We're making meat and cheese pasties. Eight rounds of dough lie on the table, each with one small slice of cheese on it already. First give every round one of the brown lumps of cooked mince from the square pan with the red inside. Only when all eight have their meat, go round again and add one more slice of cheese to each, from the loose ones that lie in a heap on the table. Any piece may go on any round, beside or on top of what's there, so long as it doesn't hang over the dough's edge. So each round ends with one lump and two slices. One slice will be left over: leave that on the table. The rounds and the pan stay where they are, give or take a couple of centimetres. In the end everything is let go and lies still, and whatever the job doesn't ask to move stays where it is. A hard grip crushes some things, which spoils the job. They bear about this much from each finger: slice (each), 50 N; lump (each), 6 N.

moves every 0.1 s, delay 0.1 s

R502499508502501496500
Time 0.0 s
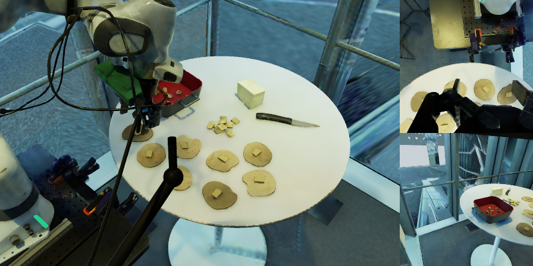C545 R458664416474596492432487572088e372566370

R505498515503502493500
R511496537506504487500
R513493556508506483500
R515489574511507479500
R516488583512508477500
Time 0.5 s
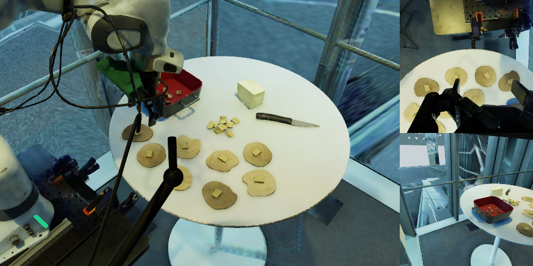C545 R464663426487599498433493574088e372566371

R515488578513508477500
R513490569513508478500
R510492551511508481500
R507494537509507484500
R504495521505505490500
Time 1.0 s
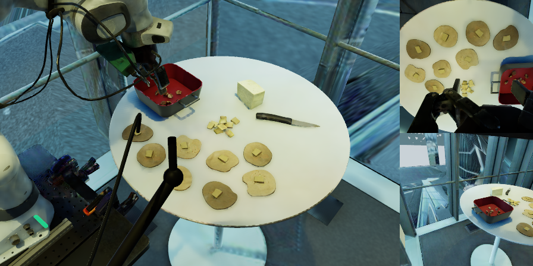C545 R471660454515598512438500579088e370566372

R502496511503503494500
R501496504501502496500
R501497501
R500498499
R499499499
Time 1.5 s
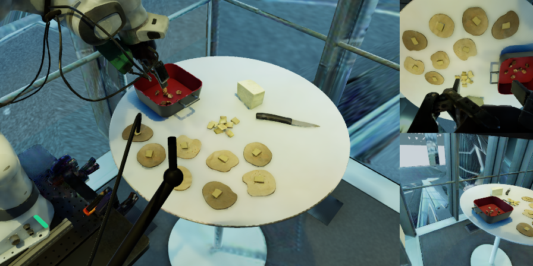C545 R472659458522596515440501580088e370566373

R499499498
R499498498
R499498499
R499498499
R499499499
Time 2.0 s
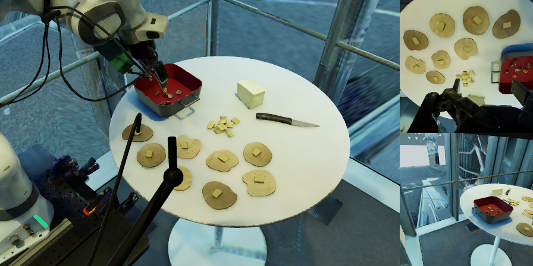C545 R472659458523596515441502581088e369566373

hold
hold
hold
hold
hold
R501505506500499501460
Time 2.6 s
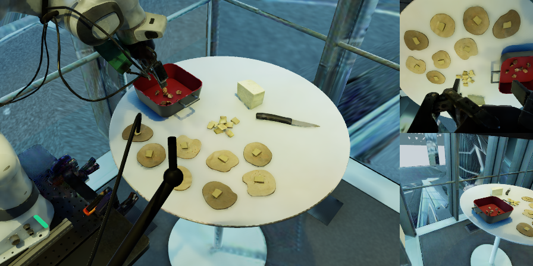C545 R472659458524596515441502581088e369566373

R502509512499499502460
R504523530498498503460
R507535548497497505464
R511547566496496506474
R515554577495495508485
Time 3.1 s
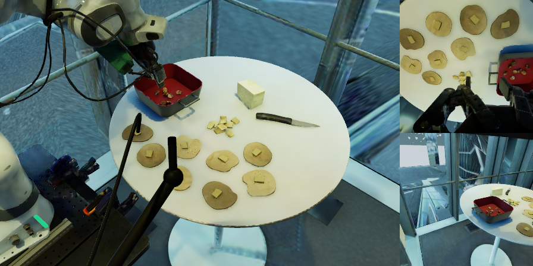C545 R471664464523596514439503579049e374566378

R518559583495495509495
R520561586495496509500
R520562587495496510500
R520562587495496510500
R519561587494496510500
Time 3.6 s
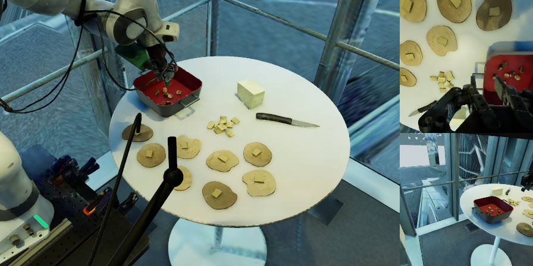C545 R474685492514599509433503574039e395571404

R518561586494496510500
R516559582494496510500
R515556578494497509500
R514549566495497509500
R512542556495498508500
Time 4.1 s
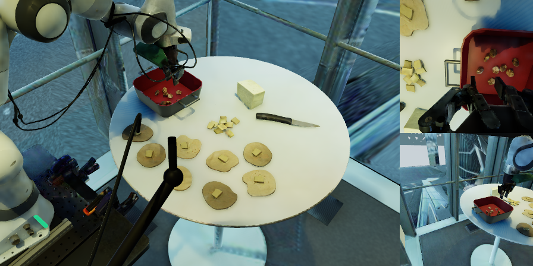C545 R478702516507600503428503570039e410585425

R509533542497499507500
R507527532498499506500
R504520522498499505500
R501515514499499504500
R499510510499499504500
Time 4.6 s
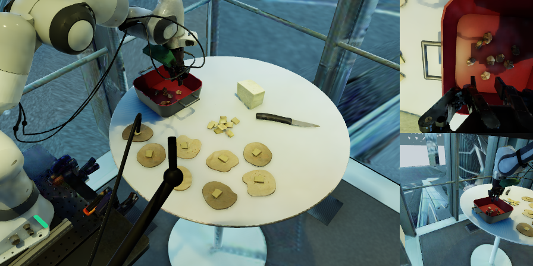C545 R481713528504600501427502569039e417599436

R498508507499499504500
R498506505499500504500
R497506504499500504500
R497506504499500504500
R497507504499500504500
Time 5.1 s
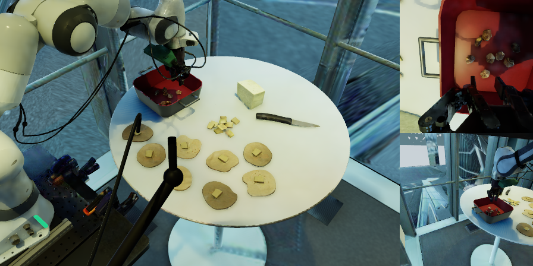C545 R482713529503600501427502569039e417600437

R498506504499499503500
R499505503
R501503502
hold
R502499499
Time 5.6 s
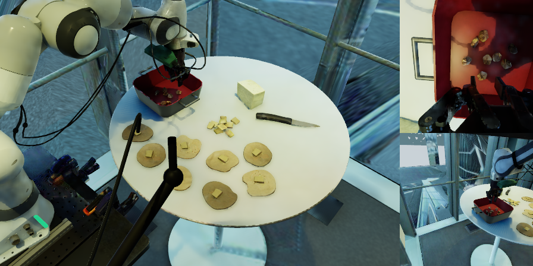C545 R481715530500600500427500569039e418603439

R501498498
R500498498
R499499498
R499499498
R499499498
R499499498
R499499498
R500504502
R501510505
R501522508
R503534511
R504537511
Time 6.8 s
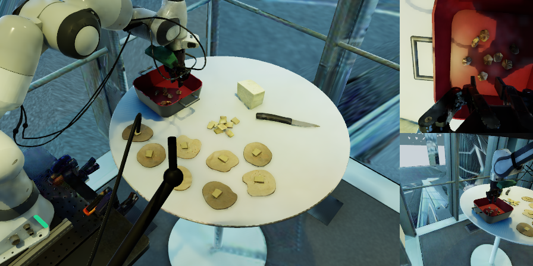C545 R480717530500600499427500568039e418604440

R506537511
R507530510
R507522509
R507515509
R506510509
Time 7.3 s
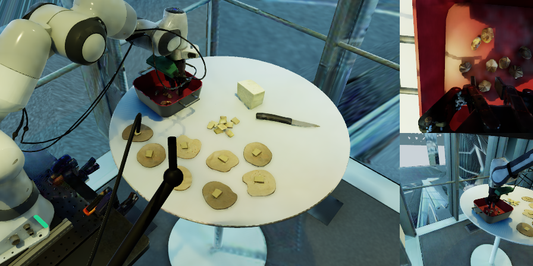C545 R480728531499600498427501568039e420610443

R506506509
R505505508
R505504508
R505505508
R505505507
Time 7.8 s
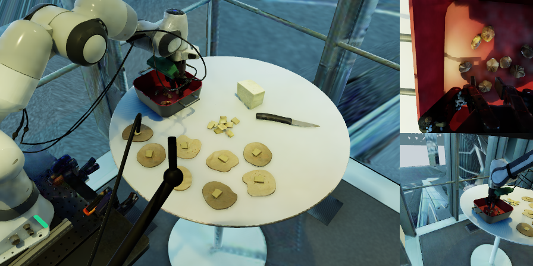C545 R481729531499600498427501568039e420611443

R504505506
R503504504
R502502503
R501500501
hold
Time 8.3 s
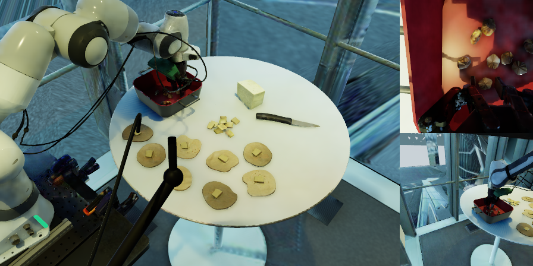C545 R482730533500600500427500568039e421613444

hold
hold
hold
hold
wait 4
R499499499500500500480
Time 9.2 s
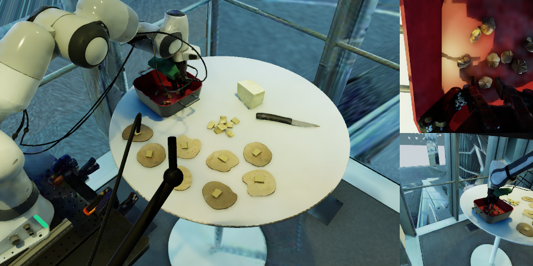C545 R482730533500600500427500568039e421613444

R499499499500500500480
R499498499500500500483
R499498499500500500493
R499492499
R499486499
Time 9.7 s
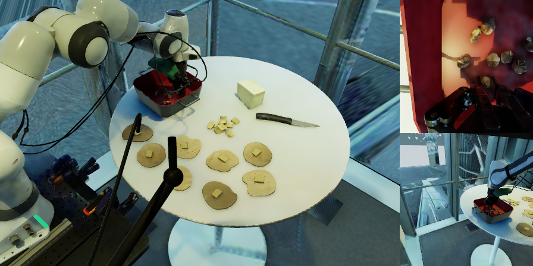C545 R482730533500600500427500568019e421613444

R498468498
R497453496
R494445490
R490442485
R488454481
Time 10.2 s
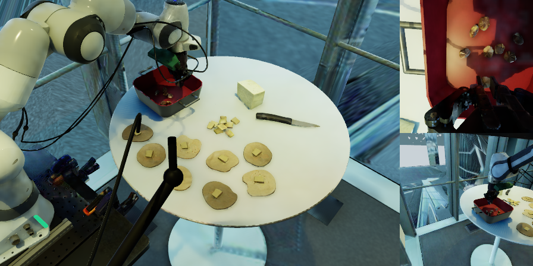C545 R483718534502600501427500568019e419608442

R486466479
R487480481
R489489483
R491495486
R493498489
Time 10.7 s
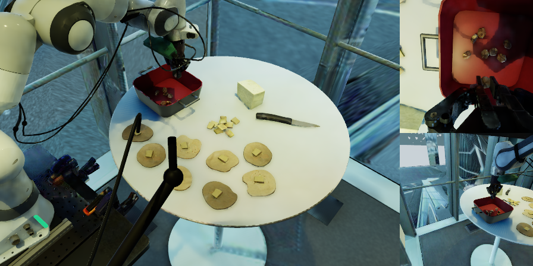C545 R481706531502600501427501568019e416599437

R494499492
R495499493
R496498494
R497498495
R498497496
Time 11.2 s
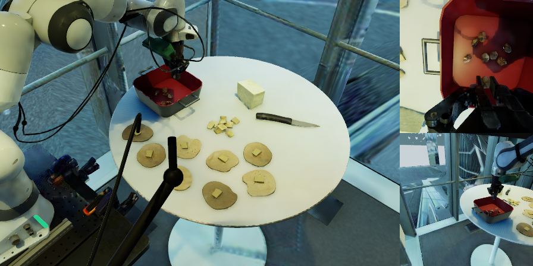C545 R480707529501600500427501569019e416598437

R498498497
hold
hold
hold
hold
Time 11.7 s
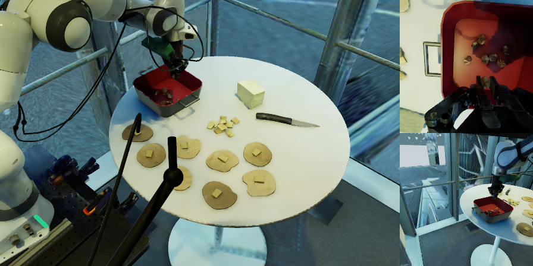C545 R479706528500600500427501569019e415597436

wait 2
R500501502
R500501502
R500501502
R500501502
R497501495
R494501488
R484501468
R475499451
R465496434
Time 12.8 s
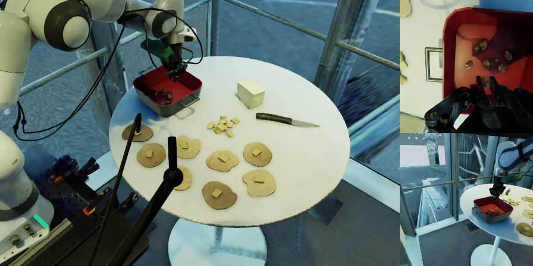C545 R477707524499600499427500568019e414594434

R457494421
R452494413
R450495410
R452506412
R454517416
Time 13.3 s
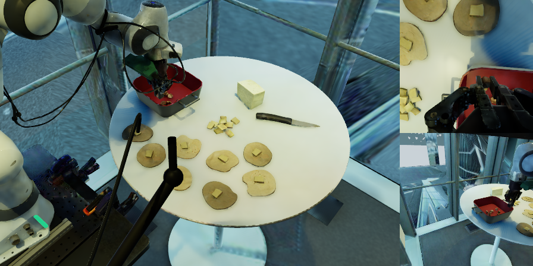C545 R464708499498600498427500568019e406580420

R464530433502500498500
R473539450502500498500
R485539470502500498500
R494536485502500498500
R501529495502500498500
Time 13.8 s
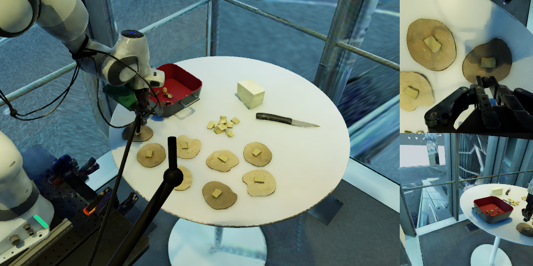C545 R451722476498600498427500569019e401574412

R505524501502500498500
R507517503
R508512503
R508507504
R508504504
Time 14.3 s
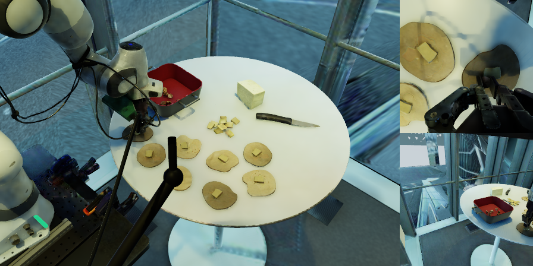C545 R450728475498600498427500569019e403576415

R508502504
R508502504
R508502504
R506502503
R504502503
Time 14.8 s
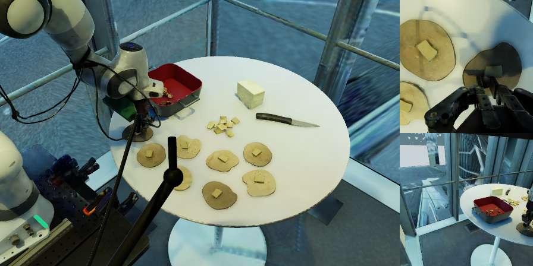C545 R451728476499600500428500569019e404576415

R503501502
R502500502
hold
hold
hold
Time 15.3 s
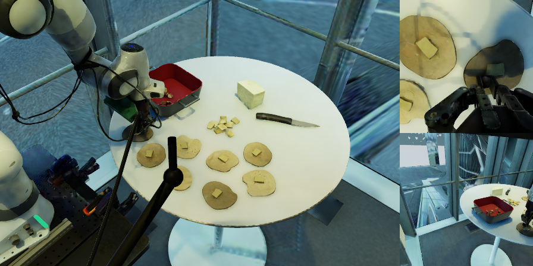C545 R452729476500600500428500569019e404577416

hold
hold
hold
R499500500500500500518
R499500500500500500518
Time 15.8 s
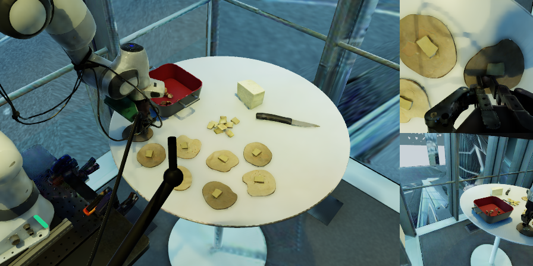C545 R452729476500600500427500568021e404577416

R499492500500500500516
R499484500500500500506
R501462506500499500500
R501441511499497500500
R506433532499493500500
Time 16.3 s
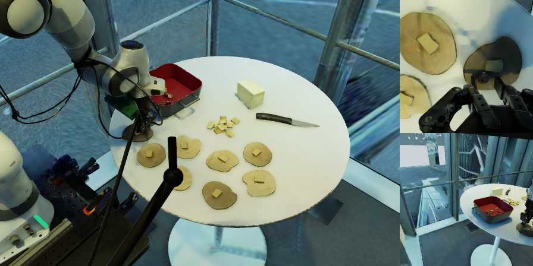C545 R453725478500600500427500568038e403576415

R509433550500489500500
R513453568500485501500
R516475579499482501500
R519496585499480502500
R523510590498479502500
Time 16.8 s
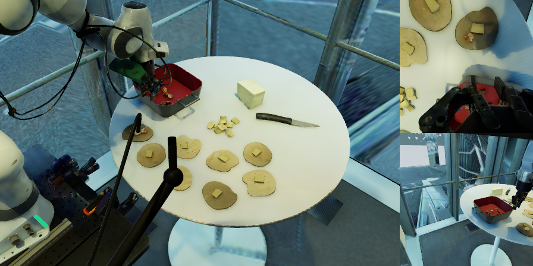C545 R458703501502600501416501554038e401577416

R524517590498479502500
R525518588498479502500
R522518576498481502500
R519518564499483502500
R514519546499487502500
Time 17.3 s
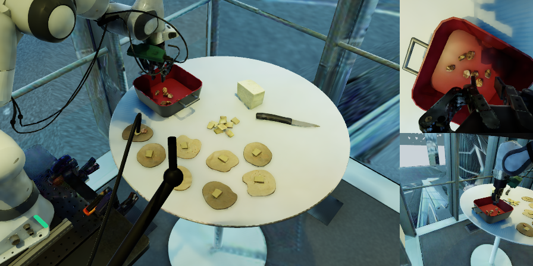C545 R465708529502600500405502531038e410591433

R510520531499491502500
R507516519499494502500
R504511511500497502500
R502505507
R500500505
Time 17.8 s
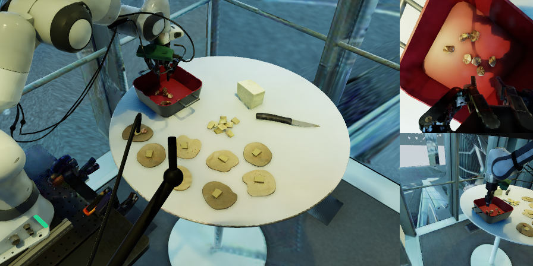C545 R467715536502600500403502524038e414600440

R500498504
R499498503
R499498502
R499499502
R499499502
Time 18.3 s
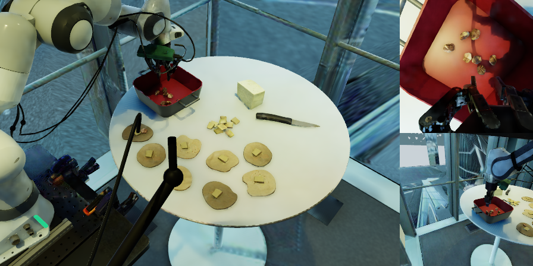C545 R467714537502600500403502523038e414601440

hold
hold
hold
hold
hold
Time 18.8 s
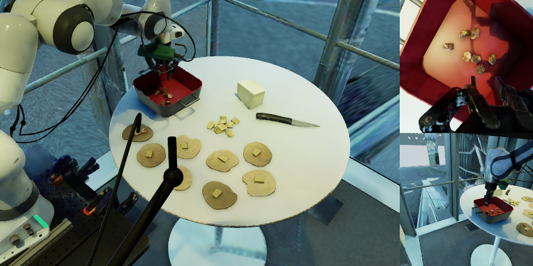C545 R467714537500600500403500523038e415601440

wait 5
R500506499
R500513499
R500525499
R501534500
R503536502
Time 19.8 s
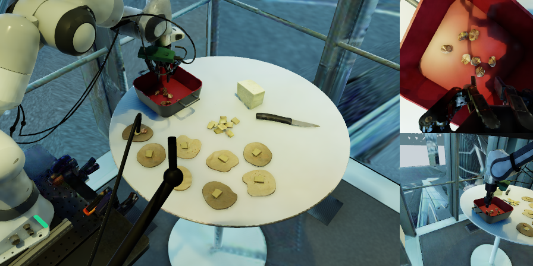C545 R466719536499600499403499523038e415603441

R504533502
R505525503
R506518503
R506511504
R507507504
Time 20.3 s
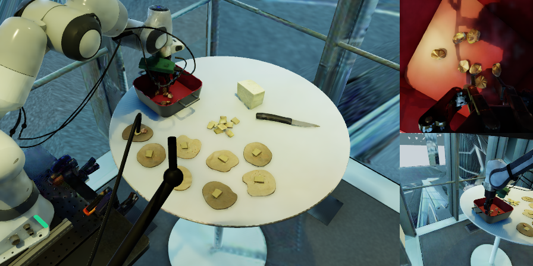C545 R466728536498600499403498523038e417607443

R506504504
R506502503
R506502503
R506502503
R506502502
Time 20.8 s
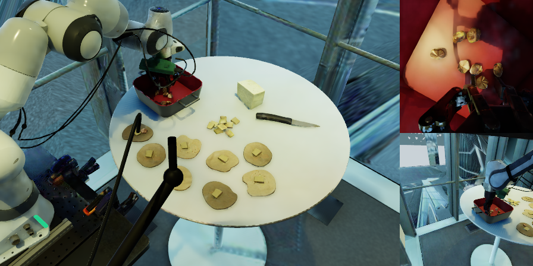C545 R466729537498600499403499523038e417608443

R505502502
R503502501
hold
hold
hold
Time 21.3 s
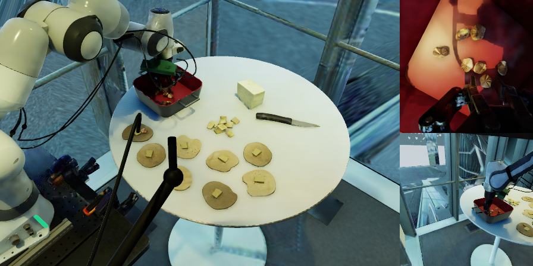C545 R468730537499600500403499523038e417609444

hold
hold
hold
hold
hold
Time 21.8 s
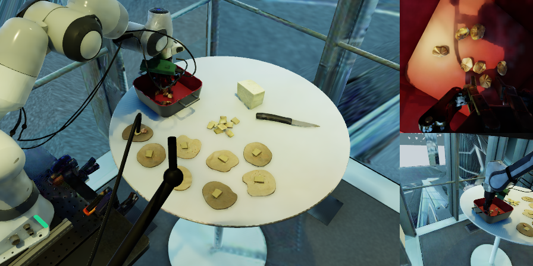C545 R468730537500600500403500523038e417609444

R500499499500500500481
R499498499500500500481
R499498499500500500484
R499498499500500500494
R499492499
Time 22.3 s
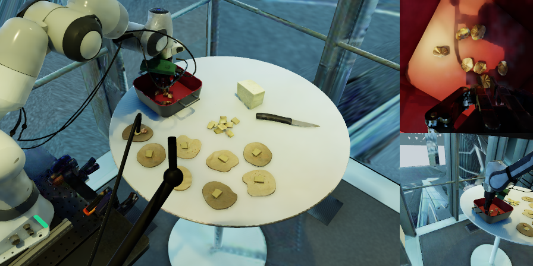C545 R468730537500600500403500523019e417609444

R499486499
R499468499
R498451497
R497442491
R494440484
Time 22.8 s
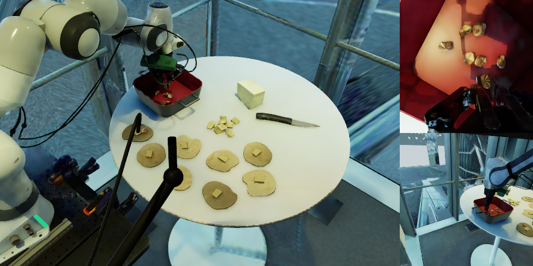C545 R469721539502600501403502523019e416605442

R492451480
R490464477498500503500
R490479477498500503500
R491488479498500503500
R492495482498500503500
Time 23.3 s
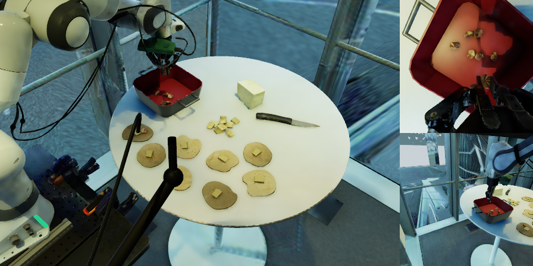C545 R469707536503600501403503523019e413597438

R492497485499500503500
R492497487499500503500
R493497488499499503500
R493496489499499503500
R494496490499500503500
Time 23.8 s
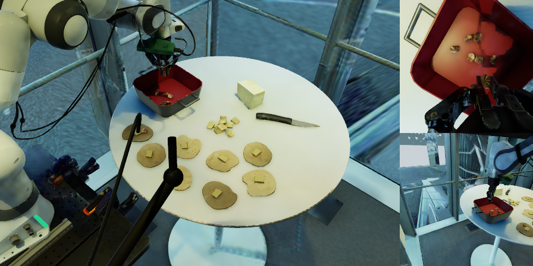C545 R469707534503600500403503523019e413596437

R494496491500500503500
R494497494
R494498497
R496500500
R498501502
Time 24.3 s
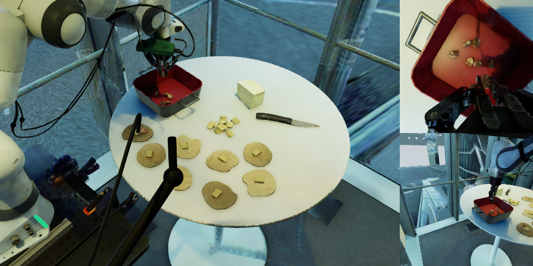C545 R468706532501600500403501523019e412594435

R499501502
R501501502
R501501502
R502501502
R501501502
R501501502
R501501502
R501501502
R501501502
R501496497
R501490492
R499491470
R497492447
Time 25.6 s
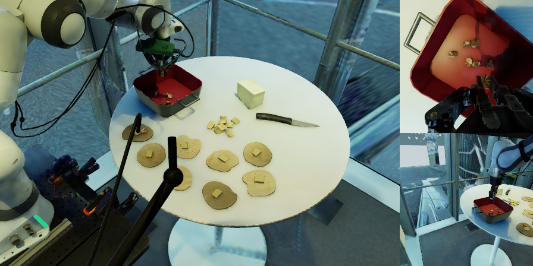C545 R467705531500600500403500523019e412593434

R494497423
R492500409
R489502400
R487503397
R486503396
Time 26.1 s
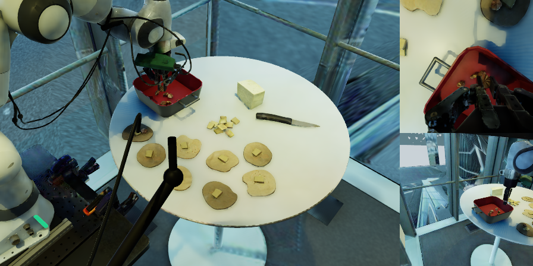C545 R468707506499600499403499523019e410583422

R485503397
R485509401
R486514405
R487525422
R488533437
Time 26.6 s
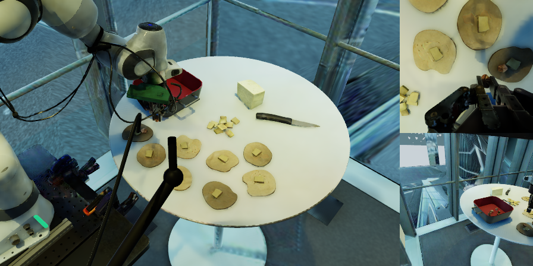C545 R466712471498600498403499523019e403573407

R490535460
R493535477
R497528490
R501524497
R503517499
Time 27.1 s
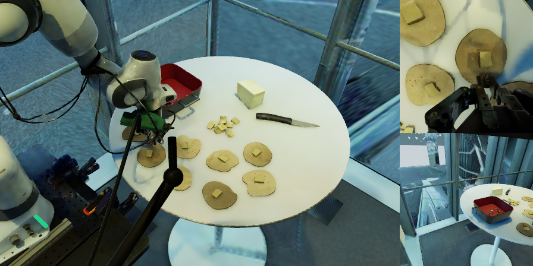C545 R462725457499600499403499523019e405573406

R504512499
R505506499
R505503500
R505501500
R505500500
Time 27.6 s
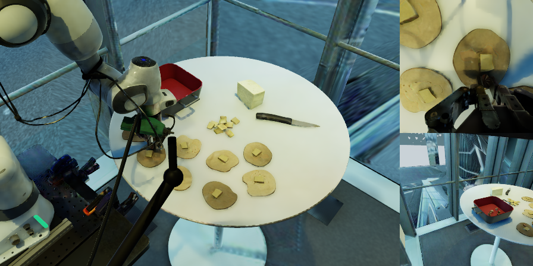C545 R462728457498600500403499523019e407575408

R505500500
R505500500
R504501499
R502501499
hold
hold
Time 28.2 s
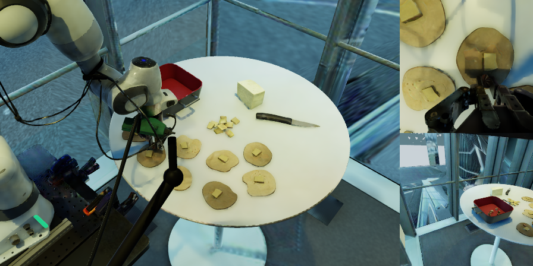C545 R464728457500600501403500523019e408575408

hold
hold
hold
R499499500499500500520
R499499500500500500520
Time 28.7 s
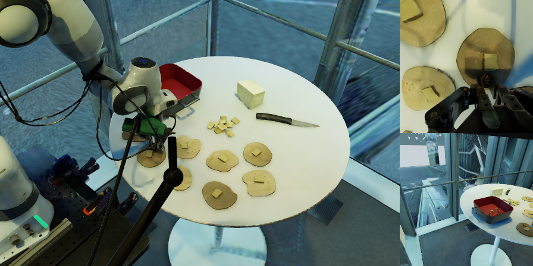C545 R464729457500600500402500522020e408575408

R499491500500501500518
R499484500500501500508
R499463509500499500500
R498444516499497500500
R496437539499488501500
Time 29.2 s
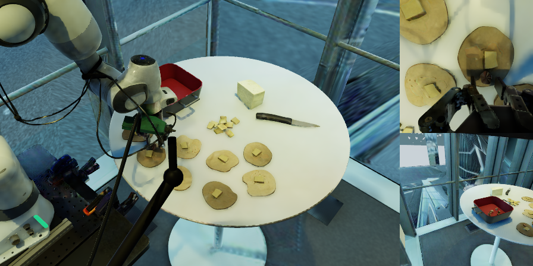C545 R464725458501600500402501521039e406574407

R494438559499481501500
R493454576500471501500
R493472584499465502500
R495487588498459502500
R498497590497455503500
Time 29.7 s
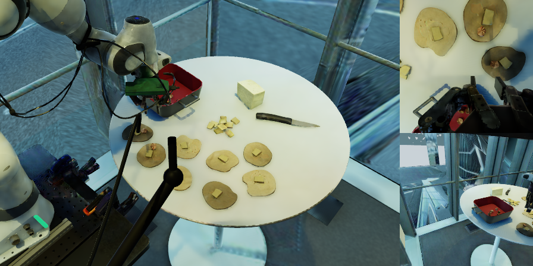C545 R461706481503600502400503492039e399572407

R501502593497453503500
R503504595497452503500
R504507592498453503500
R505510588498455503500
R505517572498461503500
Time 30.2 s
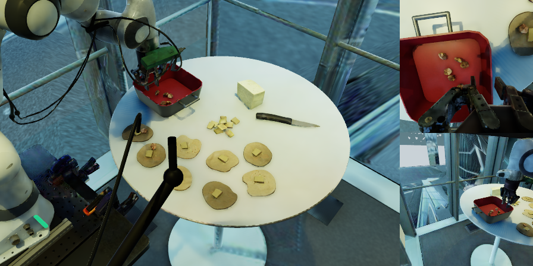C545 R458705513502600501422503437039e407580421

R506522558498465502500
R506525539498475502500
R506523526499483503500
R505517515499490503500
R504510510499494502500
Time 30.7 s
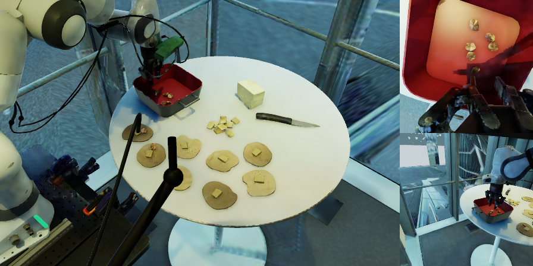C545 R459713530502600501449501414039e414592432

R503503508499497502500
R502499507
R501498506
R501498505
R500498504
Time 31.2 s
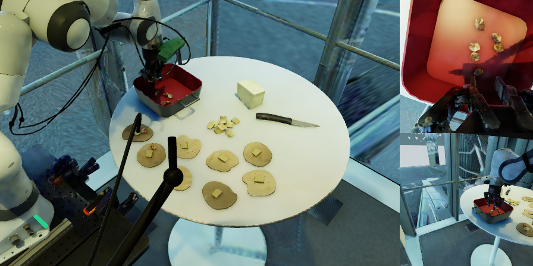C545 R459715531502600500452501412039e415594433

R501499504
R501500503
hold
hold
hold
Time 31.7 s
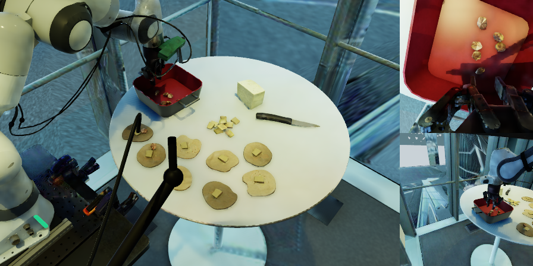C545 R460714532501600499453500412039e416595434

hold
R499499499
R498499499
R498499499
R498499499
R499499499
R499499499
R499506499
R499512499
R499524500
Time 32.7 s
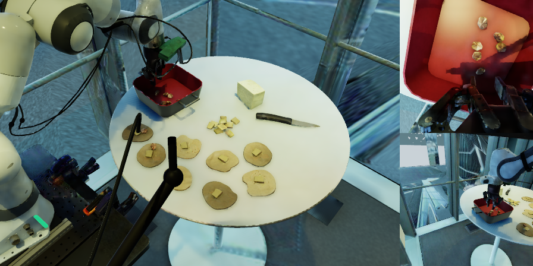C545 R460715532500600500453500412039e416596434

R499534501
R501537502
R503535503
R505528504
R505521504502500497500
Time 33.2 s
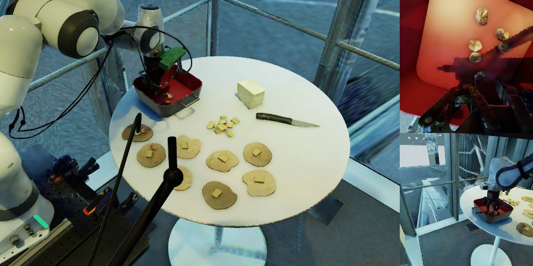C545 R458725531497600499453497412039e418600436

R506513505502500497500
R506509505501500496500
R506506504501500496500
R506504504501500496500
R506504505501500496500
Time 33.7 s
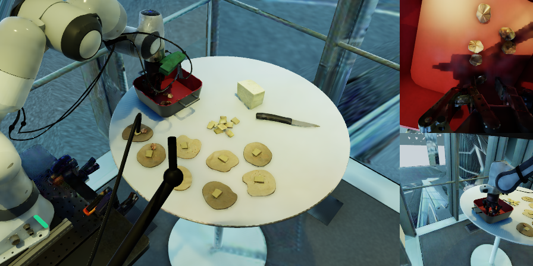C545 R458729531497600499452498412039e419602437

R506504504501499496500
R506504504501499496500
R505503503501500497500
R503503502
R501501501
hold
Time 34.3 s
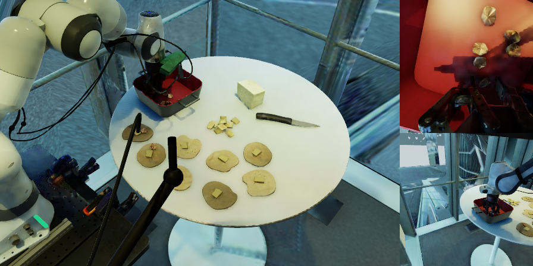C545 R459730532500600501453500412039e419603438

hold
hold
hold
hold
R500499500500500500480
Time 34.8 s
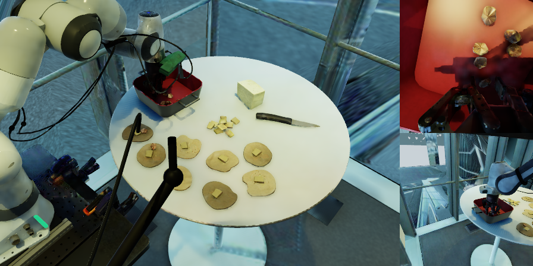C545 R459730532500600501453500412039e419603438

R500499500500500500480
R500499500500500500483
R500498500500500500493
R500492500
R500486500
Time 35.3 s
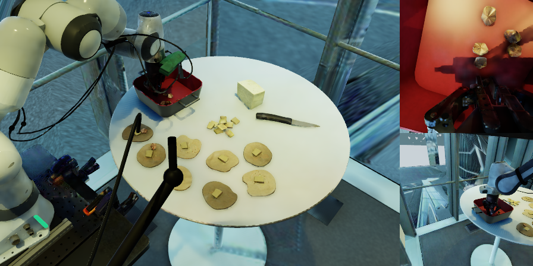C545 R460730532500600501453501412019e419602438

R500468499
R499452497
R499443491
R498440486
R497451482498500503500
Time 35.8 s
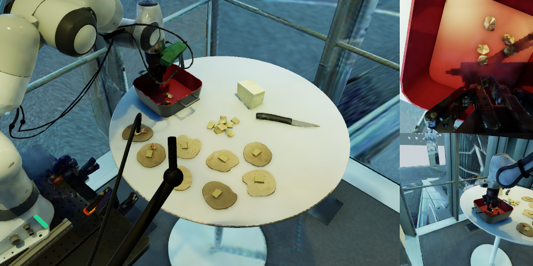C545 R462718534503600502453503412019e417598436

R496464479498500504500
R494479479499499505500
R492488481499498505500
R490495484499498505500
R489497487499498505500
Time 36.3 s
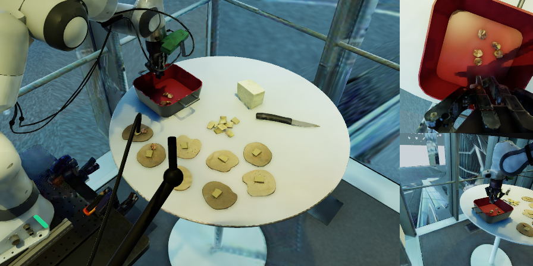C545 R465707530504600501451503413019e415592431

R488497490499498505500
R488497491499498505500
R489496491500498505500
R490496491500498505500
R492496491500498504500
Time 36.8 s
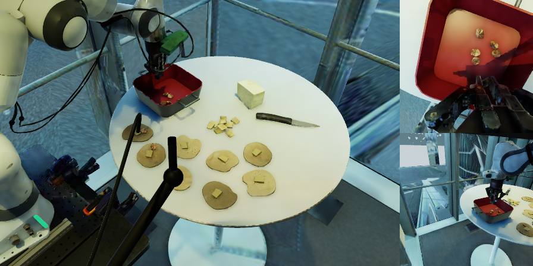C545 R463707529502600501452501412019e414591430

R495497493
R497498496
R498500499
hold
hold
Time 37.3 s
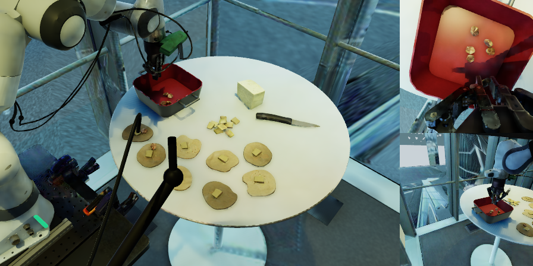C545 R461706527499600500453500412019e414590429

R501501502
R502501502
R502501502
R501501502
R501501502
R501501502
R502501502
R503495498500503499500
R505490494500506499500
R513490475500511499500
R520491455500515499500
R527497433499519500500
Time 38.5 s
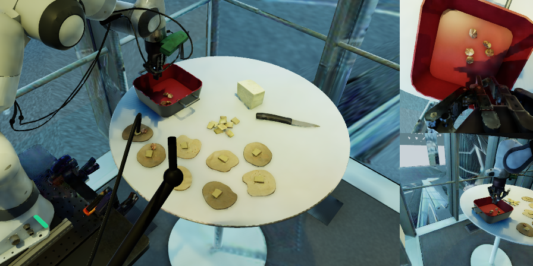C545 R463705525499600500449500414019e414589427

R530501420500522499500
R530503415500524499500
R527504413501525498500
R525504414501526498500
R524504415501526498500
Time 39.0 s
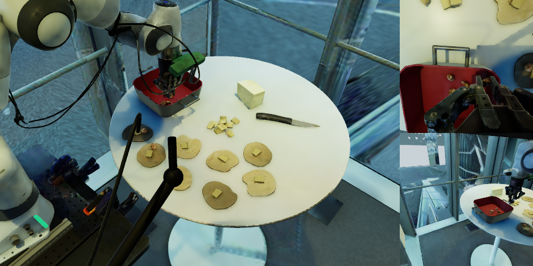C545 R477706497498600499428498430019e414582416

R524504417501526498500
R524505418501525498500
R523513423501524498500
R522520427501522498500
R517530443501519499500
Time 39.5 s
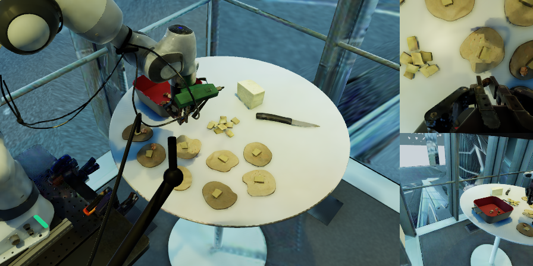C545 R491711463499600500410499457019e414578406

R512537457500516499500
R507538477500511499500
R503539490500507499500
R502532499501505499500
R502526502501503498500
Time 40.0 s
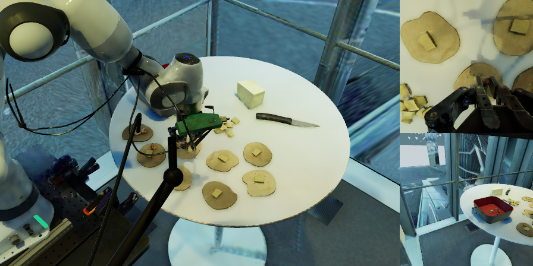C545 R493724451499600500405499469019e419580405

R503518502501503498500
R503512501
R503507501
R503504501
R503502501
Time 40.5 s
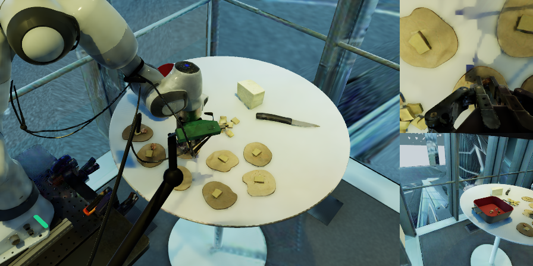C545 R493728451499600500405499470019e421582407

R502502501
R502502501
R502502501
R501502500
hold
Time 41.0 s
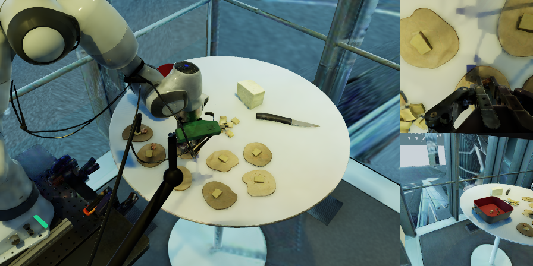C545 R494728452500600501404500471019e422582407

hold
hold
hold
hold
R500499500499499500514
R500499500499499500514
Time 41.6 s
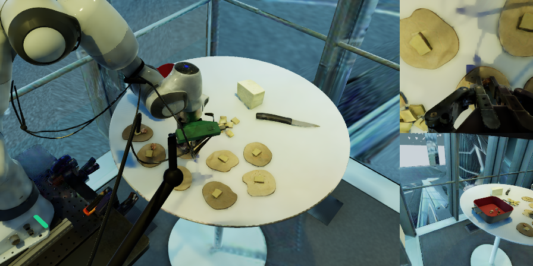C545 R494729451500600501404500472021e422582407

R500492500499499500513
R499485500
R498467510
R496449519
R491442540499499501500
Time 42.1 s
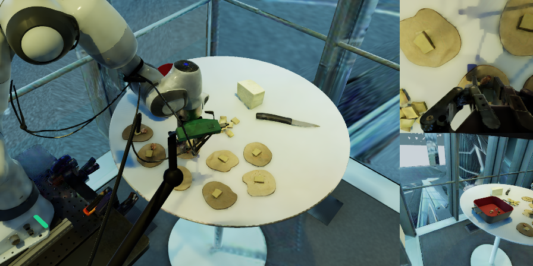C545 R495726453501600501404501471034e420582407

R487442559499498501500
R484454574499497502500
R483467581499496502500
R485479582499496502500
R489486583499496502500
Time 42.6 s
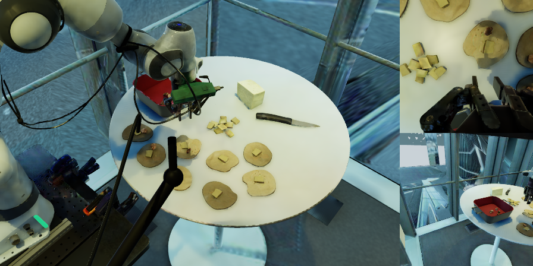C545 R489708476502600501405502468034e413578410

R492491584498496502500
R494494586498495502500
R495502582498496502500
R496510577498496502500
R499520560498497502500
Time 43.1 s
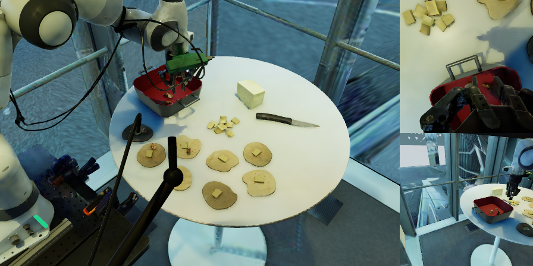C545 R483703509502600501408502462034e415586422

R502528545499497502500
R504528528499498502500
R505525516
R506516510
R505509508
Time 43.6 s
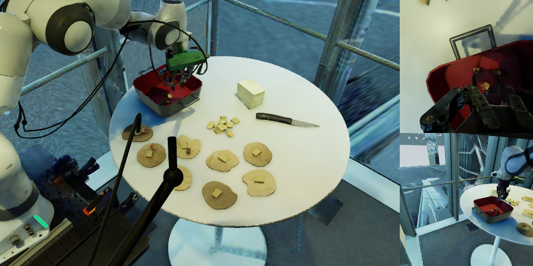C545 R482713519501600500409501459034e419594430

R504503507
R503500507
R503500506
R503500506
R502500506
R502500505
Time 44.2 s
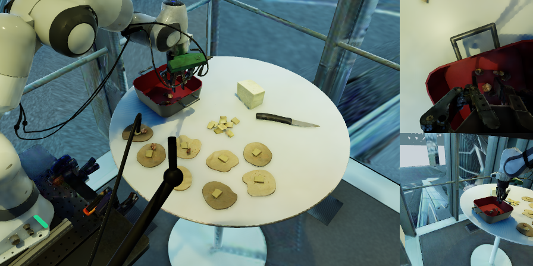C545 R483714519501600500409501459034e420596431

R502501505
R501501503
hold
hold
R499499498
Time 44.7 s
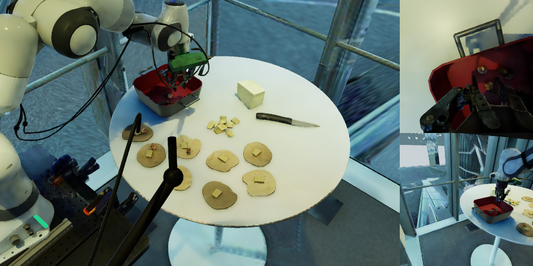C545 R483715521501600501409501459034e420597432

R499498498
R499498498
R499499498
R500499498
hold
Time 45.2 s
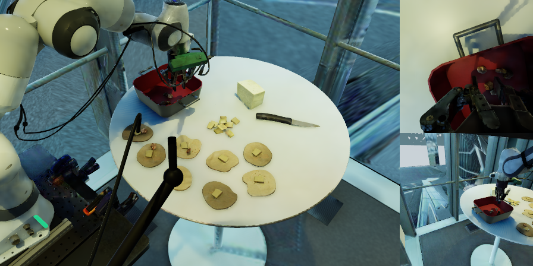C545 R483714521500600500409501459034e420597432

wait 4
R499506499
R499512498
R499524498
R499535498
R500538500
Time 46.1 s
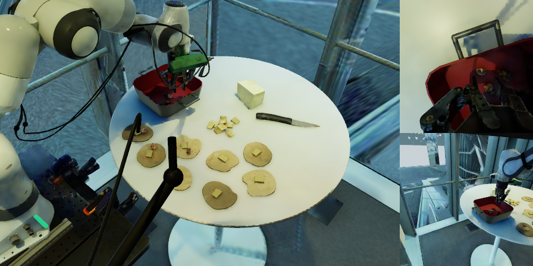C545 R483718520499600499409499459034e421599433

R501537501
R502529502
R503522502
R504514502
R505509502
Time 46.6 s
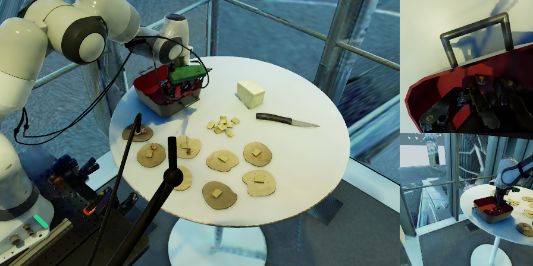C545 R482728520499600499409498458034e423603435

R505506502
R505505502
R505505502
R505505502
R504504501
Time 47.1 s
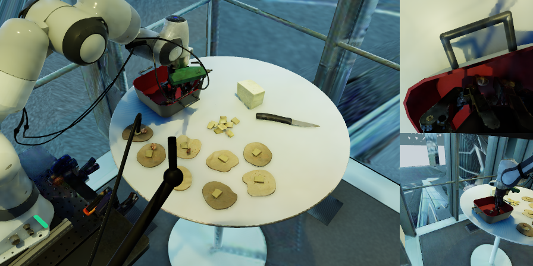C545 R482728520499600500409499459034e424603435

R502503501
hold
hold
hold
hold
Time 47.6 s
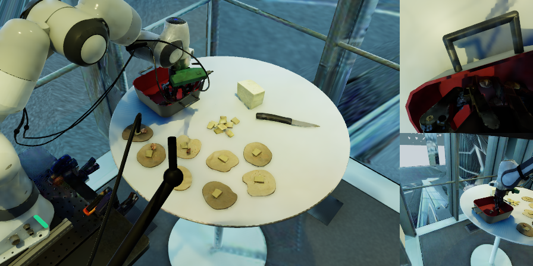C545 R483730520500600501409500459034e424604435

hold
hold
hold
hold
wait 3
R500499499500500500485
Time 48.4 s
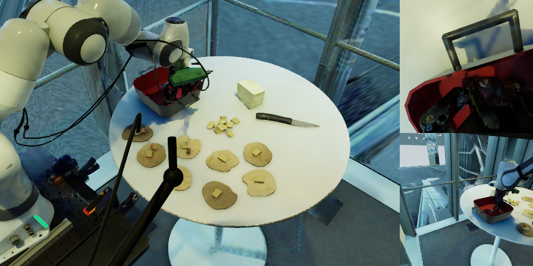C545 R483730520500600500409501459034e423604436

R500499499500500500485
R500498499500500500487
hold
R499492500
R499486499
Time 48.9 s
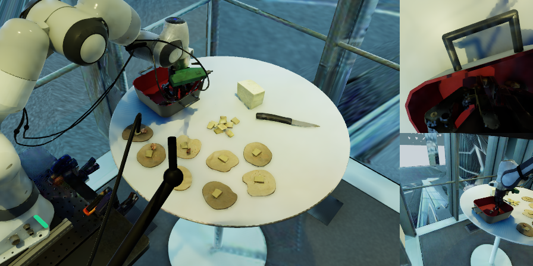C545 R483729520501600500409501459019e423603435

R499469498
R498454497
R496446491
R494444486
R492455482499499503500
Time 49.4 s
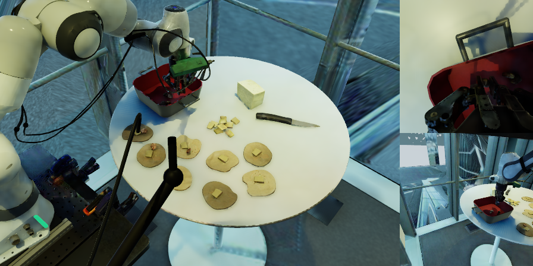C545 R485717521503600501409503459019e421599433

R491467480499499504500
R491482482499499504500
R491491485499499504500
R491497490500498504500
R492499493500498504500
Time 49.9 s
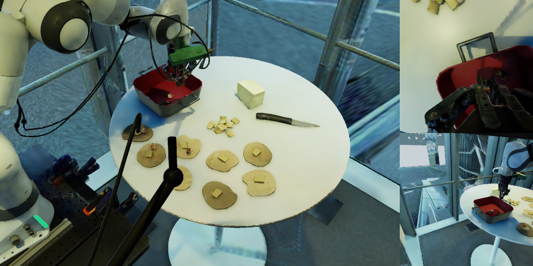C545 R485706517504600500408503460019e418592428

R493500495500498504500
R494499496500498504500
R494499496501498504500
R494499496501498504500
R494499497501499504500
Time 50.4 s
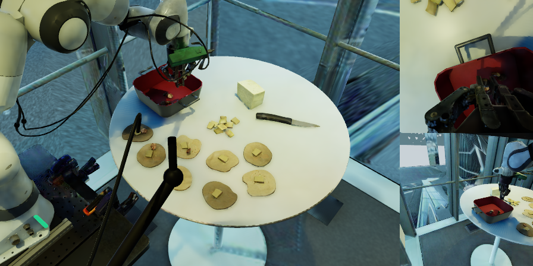C545 R484706516503600500409503460019e418591428

R495499498
R497499500
R498500501
hold
hold
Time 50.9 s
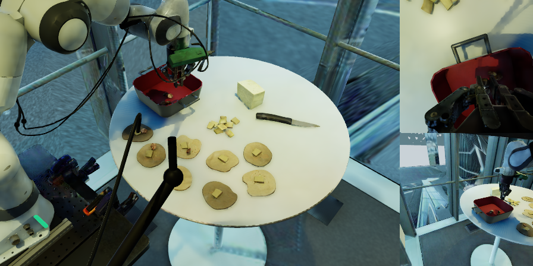C545 R483706515500600500409500459019e418591427

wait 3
R501495496
R501490492500502500500
R501492472500504500500
R501496453500506500500
R500503431499507499500
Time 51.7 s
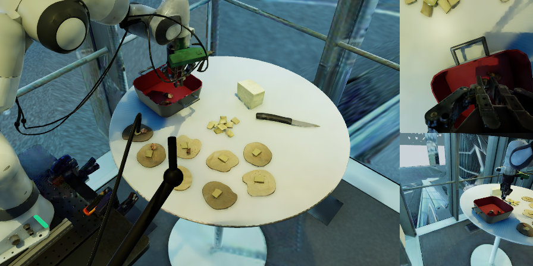C545 R483704510499600500408499461019e417588423

R501508419500508498500
R499511413501508498500
R497512411502509498500
R496511411502509498500
R496510413502509498500
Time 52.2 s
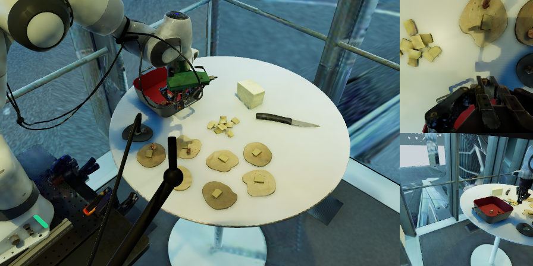C545 R485710479498600499404498472019e413579412

R496510414502509498500
R497510416502508497500
R498512419502508497500
R498513422502507497500
R499517434502506497500
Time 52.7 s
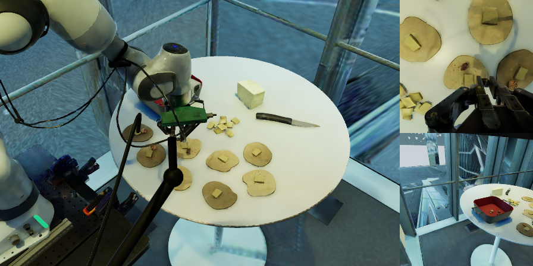C545 R484715449498600499402498483019e410574402

R500520445501505497500
R501522464501503497500
R502524479
R504522492
R506521499
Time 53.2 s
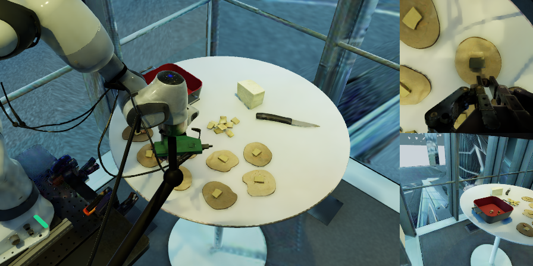C545 R482724429499600499401498489019e411574397

R508516502
R509513502
R510508502
R510505502
R511503503
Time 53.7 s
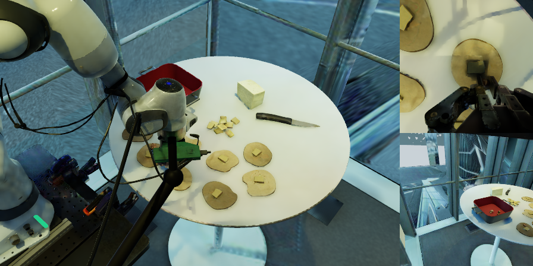C545 R482728429498600499401498489019e413575399

R511502503
R511502502
R511502502
R509503502
R507503502
R505502502
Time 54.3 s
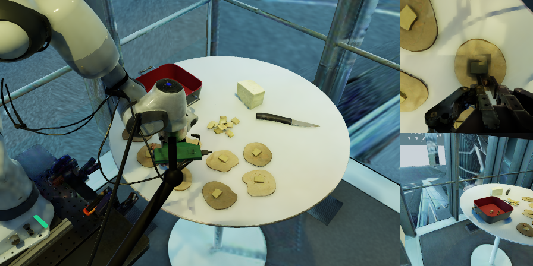C545 R483728430500600500401500488019e414575399

R503501501
hold
hold
hold
hold
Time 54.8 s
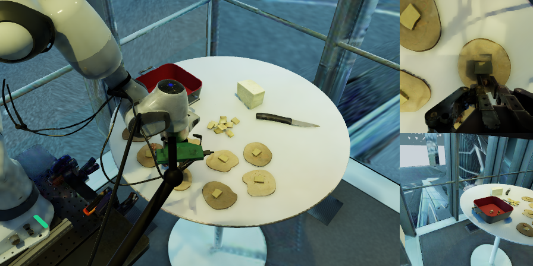C545 R485729430501600500401501488019e415576399

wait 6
R499499500500500500518
R499499500500500500518
R499491500500500500516
R499483500500500500506
R497465511
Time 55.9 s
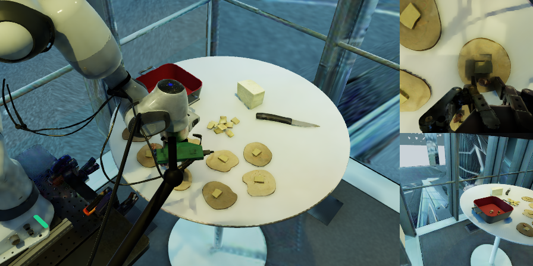C545 R485728430501600500401501488037e413575399

R494449521
R489445545500497501500
R486448564500495501500
R483462579500492501500
R482475585499490501500
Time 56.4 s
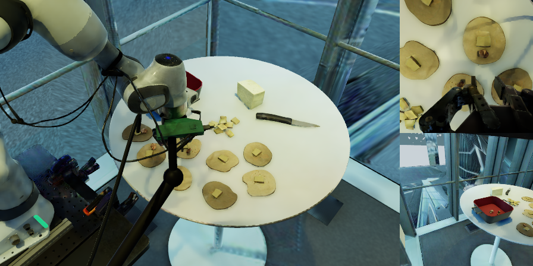C545 R483711447502600501402502481037e405572399

R484486586499488502500
R487491586499486502500
R490495586498484502500
R492497587498482501500
R494498588498481501500
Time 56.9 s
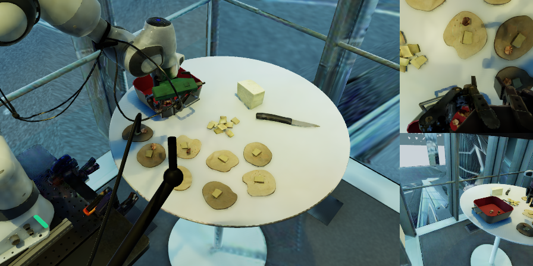C545 R475705476501600502407502463037e404573406

R494498589498480501500
R495499590498480501500
R496500591498480501500
R497507587498482501500
R498515583498483502500
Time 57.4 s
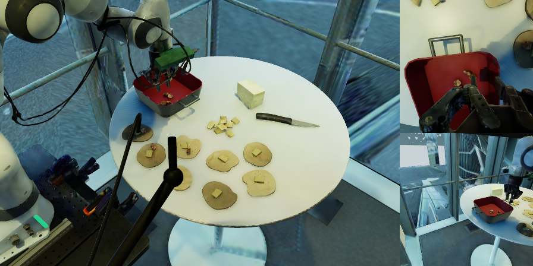C545 R469701512502600502421502438037e410582421

R501526565498486502500
R504534550498488501500
R507534531498492501500
R508531519499496501500
R508521511
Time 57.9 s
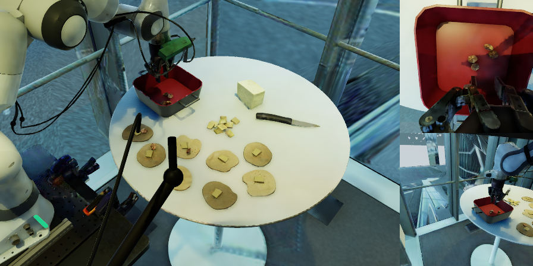C545 R467710529501600501431501428037e414592432

R507513507
R506507506
R506504505
R506503505
R505503505
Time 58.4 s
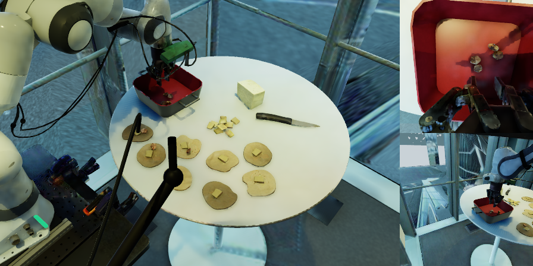C545 R467713530500600500431500427037e416596434

R505504504
R504504503
R503503502
R501501502
R501500501
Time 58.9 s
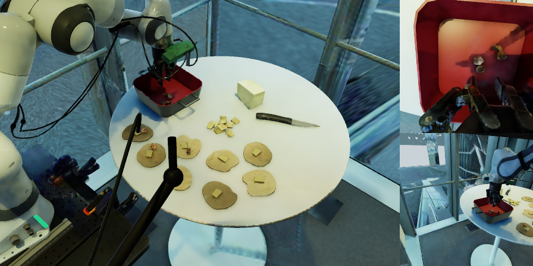C545 R468714531500600500432501427037e417597435

hold
hold
R499499498
R498499498
R498499498
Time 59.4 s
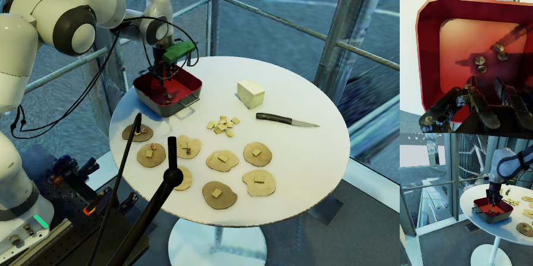C545 R469714531500600501432501427037e418598435

R499499498
R499499498
R499499498
R499506498499497500500
R499512498499494500500
R498524498500491500500
R498534499500489500500
R499536500501490500500
R500535502502492500500
R501527503502495500500
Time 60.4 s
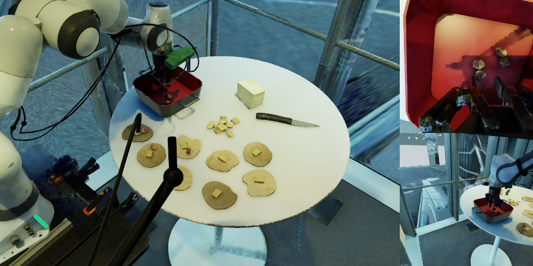C545 R468723530500600498439499421037e419601436

R501520503502497500500
R501512504
R502508505
R502505506
R503503506
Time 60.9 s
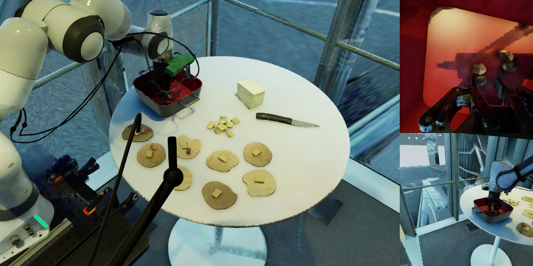C545 R467729529499600498441498419037e420604438

R503503506
R503503506
R503503506
R502503504
R502502503
R501501502
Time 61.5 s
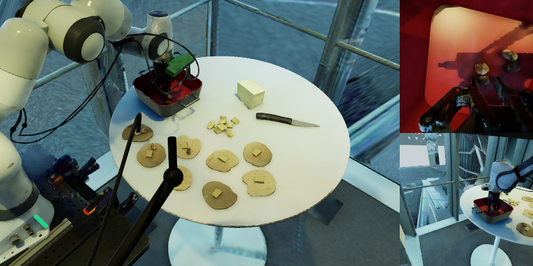C545 R468729530500600500442500419037e421604438

hold
hold
hold
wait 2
R500500499500500500482
R499500499500500500482
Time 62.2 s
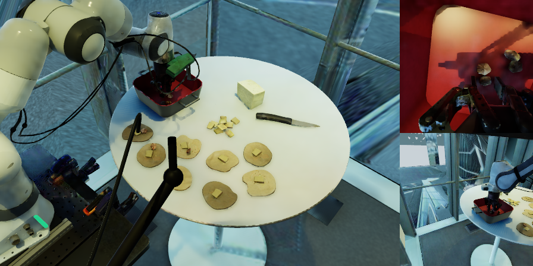C545 R468729531500600500442500419036e421605438

R499499499500500500484
R499499499500500500495
R500493499
R500487499
R500469499
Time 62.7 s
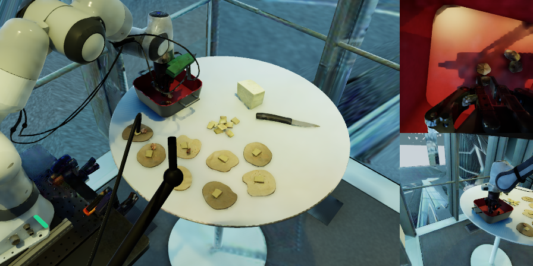C545 R468729531500600500442500419019e421604438

R500452497
R500441491
R501437485
R500448481
R498461479498501502500
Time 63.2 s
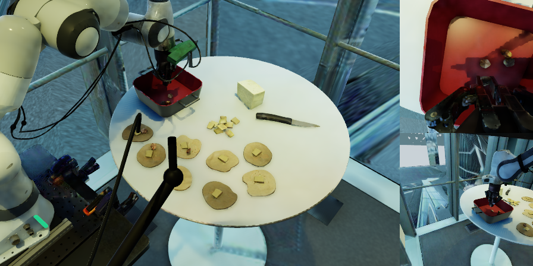C545 R472712532502600502442503418019e419598434

R495477480498501503500
R492487482499501503500
R490493485499501503500
R489495487499501503500
R490495489499501503500
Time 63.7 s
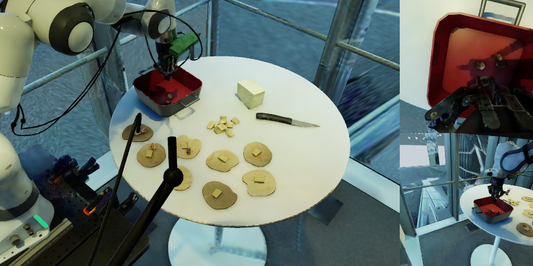C545 R473707529502600501442502418019e418594431

R490494491499501503500
R490494491
R492494491
R494495493
R497497496
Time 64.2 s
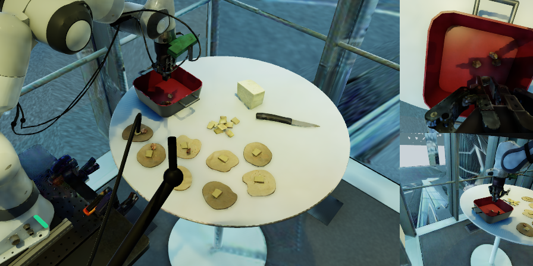C545 R471706527500600500441500419019e417593430

R499500498
hold
R501502501
R501502502
R501501503
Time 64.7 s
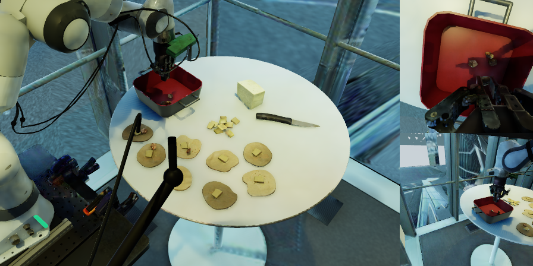C545 R470706526500600500441500419019e416592429

R501501503
R501501503
R502501502
R502501502
R502501502
R502494501501498500500
R503487500
R511480486500496500500
R517473471500494500500
R526481449500492500500
R531492432500492500500
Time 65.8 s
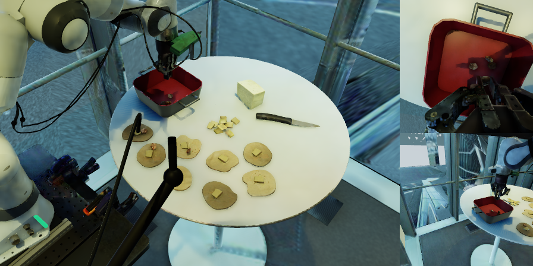C545 R476701521500600501446501416019e417590426

R532506421499491500500
R532516420500490500500
R531520422501489499500
R530521423501489499500
R530520424501488499500
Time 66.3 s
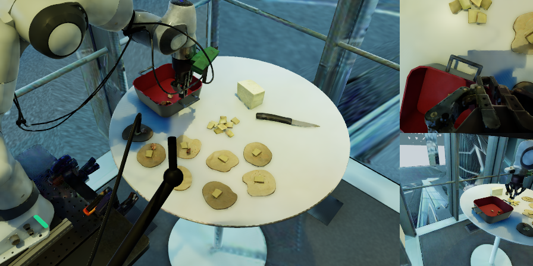C545 R491706493498600499457499409019e421585415

R530518425501488499500
R531518426501489498500
R532518426501490498500
R531518428501491498500
R531518430501491498500
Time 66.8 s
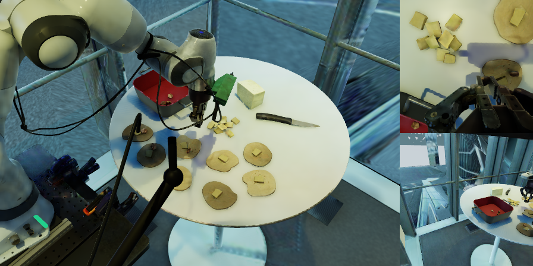C545 R505715464498600499470499405019e426585405

R528519440501493498500
R524522450501494499500
R518525465501496499500
R513527477501497499500
R508524489
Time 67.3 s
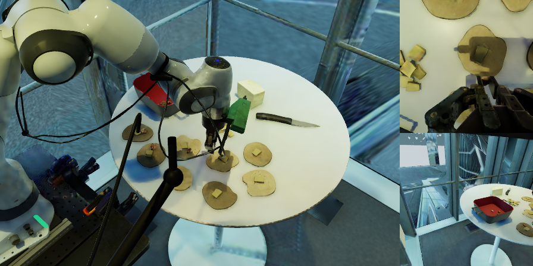C545 R514722444498600500476499403019e430587399

R505521497
R504515501
R504511501
R505506501
R505504500
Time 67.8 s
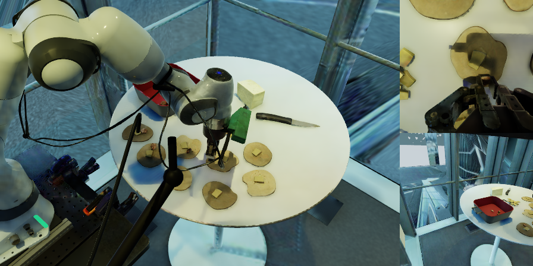C545 R514728443498600501477500403019e433589399

R505502500
R505502500
R505502500
R505502500
R504502500
R503502500
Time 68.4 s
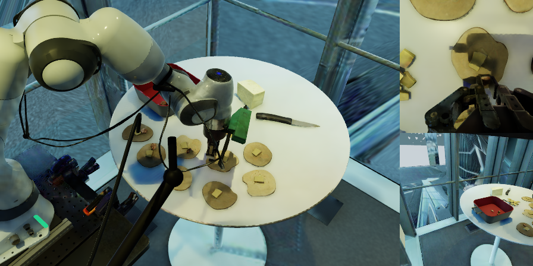C545 R515728443499600501477501403019e433590399

R502502500
hold
hold
hold
hold
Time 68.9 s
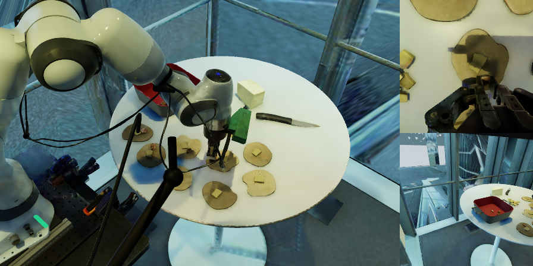C545 R515728443500600500478500402019e434590399

hold
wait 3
R500499500500501500520
R500499500500501500520
R500491500500501500517
R499483500500500500507
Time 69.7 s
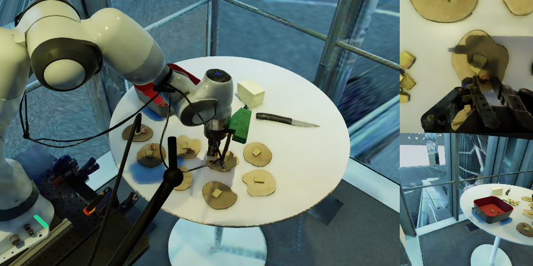C545 R516728443500600500477500403039e433589400

R493464512500501500500
R485447522500502501500
R471442544499509501500
R460445562500515502500
R452459575500523502500
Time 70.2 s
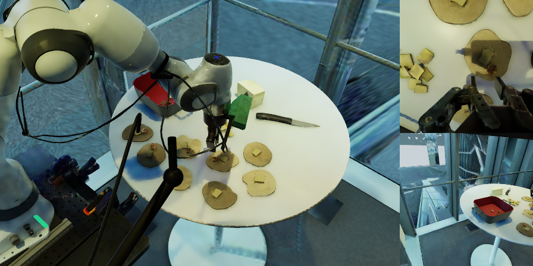C545 R513715454502600500471501404038e428586402

R448472580501529502500
R449482579501535503500
R452486577501539503500
R456486576501542503500
R459487577501544503500
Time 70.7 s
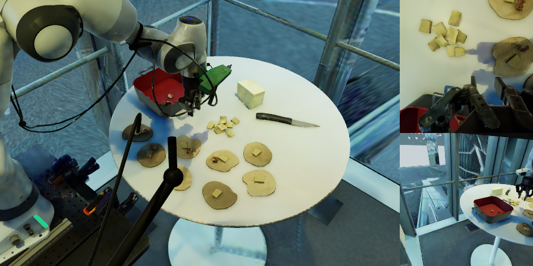C545 R495707486502600500434502425038e419583413

R460489579501545503500
R461492580500544503500
R463500578500542503500
R465506575500539503500
R474518560500534503500
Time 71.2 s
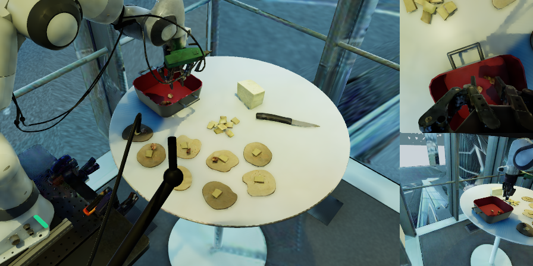C545 R479703516503600500405503470038e415588425

R482527546500529503500
R492530528500521503500
R498528515500514503500
R501519507500508503500
R502512505501505503500
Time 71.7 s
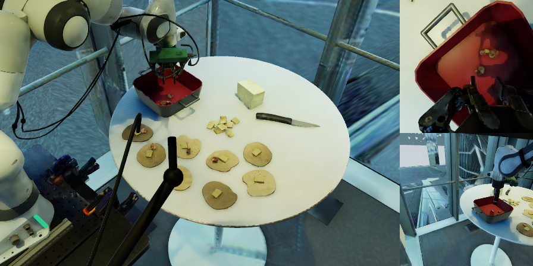C545 R474713527502600498400502494038e415596435

R501504504502503503500
R500501504502502502500
R499499504502501502500
R498499504
R498499503
R498500503
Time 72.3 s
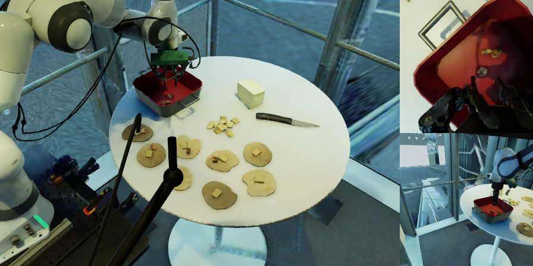C545 R474714527502600499400502496038e415597436

R499500502
hold
hold
hold
hold
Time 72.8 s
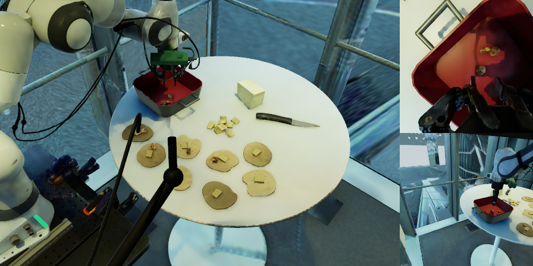C545 R474714528500600500400500498038e416597436

hold
hold
hold
hold
R499506500
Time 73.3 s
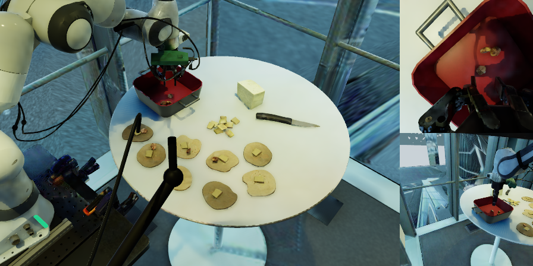C545 R474715528500600500400500496038e416598437

R499513500
R499524500
R499534499
R499535499
R499532499
R499523499
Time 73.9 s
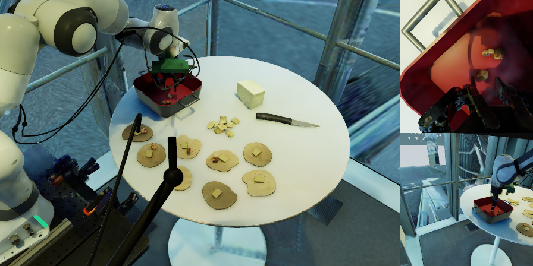C545 R474725528500600500400500496038e417602439

R500516500
R500508501
R501504501
hold
hold
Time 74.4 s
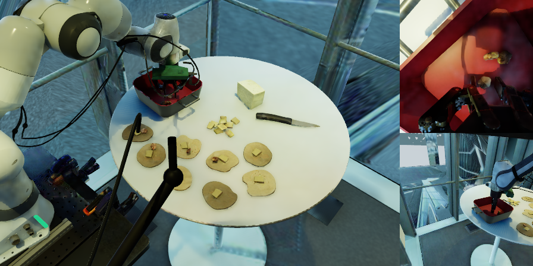C545 R474730528500600500400500497038e418605440

hold
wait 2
R500500500499500499481
R500500499499500499481
R500500499499500500484
R500500499500501500494
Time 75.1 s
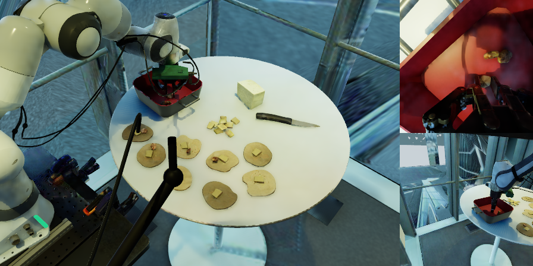C545 R473730528500600500400500496019e418605440

R501492499
R501485499
R503464496
R504445491
R515432475
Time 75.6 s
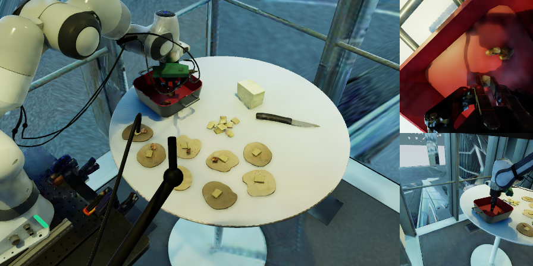C545 R475725529501600501400501497020e418602438

R525427461
R538443444499498502500
R546462433499496502500
R548484426499494503500
R547497425499493503500
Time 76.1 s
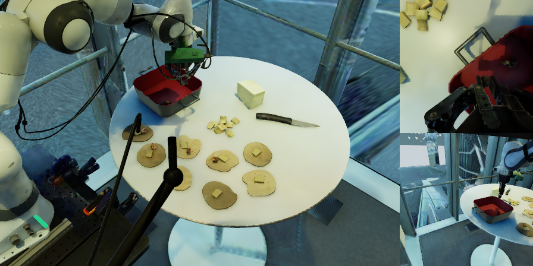C545 R491705517503600501400503496020e419594430

R540502433499491504500
R535502441500490503500
R524500457501490503500
R516499468501491503500
R506498480502492502500
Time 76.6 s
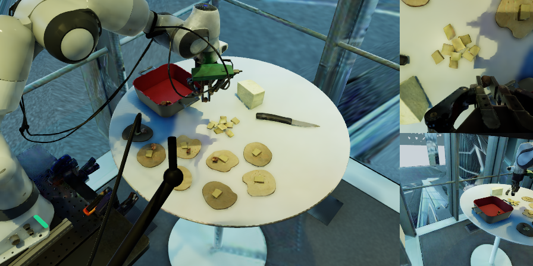C545 R511707493502600498401502485020e425593422

R500498488502493502500
R495498494502495502500
R493498497502497502500
R493498498502498502500
R493498498502499502500
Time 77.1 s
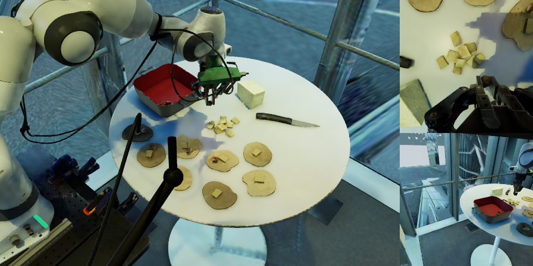C545 R513707490502600498402502480020e426593421

R493498498502499502500
R493498498502499502500
R493498498
R494498497
R495497498
R497497499
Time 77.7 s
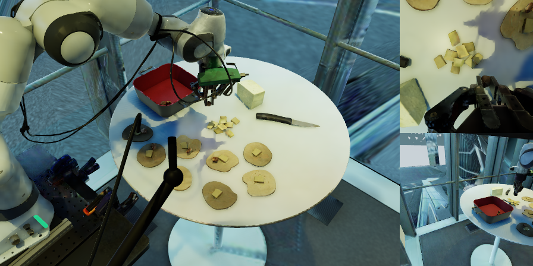C545 R511707490500600500402500479020e426593420

R498498500
hold
hold
hold
hold
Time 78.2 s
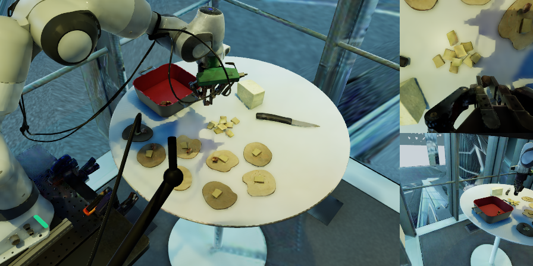C545 R511706490500600500402500479020e426592419

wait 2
R506502495
R512504490500498500500
R526509475500497500500
R539514462500496500500
R552519450500495500500
R560523444500494500500
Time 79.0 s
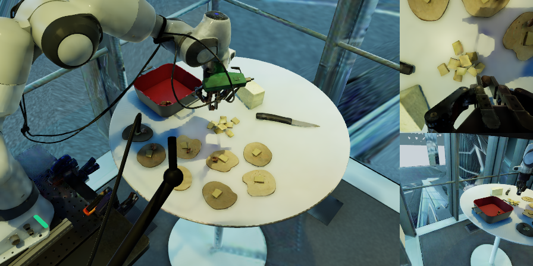C545 R518708479500600500403500476020e429593416

R565525444500494500500
R568525446500493500500
R568525449500493500500
R567525451500493500500
R560526457499494501500
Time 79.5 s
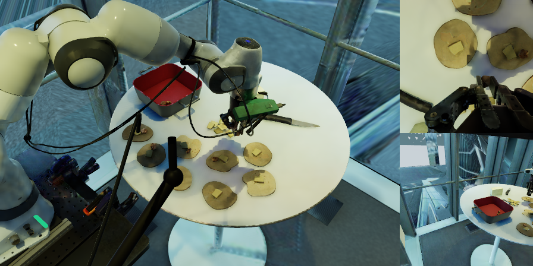C545 R541715455501600501405501469020e439601409

R553527463499494501500
R541528475499495501500
R531529484499496501500
R520527494499497502500
R513524500
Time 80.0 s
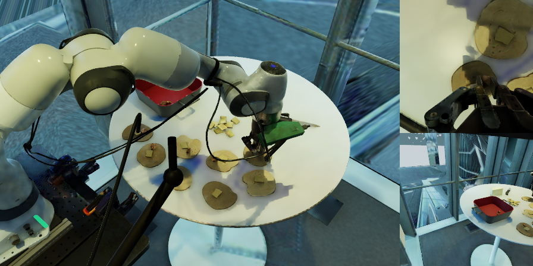C545 R554723443502600501407502464020e447611405

R509518503
R507513504
R506508503
R505505503
R504504503
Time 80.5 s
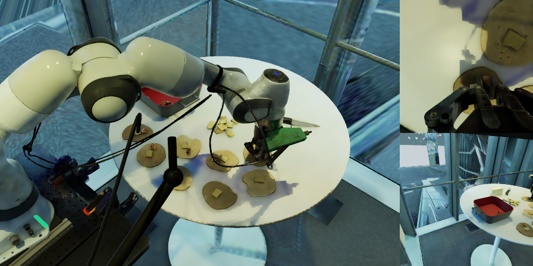C545 R556728443501600501407502463020e450617406

R503504502
R504503503
R504502503
R503500503
R502498501
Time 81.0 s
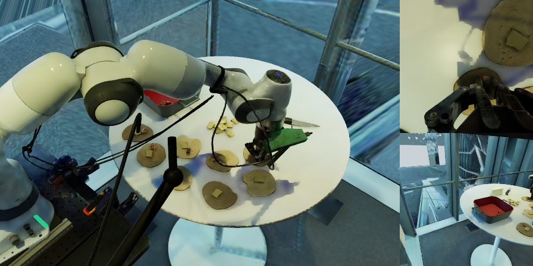C545 R556729443499600501407500463020e450619406

R501498500
hold
R500499498
R499500498
R499500498
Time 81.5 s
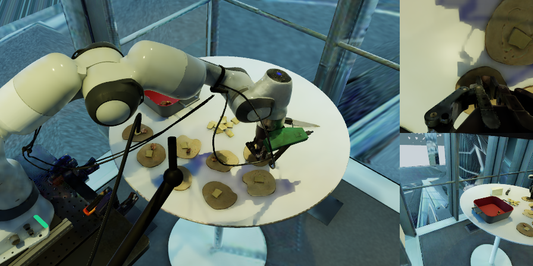C545 R557729444500600501407500462020e450620406

hold
hold
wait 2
R499499500500500500515
R499499500500500500516
R498491500500500500514
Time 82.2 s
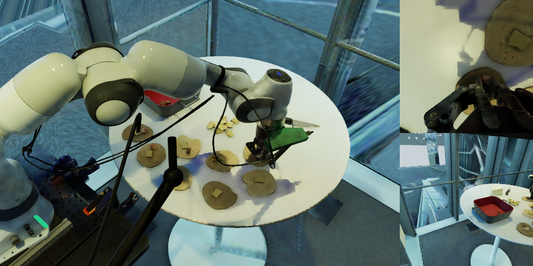C545 R557729443500600500407500462026e450619406

R497483501
R483471513
R468461525
R448462540500497500500
R432466550499495501500
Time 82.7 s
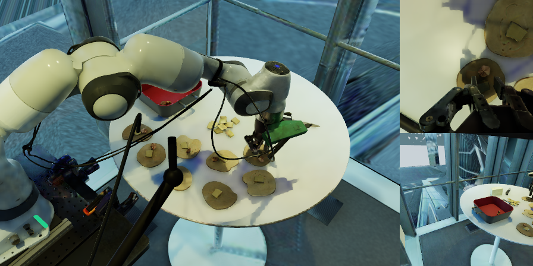C545 R553721450500600501408501460035e447613408

R422473555499492500500
R419478555500490499500
R420481552500487499500
R422482548499484498500
R424481547499482497500
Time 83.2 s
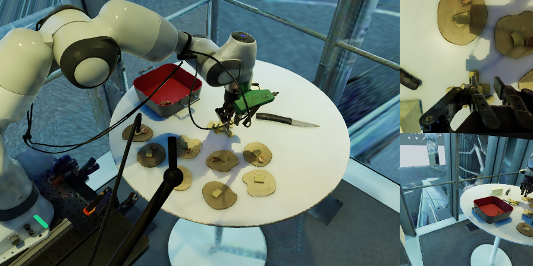C545 R526714474497600501415498447035e435599414

R426480548499480497500
R427480549499479497500
R429480549499478496500
R430481549500478496500
R431482550500478496500
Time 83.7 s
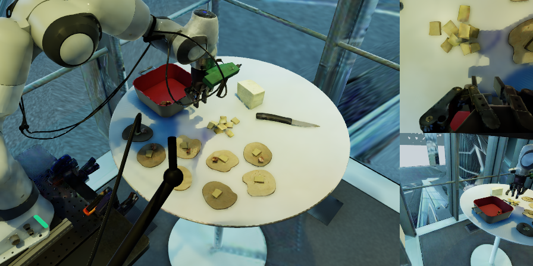C545 R498708496497600500431498428035e425591419

R435489548500479496500
R440496546500480496500
R454509535500483497500
R467519525501486497500
R484524514501490497500
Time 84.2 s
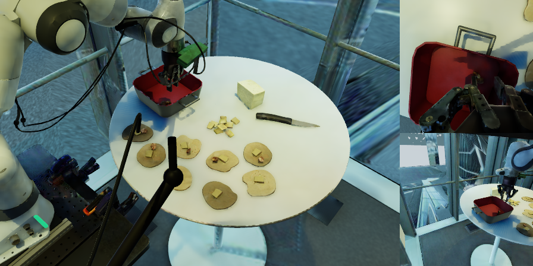C545 R475707514497600499448498415035e418589424

R495526508501493497500
R501520505501496497500
R503514504501497497500
R503506504501497497500
R504502504502497496500
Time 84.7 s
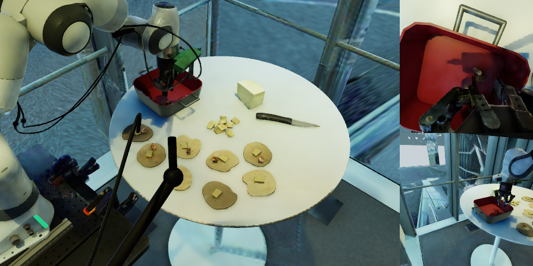C545 R472715514497600499451497413035e419591426

R504499504502498496500
R504499504502498497500
R503500503501498497500
R503500503501498497500
R502500502501498498500
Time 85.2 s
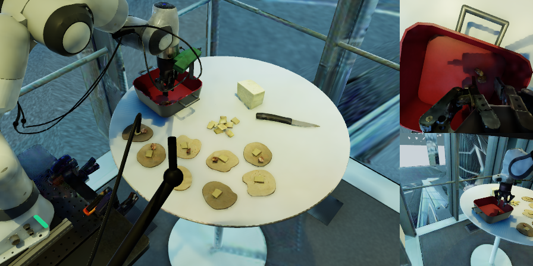C545 R473714515498600500452499412035e419591426

hold
hold
hold
hold
hold
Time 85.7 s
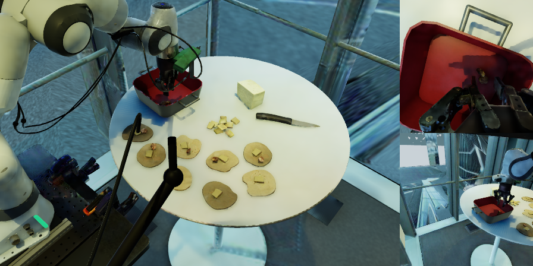C545 R473715516500600500453500412035e419591426

hold
hold
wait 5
R500506500
R500513500
R500524501
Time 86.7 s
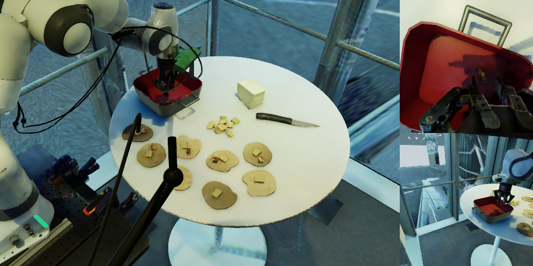C545 R473715515499600500453500412035e420591426

R501534501
R502536501
R503534501
R504527501
R504519502
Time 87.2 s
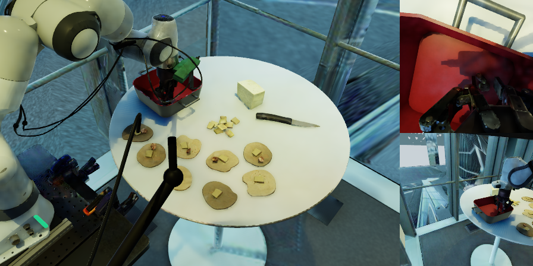C545 R472725515498600501453500412035e422595428

R505512503
R505508503
R505504503
R505503503
R505502503
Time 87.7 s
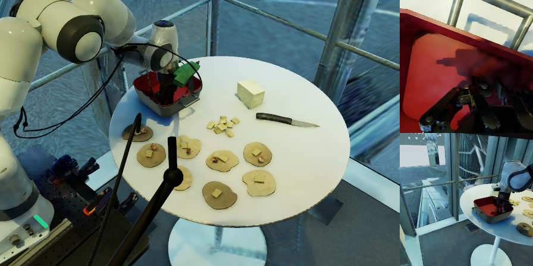C545 R472729515498600501453500412035e423597429

R505502503
R505502503
R505502503
R503502504
R502502504
R501501503
hold
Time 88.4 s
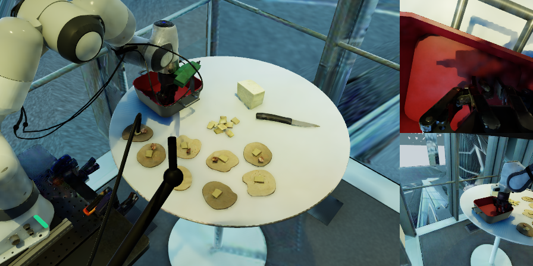C545 R473730516499600500453500412035e423598430

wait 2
R500499498
R499499498
R499499498
R499499498
R499499498
R499499498
R499499498500500500483
R499499498500500500483
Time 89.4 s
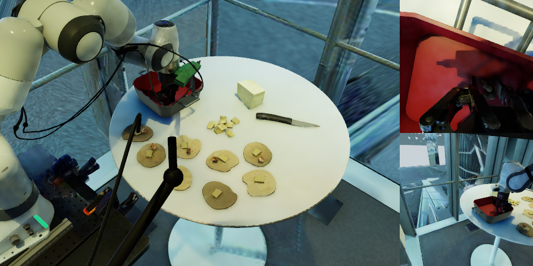C545 R474730516500600501453500412034e423598431

R499499498500500500485
R499499498
R499492498
R499486498
R499468498
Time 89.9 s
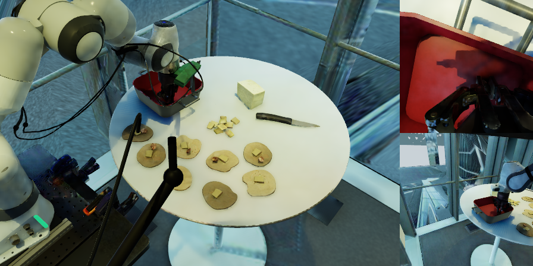C545 R474730516500600501453501412018e423597430

R499452497
R499442493
R499440489
R499451486
R497464484
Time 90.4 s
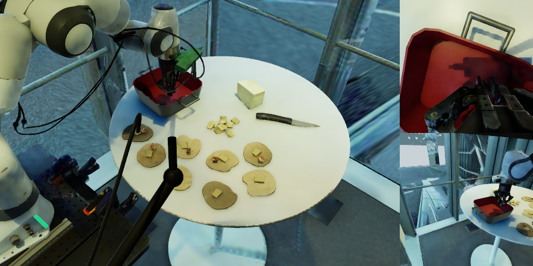C545 R477712515503600499452501412018e419591426

R495479486501499503500
R493489489501498503500
R492495493501498503500
R491497496501498504500
R491497498501499504500
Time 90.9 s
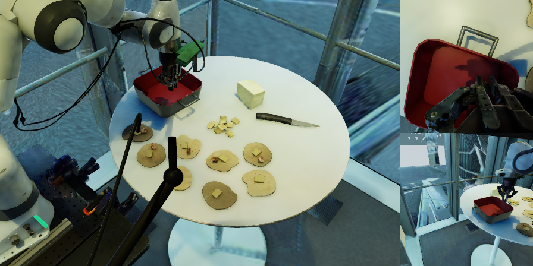C545 R477707511503600499452500412018e417587422

R492497499502499503500
R493497499502499503500
R493497500502499503500
R494497499502499502500
R496497499
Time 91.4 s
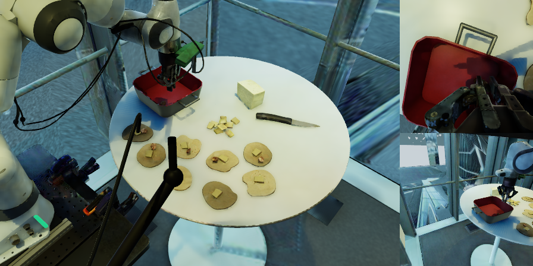C545 R476707511501600499452500412018e417587422

R498498499
hold
hold
R501501501
R501502502
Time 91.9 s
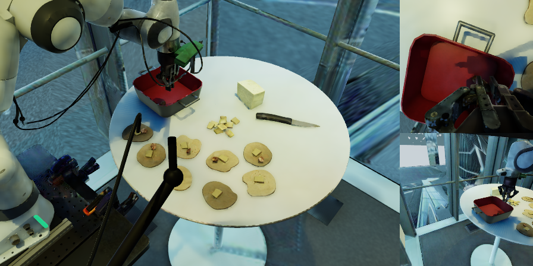C545 R475706511500600500453500412018e417586421

R501501502
R501501502
R501501502
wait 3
R502496496
R504491492
R513493473500501500500
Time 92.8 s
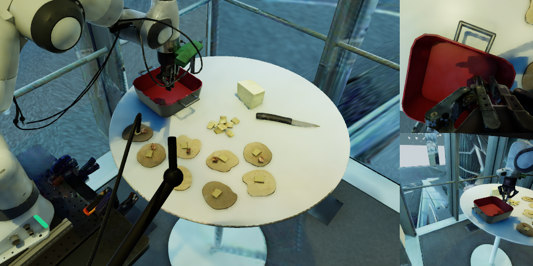C545 R476706511500600501452501412018e417586420

R520495454500502500500
R528501434499503500500
R532506422499504500500
R533509417500504500500
R531510417500504500500
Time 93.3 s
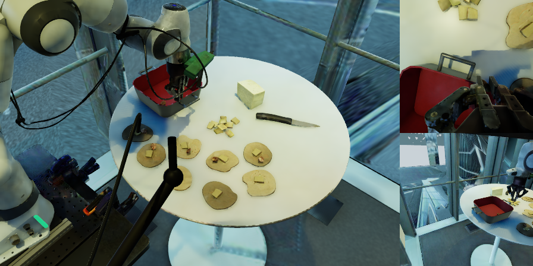C545 R486707493500600500449500414018e418583414

R530510418500504500500
R529509420500504500500
R529509421500504499500
R530509422500503499500
R530509423500503500500
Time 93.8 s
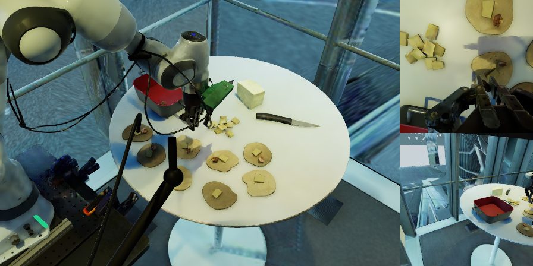C545 R501713458500600500444500417018e420580403

R531509423500503500500
R532509424500503500500
R533510425500503500500
R533512427
R534515429500502500500
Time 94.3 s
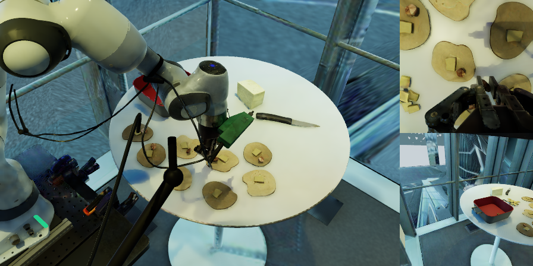C545 R512716430500600500440500420018e423580395

R533518438
R532520447
R528523463
R524525476
R518525489
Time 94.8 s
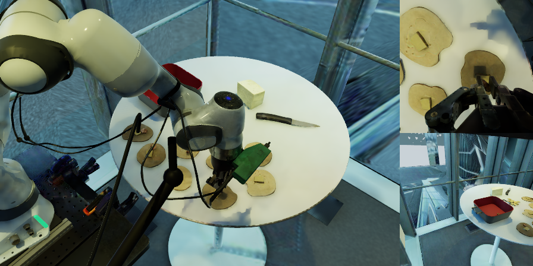C545 R521722405500600500438500421018e429584388

R514523497
R511518501
R510513502
R509508502
R509504501
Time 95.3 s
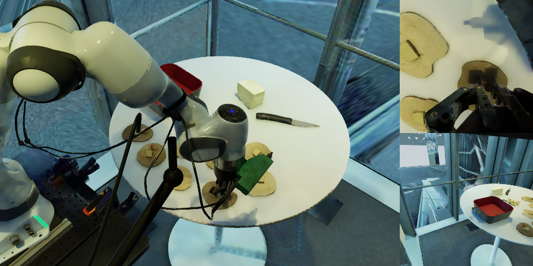C545 R522728404500600500438500421018e433587388

R509503501
R508502501
R508503501
R506503501
R504503501
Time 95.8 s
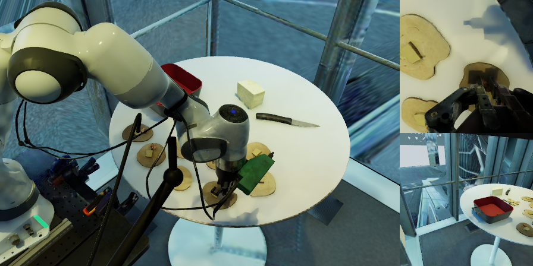C545 R524728404500600500439501421018e434588388

R502502500
hold
hold
R497498501
R497498501
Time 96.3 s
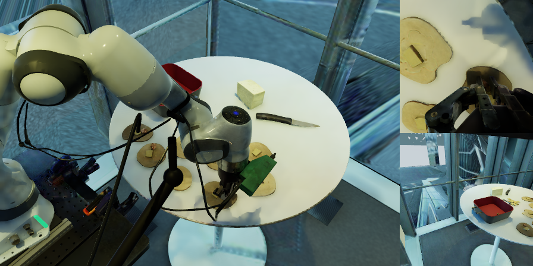C545 R525729404500600500439500421018e435589388

R498498500
R498498499
R499498499
R499498499
R499498500
R499498500
R499498500501501500521
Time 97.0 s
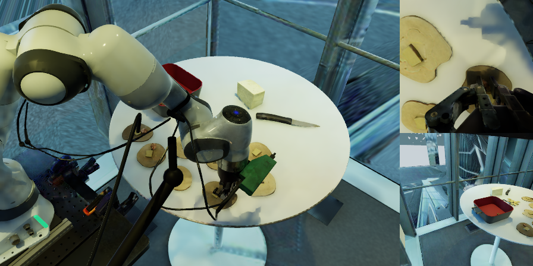C545 R525729404500600500439500421018e435589388

R499498500501501500521
R498490500500501500519
R498482501500500500509
R489472518
R480465536
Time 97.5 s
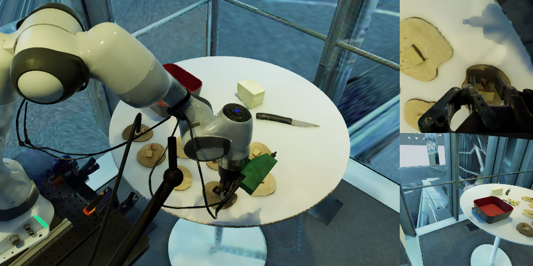C545 R525726404500600500438500421039e433588389

R467468559500504500500
R456473574500509500500
R450480580500514500500
R449485580500518500500
R450487577500523500500
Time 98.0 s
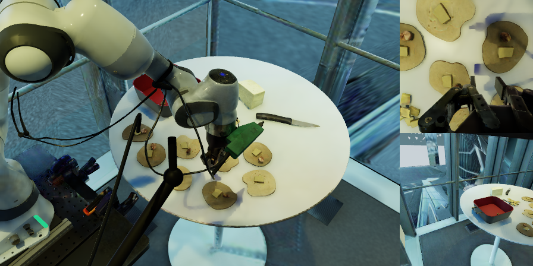C545 R515716428500600500433500425039e424581395

R452488575500527499500
R454488574500530499500
R455487574500532499500
R456487575500533500500
R457487575500534500500
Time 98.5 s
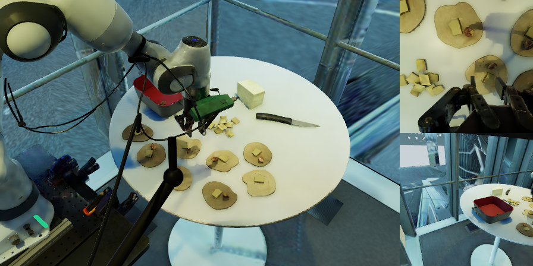C545 R497711460500600500413500451039e416578405

R459487576500535500500
R462487578499535500500
R464488579499533499500
R465491581499532499500
R468500580500529500500
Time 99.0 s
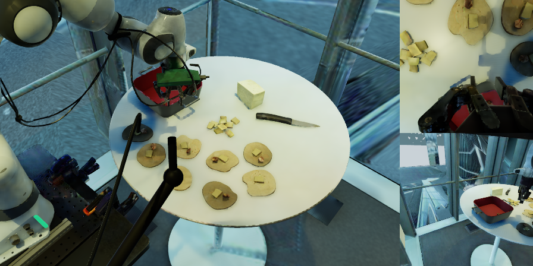C545 R479704489500600500401500490039e410578413

R471509578500527500500
R480523563499522500500
R487534550499519500500
R497538532499513500500
R505537520499509500500
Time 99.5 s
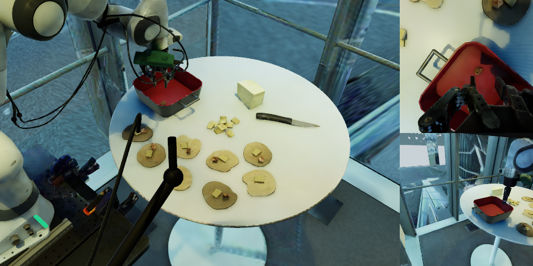C545 R465707514499600500402499518039e408583425

R510529512500506499500
R512521509501504498500
R510514508501503498500
R508509507501503498500
R507507507501502498500
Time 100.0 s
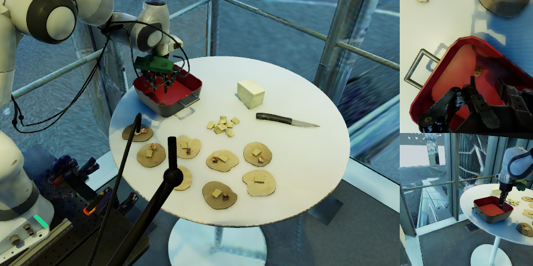C545 R466713515498600499402499521039e411588429

R507507506501502498500
R506508506501502498500
R506508505
R505507503
R504504502
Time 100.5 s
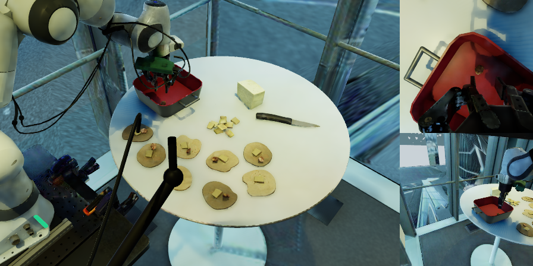C545 R467714517499600500403499523039e411588429

R503501500
R502499500
R501498499
R500498499
R499499498
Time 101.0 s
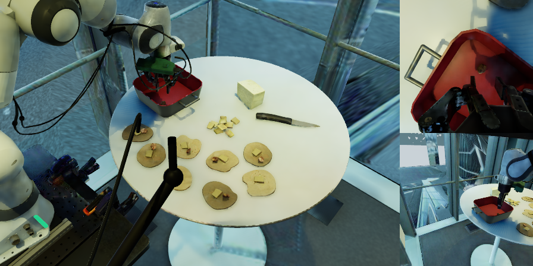C545 R468715517500600500403500523039e412589430

R499499498
R499499498
R499499498
R499499498
R499499498
R498505498
R498512497
R497524497
R497535497
R498537498
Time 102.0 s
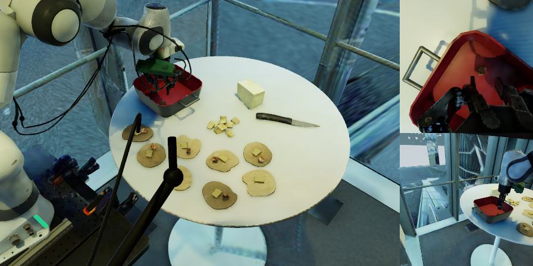C545 R467718516500600500403500522039e412591431

R498536499
R499528500
R500521501
R501513502
R501509502
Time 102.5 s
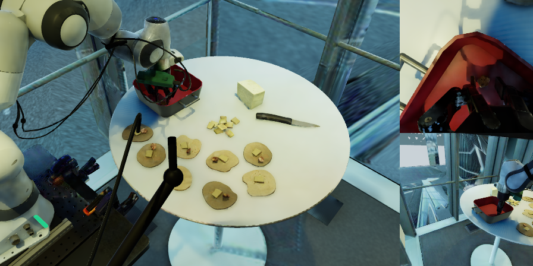C545 R467728516500600499403500522039e414594434

R501506502
R501504502
R501504502
R501504502
R501504502
R501504502
R501503502
R501502501
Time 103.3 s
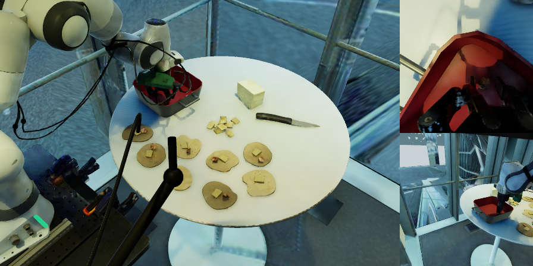C545 R467729516500600500403500522039e415595434

hold
hold
hold
hold
R500499501500500500479
R500500501500500500479
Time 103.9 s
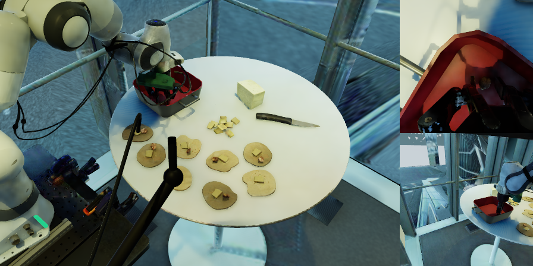C545 R467730516500600500403500523038e415595435

R500500500500500500481
R500500500500500500492
R500492500
R500484500
R503462496
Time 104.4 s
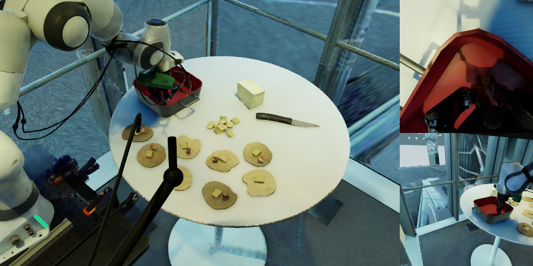C545 R467729517501600500403501523018e414594434

R504441490
R515431472
R526428455
R534447441499498502500
R536468432499496503500
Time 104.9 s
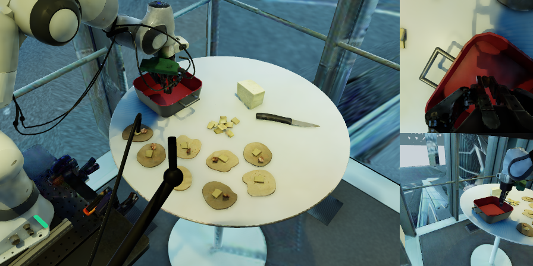C545 R477709511503600500403503524018e413588427

R526487440499495504500
R515498452500495504500
R502501469500495504500
R495499480501496504500
R491497489502496503500
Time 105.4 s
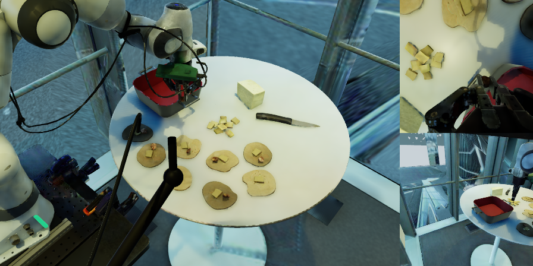C545 R488707495503600498402503521018e414584420

R490495492502497503500
R490495493502498503500
R491495493502498503500
R491495493502498503500
R491495493502498503500
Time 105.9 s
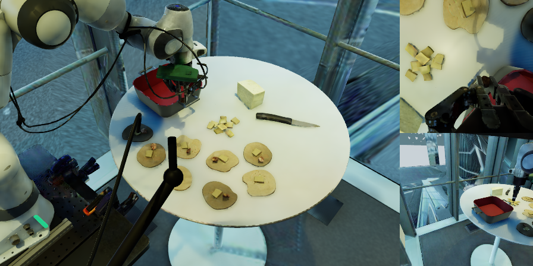C545 R488707495502600498402503520018e414584420

R492495494502499502500
R493496496
R495497499
R497499501
R500501502
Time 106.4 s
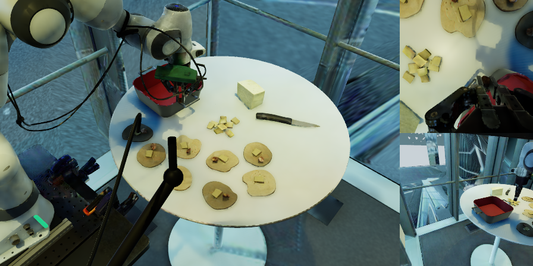C545 R486706493500600499402500519018e413582418

R501502502
R502502502
R502502502
R502502502
R502502501
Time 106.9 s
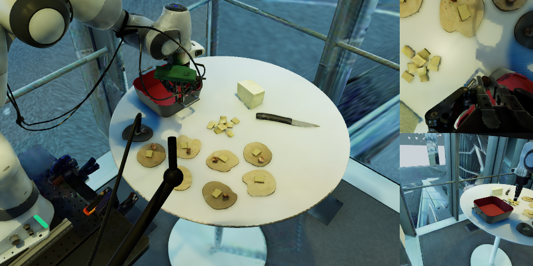C545 R486706493500600500402500519018e413582417

R502502501
R502502501
R501502501
R506503496
R510503491
R523506475500499500500
R534508462
R545510447
R550512438
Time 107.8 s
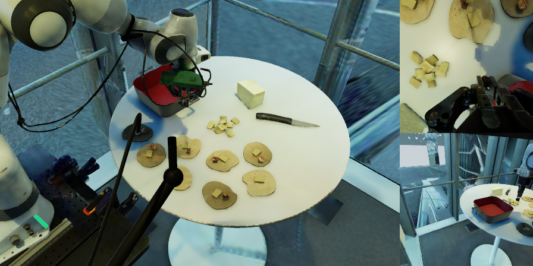C545 R494708484500600500402500518018e416583415

R552513435500498500500
R552513435
R551513437
R552512439
R555512441500497500500
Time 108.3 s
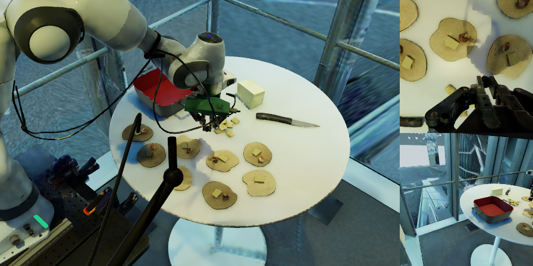C545 R512712460500600500402500518018e423585409

R557512442
R558513442
R559514442
R558514443
R557514444499498501500
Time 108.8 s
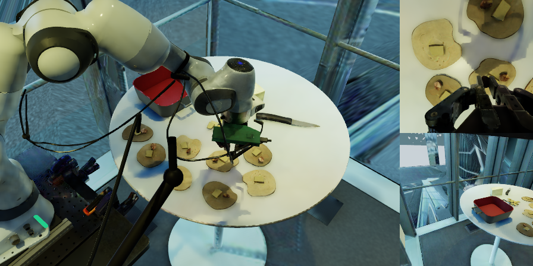C545 R534717432502600501401502516018e434591402

R550515451499498502500
R545516458499498502500
R535519471499498502500
R527521481
R517520492
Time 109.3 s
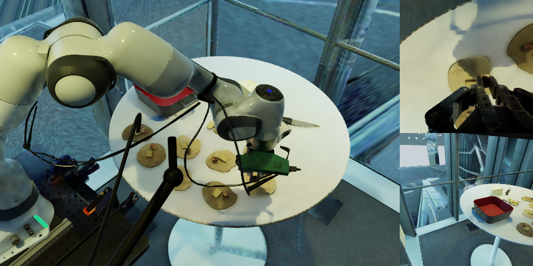C545 R548723415502600501401502515018e443600397

R511518498
R507512501
R506507502
R505502502
R505499501
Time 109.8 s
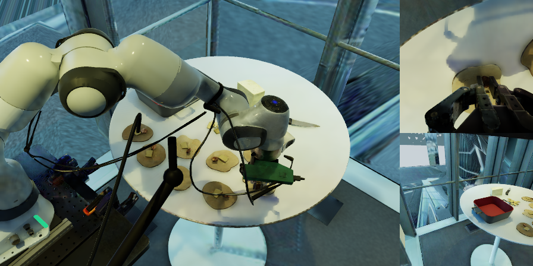C545 R550729414501600501401501515018e446605397

R504498501
R503499501
R503499501
R502500501
hold
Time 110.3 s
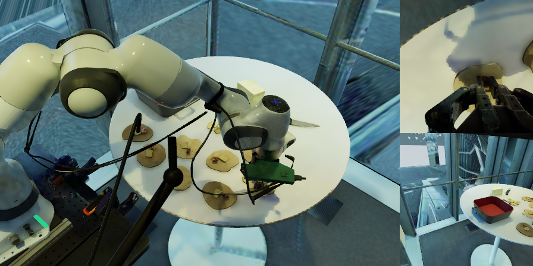C545 R551729414501600501401501515018e446606397

hold
hold
hold
hold
hold
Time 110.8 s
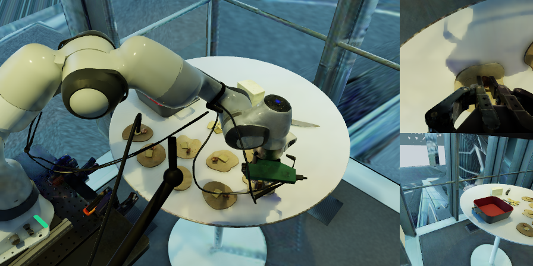C545 R551729414500600500401500514018e447607397

hold
hold
hold
R499499500500500500518
R499499500500500500518
R499492500500500500516
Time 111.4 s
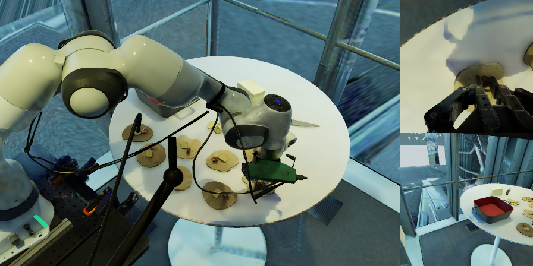C545 R551729414500600500401500514030e446606398

R499485500500500500506
R494474515500498500500
R489465529500496500500
R481465551500490500500
R474470567500484500500
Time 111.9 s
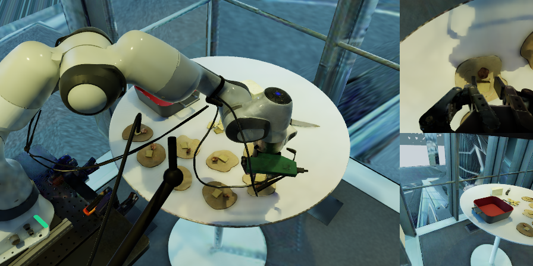C545 R551723419500600500401500512036e445605399

R469478576500478500500
R466484576499473500500
R466487572498470500500
R467488569498468500500
R471488563498468499500
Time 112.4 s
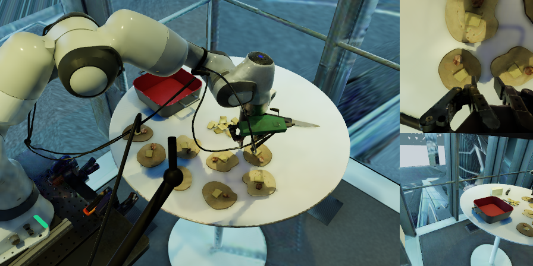C545 R540716453499600502402500478036e440601408

R476487558498469499500
R483488546498472499500
R488489536498474499500
R495495524498480498500
R499500517499485498500
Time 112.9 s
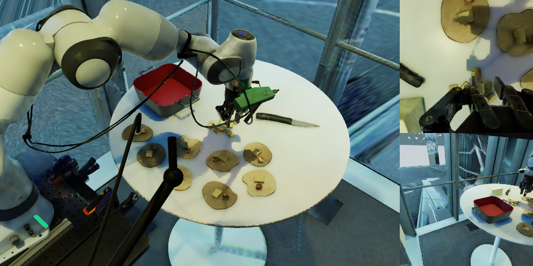C545 R532713472499600501414500449036e438601414

R502504508499491498500
R504506504499495499500
R505505501499497498500
R506503501499497498500
R506501501499498498500
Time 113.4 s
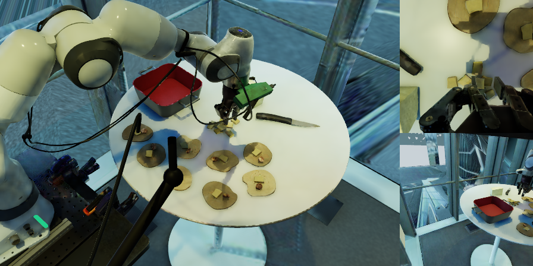C545 R530714475498600501419499441036e438602415

R506500501
R506499501
R505499501
R504500501
R503500501
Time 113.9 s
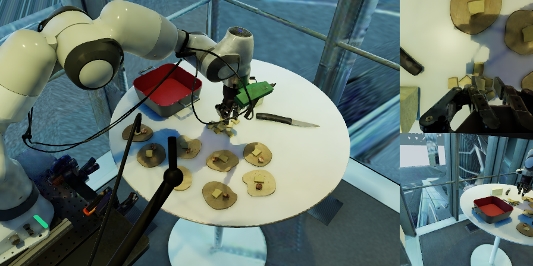C545 R531714475499600500420500440036e438602415

R502501500
hold
hold
hold
hold
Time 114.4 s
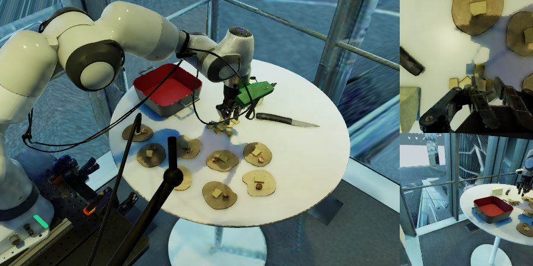C545 R532714475500600500420500440036e438603415

hold
hold
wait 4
R500507499
R500514499
R501526499
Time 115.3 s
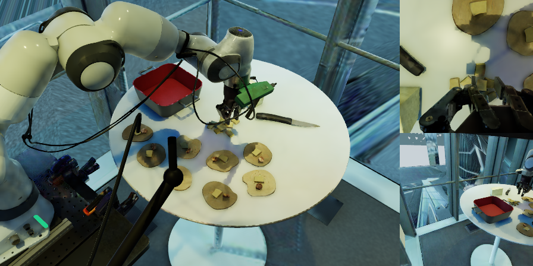C545 R532715476500600501420500440036e439604415

R501536498
R502538498
R502535498
R503526498
R504517498
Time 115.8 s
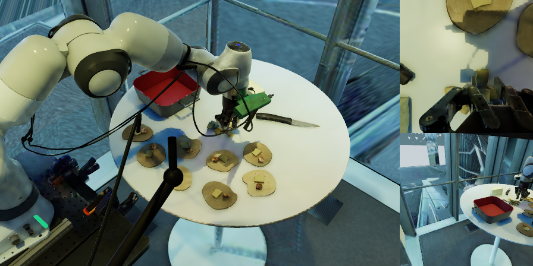C545 R531727476500600501420500440036e441608416

R504509498
R504505498
R504502498
R504500498
R504500498
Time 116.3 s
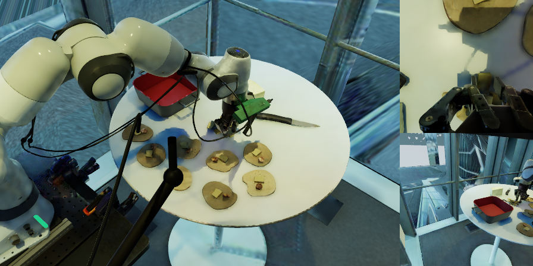C545 R531731476500600501420500440036e442611416

R503500498
R503500498
R502500498
hold
hold
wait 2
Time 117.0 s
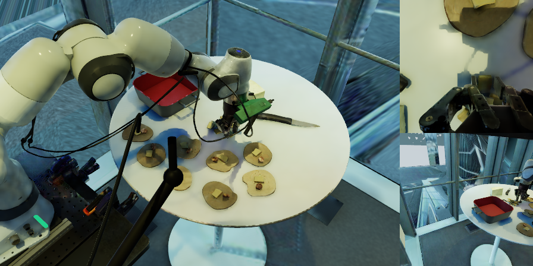C545 R532731475500600501420500440036e443611416

hold
R500500501499499500464
R500500500499500500464
R500500500500500500466
R499499499500500501477
R499493499500500501478
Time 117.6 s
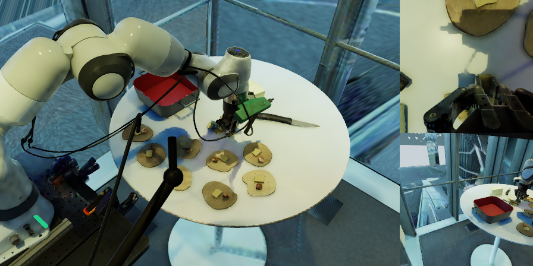C545 R532731476501600500420501440022e442611417

R499487499500500501478
R487476499
R473466499
R448466498500504501490
R424469496500507502490
R407478493500518501490
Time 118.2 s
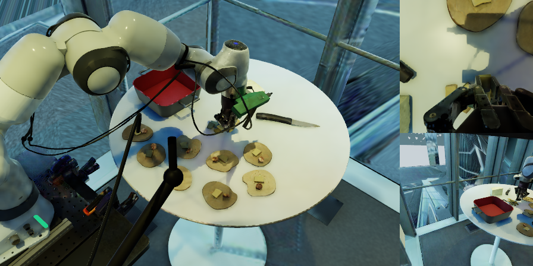C545 R529725477501600500419501441022e439606417

R399485491501527501490
R396489488501539500490
R396491485501547500490
R398491484501555500490
R399490484502559500490
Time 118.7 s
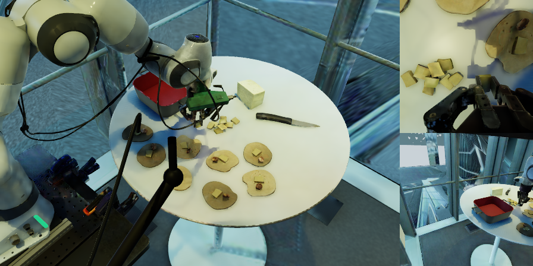C545 R495723479500600498401500485022e422588417

R401490484502562500490
R402490484502564499490
R406490484502562499490
R409491485502560499490
R421495485503553500490
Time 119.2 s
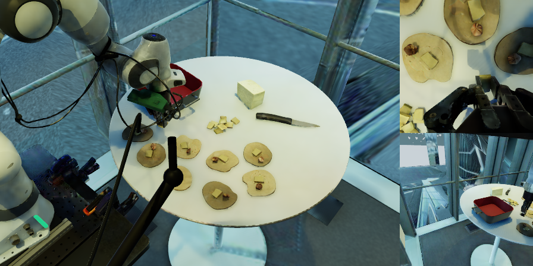C545 R463722478501600497419502559022e406578416

R431499485503547500490
R449505485502536500490
R462509485502526500490
R476511487502516500490
R484511488502509501490
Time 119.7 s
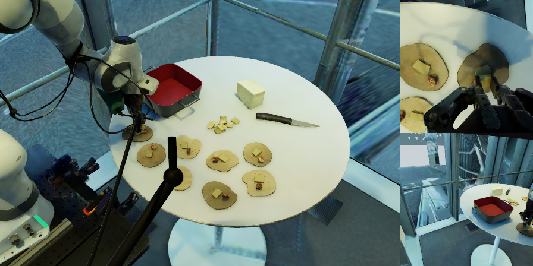C545 R447724477501600498449502586022e399574414

R490509490502505501490
R492507492501503501490
R492505493
R492503494
R492502494
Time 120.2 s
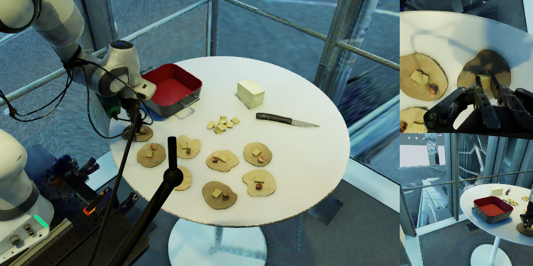C545 R445727475501600498453502588022e399575415

R492502494
R492502494
R493502494
R493501495
R494500496
R496499496
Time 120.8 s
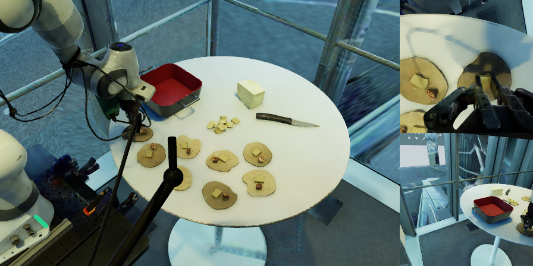C545 R444728475500600499455501589022e399575415

R497498498
R499497499
R500497500
R501497501
R501497502
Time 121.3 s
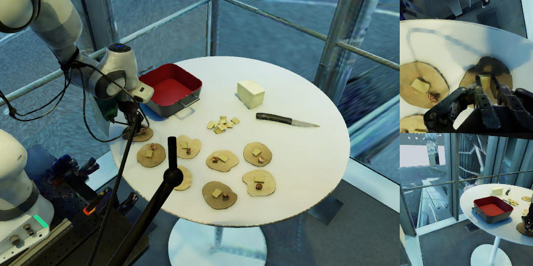C545 R443728474500600499455501589022e398574415

R502498502
R501499502
R501499501
hold
hold
R501500501500500500515
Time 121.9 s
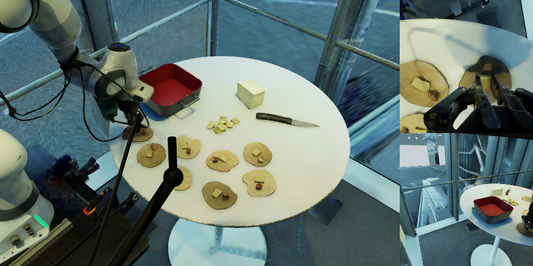C545 R443727474500600499455501589022e398574414

R501500500500500500515
R501492501500500500515
R502484501500500500509
R520474503500499500500
R537467504500497500500
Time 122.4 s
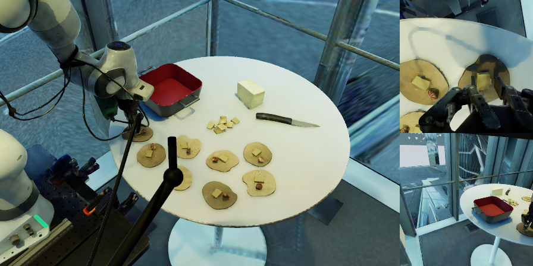C545 R444725474500600500455500589037e398573413

R562470506499493500500
R581477507499490500500
R592487509498487501500
R596496512498484501500
R597504515498482501500
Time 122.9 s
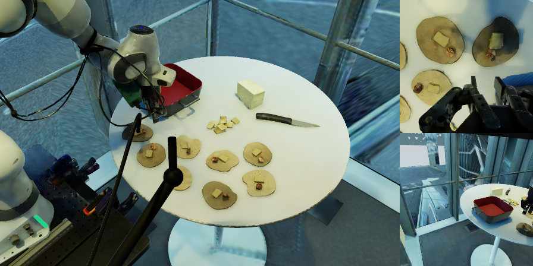C545 R469712477502600502444499583037e403575411

R597508517497480501500
R593510518497480502500
R589510518498480502500
R576510517498482502500
R565511516498484502500
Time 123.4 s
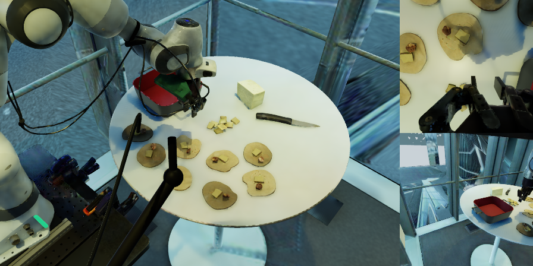C545 R500710481502600501426501567037e416584418

R549513513499488501500
R537515511499491501500
R525517507499494501500
R516518505499497501500
R511515503
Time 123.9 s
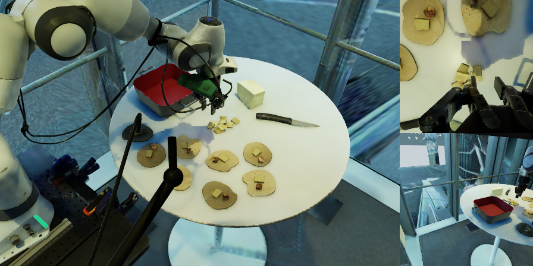C545 R512711484501600501419501558037e424591421

R508513501
R507511500
R507510499
R507509499
R507510499
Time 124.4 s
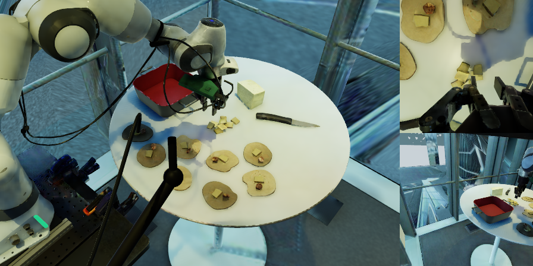C545 R513712485501600501418501558037e425593422

R506509499
R505507500
R503504500
hold
hold
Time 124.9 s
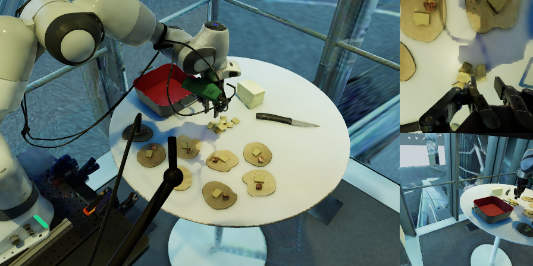C545 R514715485500600500418500558037e427595423

R499497499
R499498499
R499498498
R499499498
R499499498
R499499498
R499499498
R498499498
R497505497
R496511497499501500500
R495522496499502500500
R496532496500504500500
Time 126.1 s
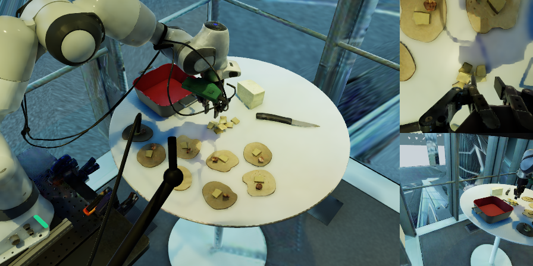C545 R514716484500600500418500558037e427596423

R498536498500505499500
R501536500501505499500
R502529502501505498500
R503523503501504498500
R504515503502504498500
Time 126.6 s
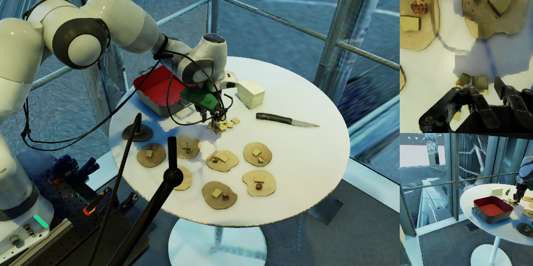C545 R512726482499600498419500559037e429599424

R504511504502504498500
R504508504502503498500
R504506504502503498500
R504506503502503498500
R503506503502503499500
R503506503501503499500
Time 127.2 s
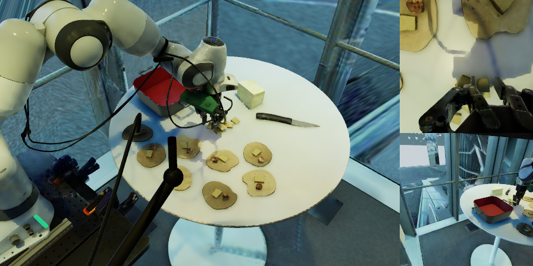C545 R512728483499600498420500560037e430600425

R502506503501503499500
R502504502
R501502502
hold
hold
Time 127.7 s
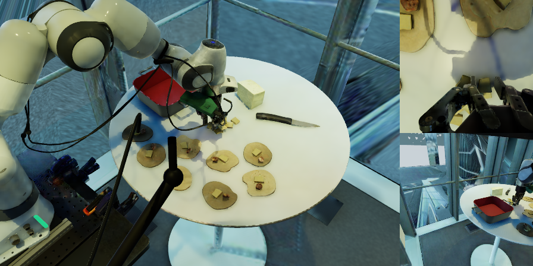C545 R513729483500600499421500562037e430601425

hold
hold
hold
hold
hold
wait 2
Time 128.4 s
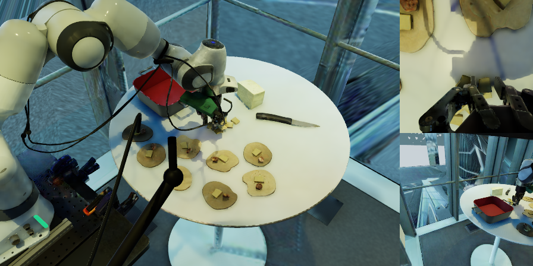C545 R513729483500600500422500562037e430601426

hold
hold
hold
R499499499500500500462
R499499500500500500462
R499499500500500500465
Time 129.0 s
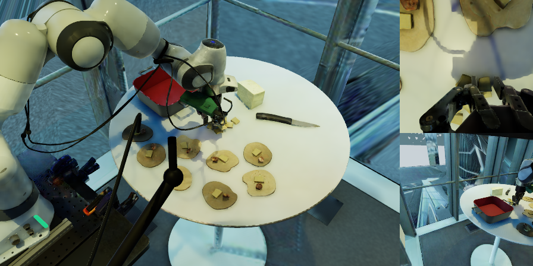C545 R513729483501600500422501562030e430601426

R499499500500500500475
R499491499500500500479
R499483499500500500479
R484472490500500501479
R469465480
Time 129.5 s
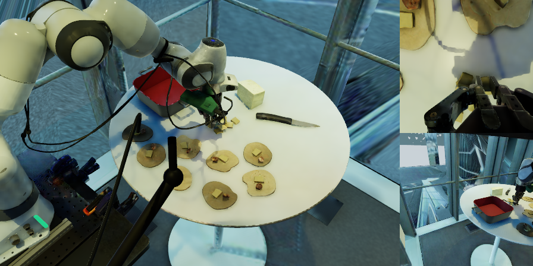C545 R514727484501600500422501562020e429599425

R445469464
R426476451
R414485443
R408491439
R407494438
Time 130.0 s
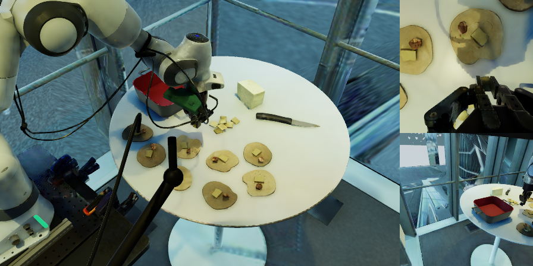C545 R497719473499600500422499562020e419586417

R408494439
R416496444
R425497450500499497490
R441502460500498497490
R454507469500498497490
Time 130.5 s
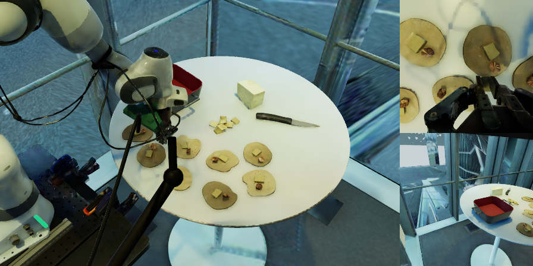C545 R468721455498600499422499563020e404573406

R471510480501498497490
R484513488
R492510494
R496508498
R499505499
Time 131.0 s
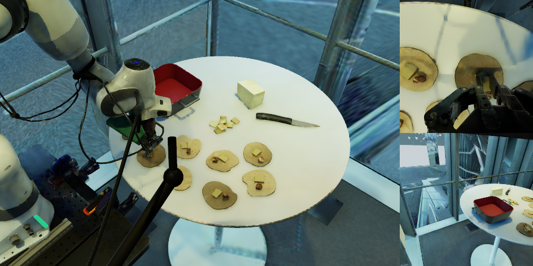C545 R459724448499600500422499563020e401571402

R500504500
R500503500
R499503500
R499503500
R499503500
R499503500
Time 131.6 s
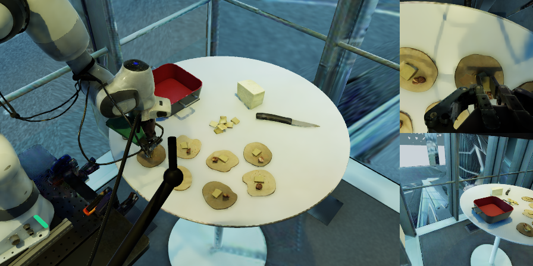C545 R459725448500600500422500562020e401571403

R499502500
hold
hold
hold
hold
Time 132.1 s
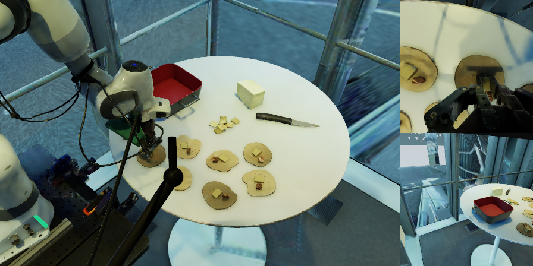C545 R459726448501600500421500561020e401571403

R500499501500500500515
R500499501500500500515
R500493500500500500515
R500487500500500500508
R511477507500498500500
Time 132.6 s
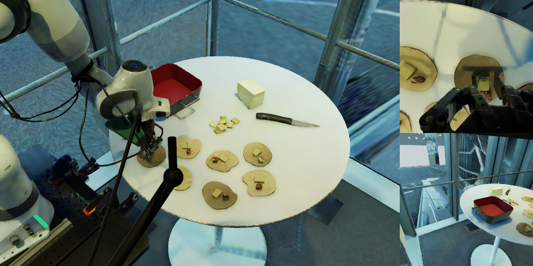C545 R459725448501600500421501561035e401571403

R521467514500495501500
R539467526499483501500
R554471535499472501500
R564480541499460502500
R570491543498451502500
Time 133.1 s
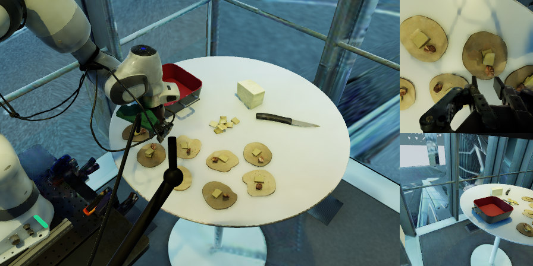C545 R471714458503600502410502543035e402572403

R574500544497443503500
R575504545497438503500
R576505546497435503500
R576505547498434503500
R570504543498436503500
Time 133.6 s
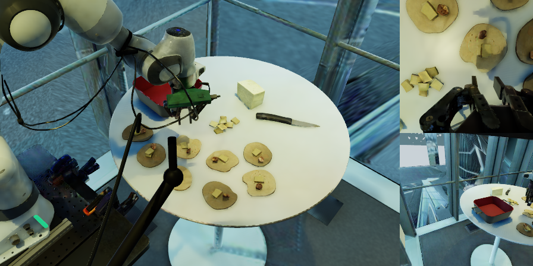C545 R496712474503600501405503469035e415581411

R564503539498438503500
R553503532499445503500
R545503527499451503500
R534505520500464503500
R526507514500475503500
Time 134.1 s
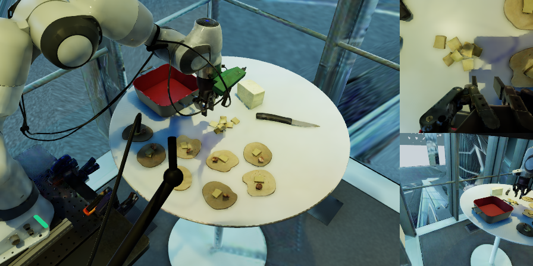C545 R513712485502600500445502417035e428592416

R518508509500485503500
R512507505500491503500
R507505502500494503500
R505502500500496503500
R504500499500497502500
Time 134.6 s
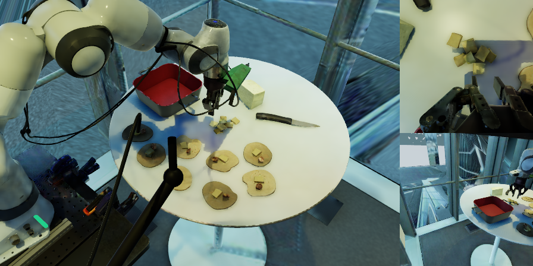C545 R516714488502600501454501411035e432597418

R504499499500497502500
R504499499500497502500
R503500499500498502500
R503501500
R501502501
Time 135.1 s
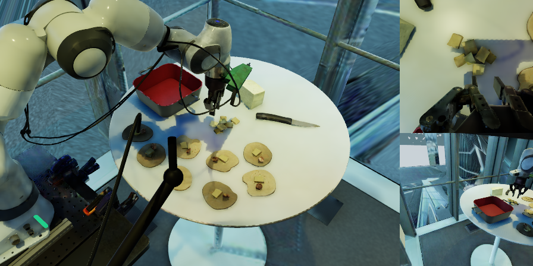C545 R517714487500600500456500410035e433598417

R500501501
R499500502
R499499501
hold
hold
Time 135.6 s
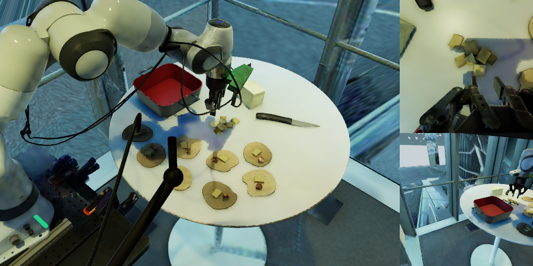C545 R517714488500600500456500410035e434599418

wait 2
R498506501500500500511
R497513502500500500511
R497526504500500500509
R497537506
R499540507
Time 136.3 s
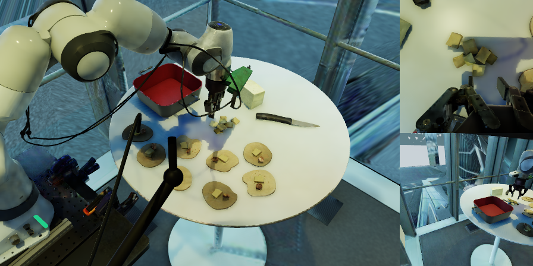C545 R516719488498600500456499410046e435601418

R501538507
R503529506
R505520505
R506512504500501497500
R507507504500501497500
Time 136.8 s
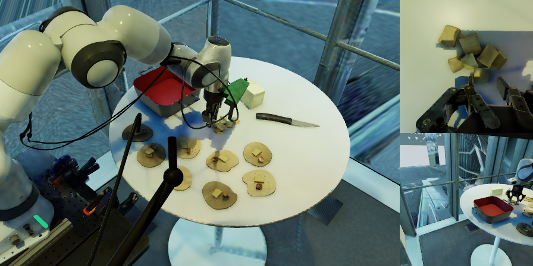C545 R515730488497600500456499410046e437606420

R507504503500500497500
R506503503500500496500
R505503503500500497500
R505503502499500497500
R505503502499500497500
R504503502499500497500
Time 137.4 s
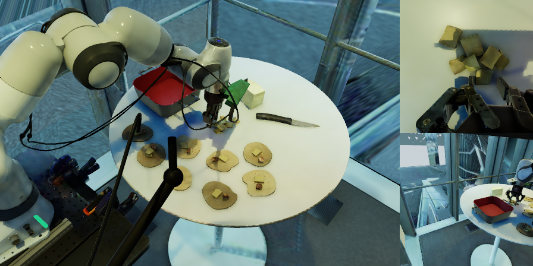C545 R515730489497600501456499410046e438606420

R503502501
R502501500
hold
hold
hold
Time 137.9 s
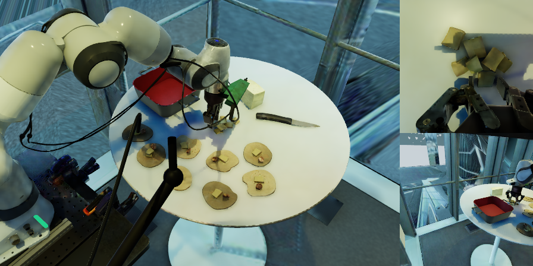C545 R516731489500600500457500410046e437607421

hold
hold
hold
R499499500500500500460
R499499500500500500460
R499499500500500500460
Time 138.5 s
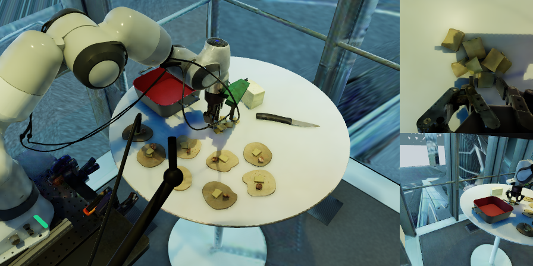C545 R517731489500600500456500410033e437607421

R499499500500500500467
R499492500500500500473
R499486500500500500473
R490475491500501500473
R481465481
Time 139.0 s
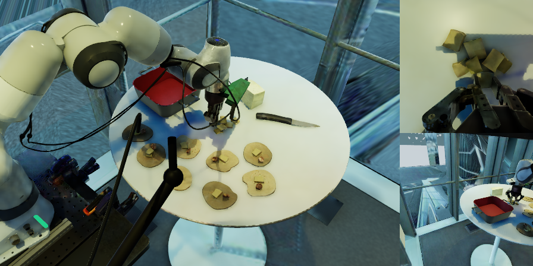C545 R517729490501600500456501410027e436604420

R462466463500505501490
R446470446500508502490
R436479435500511502490
R431487430501513502490
R434494435501515501490
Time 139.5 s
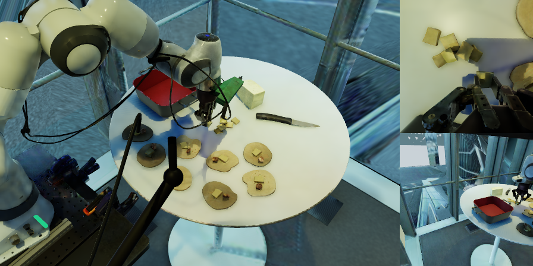C545 R508722479501600499450500414027e430594415

R439498443501516501490
R450504456502515501490
R461508467502514501490
R473509479502511501490
R482510487502508501490
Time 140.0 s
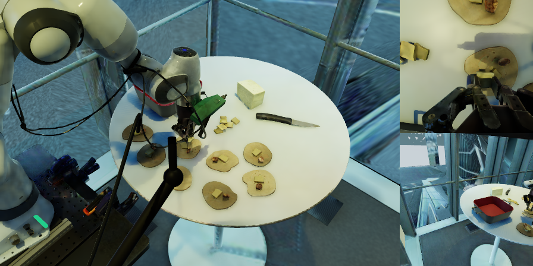C545 R492725462501600499435500424027e422583408

R488506493502505501490
R491504496502503501490
R492501497
R493501498
R493500498
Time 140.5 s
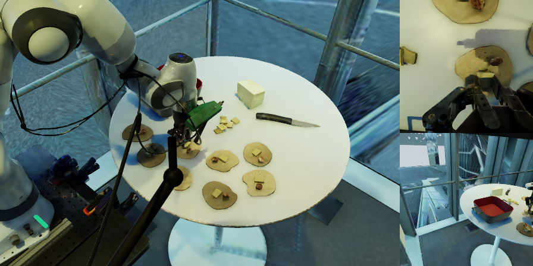C545 R490727461501600499432500426027e421583408

R493500498
R493500498
R493500498
R494500498
R496498498
R497497498
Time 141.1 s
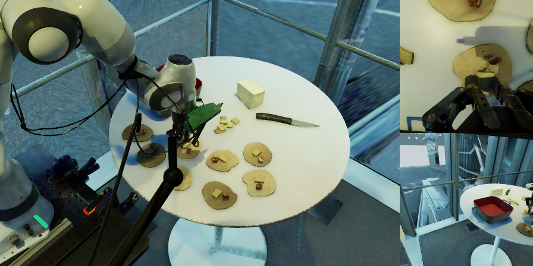C545 R489728460500600500431500428027e421583408

R498497498
R499497499
R500498499
hold
hold
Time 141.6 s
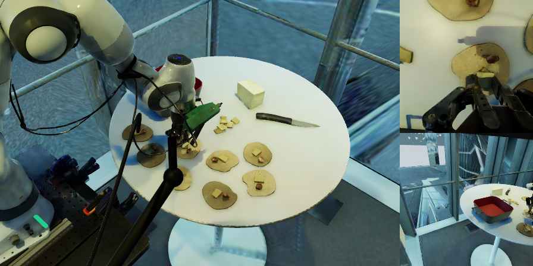C545 R489727460500600501431500427027e421582408

hold
hold
R501500500499500500517
R501500500500500500517
R500496500500500500517
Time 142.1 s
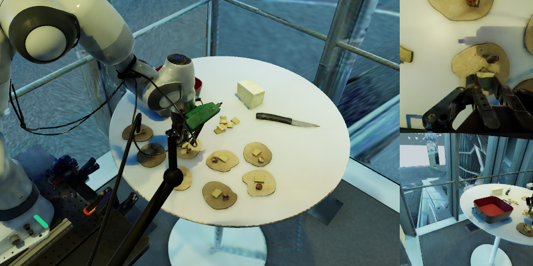C545 R489727460500600501432500427030e420582408

R500493500500500500511
R504484502499503500500
R507476505499506500500
R519472512499518501500
R531471520499528501500
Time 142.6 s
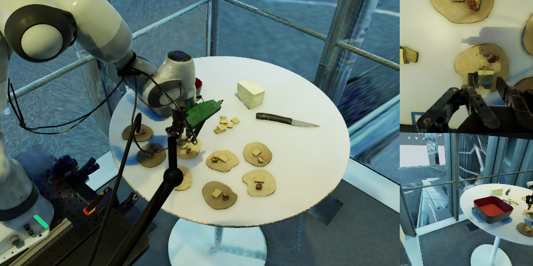C545 R491722461501600501428501430044e419581407

R543476528499541501500
R550483534499550501500
R554492537499558502500
R556500539498563502500
R553506537498566502500
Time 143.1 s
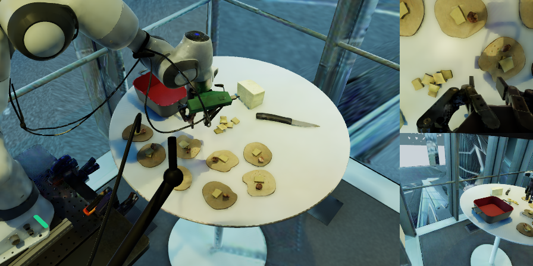C545 R504712469501600502403502477044e420583410

R550508534498568502500
R543508529497566502500
R538507525497563502500
R531508521497556501500
R526509518497550501500
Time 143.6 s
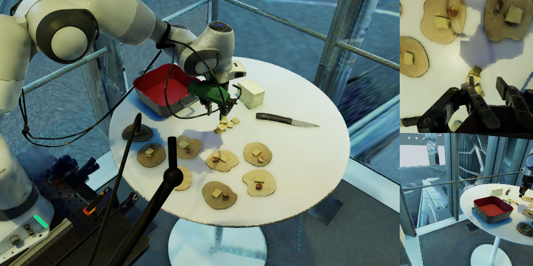C545 R518710478501600502416499555044e426592420

R520512513497537501500
R515513510497526501500
R511514507497515501500
R508513504497509501500
R505511503497506501500
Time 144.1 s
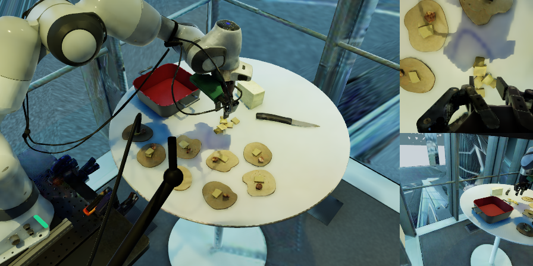C545 R524712481501600502442499582044e428598424

R504509503497504501500
R503508503497503501500
R503507502497503501500
R503508502497503501500
R503508502497502501500
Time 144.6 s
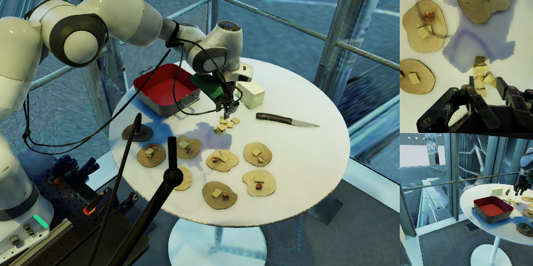C545 R524713481500600502444499583044e429599425

R503506502
R502503501
R502500499
R501498498
R500498498
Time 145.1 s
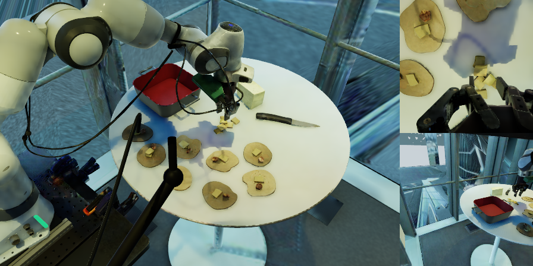C545 R525715482500600499446500584044e430602427

R499498498
R499499498
R498499498
R498499498
R498499498
R498499498
R498499498
R497505498
R496512498501499500500
R495523497501498500500
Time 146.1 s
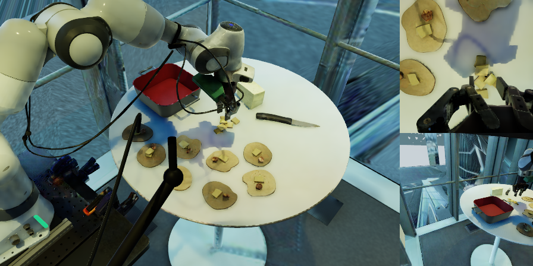C545 R525715482499600499446501584044e430602427

R495533498501497499500
R498536500501496499500
R500536502502495499500
R503529503502495499500
R504522504502496498500
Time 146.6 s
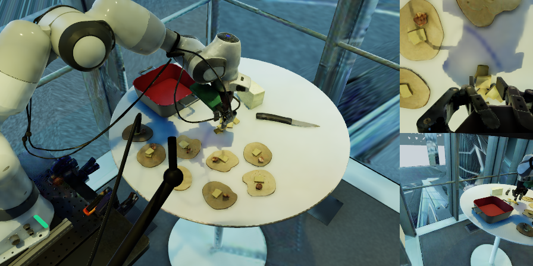C545 R522725480499600497444501583044e431604428

R505515504502497498500
R505511504503497499500
R505507503503498499500
R505506503503498499500
R506505503503498499500
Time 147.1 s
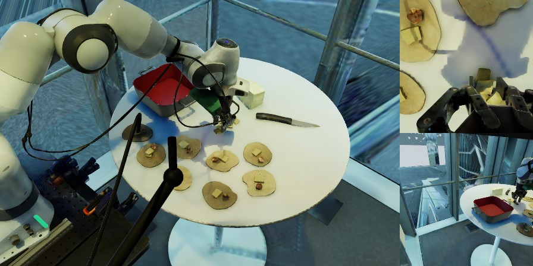C545 R522728480499600497443502582044e432606429

R505505504503498499500
R505505504503498499500
R505505504503498499500
R504505503
R503504502
R501502502
R500500502
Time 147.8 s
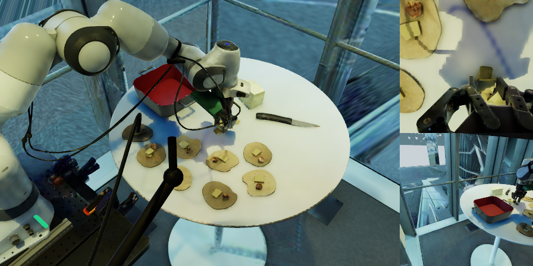C545 R524730481500600499441500581044e432607428

R500499502
R500499502
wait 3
R500499501500500500460
R500499500500500500460
R500499500500500500460
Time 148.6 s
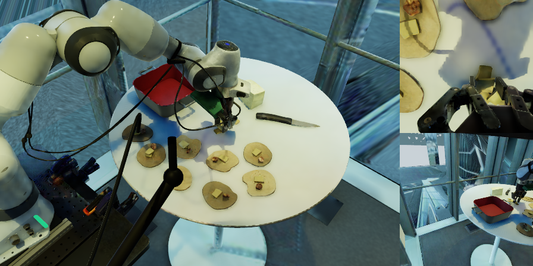C545 R524729481500600500441500581031e433607428

R500499500499500500469
R499492499499500500471
R499485499499500500471
R491475487499500500471
R482465473
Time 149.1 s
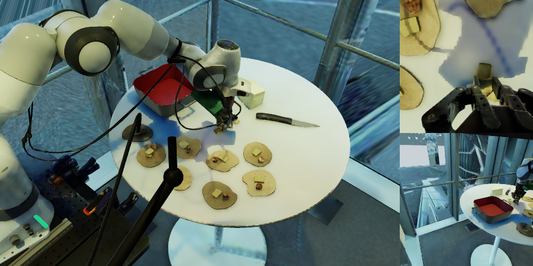C545 R524728482501600501441500581028e432606427

R467467450498495501490
R453471431498490501490
R443481419498482501490
R438488414499476500490
R435492412499469500490
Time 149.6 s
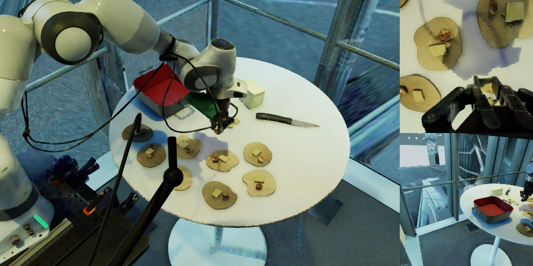C545 R517720466500600500433500574028e426593420

R434493413499465500490
R434492418500462500490
R435491422500461499490
R441493432501463499490
R446496440501465499490
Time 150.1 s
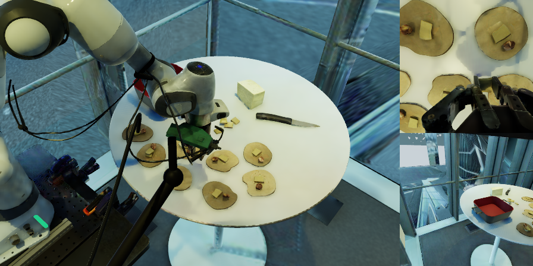C545 R498721434499600499406499535028e417579405

R456502455501470499490
R465507467500475498490
R476510481500483498490
R483511491500490498490
R489508496500494499490
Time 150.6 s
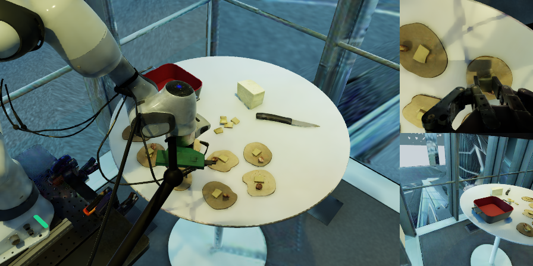C545 R488724421499600500400499508028e413575398

R492506498500497499490
R494504498
R495503498
R495502498
R495501498
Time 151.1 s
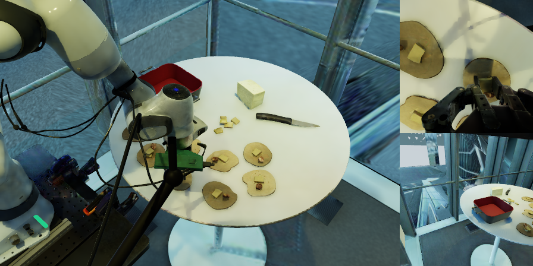C545 R488726421499600500400499507028e413575398

R495501498
R495501498
R495501497
R496500498
R498498498
R499497499
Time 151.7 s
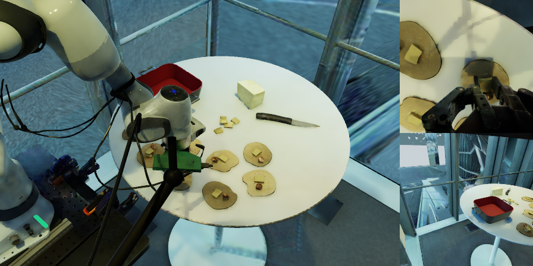C545 R486727421500600500400500506028e413575398

R500497500
R500497500
R499497500
R499498500
hold
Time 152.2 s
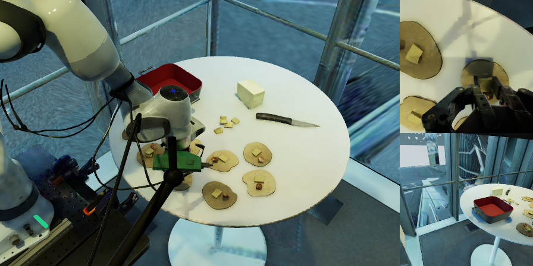C545 R487726421500600500400500505028e413575397

hold
hold
hold
hold
R500500500500500500514
R500500500500500500508
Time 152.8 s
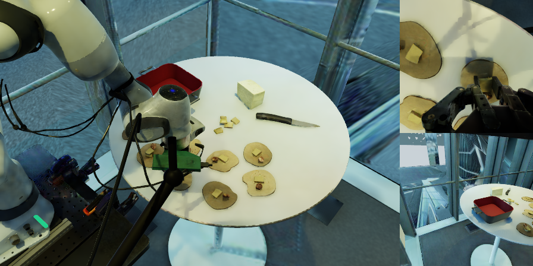C545 R486726421500600500400500505028e412574397

R500493501500500500508
R500485501
R508475515500503500500
R516468528499506501500
R528470550499513501500
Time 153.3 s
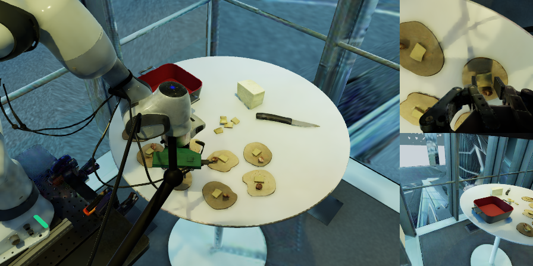C545 R488721423501600501400501508036e411574397

R538477566499519501500
R545487577499527501500
R549497581499532502500
R552505582499537502500
R553509583500540503500
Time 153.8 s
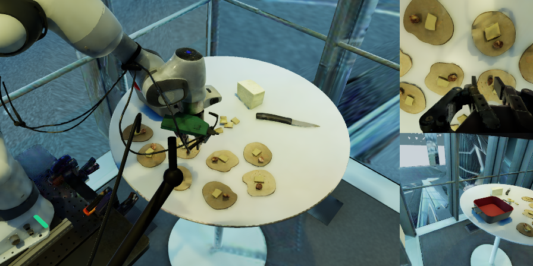C545 R499711444502600500406502535036e412576402

R551510579500540503500
R549510574499540502500
R543510563499536502500
R537511554499532502500
R528513542499524502500
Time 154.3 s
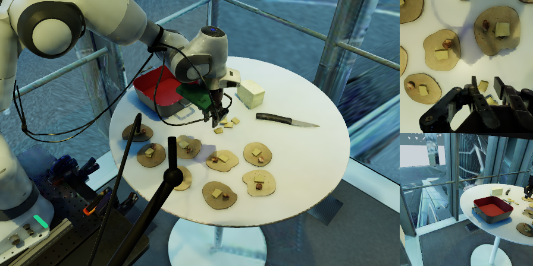C545 R515709470502600500437501578036e422587416

R522515533499518502500
R514516523499511502500
R509516517500506502500
R505514513
R502512511
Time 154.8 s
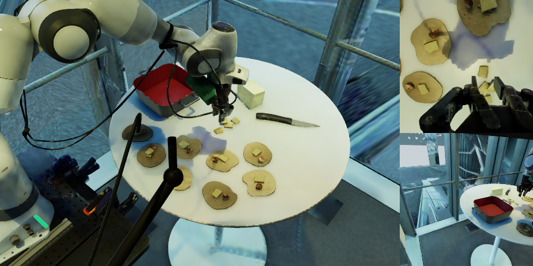C545 R520711476501600500450501586036e426594422

R501510510
R501509510
R501508510
R500509510
R501508509
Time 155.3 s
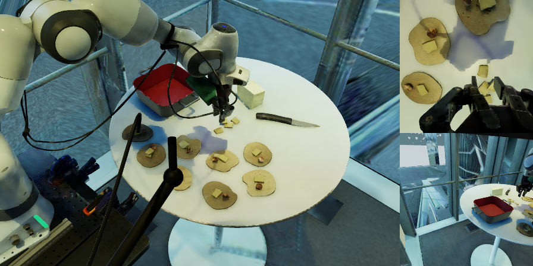C545 R521712477500600500451500587036e427595423

R501507506
R501504503
hold
R501498498
R500497498
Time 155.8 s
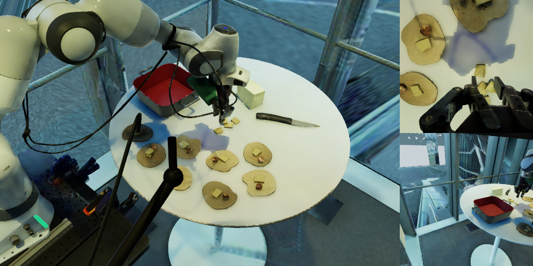C545 R521715479500600500451500587036e427597425

R499498499
R498499499
R498499499
R498499499
R498499499
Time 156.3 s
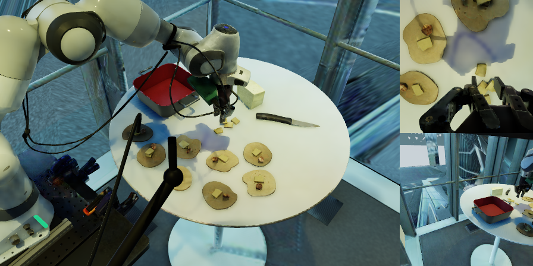C545 R521714479500600500451500587036e427598425

R498499499
R498499499
R498506500500501500500
R498513500500503500500
R499526501500505500500
R501538502500507499500
R503541503500507499500
R505541503500506498500
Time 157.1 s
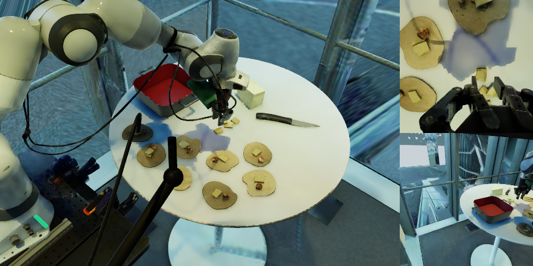C545 R520720478498600499453500588036e428599426

R505532504500504498500
R506524506501503497500
R507516507501503497500
R507511507501503497500
R507508506501503498500
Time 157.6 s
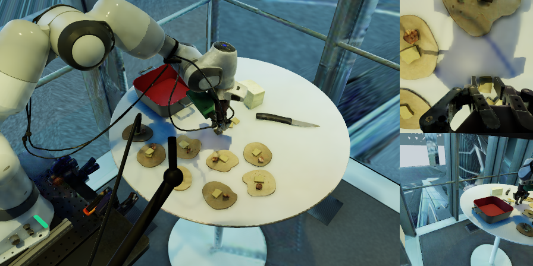C545 R519729478498600499454500589036e430604428

R507506506501503498500
R507506506501503498500
R507506506501503498500
R507506506501503498500
R506505505
R505504504
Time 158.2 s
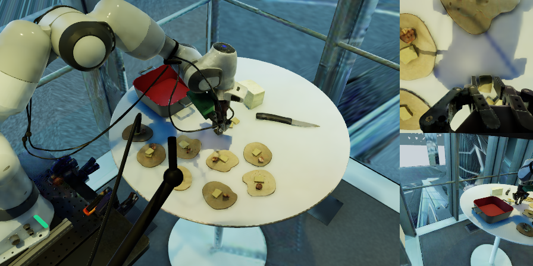C545 R520730478499600499456500590036e431604428

R503502502
R502500500
hold
hold
hold
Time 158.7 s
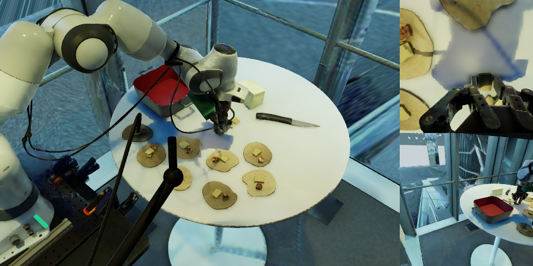C545 R521731479500600500457500590036e431606429

hold
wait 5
R499499499499499500464
R499499499499499500464
R499499499499499500466
R499499499500500500477
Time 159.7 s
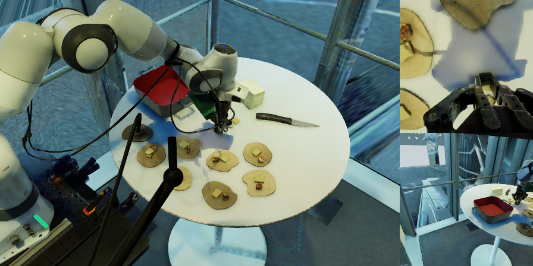C545 R521731479500600500457500590023e431605428

R499491499500500500478
R499483499500500500478
R500472483
R500463466499501501490
R500468440499504501490
R500475420500505502490
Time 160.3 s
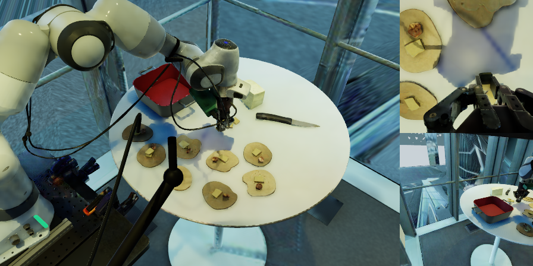C545 R524725476502600500458501591022e430602426

R497487416500506502490
R495496421500507501490
R494506441501507500490
R493513459501507500490
R492516478502505500490
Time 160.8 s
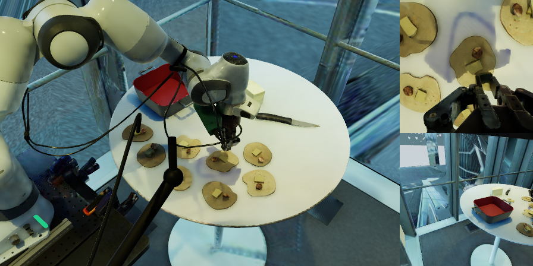C545 R526722446500600498468502595022e430594416

R494517490502504500490
R496513498502503499490
R498510501502502499490
R500508502502502499490
R500506503502502499490
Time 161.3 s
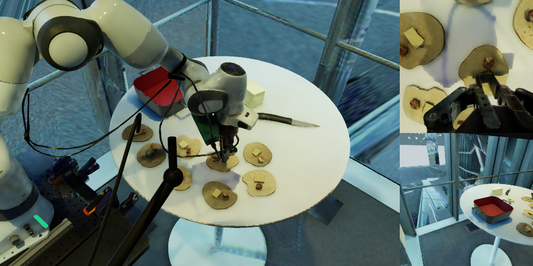C545 R524726443500600497469502595022e430594415

R500505503502502499490
R500504503502502500490
R500504503
R500504502
R500503501
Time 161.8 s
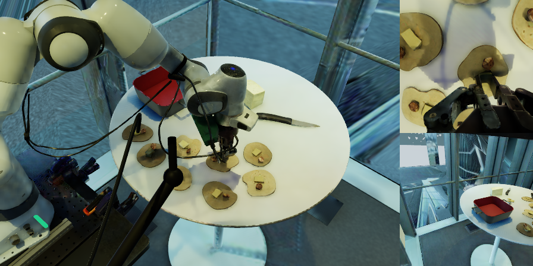C545 R524727444500600499471501596022e431594416

hold
hold
hold
hold
hold
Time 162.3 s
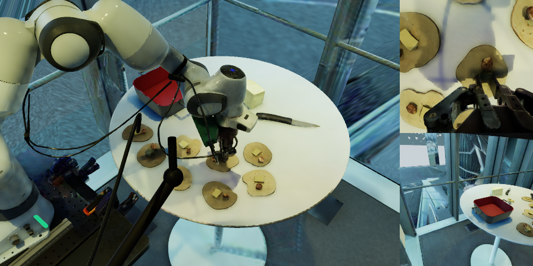C545 R524727444500600499472500596022e431595416

hold
hold
hold
R500499500500500500514
R499499500500500500513
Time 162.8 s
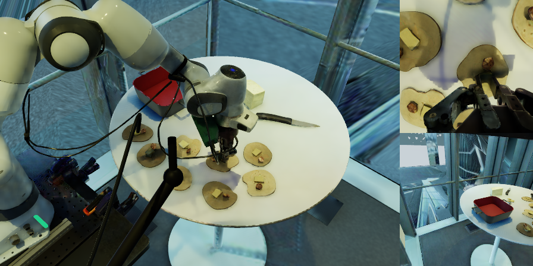C545 R525727444500600499471501596022e431594416

R499491501500500500513
R499483502500500500506
R500472521501502500500
R500463539501504500500
R500464563500508501500
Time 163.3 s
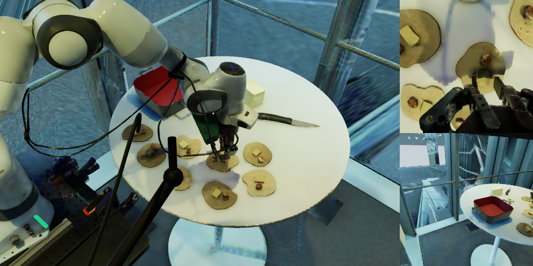C545 R525723448501600500471500596035e429594418

R501469580499511501500
R502478585499513502500
R506487584498515501500
R510495569498515501500
R512500557498516501500
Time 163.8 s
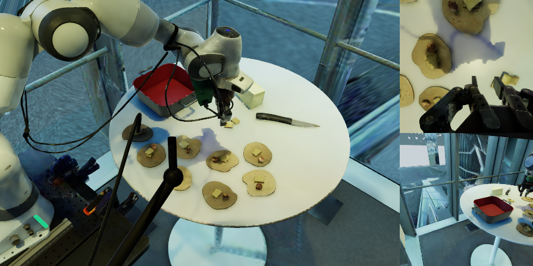C545 R523712475501600501482499598035e426596424

R513504540498514502500
R512506529498512502500
R511507516498509502500
R509508508498506501500
R507506503499505501500
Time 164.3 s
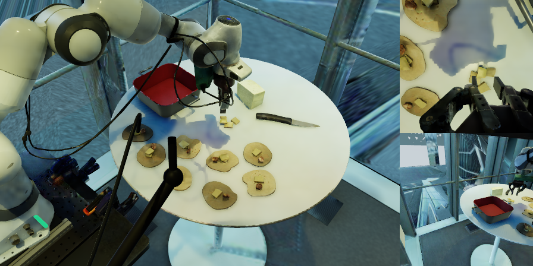C545 R525713490501600501493500600035e428604431

R506503501499504501500
R505501500499504501500
R505500500499503501500
R505500500499503501500
R505500500499503501500
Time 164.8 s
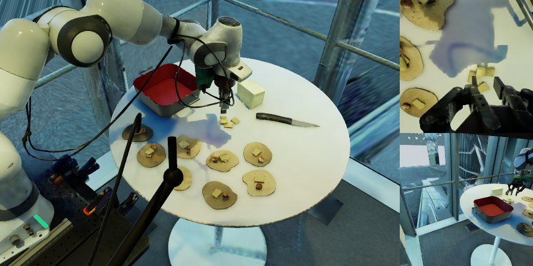C545 R525714490501600500494500600035e429605432

R504501499499503501500
R504501499
R503501498
R502500499
hold
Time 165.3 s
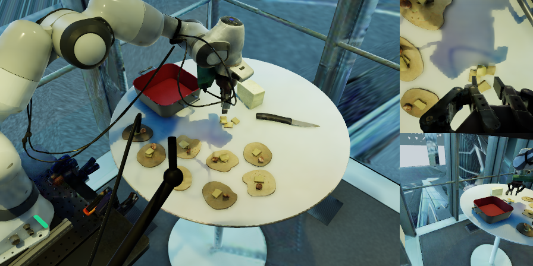C545 R526714490500600500497500600035e429607432

hold
hold
R498500500
hold
hold
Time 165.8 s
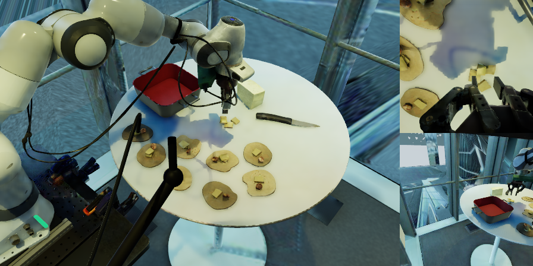C545 R526714490500600500497500600035e430607432

hold
hold
hold
hold
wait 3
R498505499
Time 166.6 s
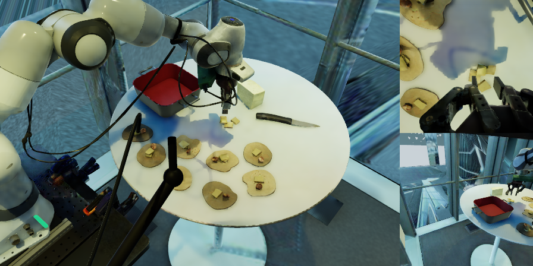C545 R526714490500600500497500600035e430607432

R498512499500501500500
R497523499500502500500
R499532500500503499500
R501535501500504499500
R503533502501504499500
R504526503501503499500
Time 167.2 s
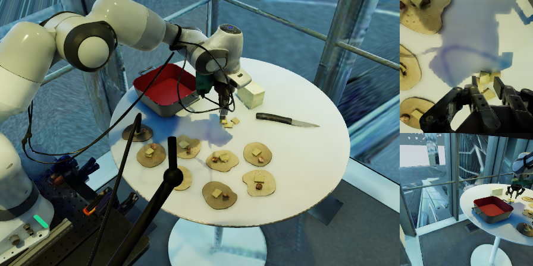C545 R524723489499600498500502600035e431610433

R505519504502502499500
R505513505
R505509505
R505506506
R505504506
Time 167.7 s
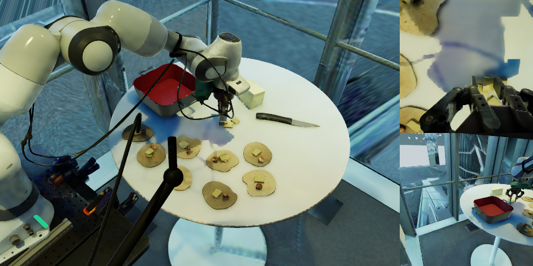C545 R524728488499600497501503600035e431612434

R505503506
R505503506
R505503506
R504503505
R503503504
R503502503
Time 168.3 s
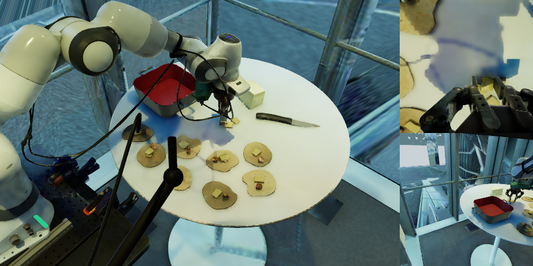C545 R525728489499600499502501600035e432613434

R502501501
R502500500
hold
hold
hold
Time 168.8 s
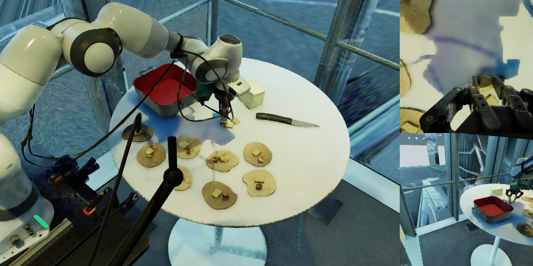C545 R525729490500600500502500600035e432613434

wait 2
R499499499499500500465
R499499499499500500465
R499499500500500500467
R499499500500500500478
R499491500500500500483
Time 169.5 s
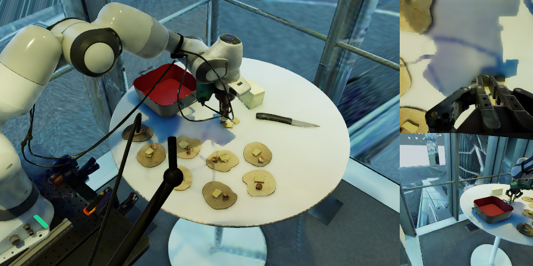C545 R526729490500600500502500600017e432613434

R499483500499500500483
R504467492499505500483
R507454484499510501490
R508453479500524501490
R507458477500537501490
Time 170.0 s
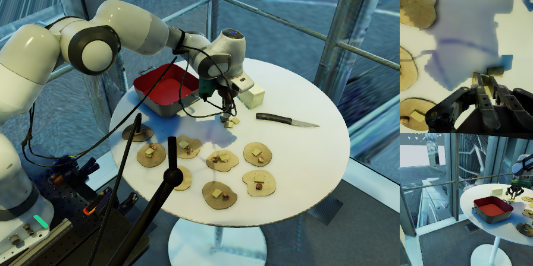C545 R530720487501600500510500600017e432611433

R503472481500542501490
R498484486499541502490
R494493493499529502490
R492497496499517502490
R492498498499509501490
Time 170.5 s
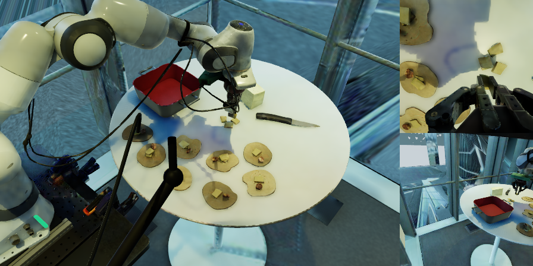C545 R533713483501600500548499588017e431608431

R492498497499506501490
R493498497499505501490
R493498497499504501490
R493499497499503501490
R494499497
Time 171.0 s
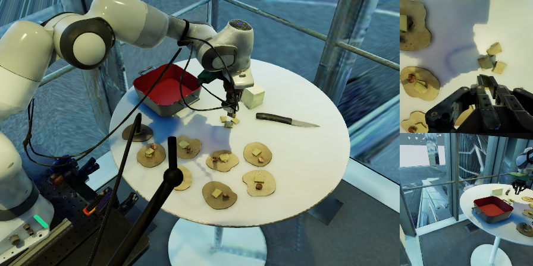C545 R532713483501600500551500586017e430608432

R495498497
R496497498
R498497499
R499498499
hold
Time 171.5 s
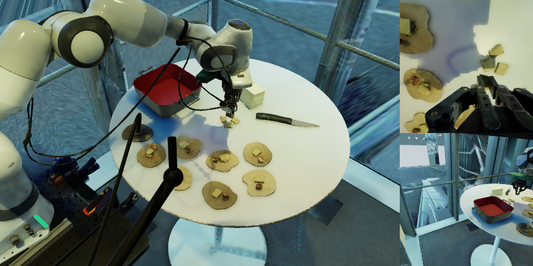C545 R531713482500600499553500585017e430607432

hold
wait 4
R505501495
R509502489
R521505471
R532508456
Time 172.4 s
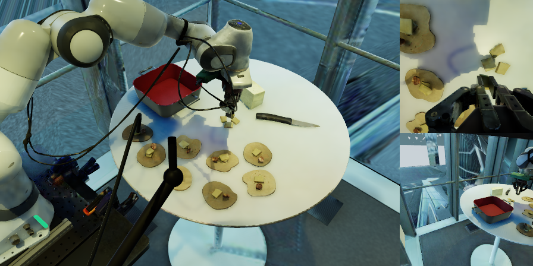C545 R531713481500600499553501585017e430606431

R543512441500500500490
R550515434
R548519441
R545521452501499500490
R536524469
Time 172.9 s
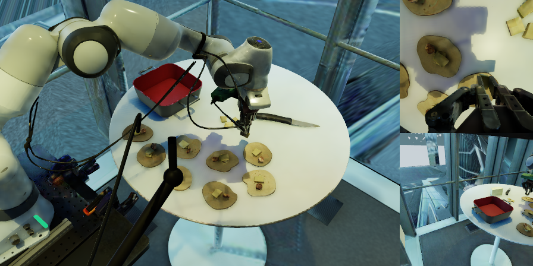C545 R545716455500600498555502583017e437609424

R528526483
R519526496
R514524504
R512519507
R512514508503499499490
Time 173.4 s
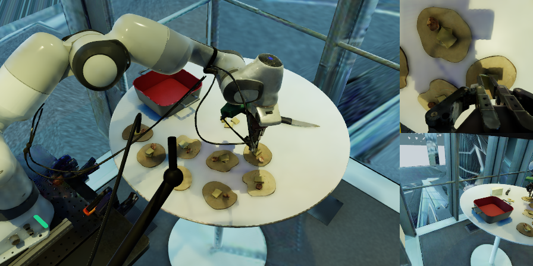C545 R549723449499600497555503583017e441614422

R512509506503499499490
R512507505503499499490
R512506505503499499490
R512506505503499499490
R511506505503499499490
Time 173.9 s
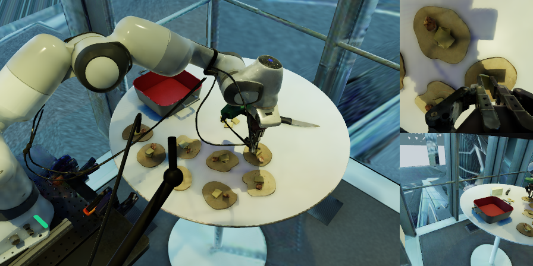C545 R550724450499600497555503583017e442616422

R510506504
R507504503
R505502502
R502500502
R500498502
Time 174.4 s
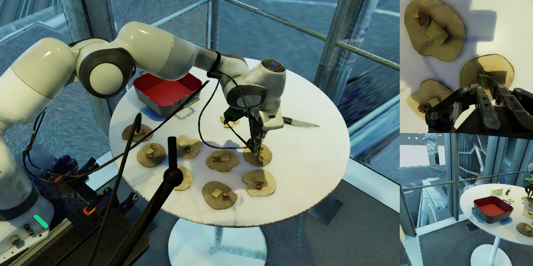C545 R552726451499600499555501584017e444619421

R499498501
R499498500
R498499499
R498499499
R498499499
R498499499
R498499499
R498499499
R498499499500500500523
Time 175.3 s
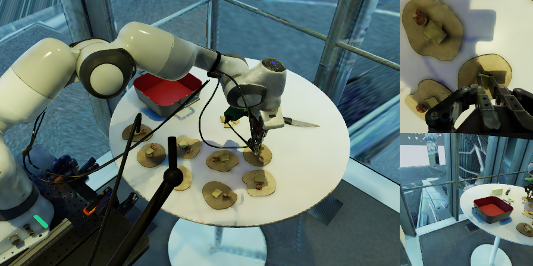C545 R553726451500600500554501584017e444619421

R498499499500500500523
R498493499500500500523
R498487499500500500515
R494477510500495500505
R489469521500489500500
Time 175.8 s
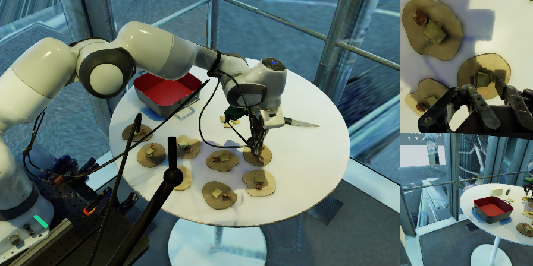C545 R553724452500600500554500584040e443619421

R480469541499475501500
R473473556498464501500
R470480565497453501500
R471486568497446501500
R476491560497442500500
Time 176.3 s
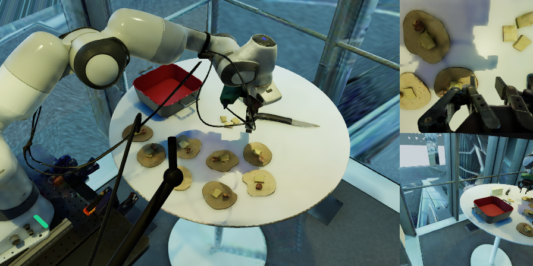C545 R545714474500600502511498599040e439615425

R482493551497440500500
R489496538497443499500
R495498529497447499500
R500503519497458499500
R502507513497467499500
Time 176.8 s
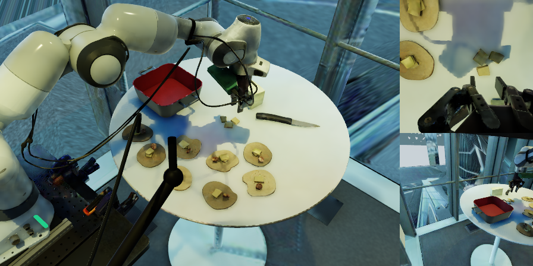C545 R537712490500600502449498586040e437616429

R505509506497480499500
R507509501498489499500
R508507498498495499500
R508504497498497499500
R508502498
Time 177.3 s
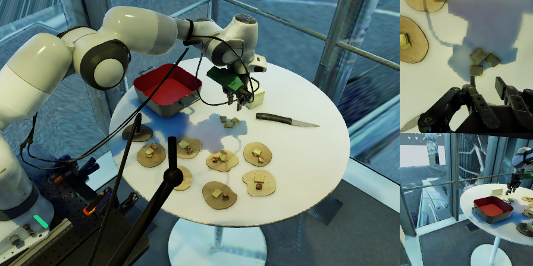C545 R536714493499600501431499573040e438618430

R508502498
R508502498
R506503498
R504502499
R502501500
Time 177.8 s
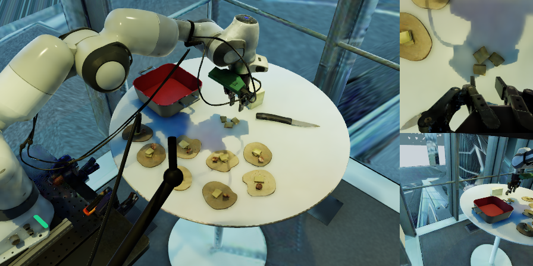C545 R538714493500600500430500572040e439620430

hold
hold
hold
hold
hold
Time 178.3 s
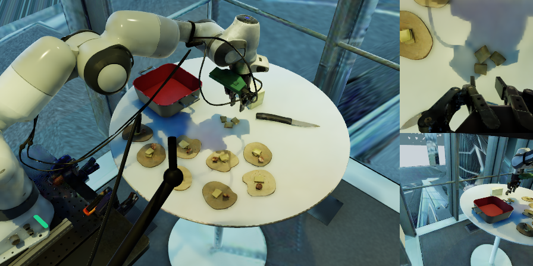C545 R538714493500600500430500572040e439622430

hold
R499507499
R499514499
R499527499
R499537499
R501539500
R502536501
R503527502
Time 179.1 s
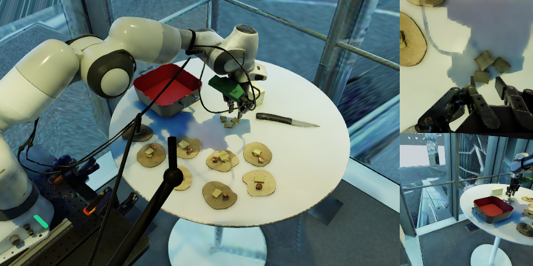C545 R537724492499600498430501571040e440625430

R504519502
R504511503
R505507503
R505503504
R505502504
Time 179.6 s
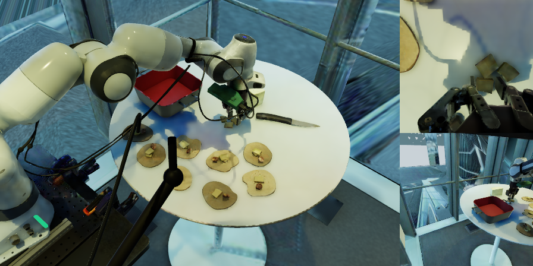C545 R537730492499600498430501571040e441628431

R505501504
R505502504
R504502503
R503502503
R502501502
hold
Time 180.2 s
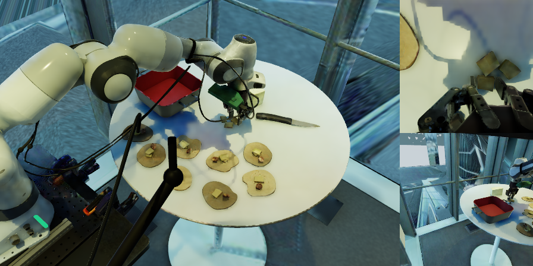C545 R538731492500600499430501571040e441629431

hold
hold
hold
hold
R499500500500501501460
R499499500500500501460
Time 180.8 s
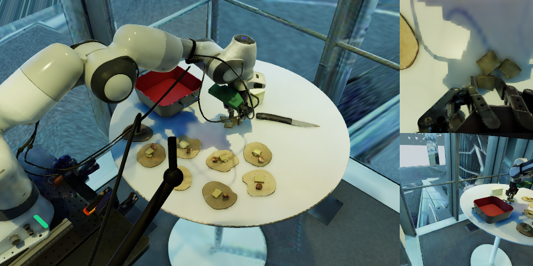C545 R538731492501600499430501572039e441629431

R499499500500500501462
R499499500500500501471
R499492499500500501471
R498485499500500501471
R494474483
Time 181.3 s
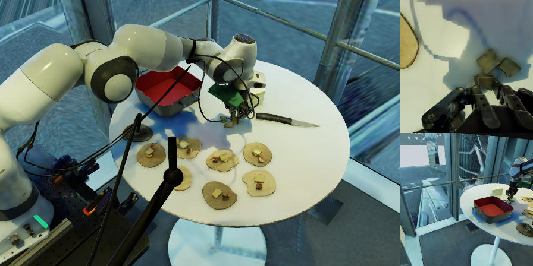C545 R539730493501600500431501572028e441628430

R489465468
R480467442499502501490
R473472421499503501490
R465481406499507501490
R458488400499511502490
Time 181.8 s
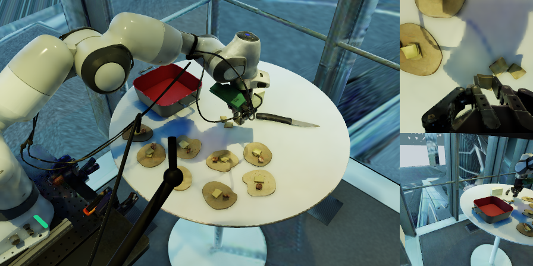C545 R539722477502600500435501576028e439614425

R453492400500515502490
R450493402501518502490
R450493404501521501490
R451492406501524500490
R452492409501525500490
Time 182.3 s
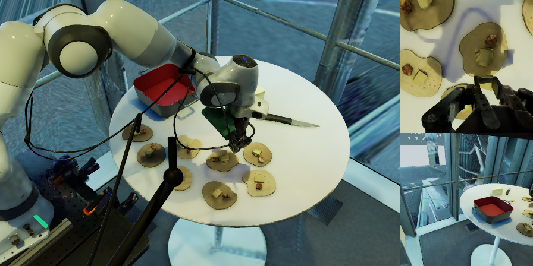C545 R531722442500600499455501589028e433596414

R453492413501524500490
R456495423501522500490
R460498433501520500490
R466504450501516499490
R471509464501512499490
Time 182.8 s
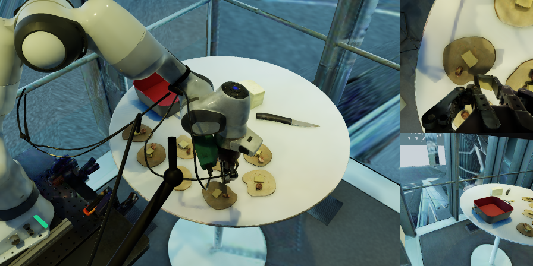C545 R522722413499600498481502598028e428587405

R477512480501508499490
R481512490501504500490
R485509496
R488507498
R490505498
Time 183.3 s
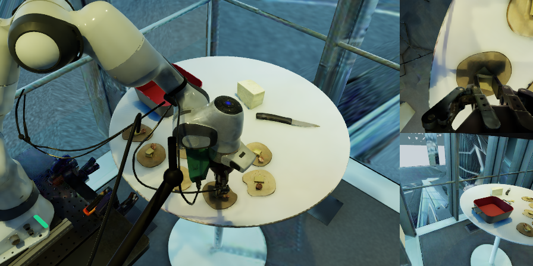C545 R519726408499600499488501599028e428586403

R491504498
R491503498
R491503498
R491503498
R491503498
R491502498
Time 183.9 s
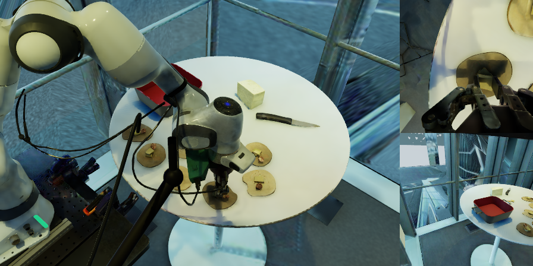C545 R518727408499600499488501599028e428586403

R492501499
R494498500
R495497500
R496497500
R497498500
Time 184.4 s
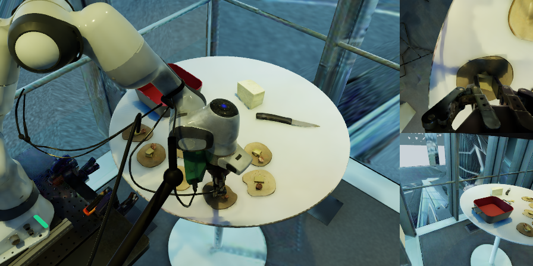C545 R517728407500600499488501599028e428586403

R499498500
hold
R502498500
R502498500
R502498500
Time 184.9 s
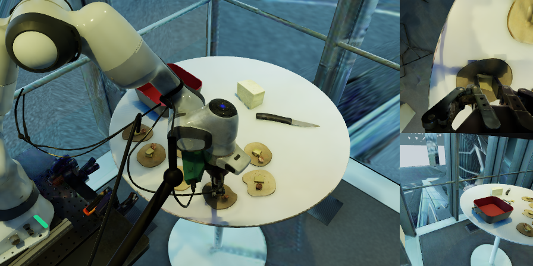C545 R516727407500600499488501599028e427585403

hold
hold
hold
hold
R501500500500500500514
R501500500500500500508
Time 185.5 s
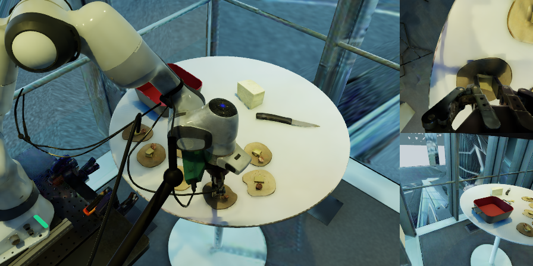C545 R516727407500600499488501599028e427585403

R501492501500500500508
R501484502
R503474521500498500500
R504468539500495500500
R507472563499486500500
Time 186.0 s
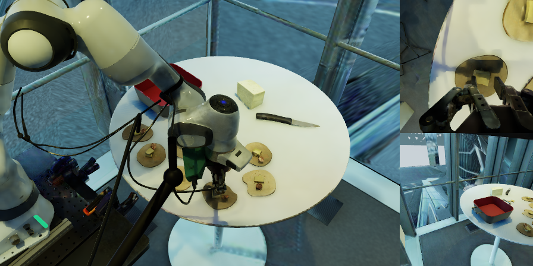C545 R517722411500600501486499599036e425584403

R508479580498478500500
R510488588497468500500
R512495589496461500500
R516501587496454499500
R519505585496450499500
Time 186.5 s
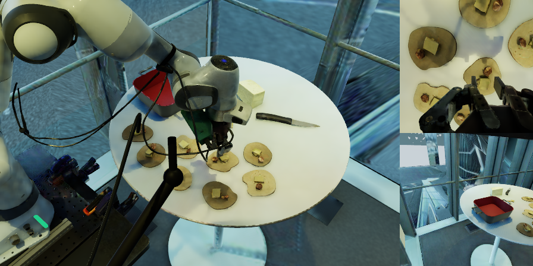C545 R518713441500600503454497589036e423584408

R521507586496447499500
R522507587496446499500
R523507585496448499500
R523507583496450499500
R522509570496456498500
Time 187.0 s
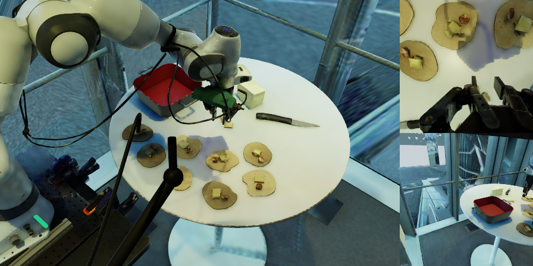C545 R521710474499600503409498540036e428593417

R521510560497461498500
R518514544497472498500
R516516532497481499500
R513518520497489499500
R511518512497494498500
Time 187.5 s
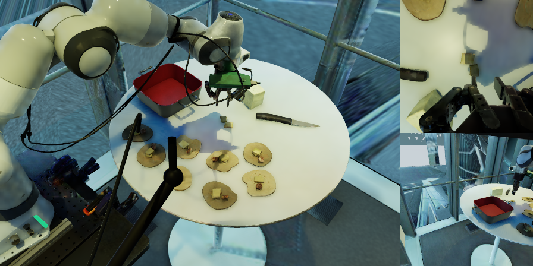C545 R525710493498600503400498500036e434604423

R508516507497497498500
R506513505496498498500
R505511505497498498500
R504510505497499498500
R504510504497499498500
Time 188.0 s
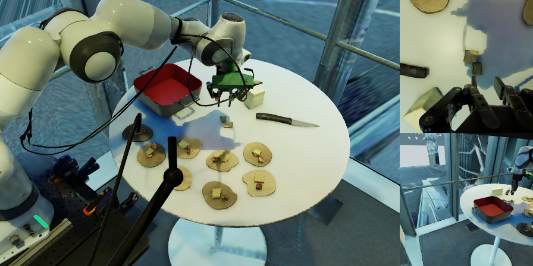C545 R526712494499600503400499498036e435607425

R503509504497499499500
R502507503
R503504501
R503501499
R502498498
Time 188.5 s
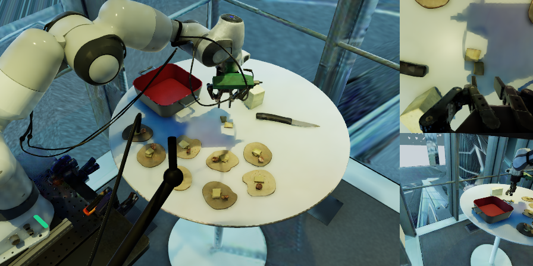C545 R526715496500600500400500495036e436610426

R500498498
R499498499
R498499499
R498499499
R498499499
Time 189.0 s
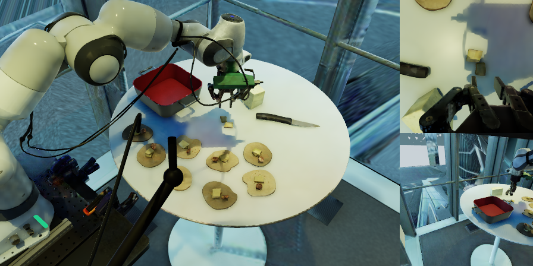C545 R527714495500600500400500497036e436610427

R498499499
R498499499
R498499499
R498506498
R499513498500499500500
R499526498500497500500
R500538499500496499500
R502541501501495499500
R503540502502494499500
R504531503502494499500
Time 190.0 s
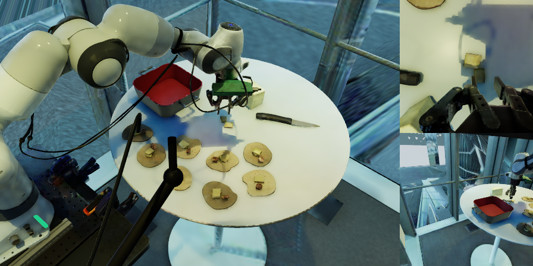C545 R526724494499600498400499495036e437613427

R505523503502495499500
R506515503502496498500
R507510504503496498500
R507507504503497498500
R506505504502497499500
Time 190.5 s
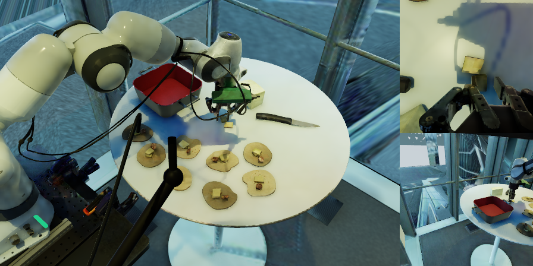C545 R525730494499600498400499493036e438616428

R505505503502497499500
R505505503502497499500
R505505503502497499500
R505504503502498499500
R504503502
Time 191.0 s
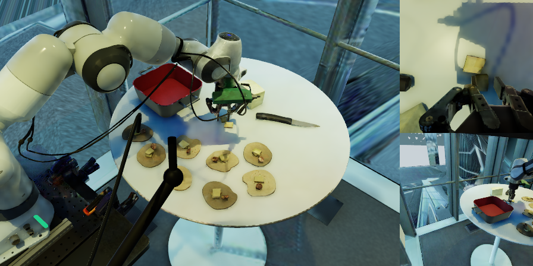C545 R526730494500600499400500491036e438617428

R503502502
R502500501
R501499502
R500499502
R499499502
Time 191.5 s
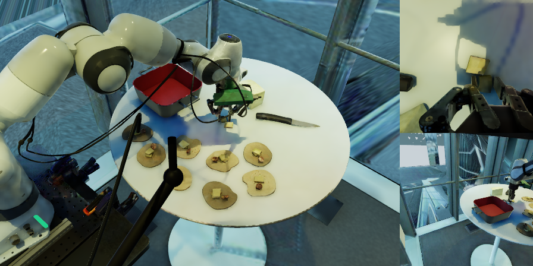C545 R527731494501600499401501490036e439617428

hold
hold
hold
hold
hold
R499500500500500500464
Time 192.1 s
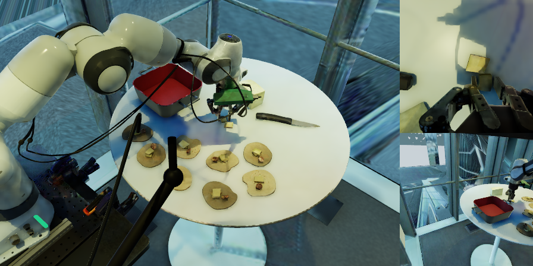C545 R527731495500600500401500490036e439618428

R499500500500500500464
R499499500500500500466
R499499500500500500476
R500492499500500500479
R500484499500500500479
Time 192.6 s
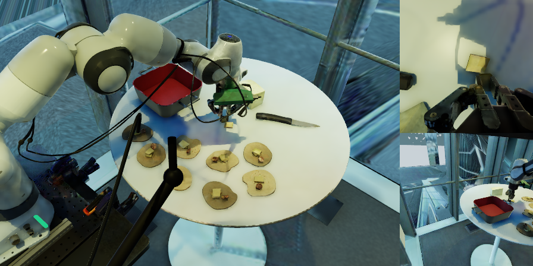C545 R527731495500600500401500490021e439617428

R505473483500500500479
R509463467
R515465441499501501490
R517471421
R517482409499503502490
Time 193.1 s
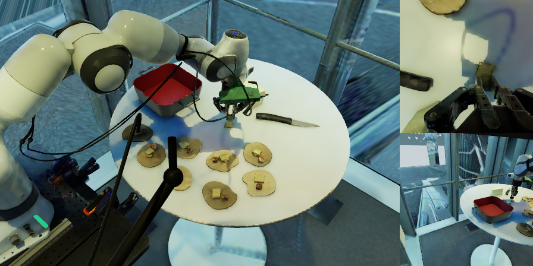C545 R534723488502600501400502491021e440614424

R516490405499504503490
R515494408499505502490
R515495412500506501490
R515495417501506500490
R515494419501506500490
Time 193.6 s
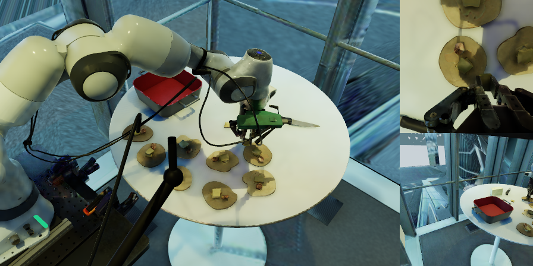C545 R546721449500600499400500497021e444607409

R513496427501506500490
R511498435501506500490
R507504452502505500490
R504510465502504500490
R500514482
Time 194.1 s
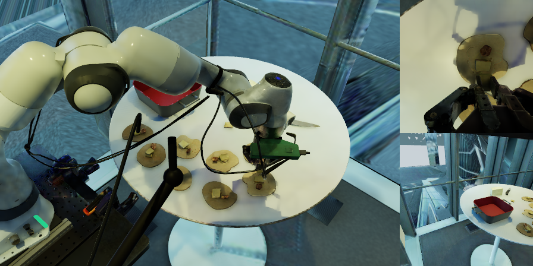C545 R553722424500600499400500505021e446607401

R498517492
R497515499
R497511501
R497506501
R498502501
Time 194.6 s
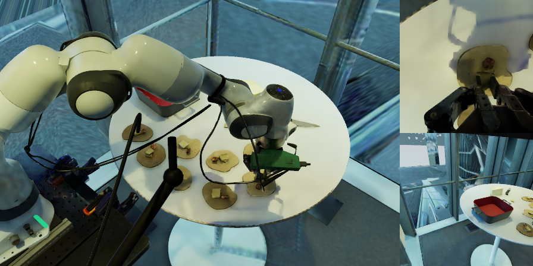C545 R553727422500600500400500505021e447609399

R498500501
R498499501
R498499501
R498499501
R497499500
R497499499
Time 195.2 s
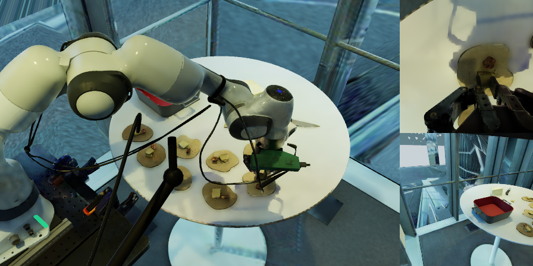C545 R553727423500600501400500506021e448609400

R497499499
R497498499
R497497499
R497497499
R498497499
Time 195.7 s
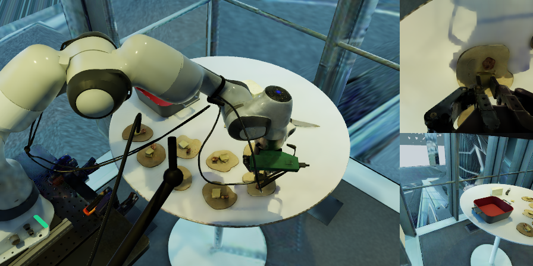C545 R553727422500600500400500506021e447609400

R499498500
hold
hold
hold
hold
R500501500500500500524
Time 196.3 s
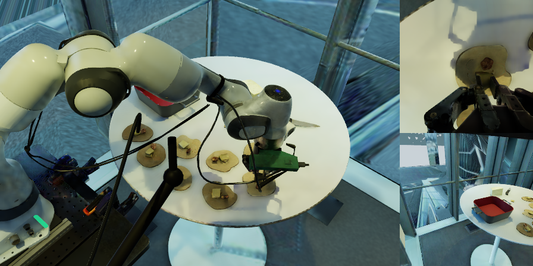C545 R552727422500600500400500506021e447608400

R500500500500500500524
R500493500500500500524
R501486500500500500516
R498467502500502501506
R494450504501503503500
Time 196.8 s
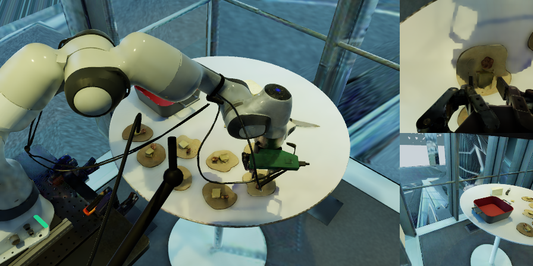C545 R553725422501600501400501506045e446607400

R486432509502508507500
R480420513502512509500
R476416518503517511500
R475416520504520512500
R475420521504522513500
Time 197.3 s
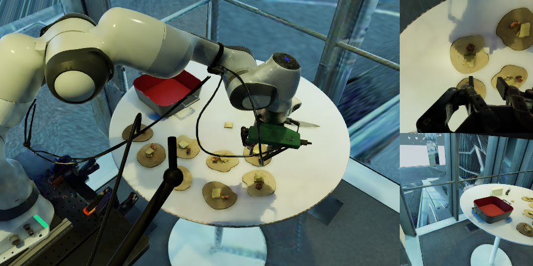C545 R547700427493600505402492516045e440597399

R476424520504523514500
R480435517504522514500
R485445514503522514500
R491460510503520513500
R496471505502519512500
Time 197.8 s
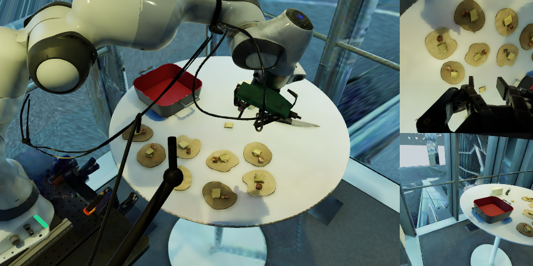C545 R537673435479597516411475538045e435591398

R500483501501515509500
R504491499500512507500
R506498498500508505500
R507501498499506503500
R508503497499504502500
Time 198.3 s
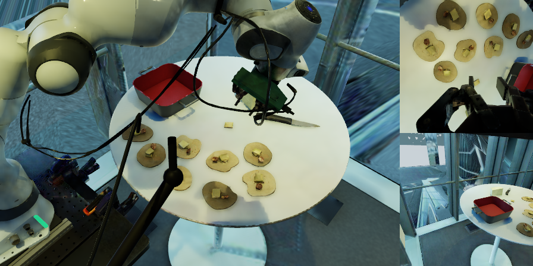C545 R534666437474594522419466548045e436592397

R508502497499504502500
R508502497499503502500
R508502496499503502500
R508501497499503501500
R507499498
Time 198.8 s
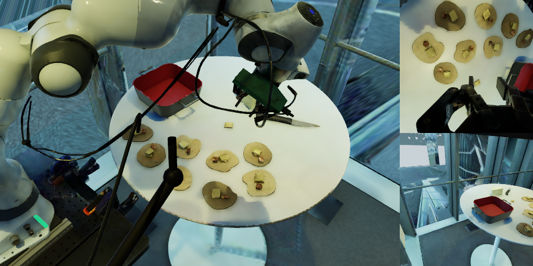C545 R535667436473594522421465550045e437593397

R505496500
R502495502
R500496502
hold
hold
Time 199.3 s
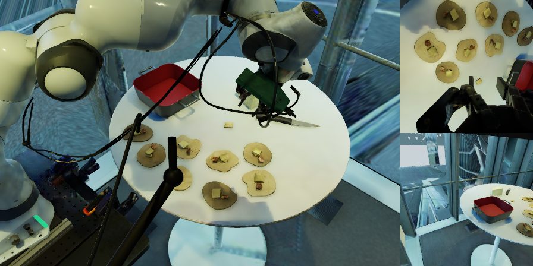C545 R537666437473594522422465551045e438595397

R499501498
R499501498
R499501498
R498501498
R498501498
R498501498
R498501498
R498501499
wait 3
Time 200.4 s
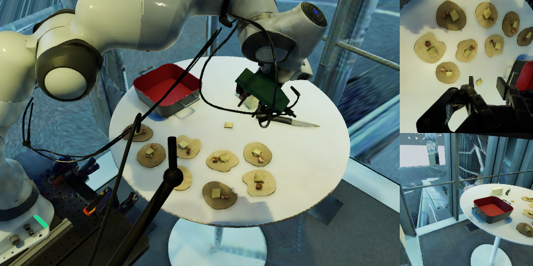C545 R536666436473594522422465552045e438595397

hold
hold
hold
hold
hold
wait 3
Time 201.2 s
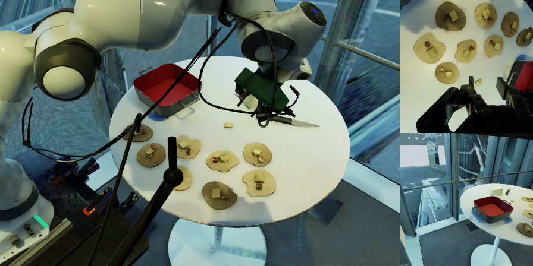C545 R536666436473594522422465552045e438594397

hold
hold
hold
hold
hold
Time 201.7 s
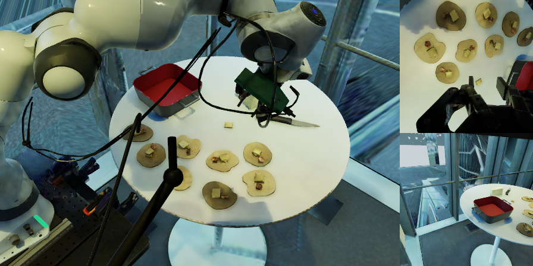C545 R536666436473594522422466552045e438594397

done
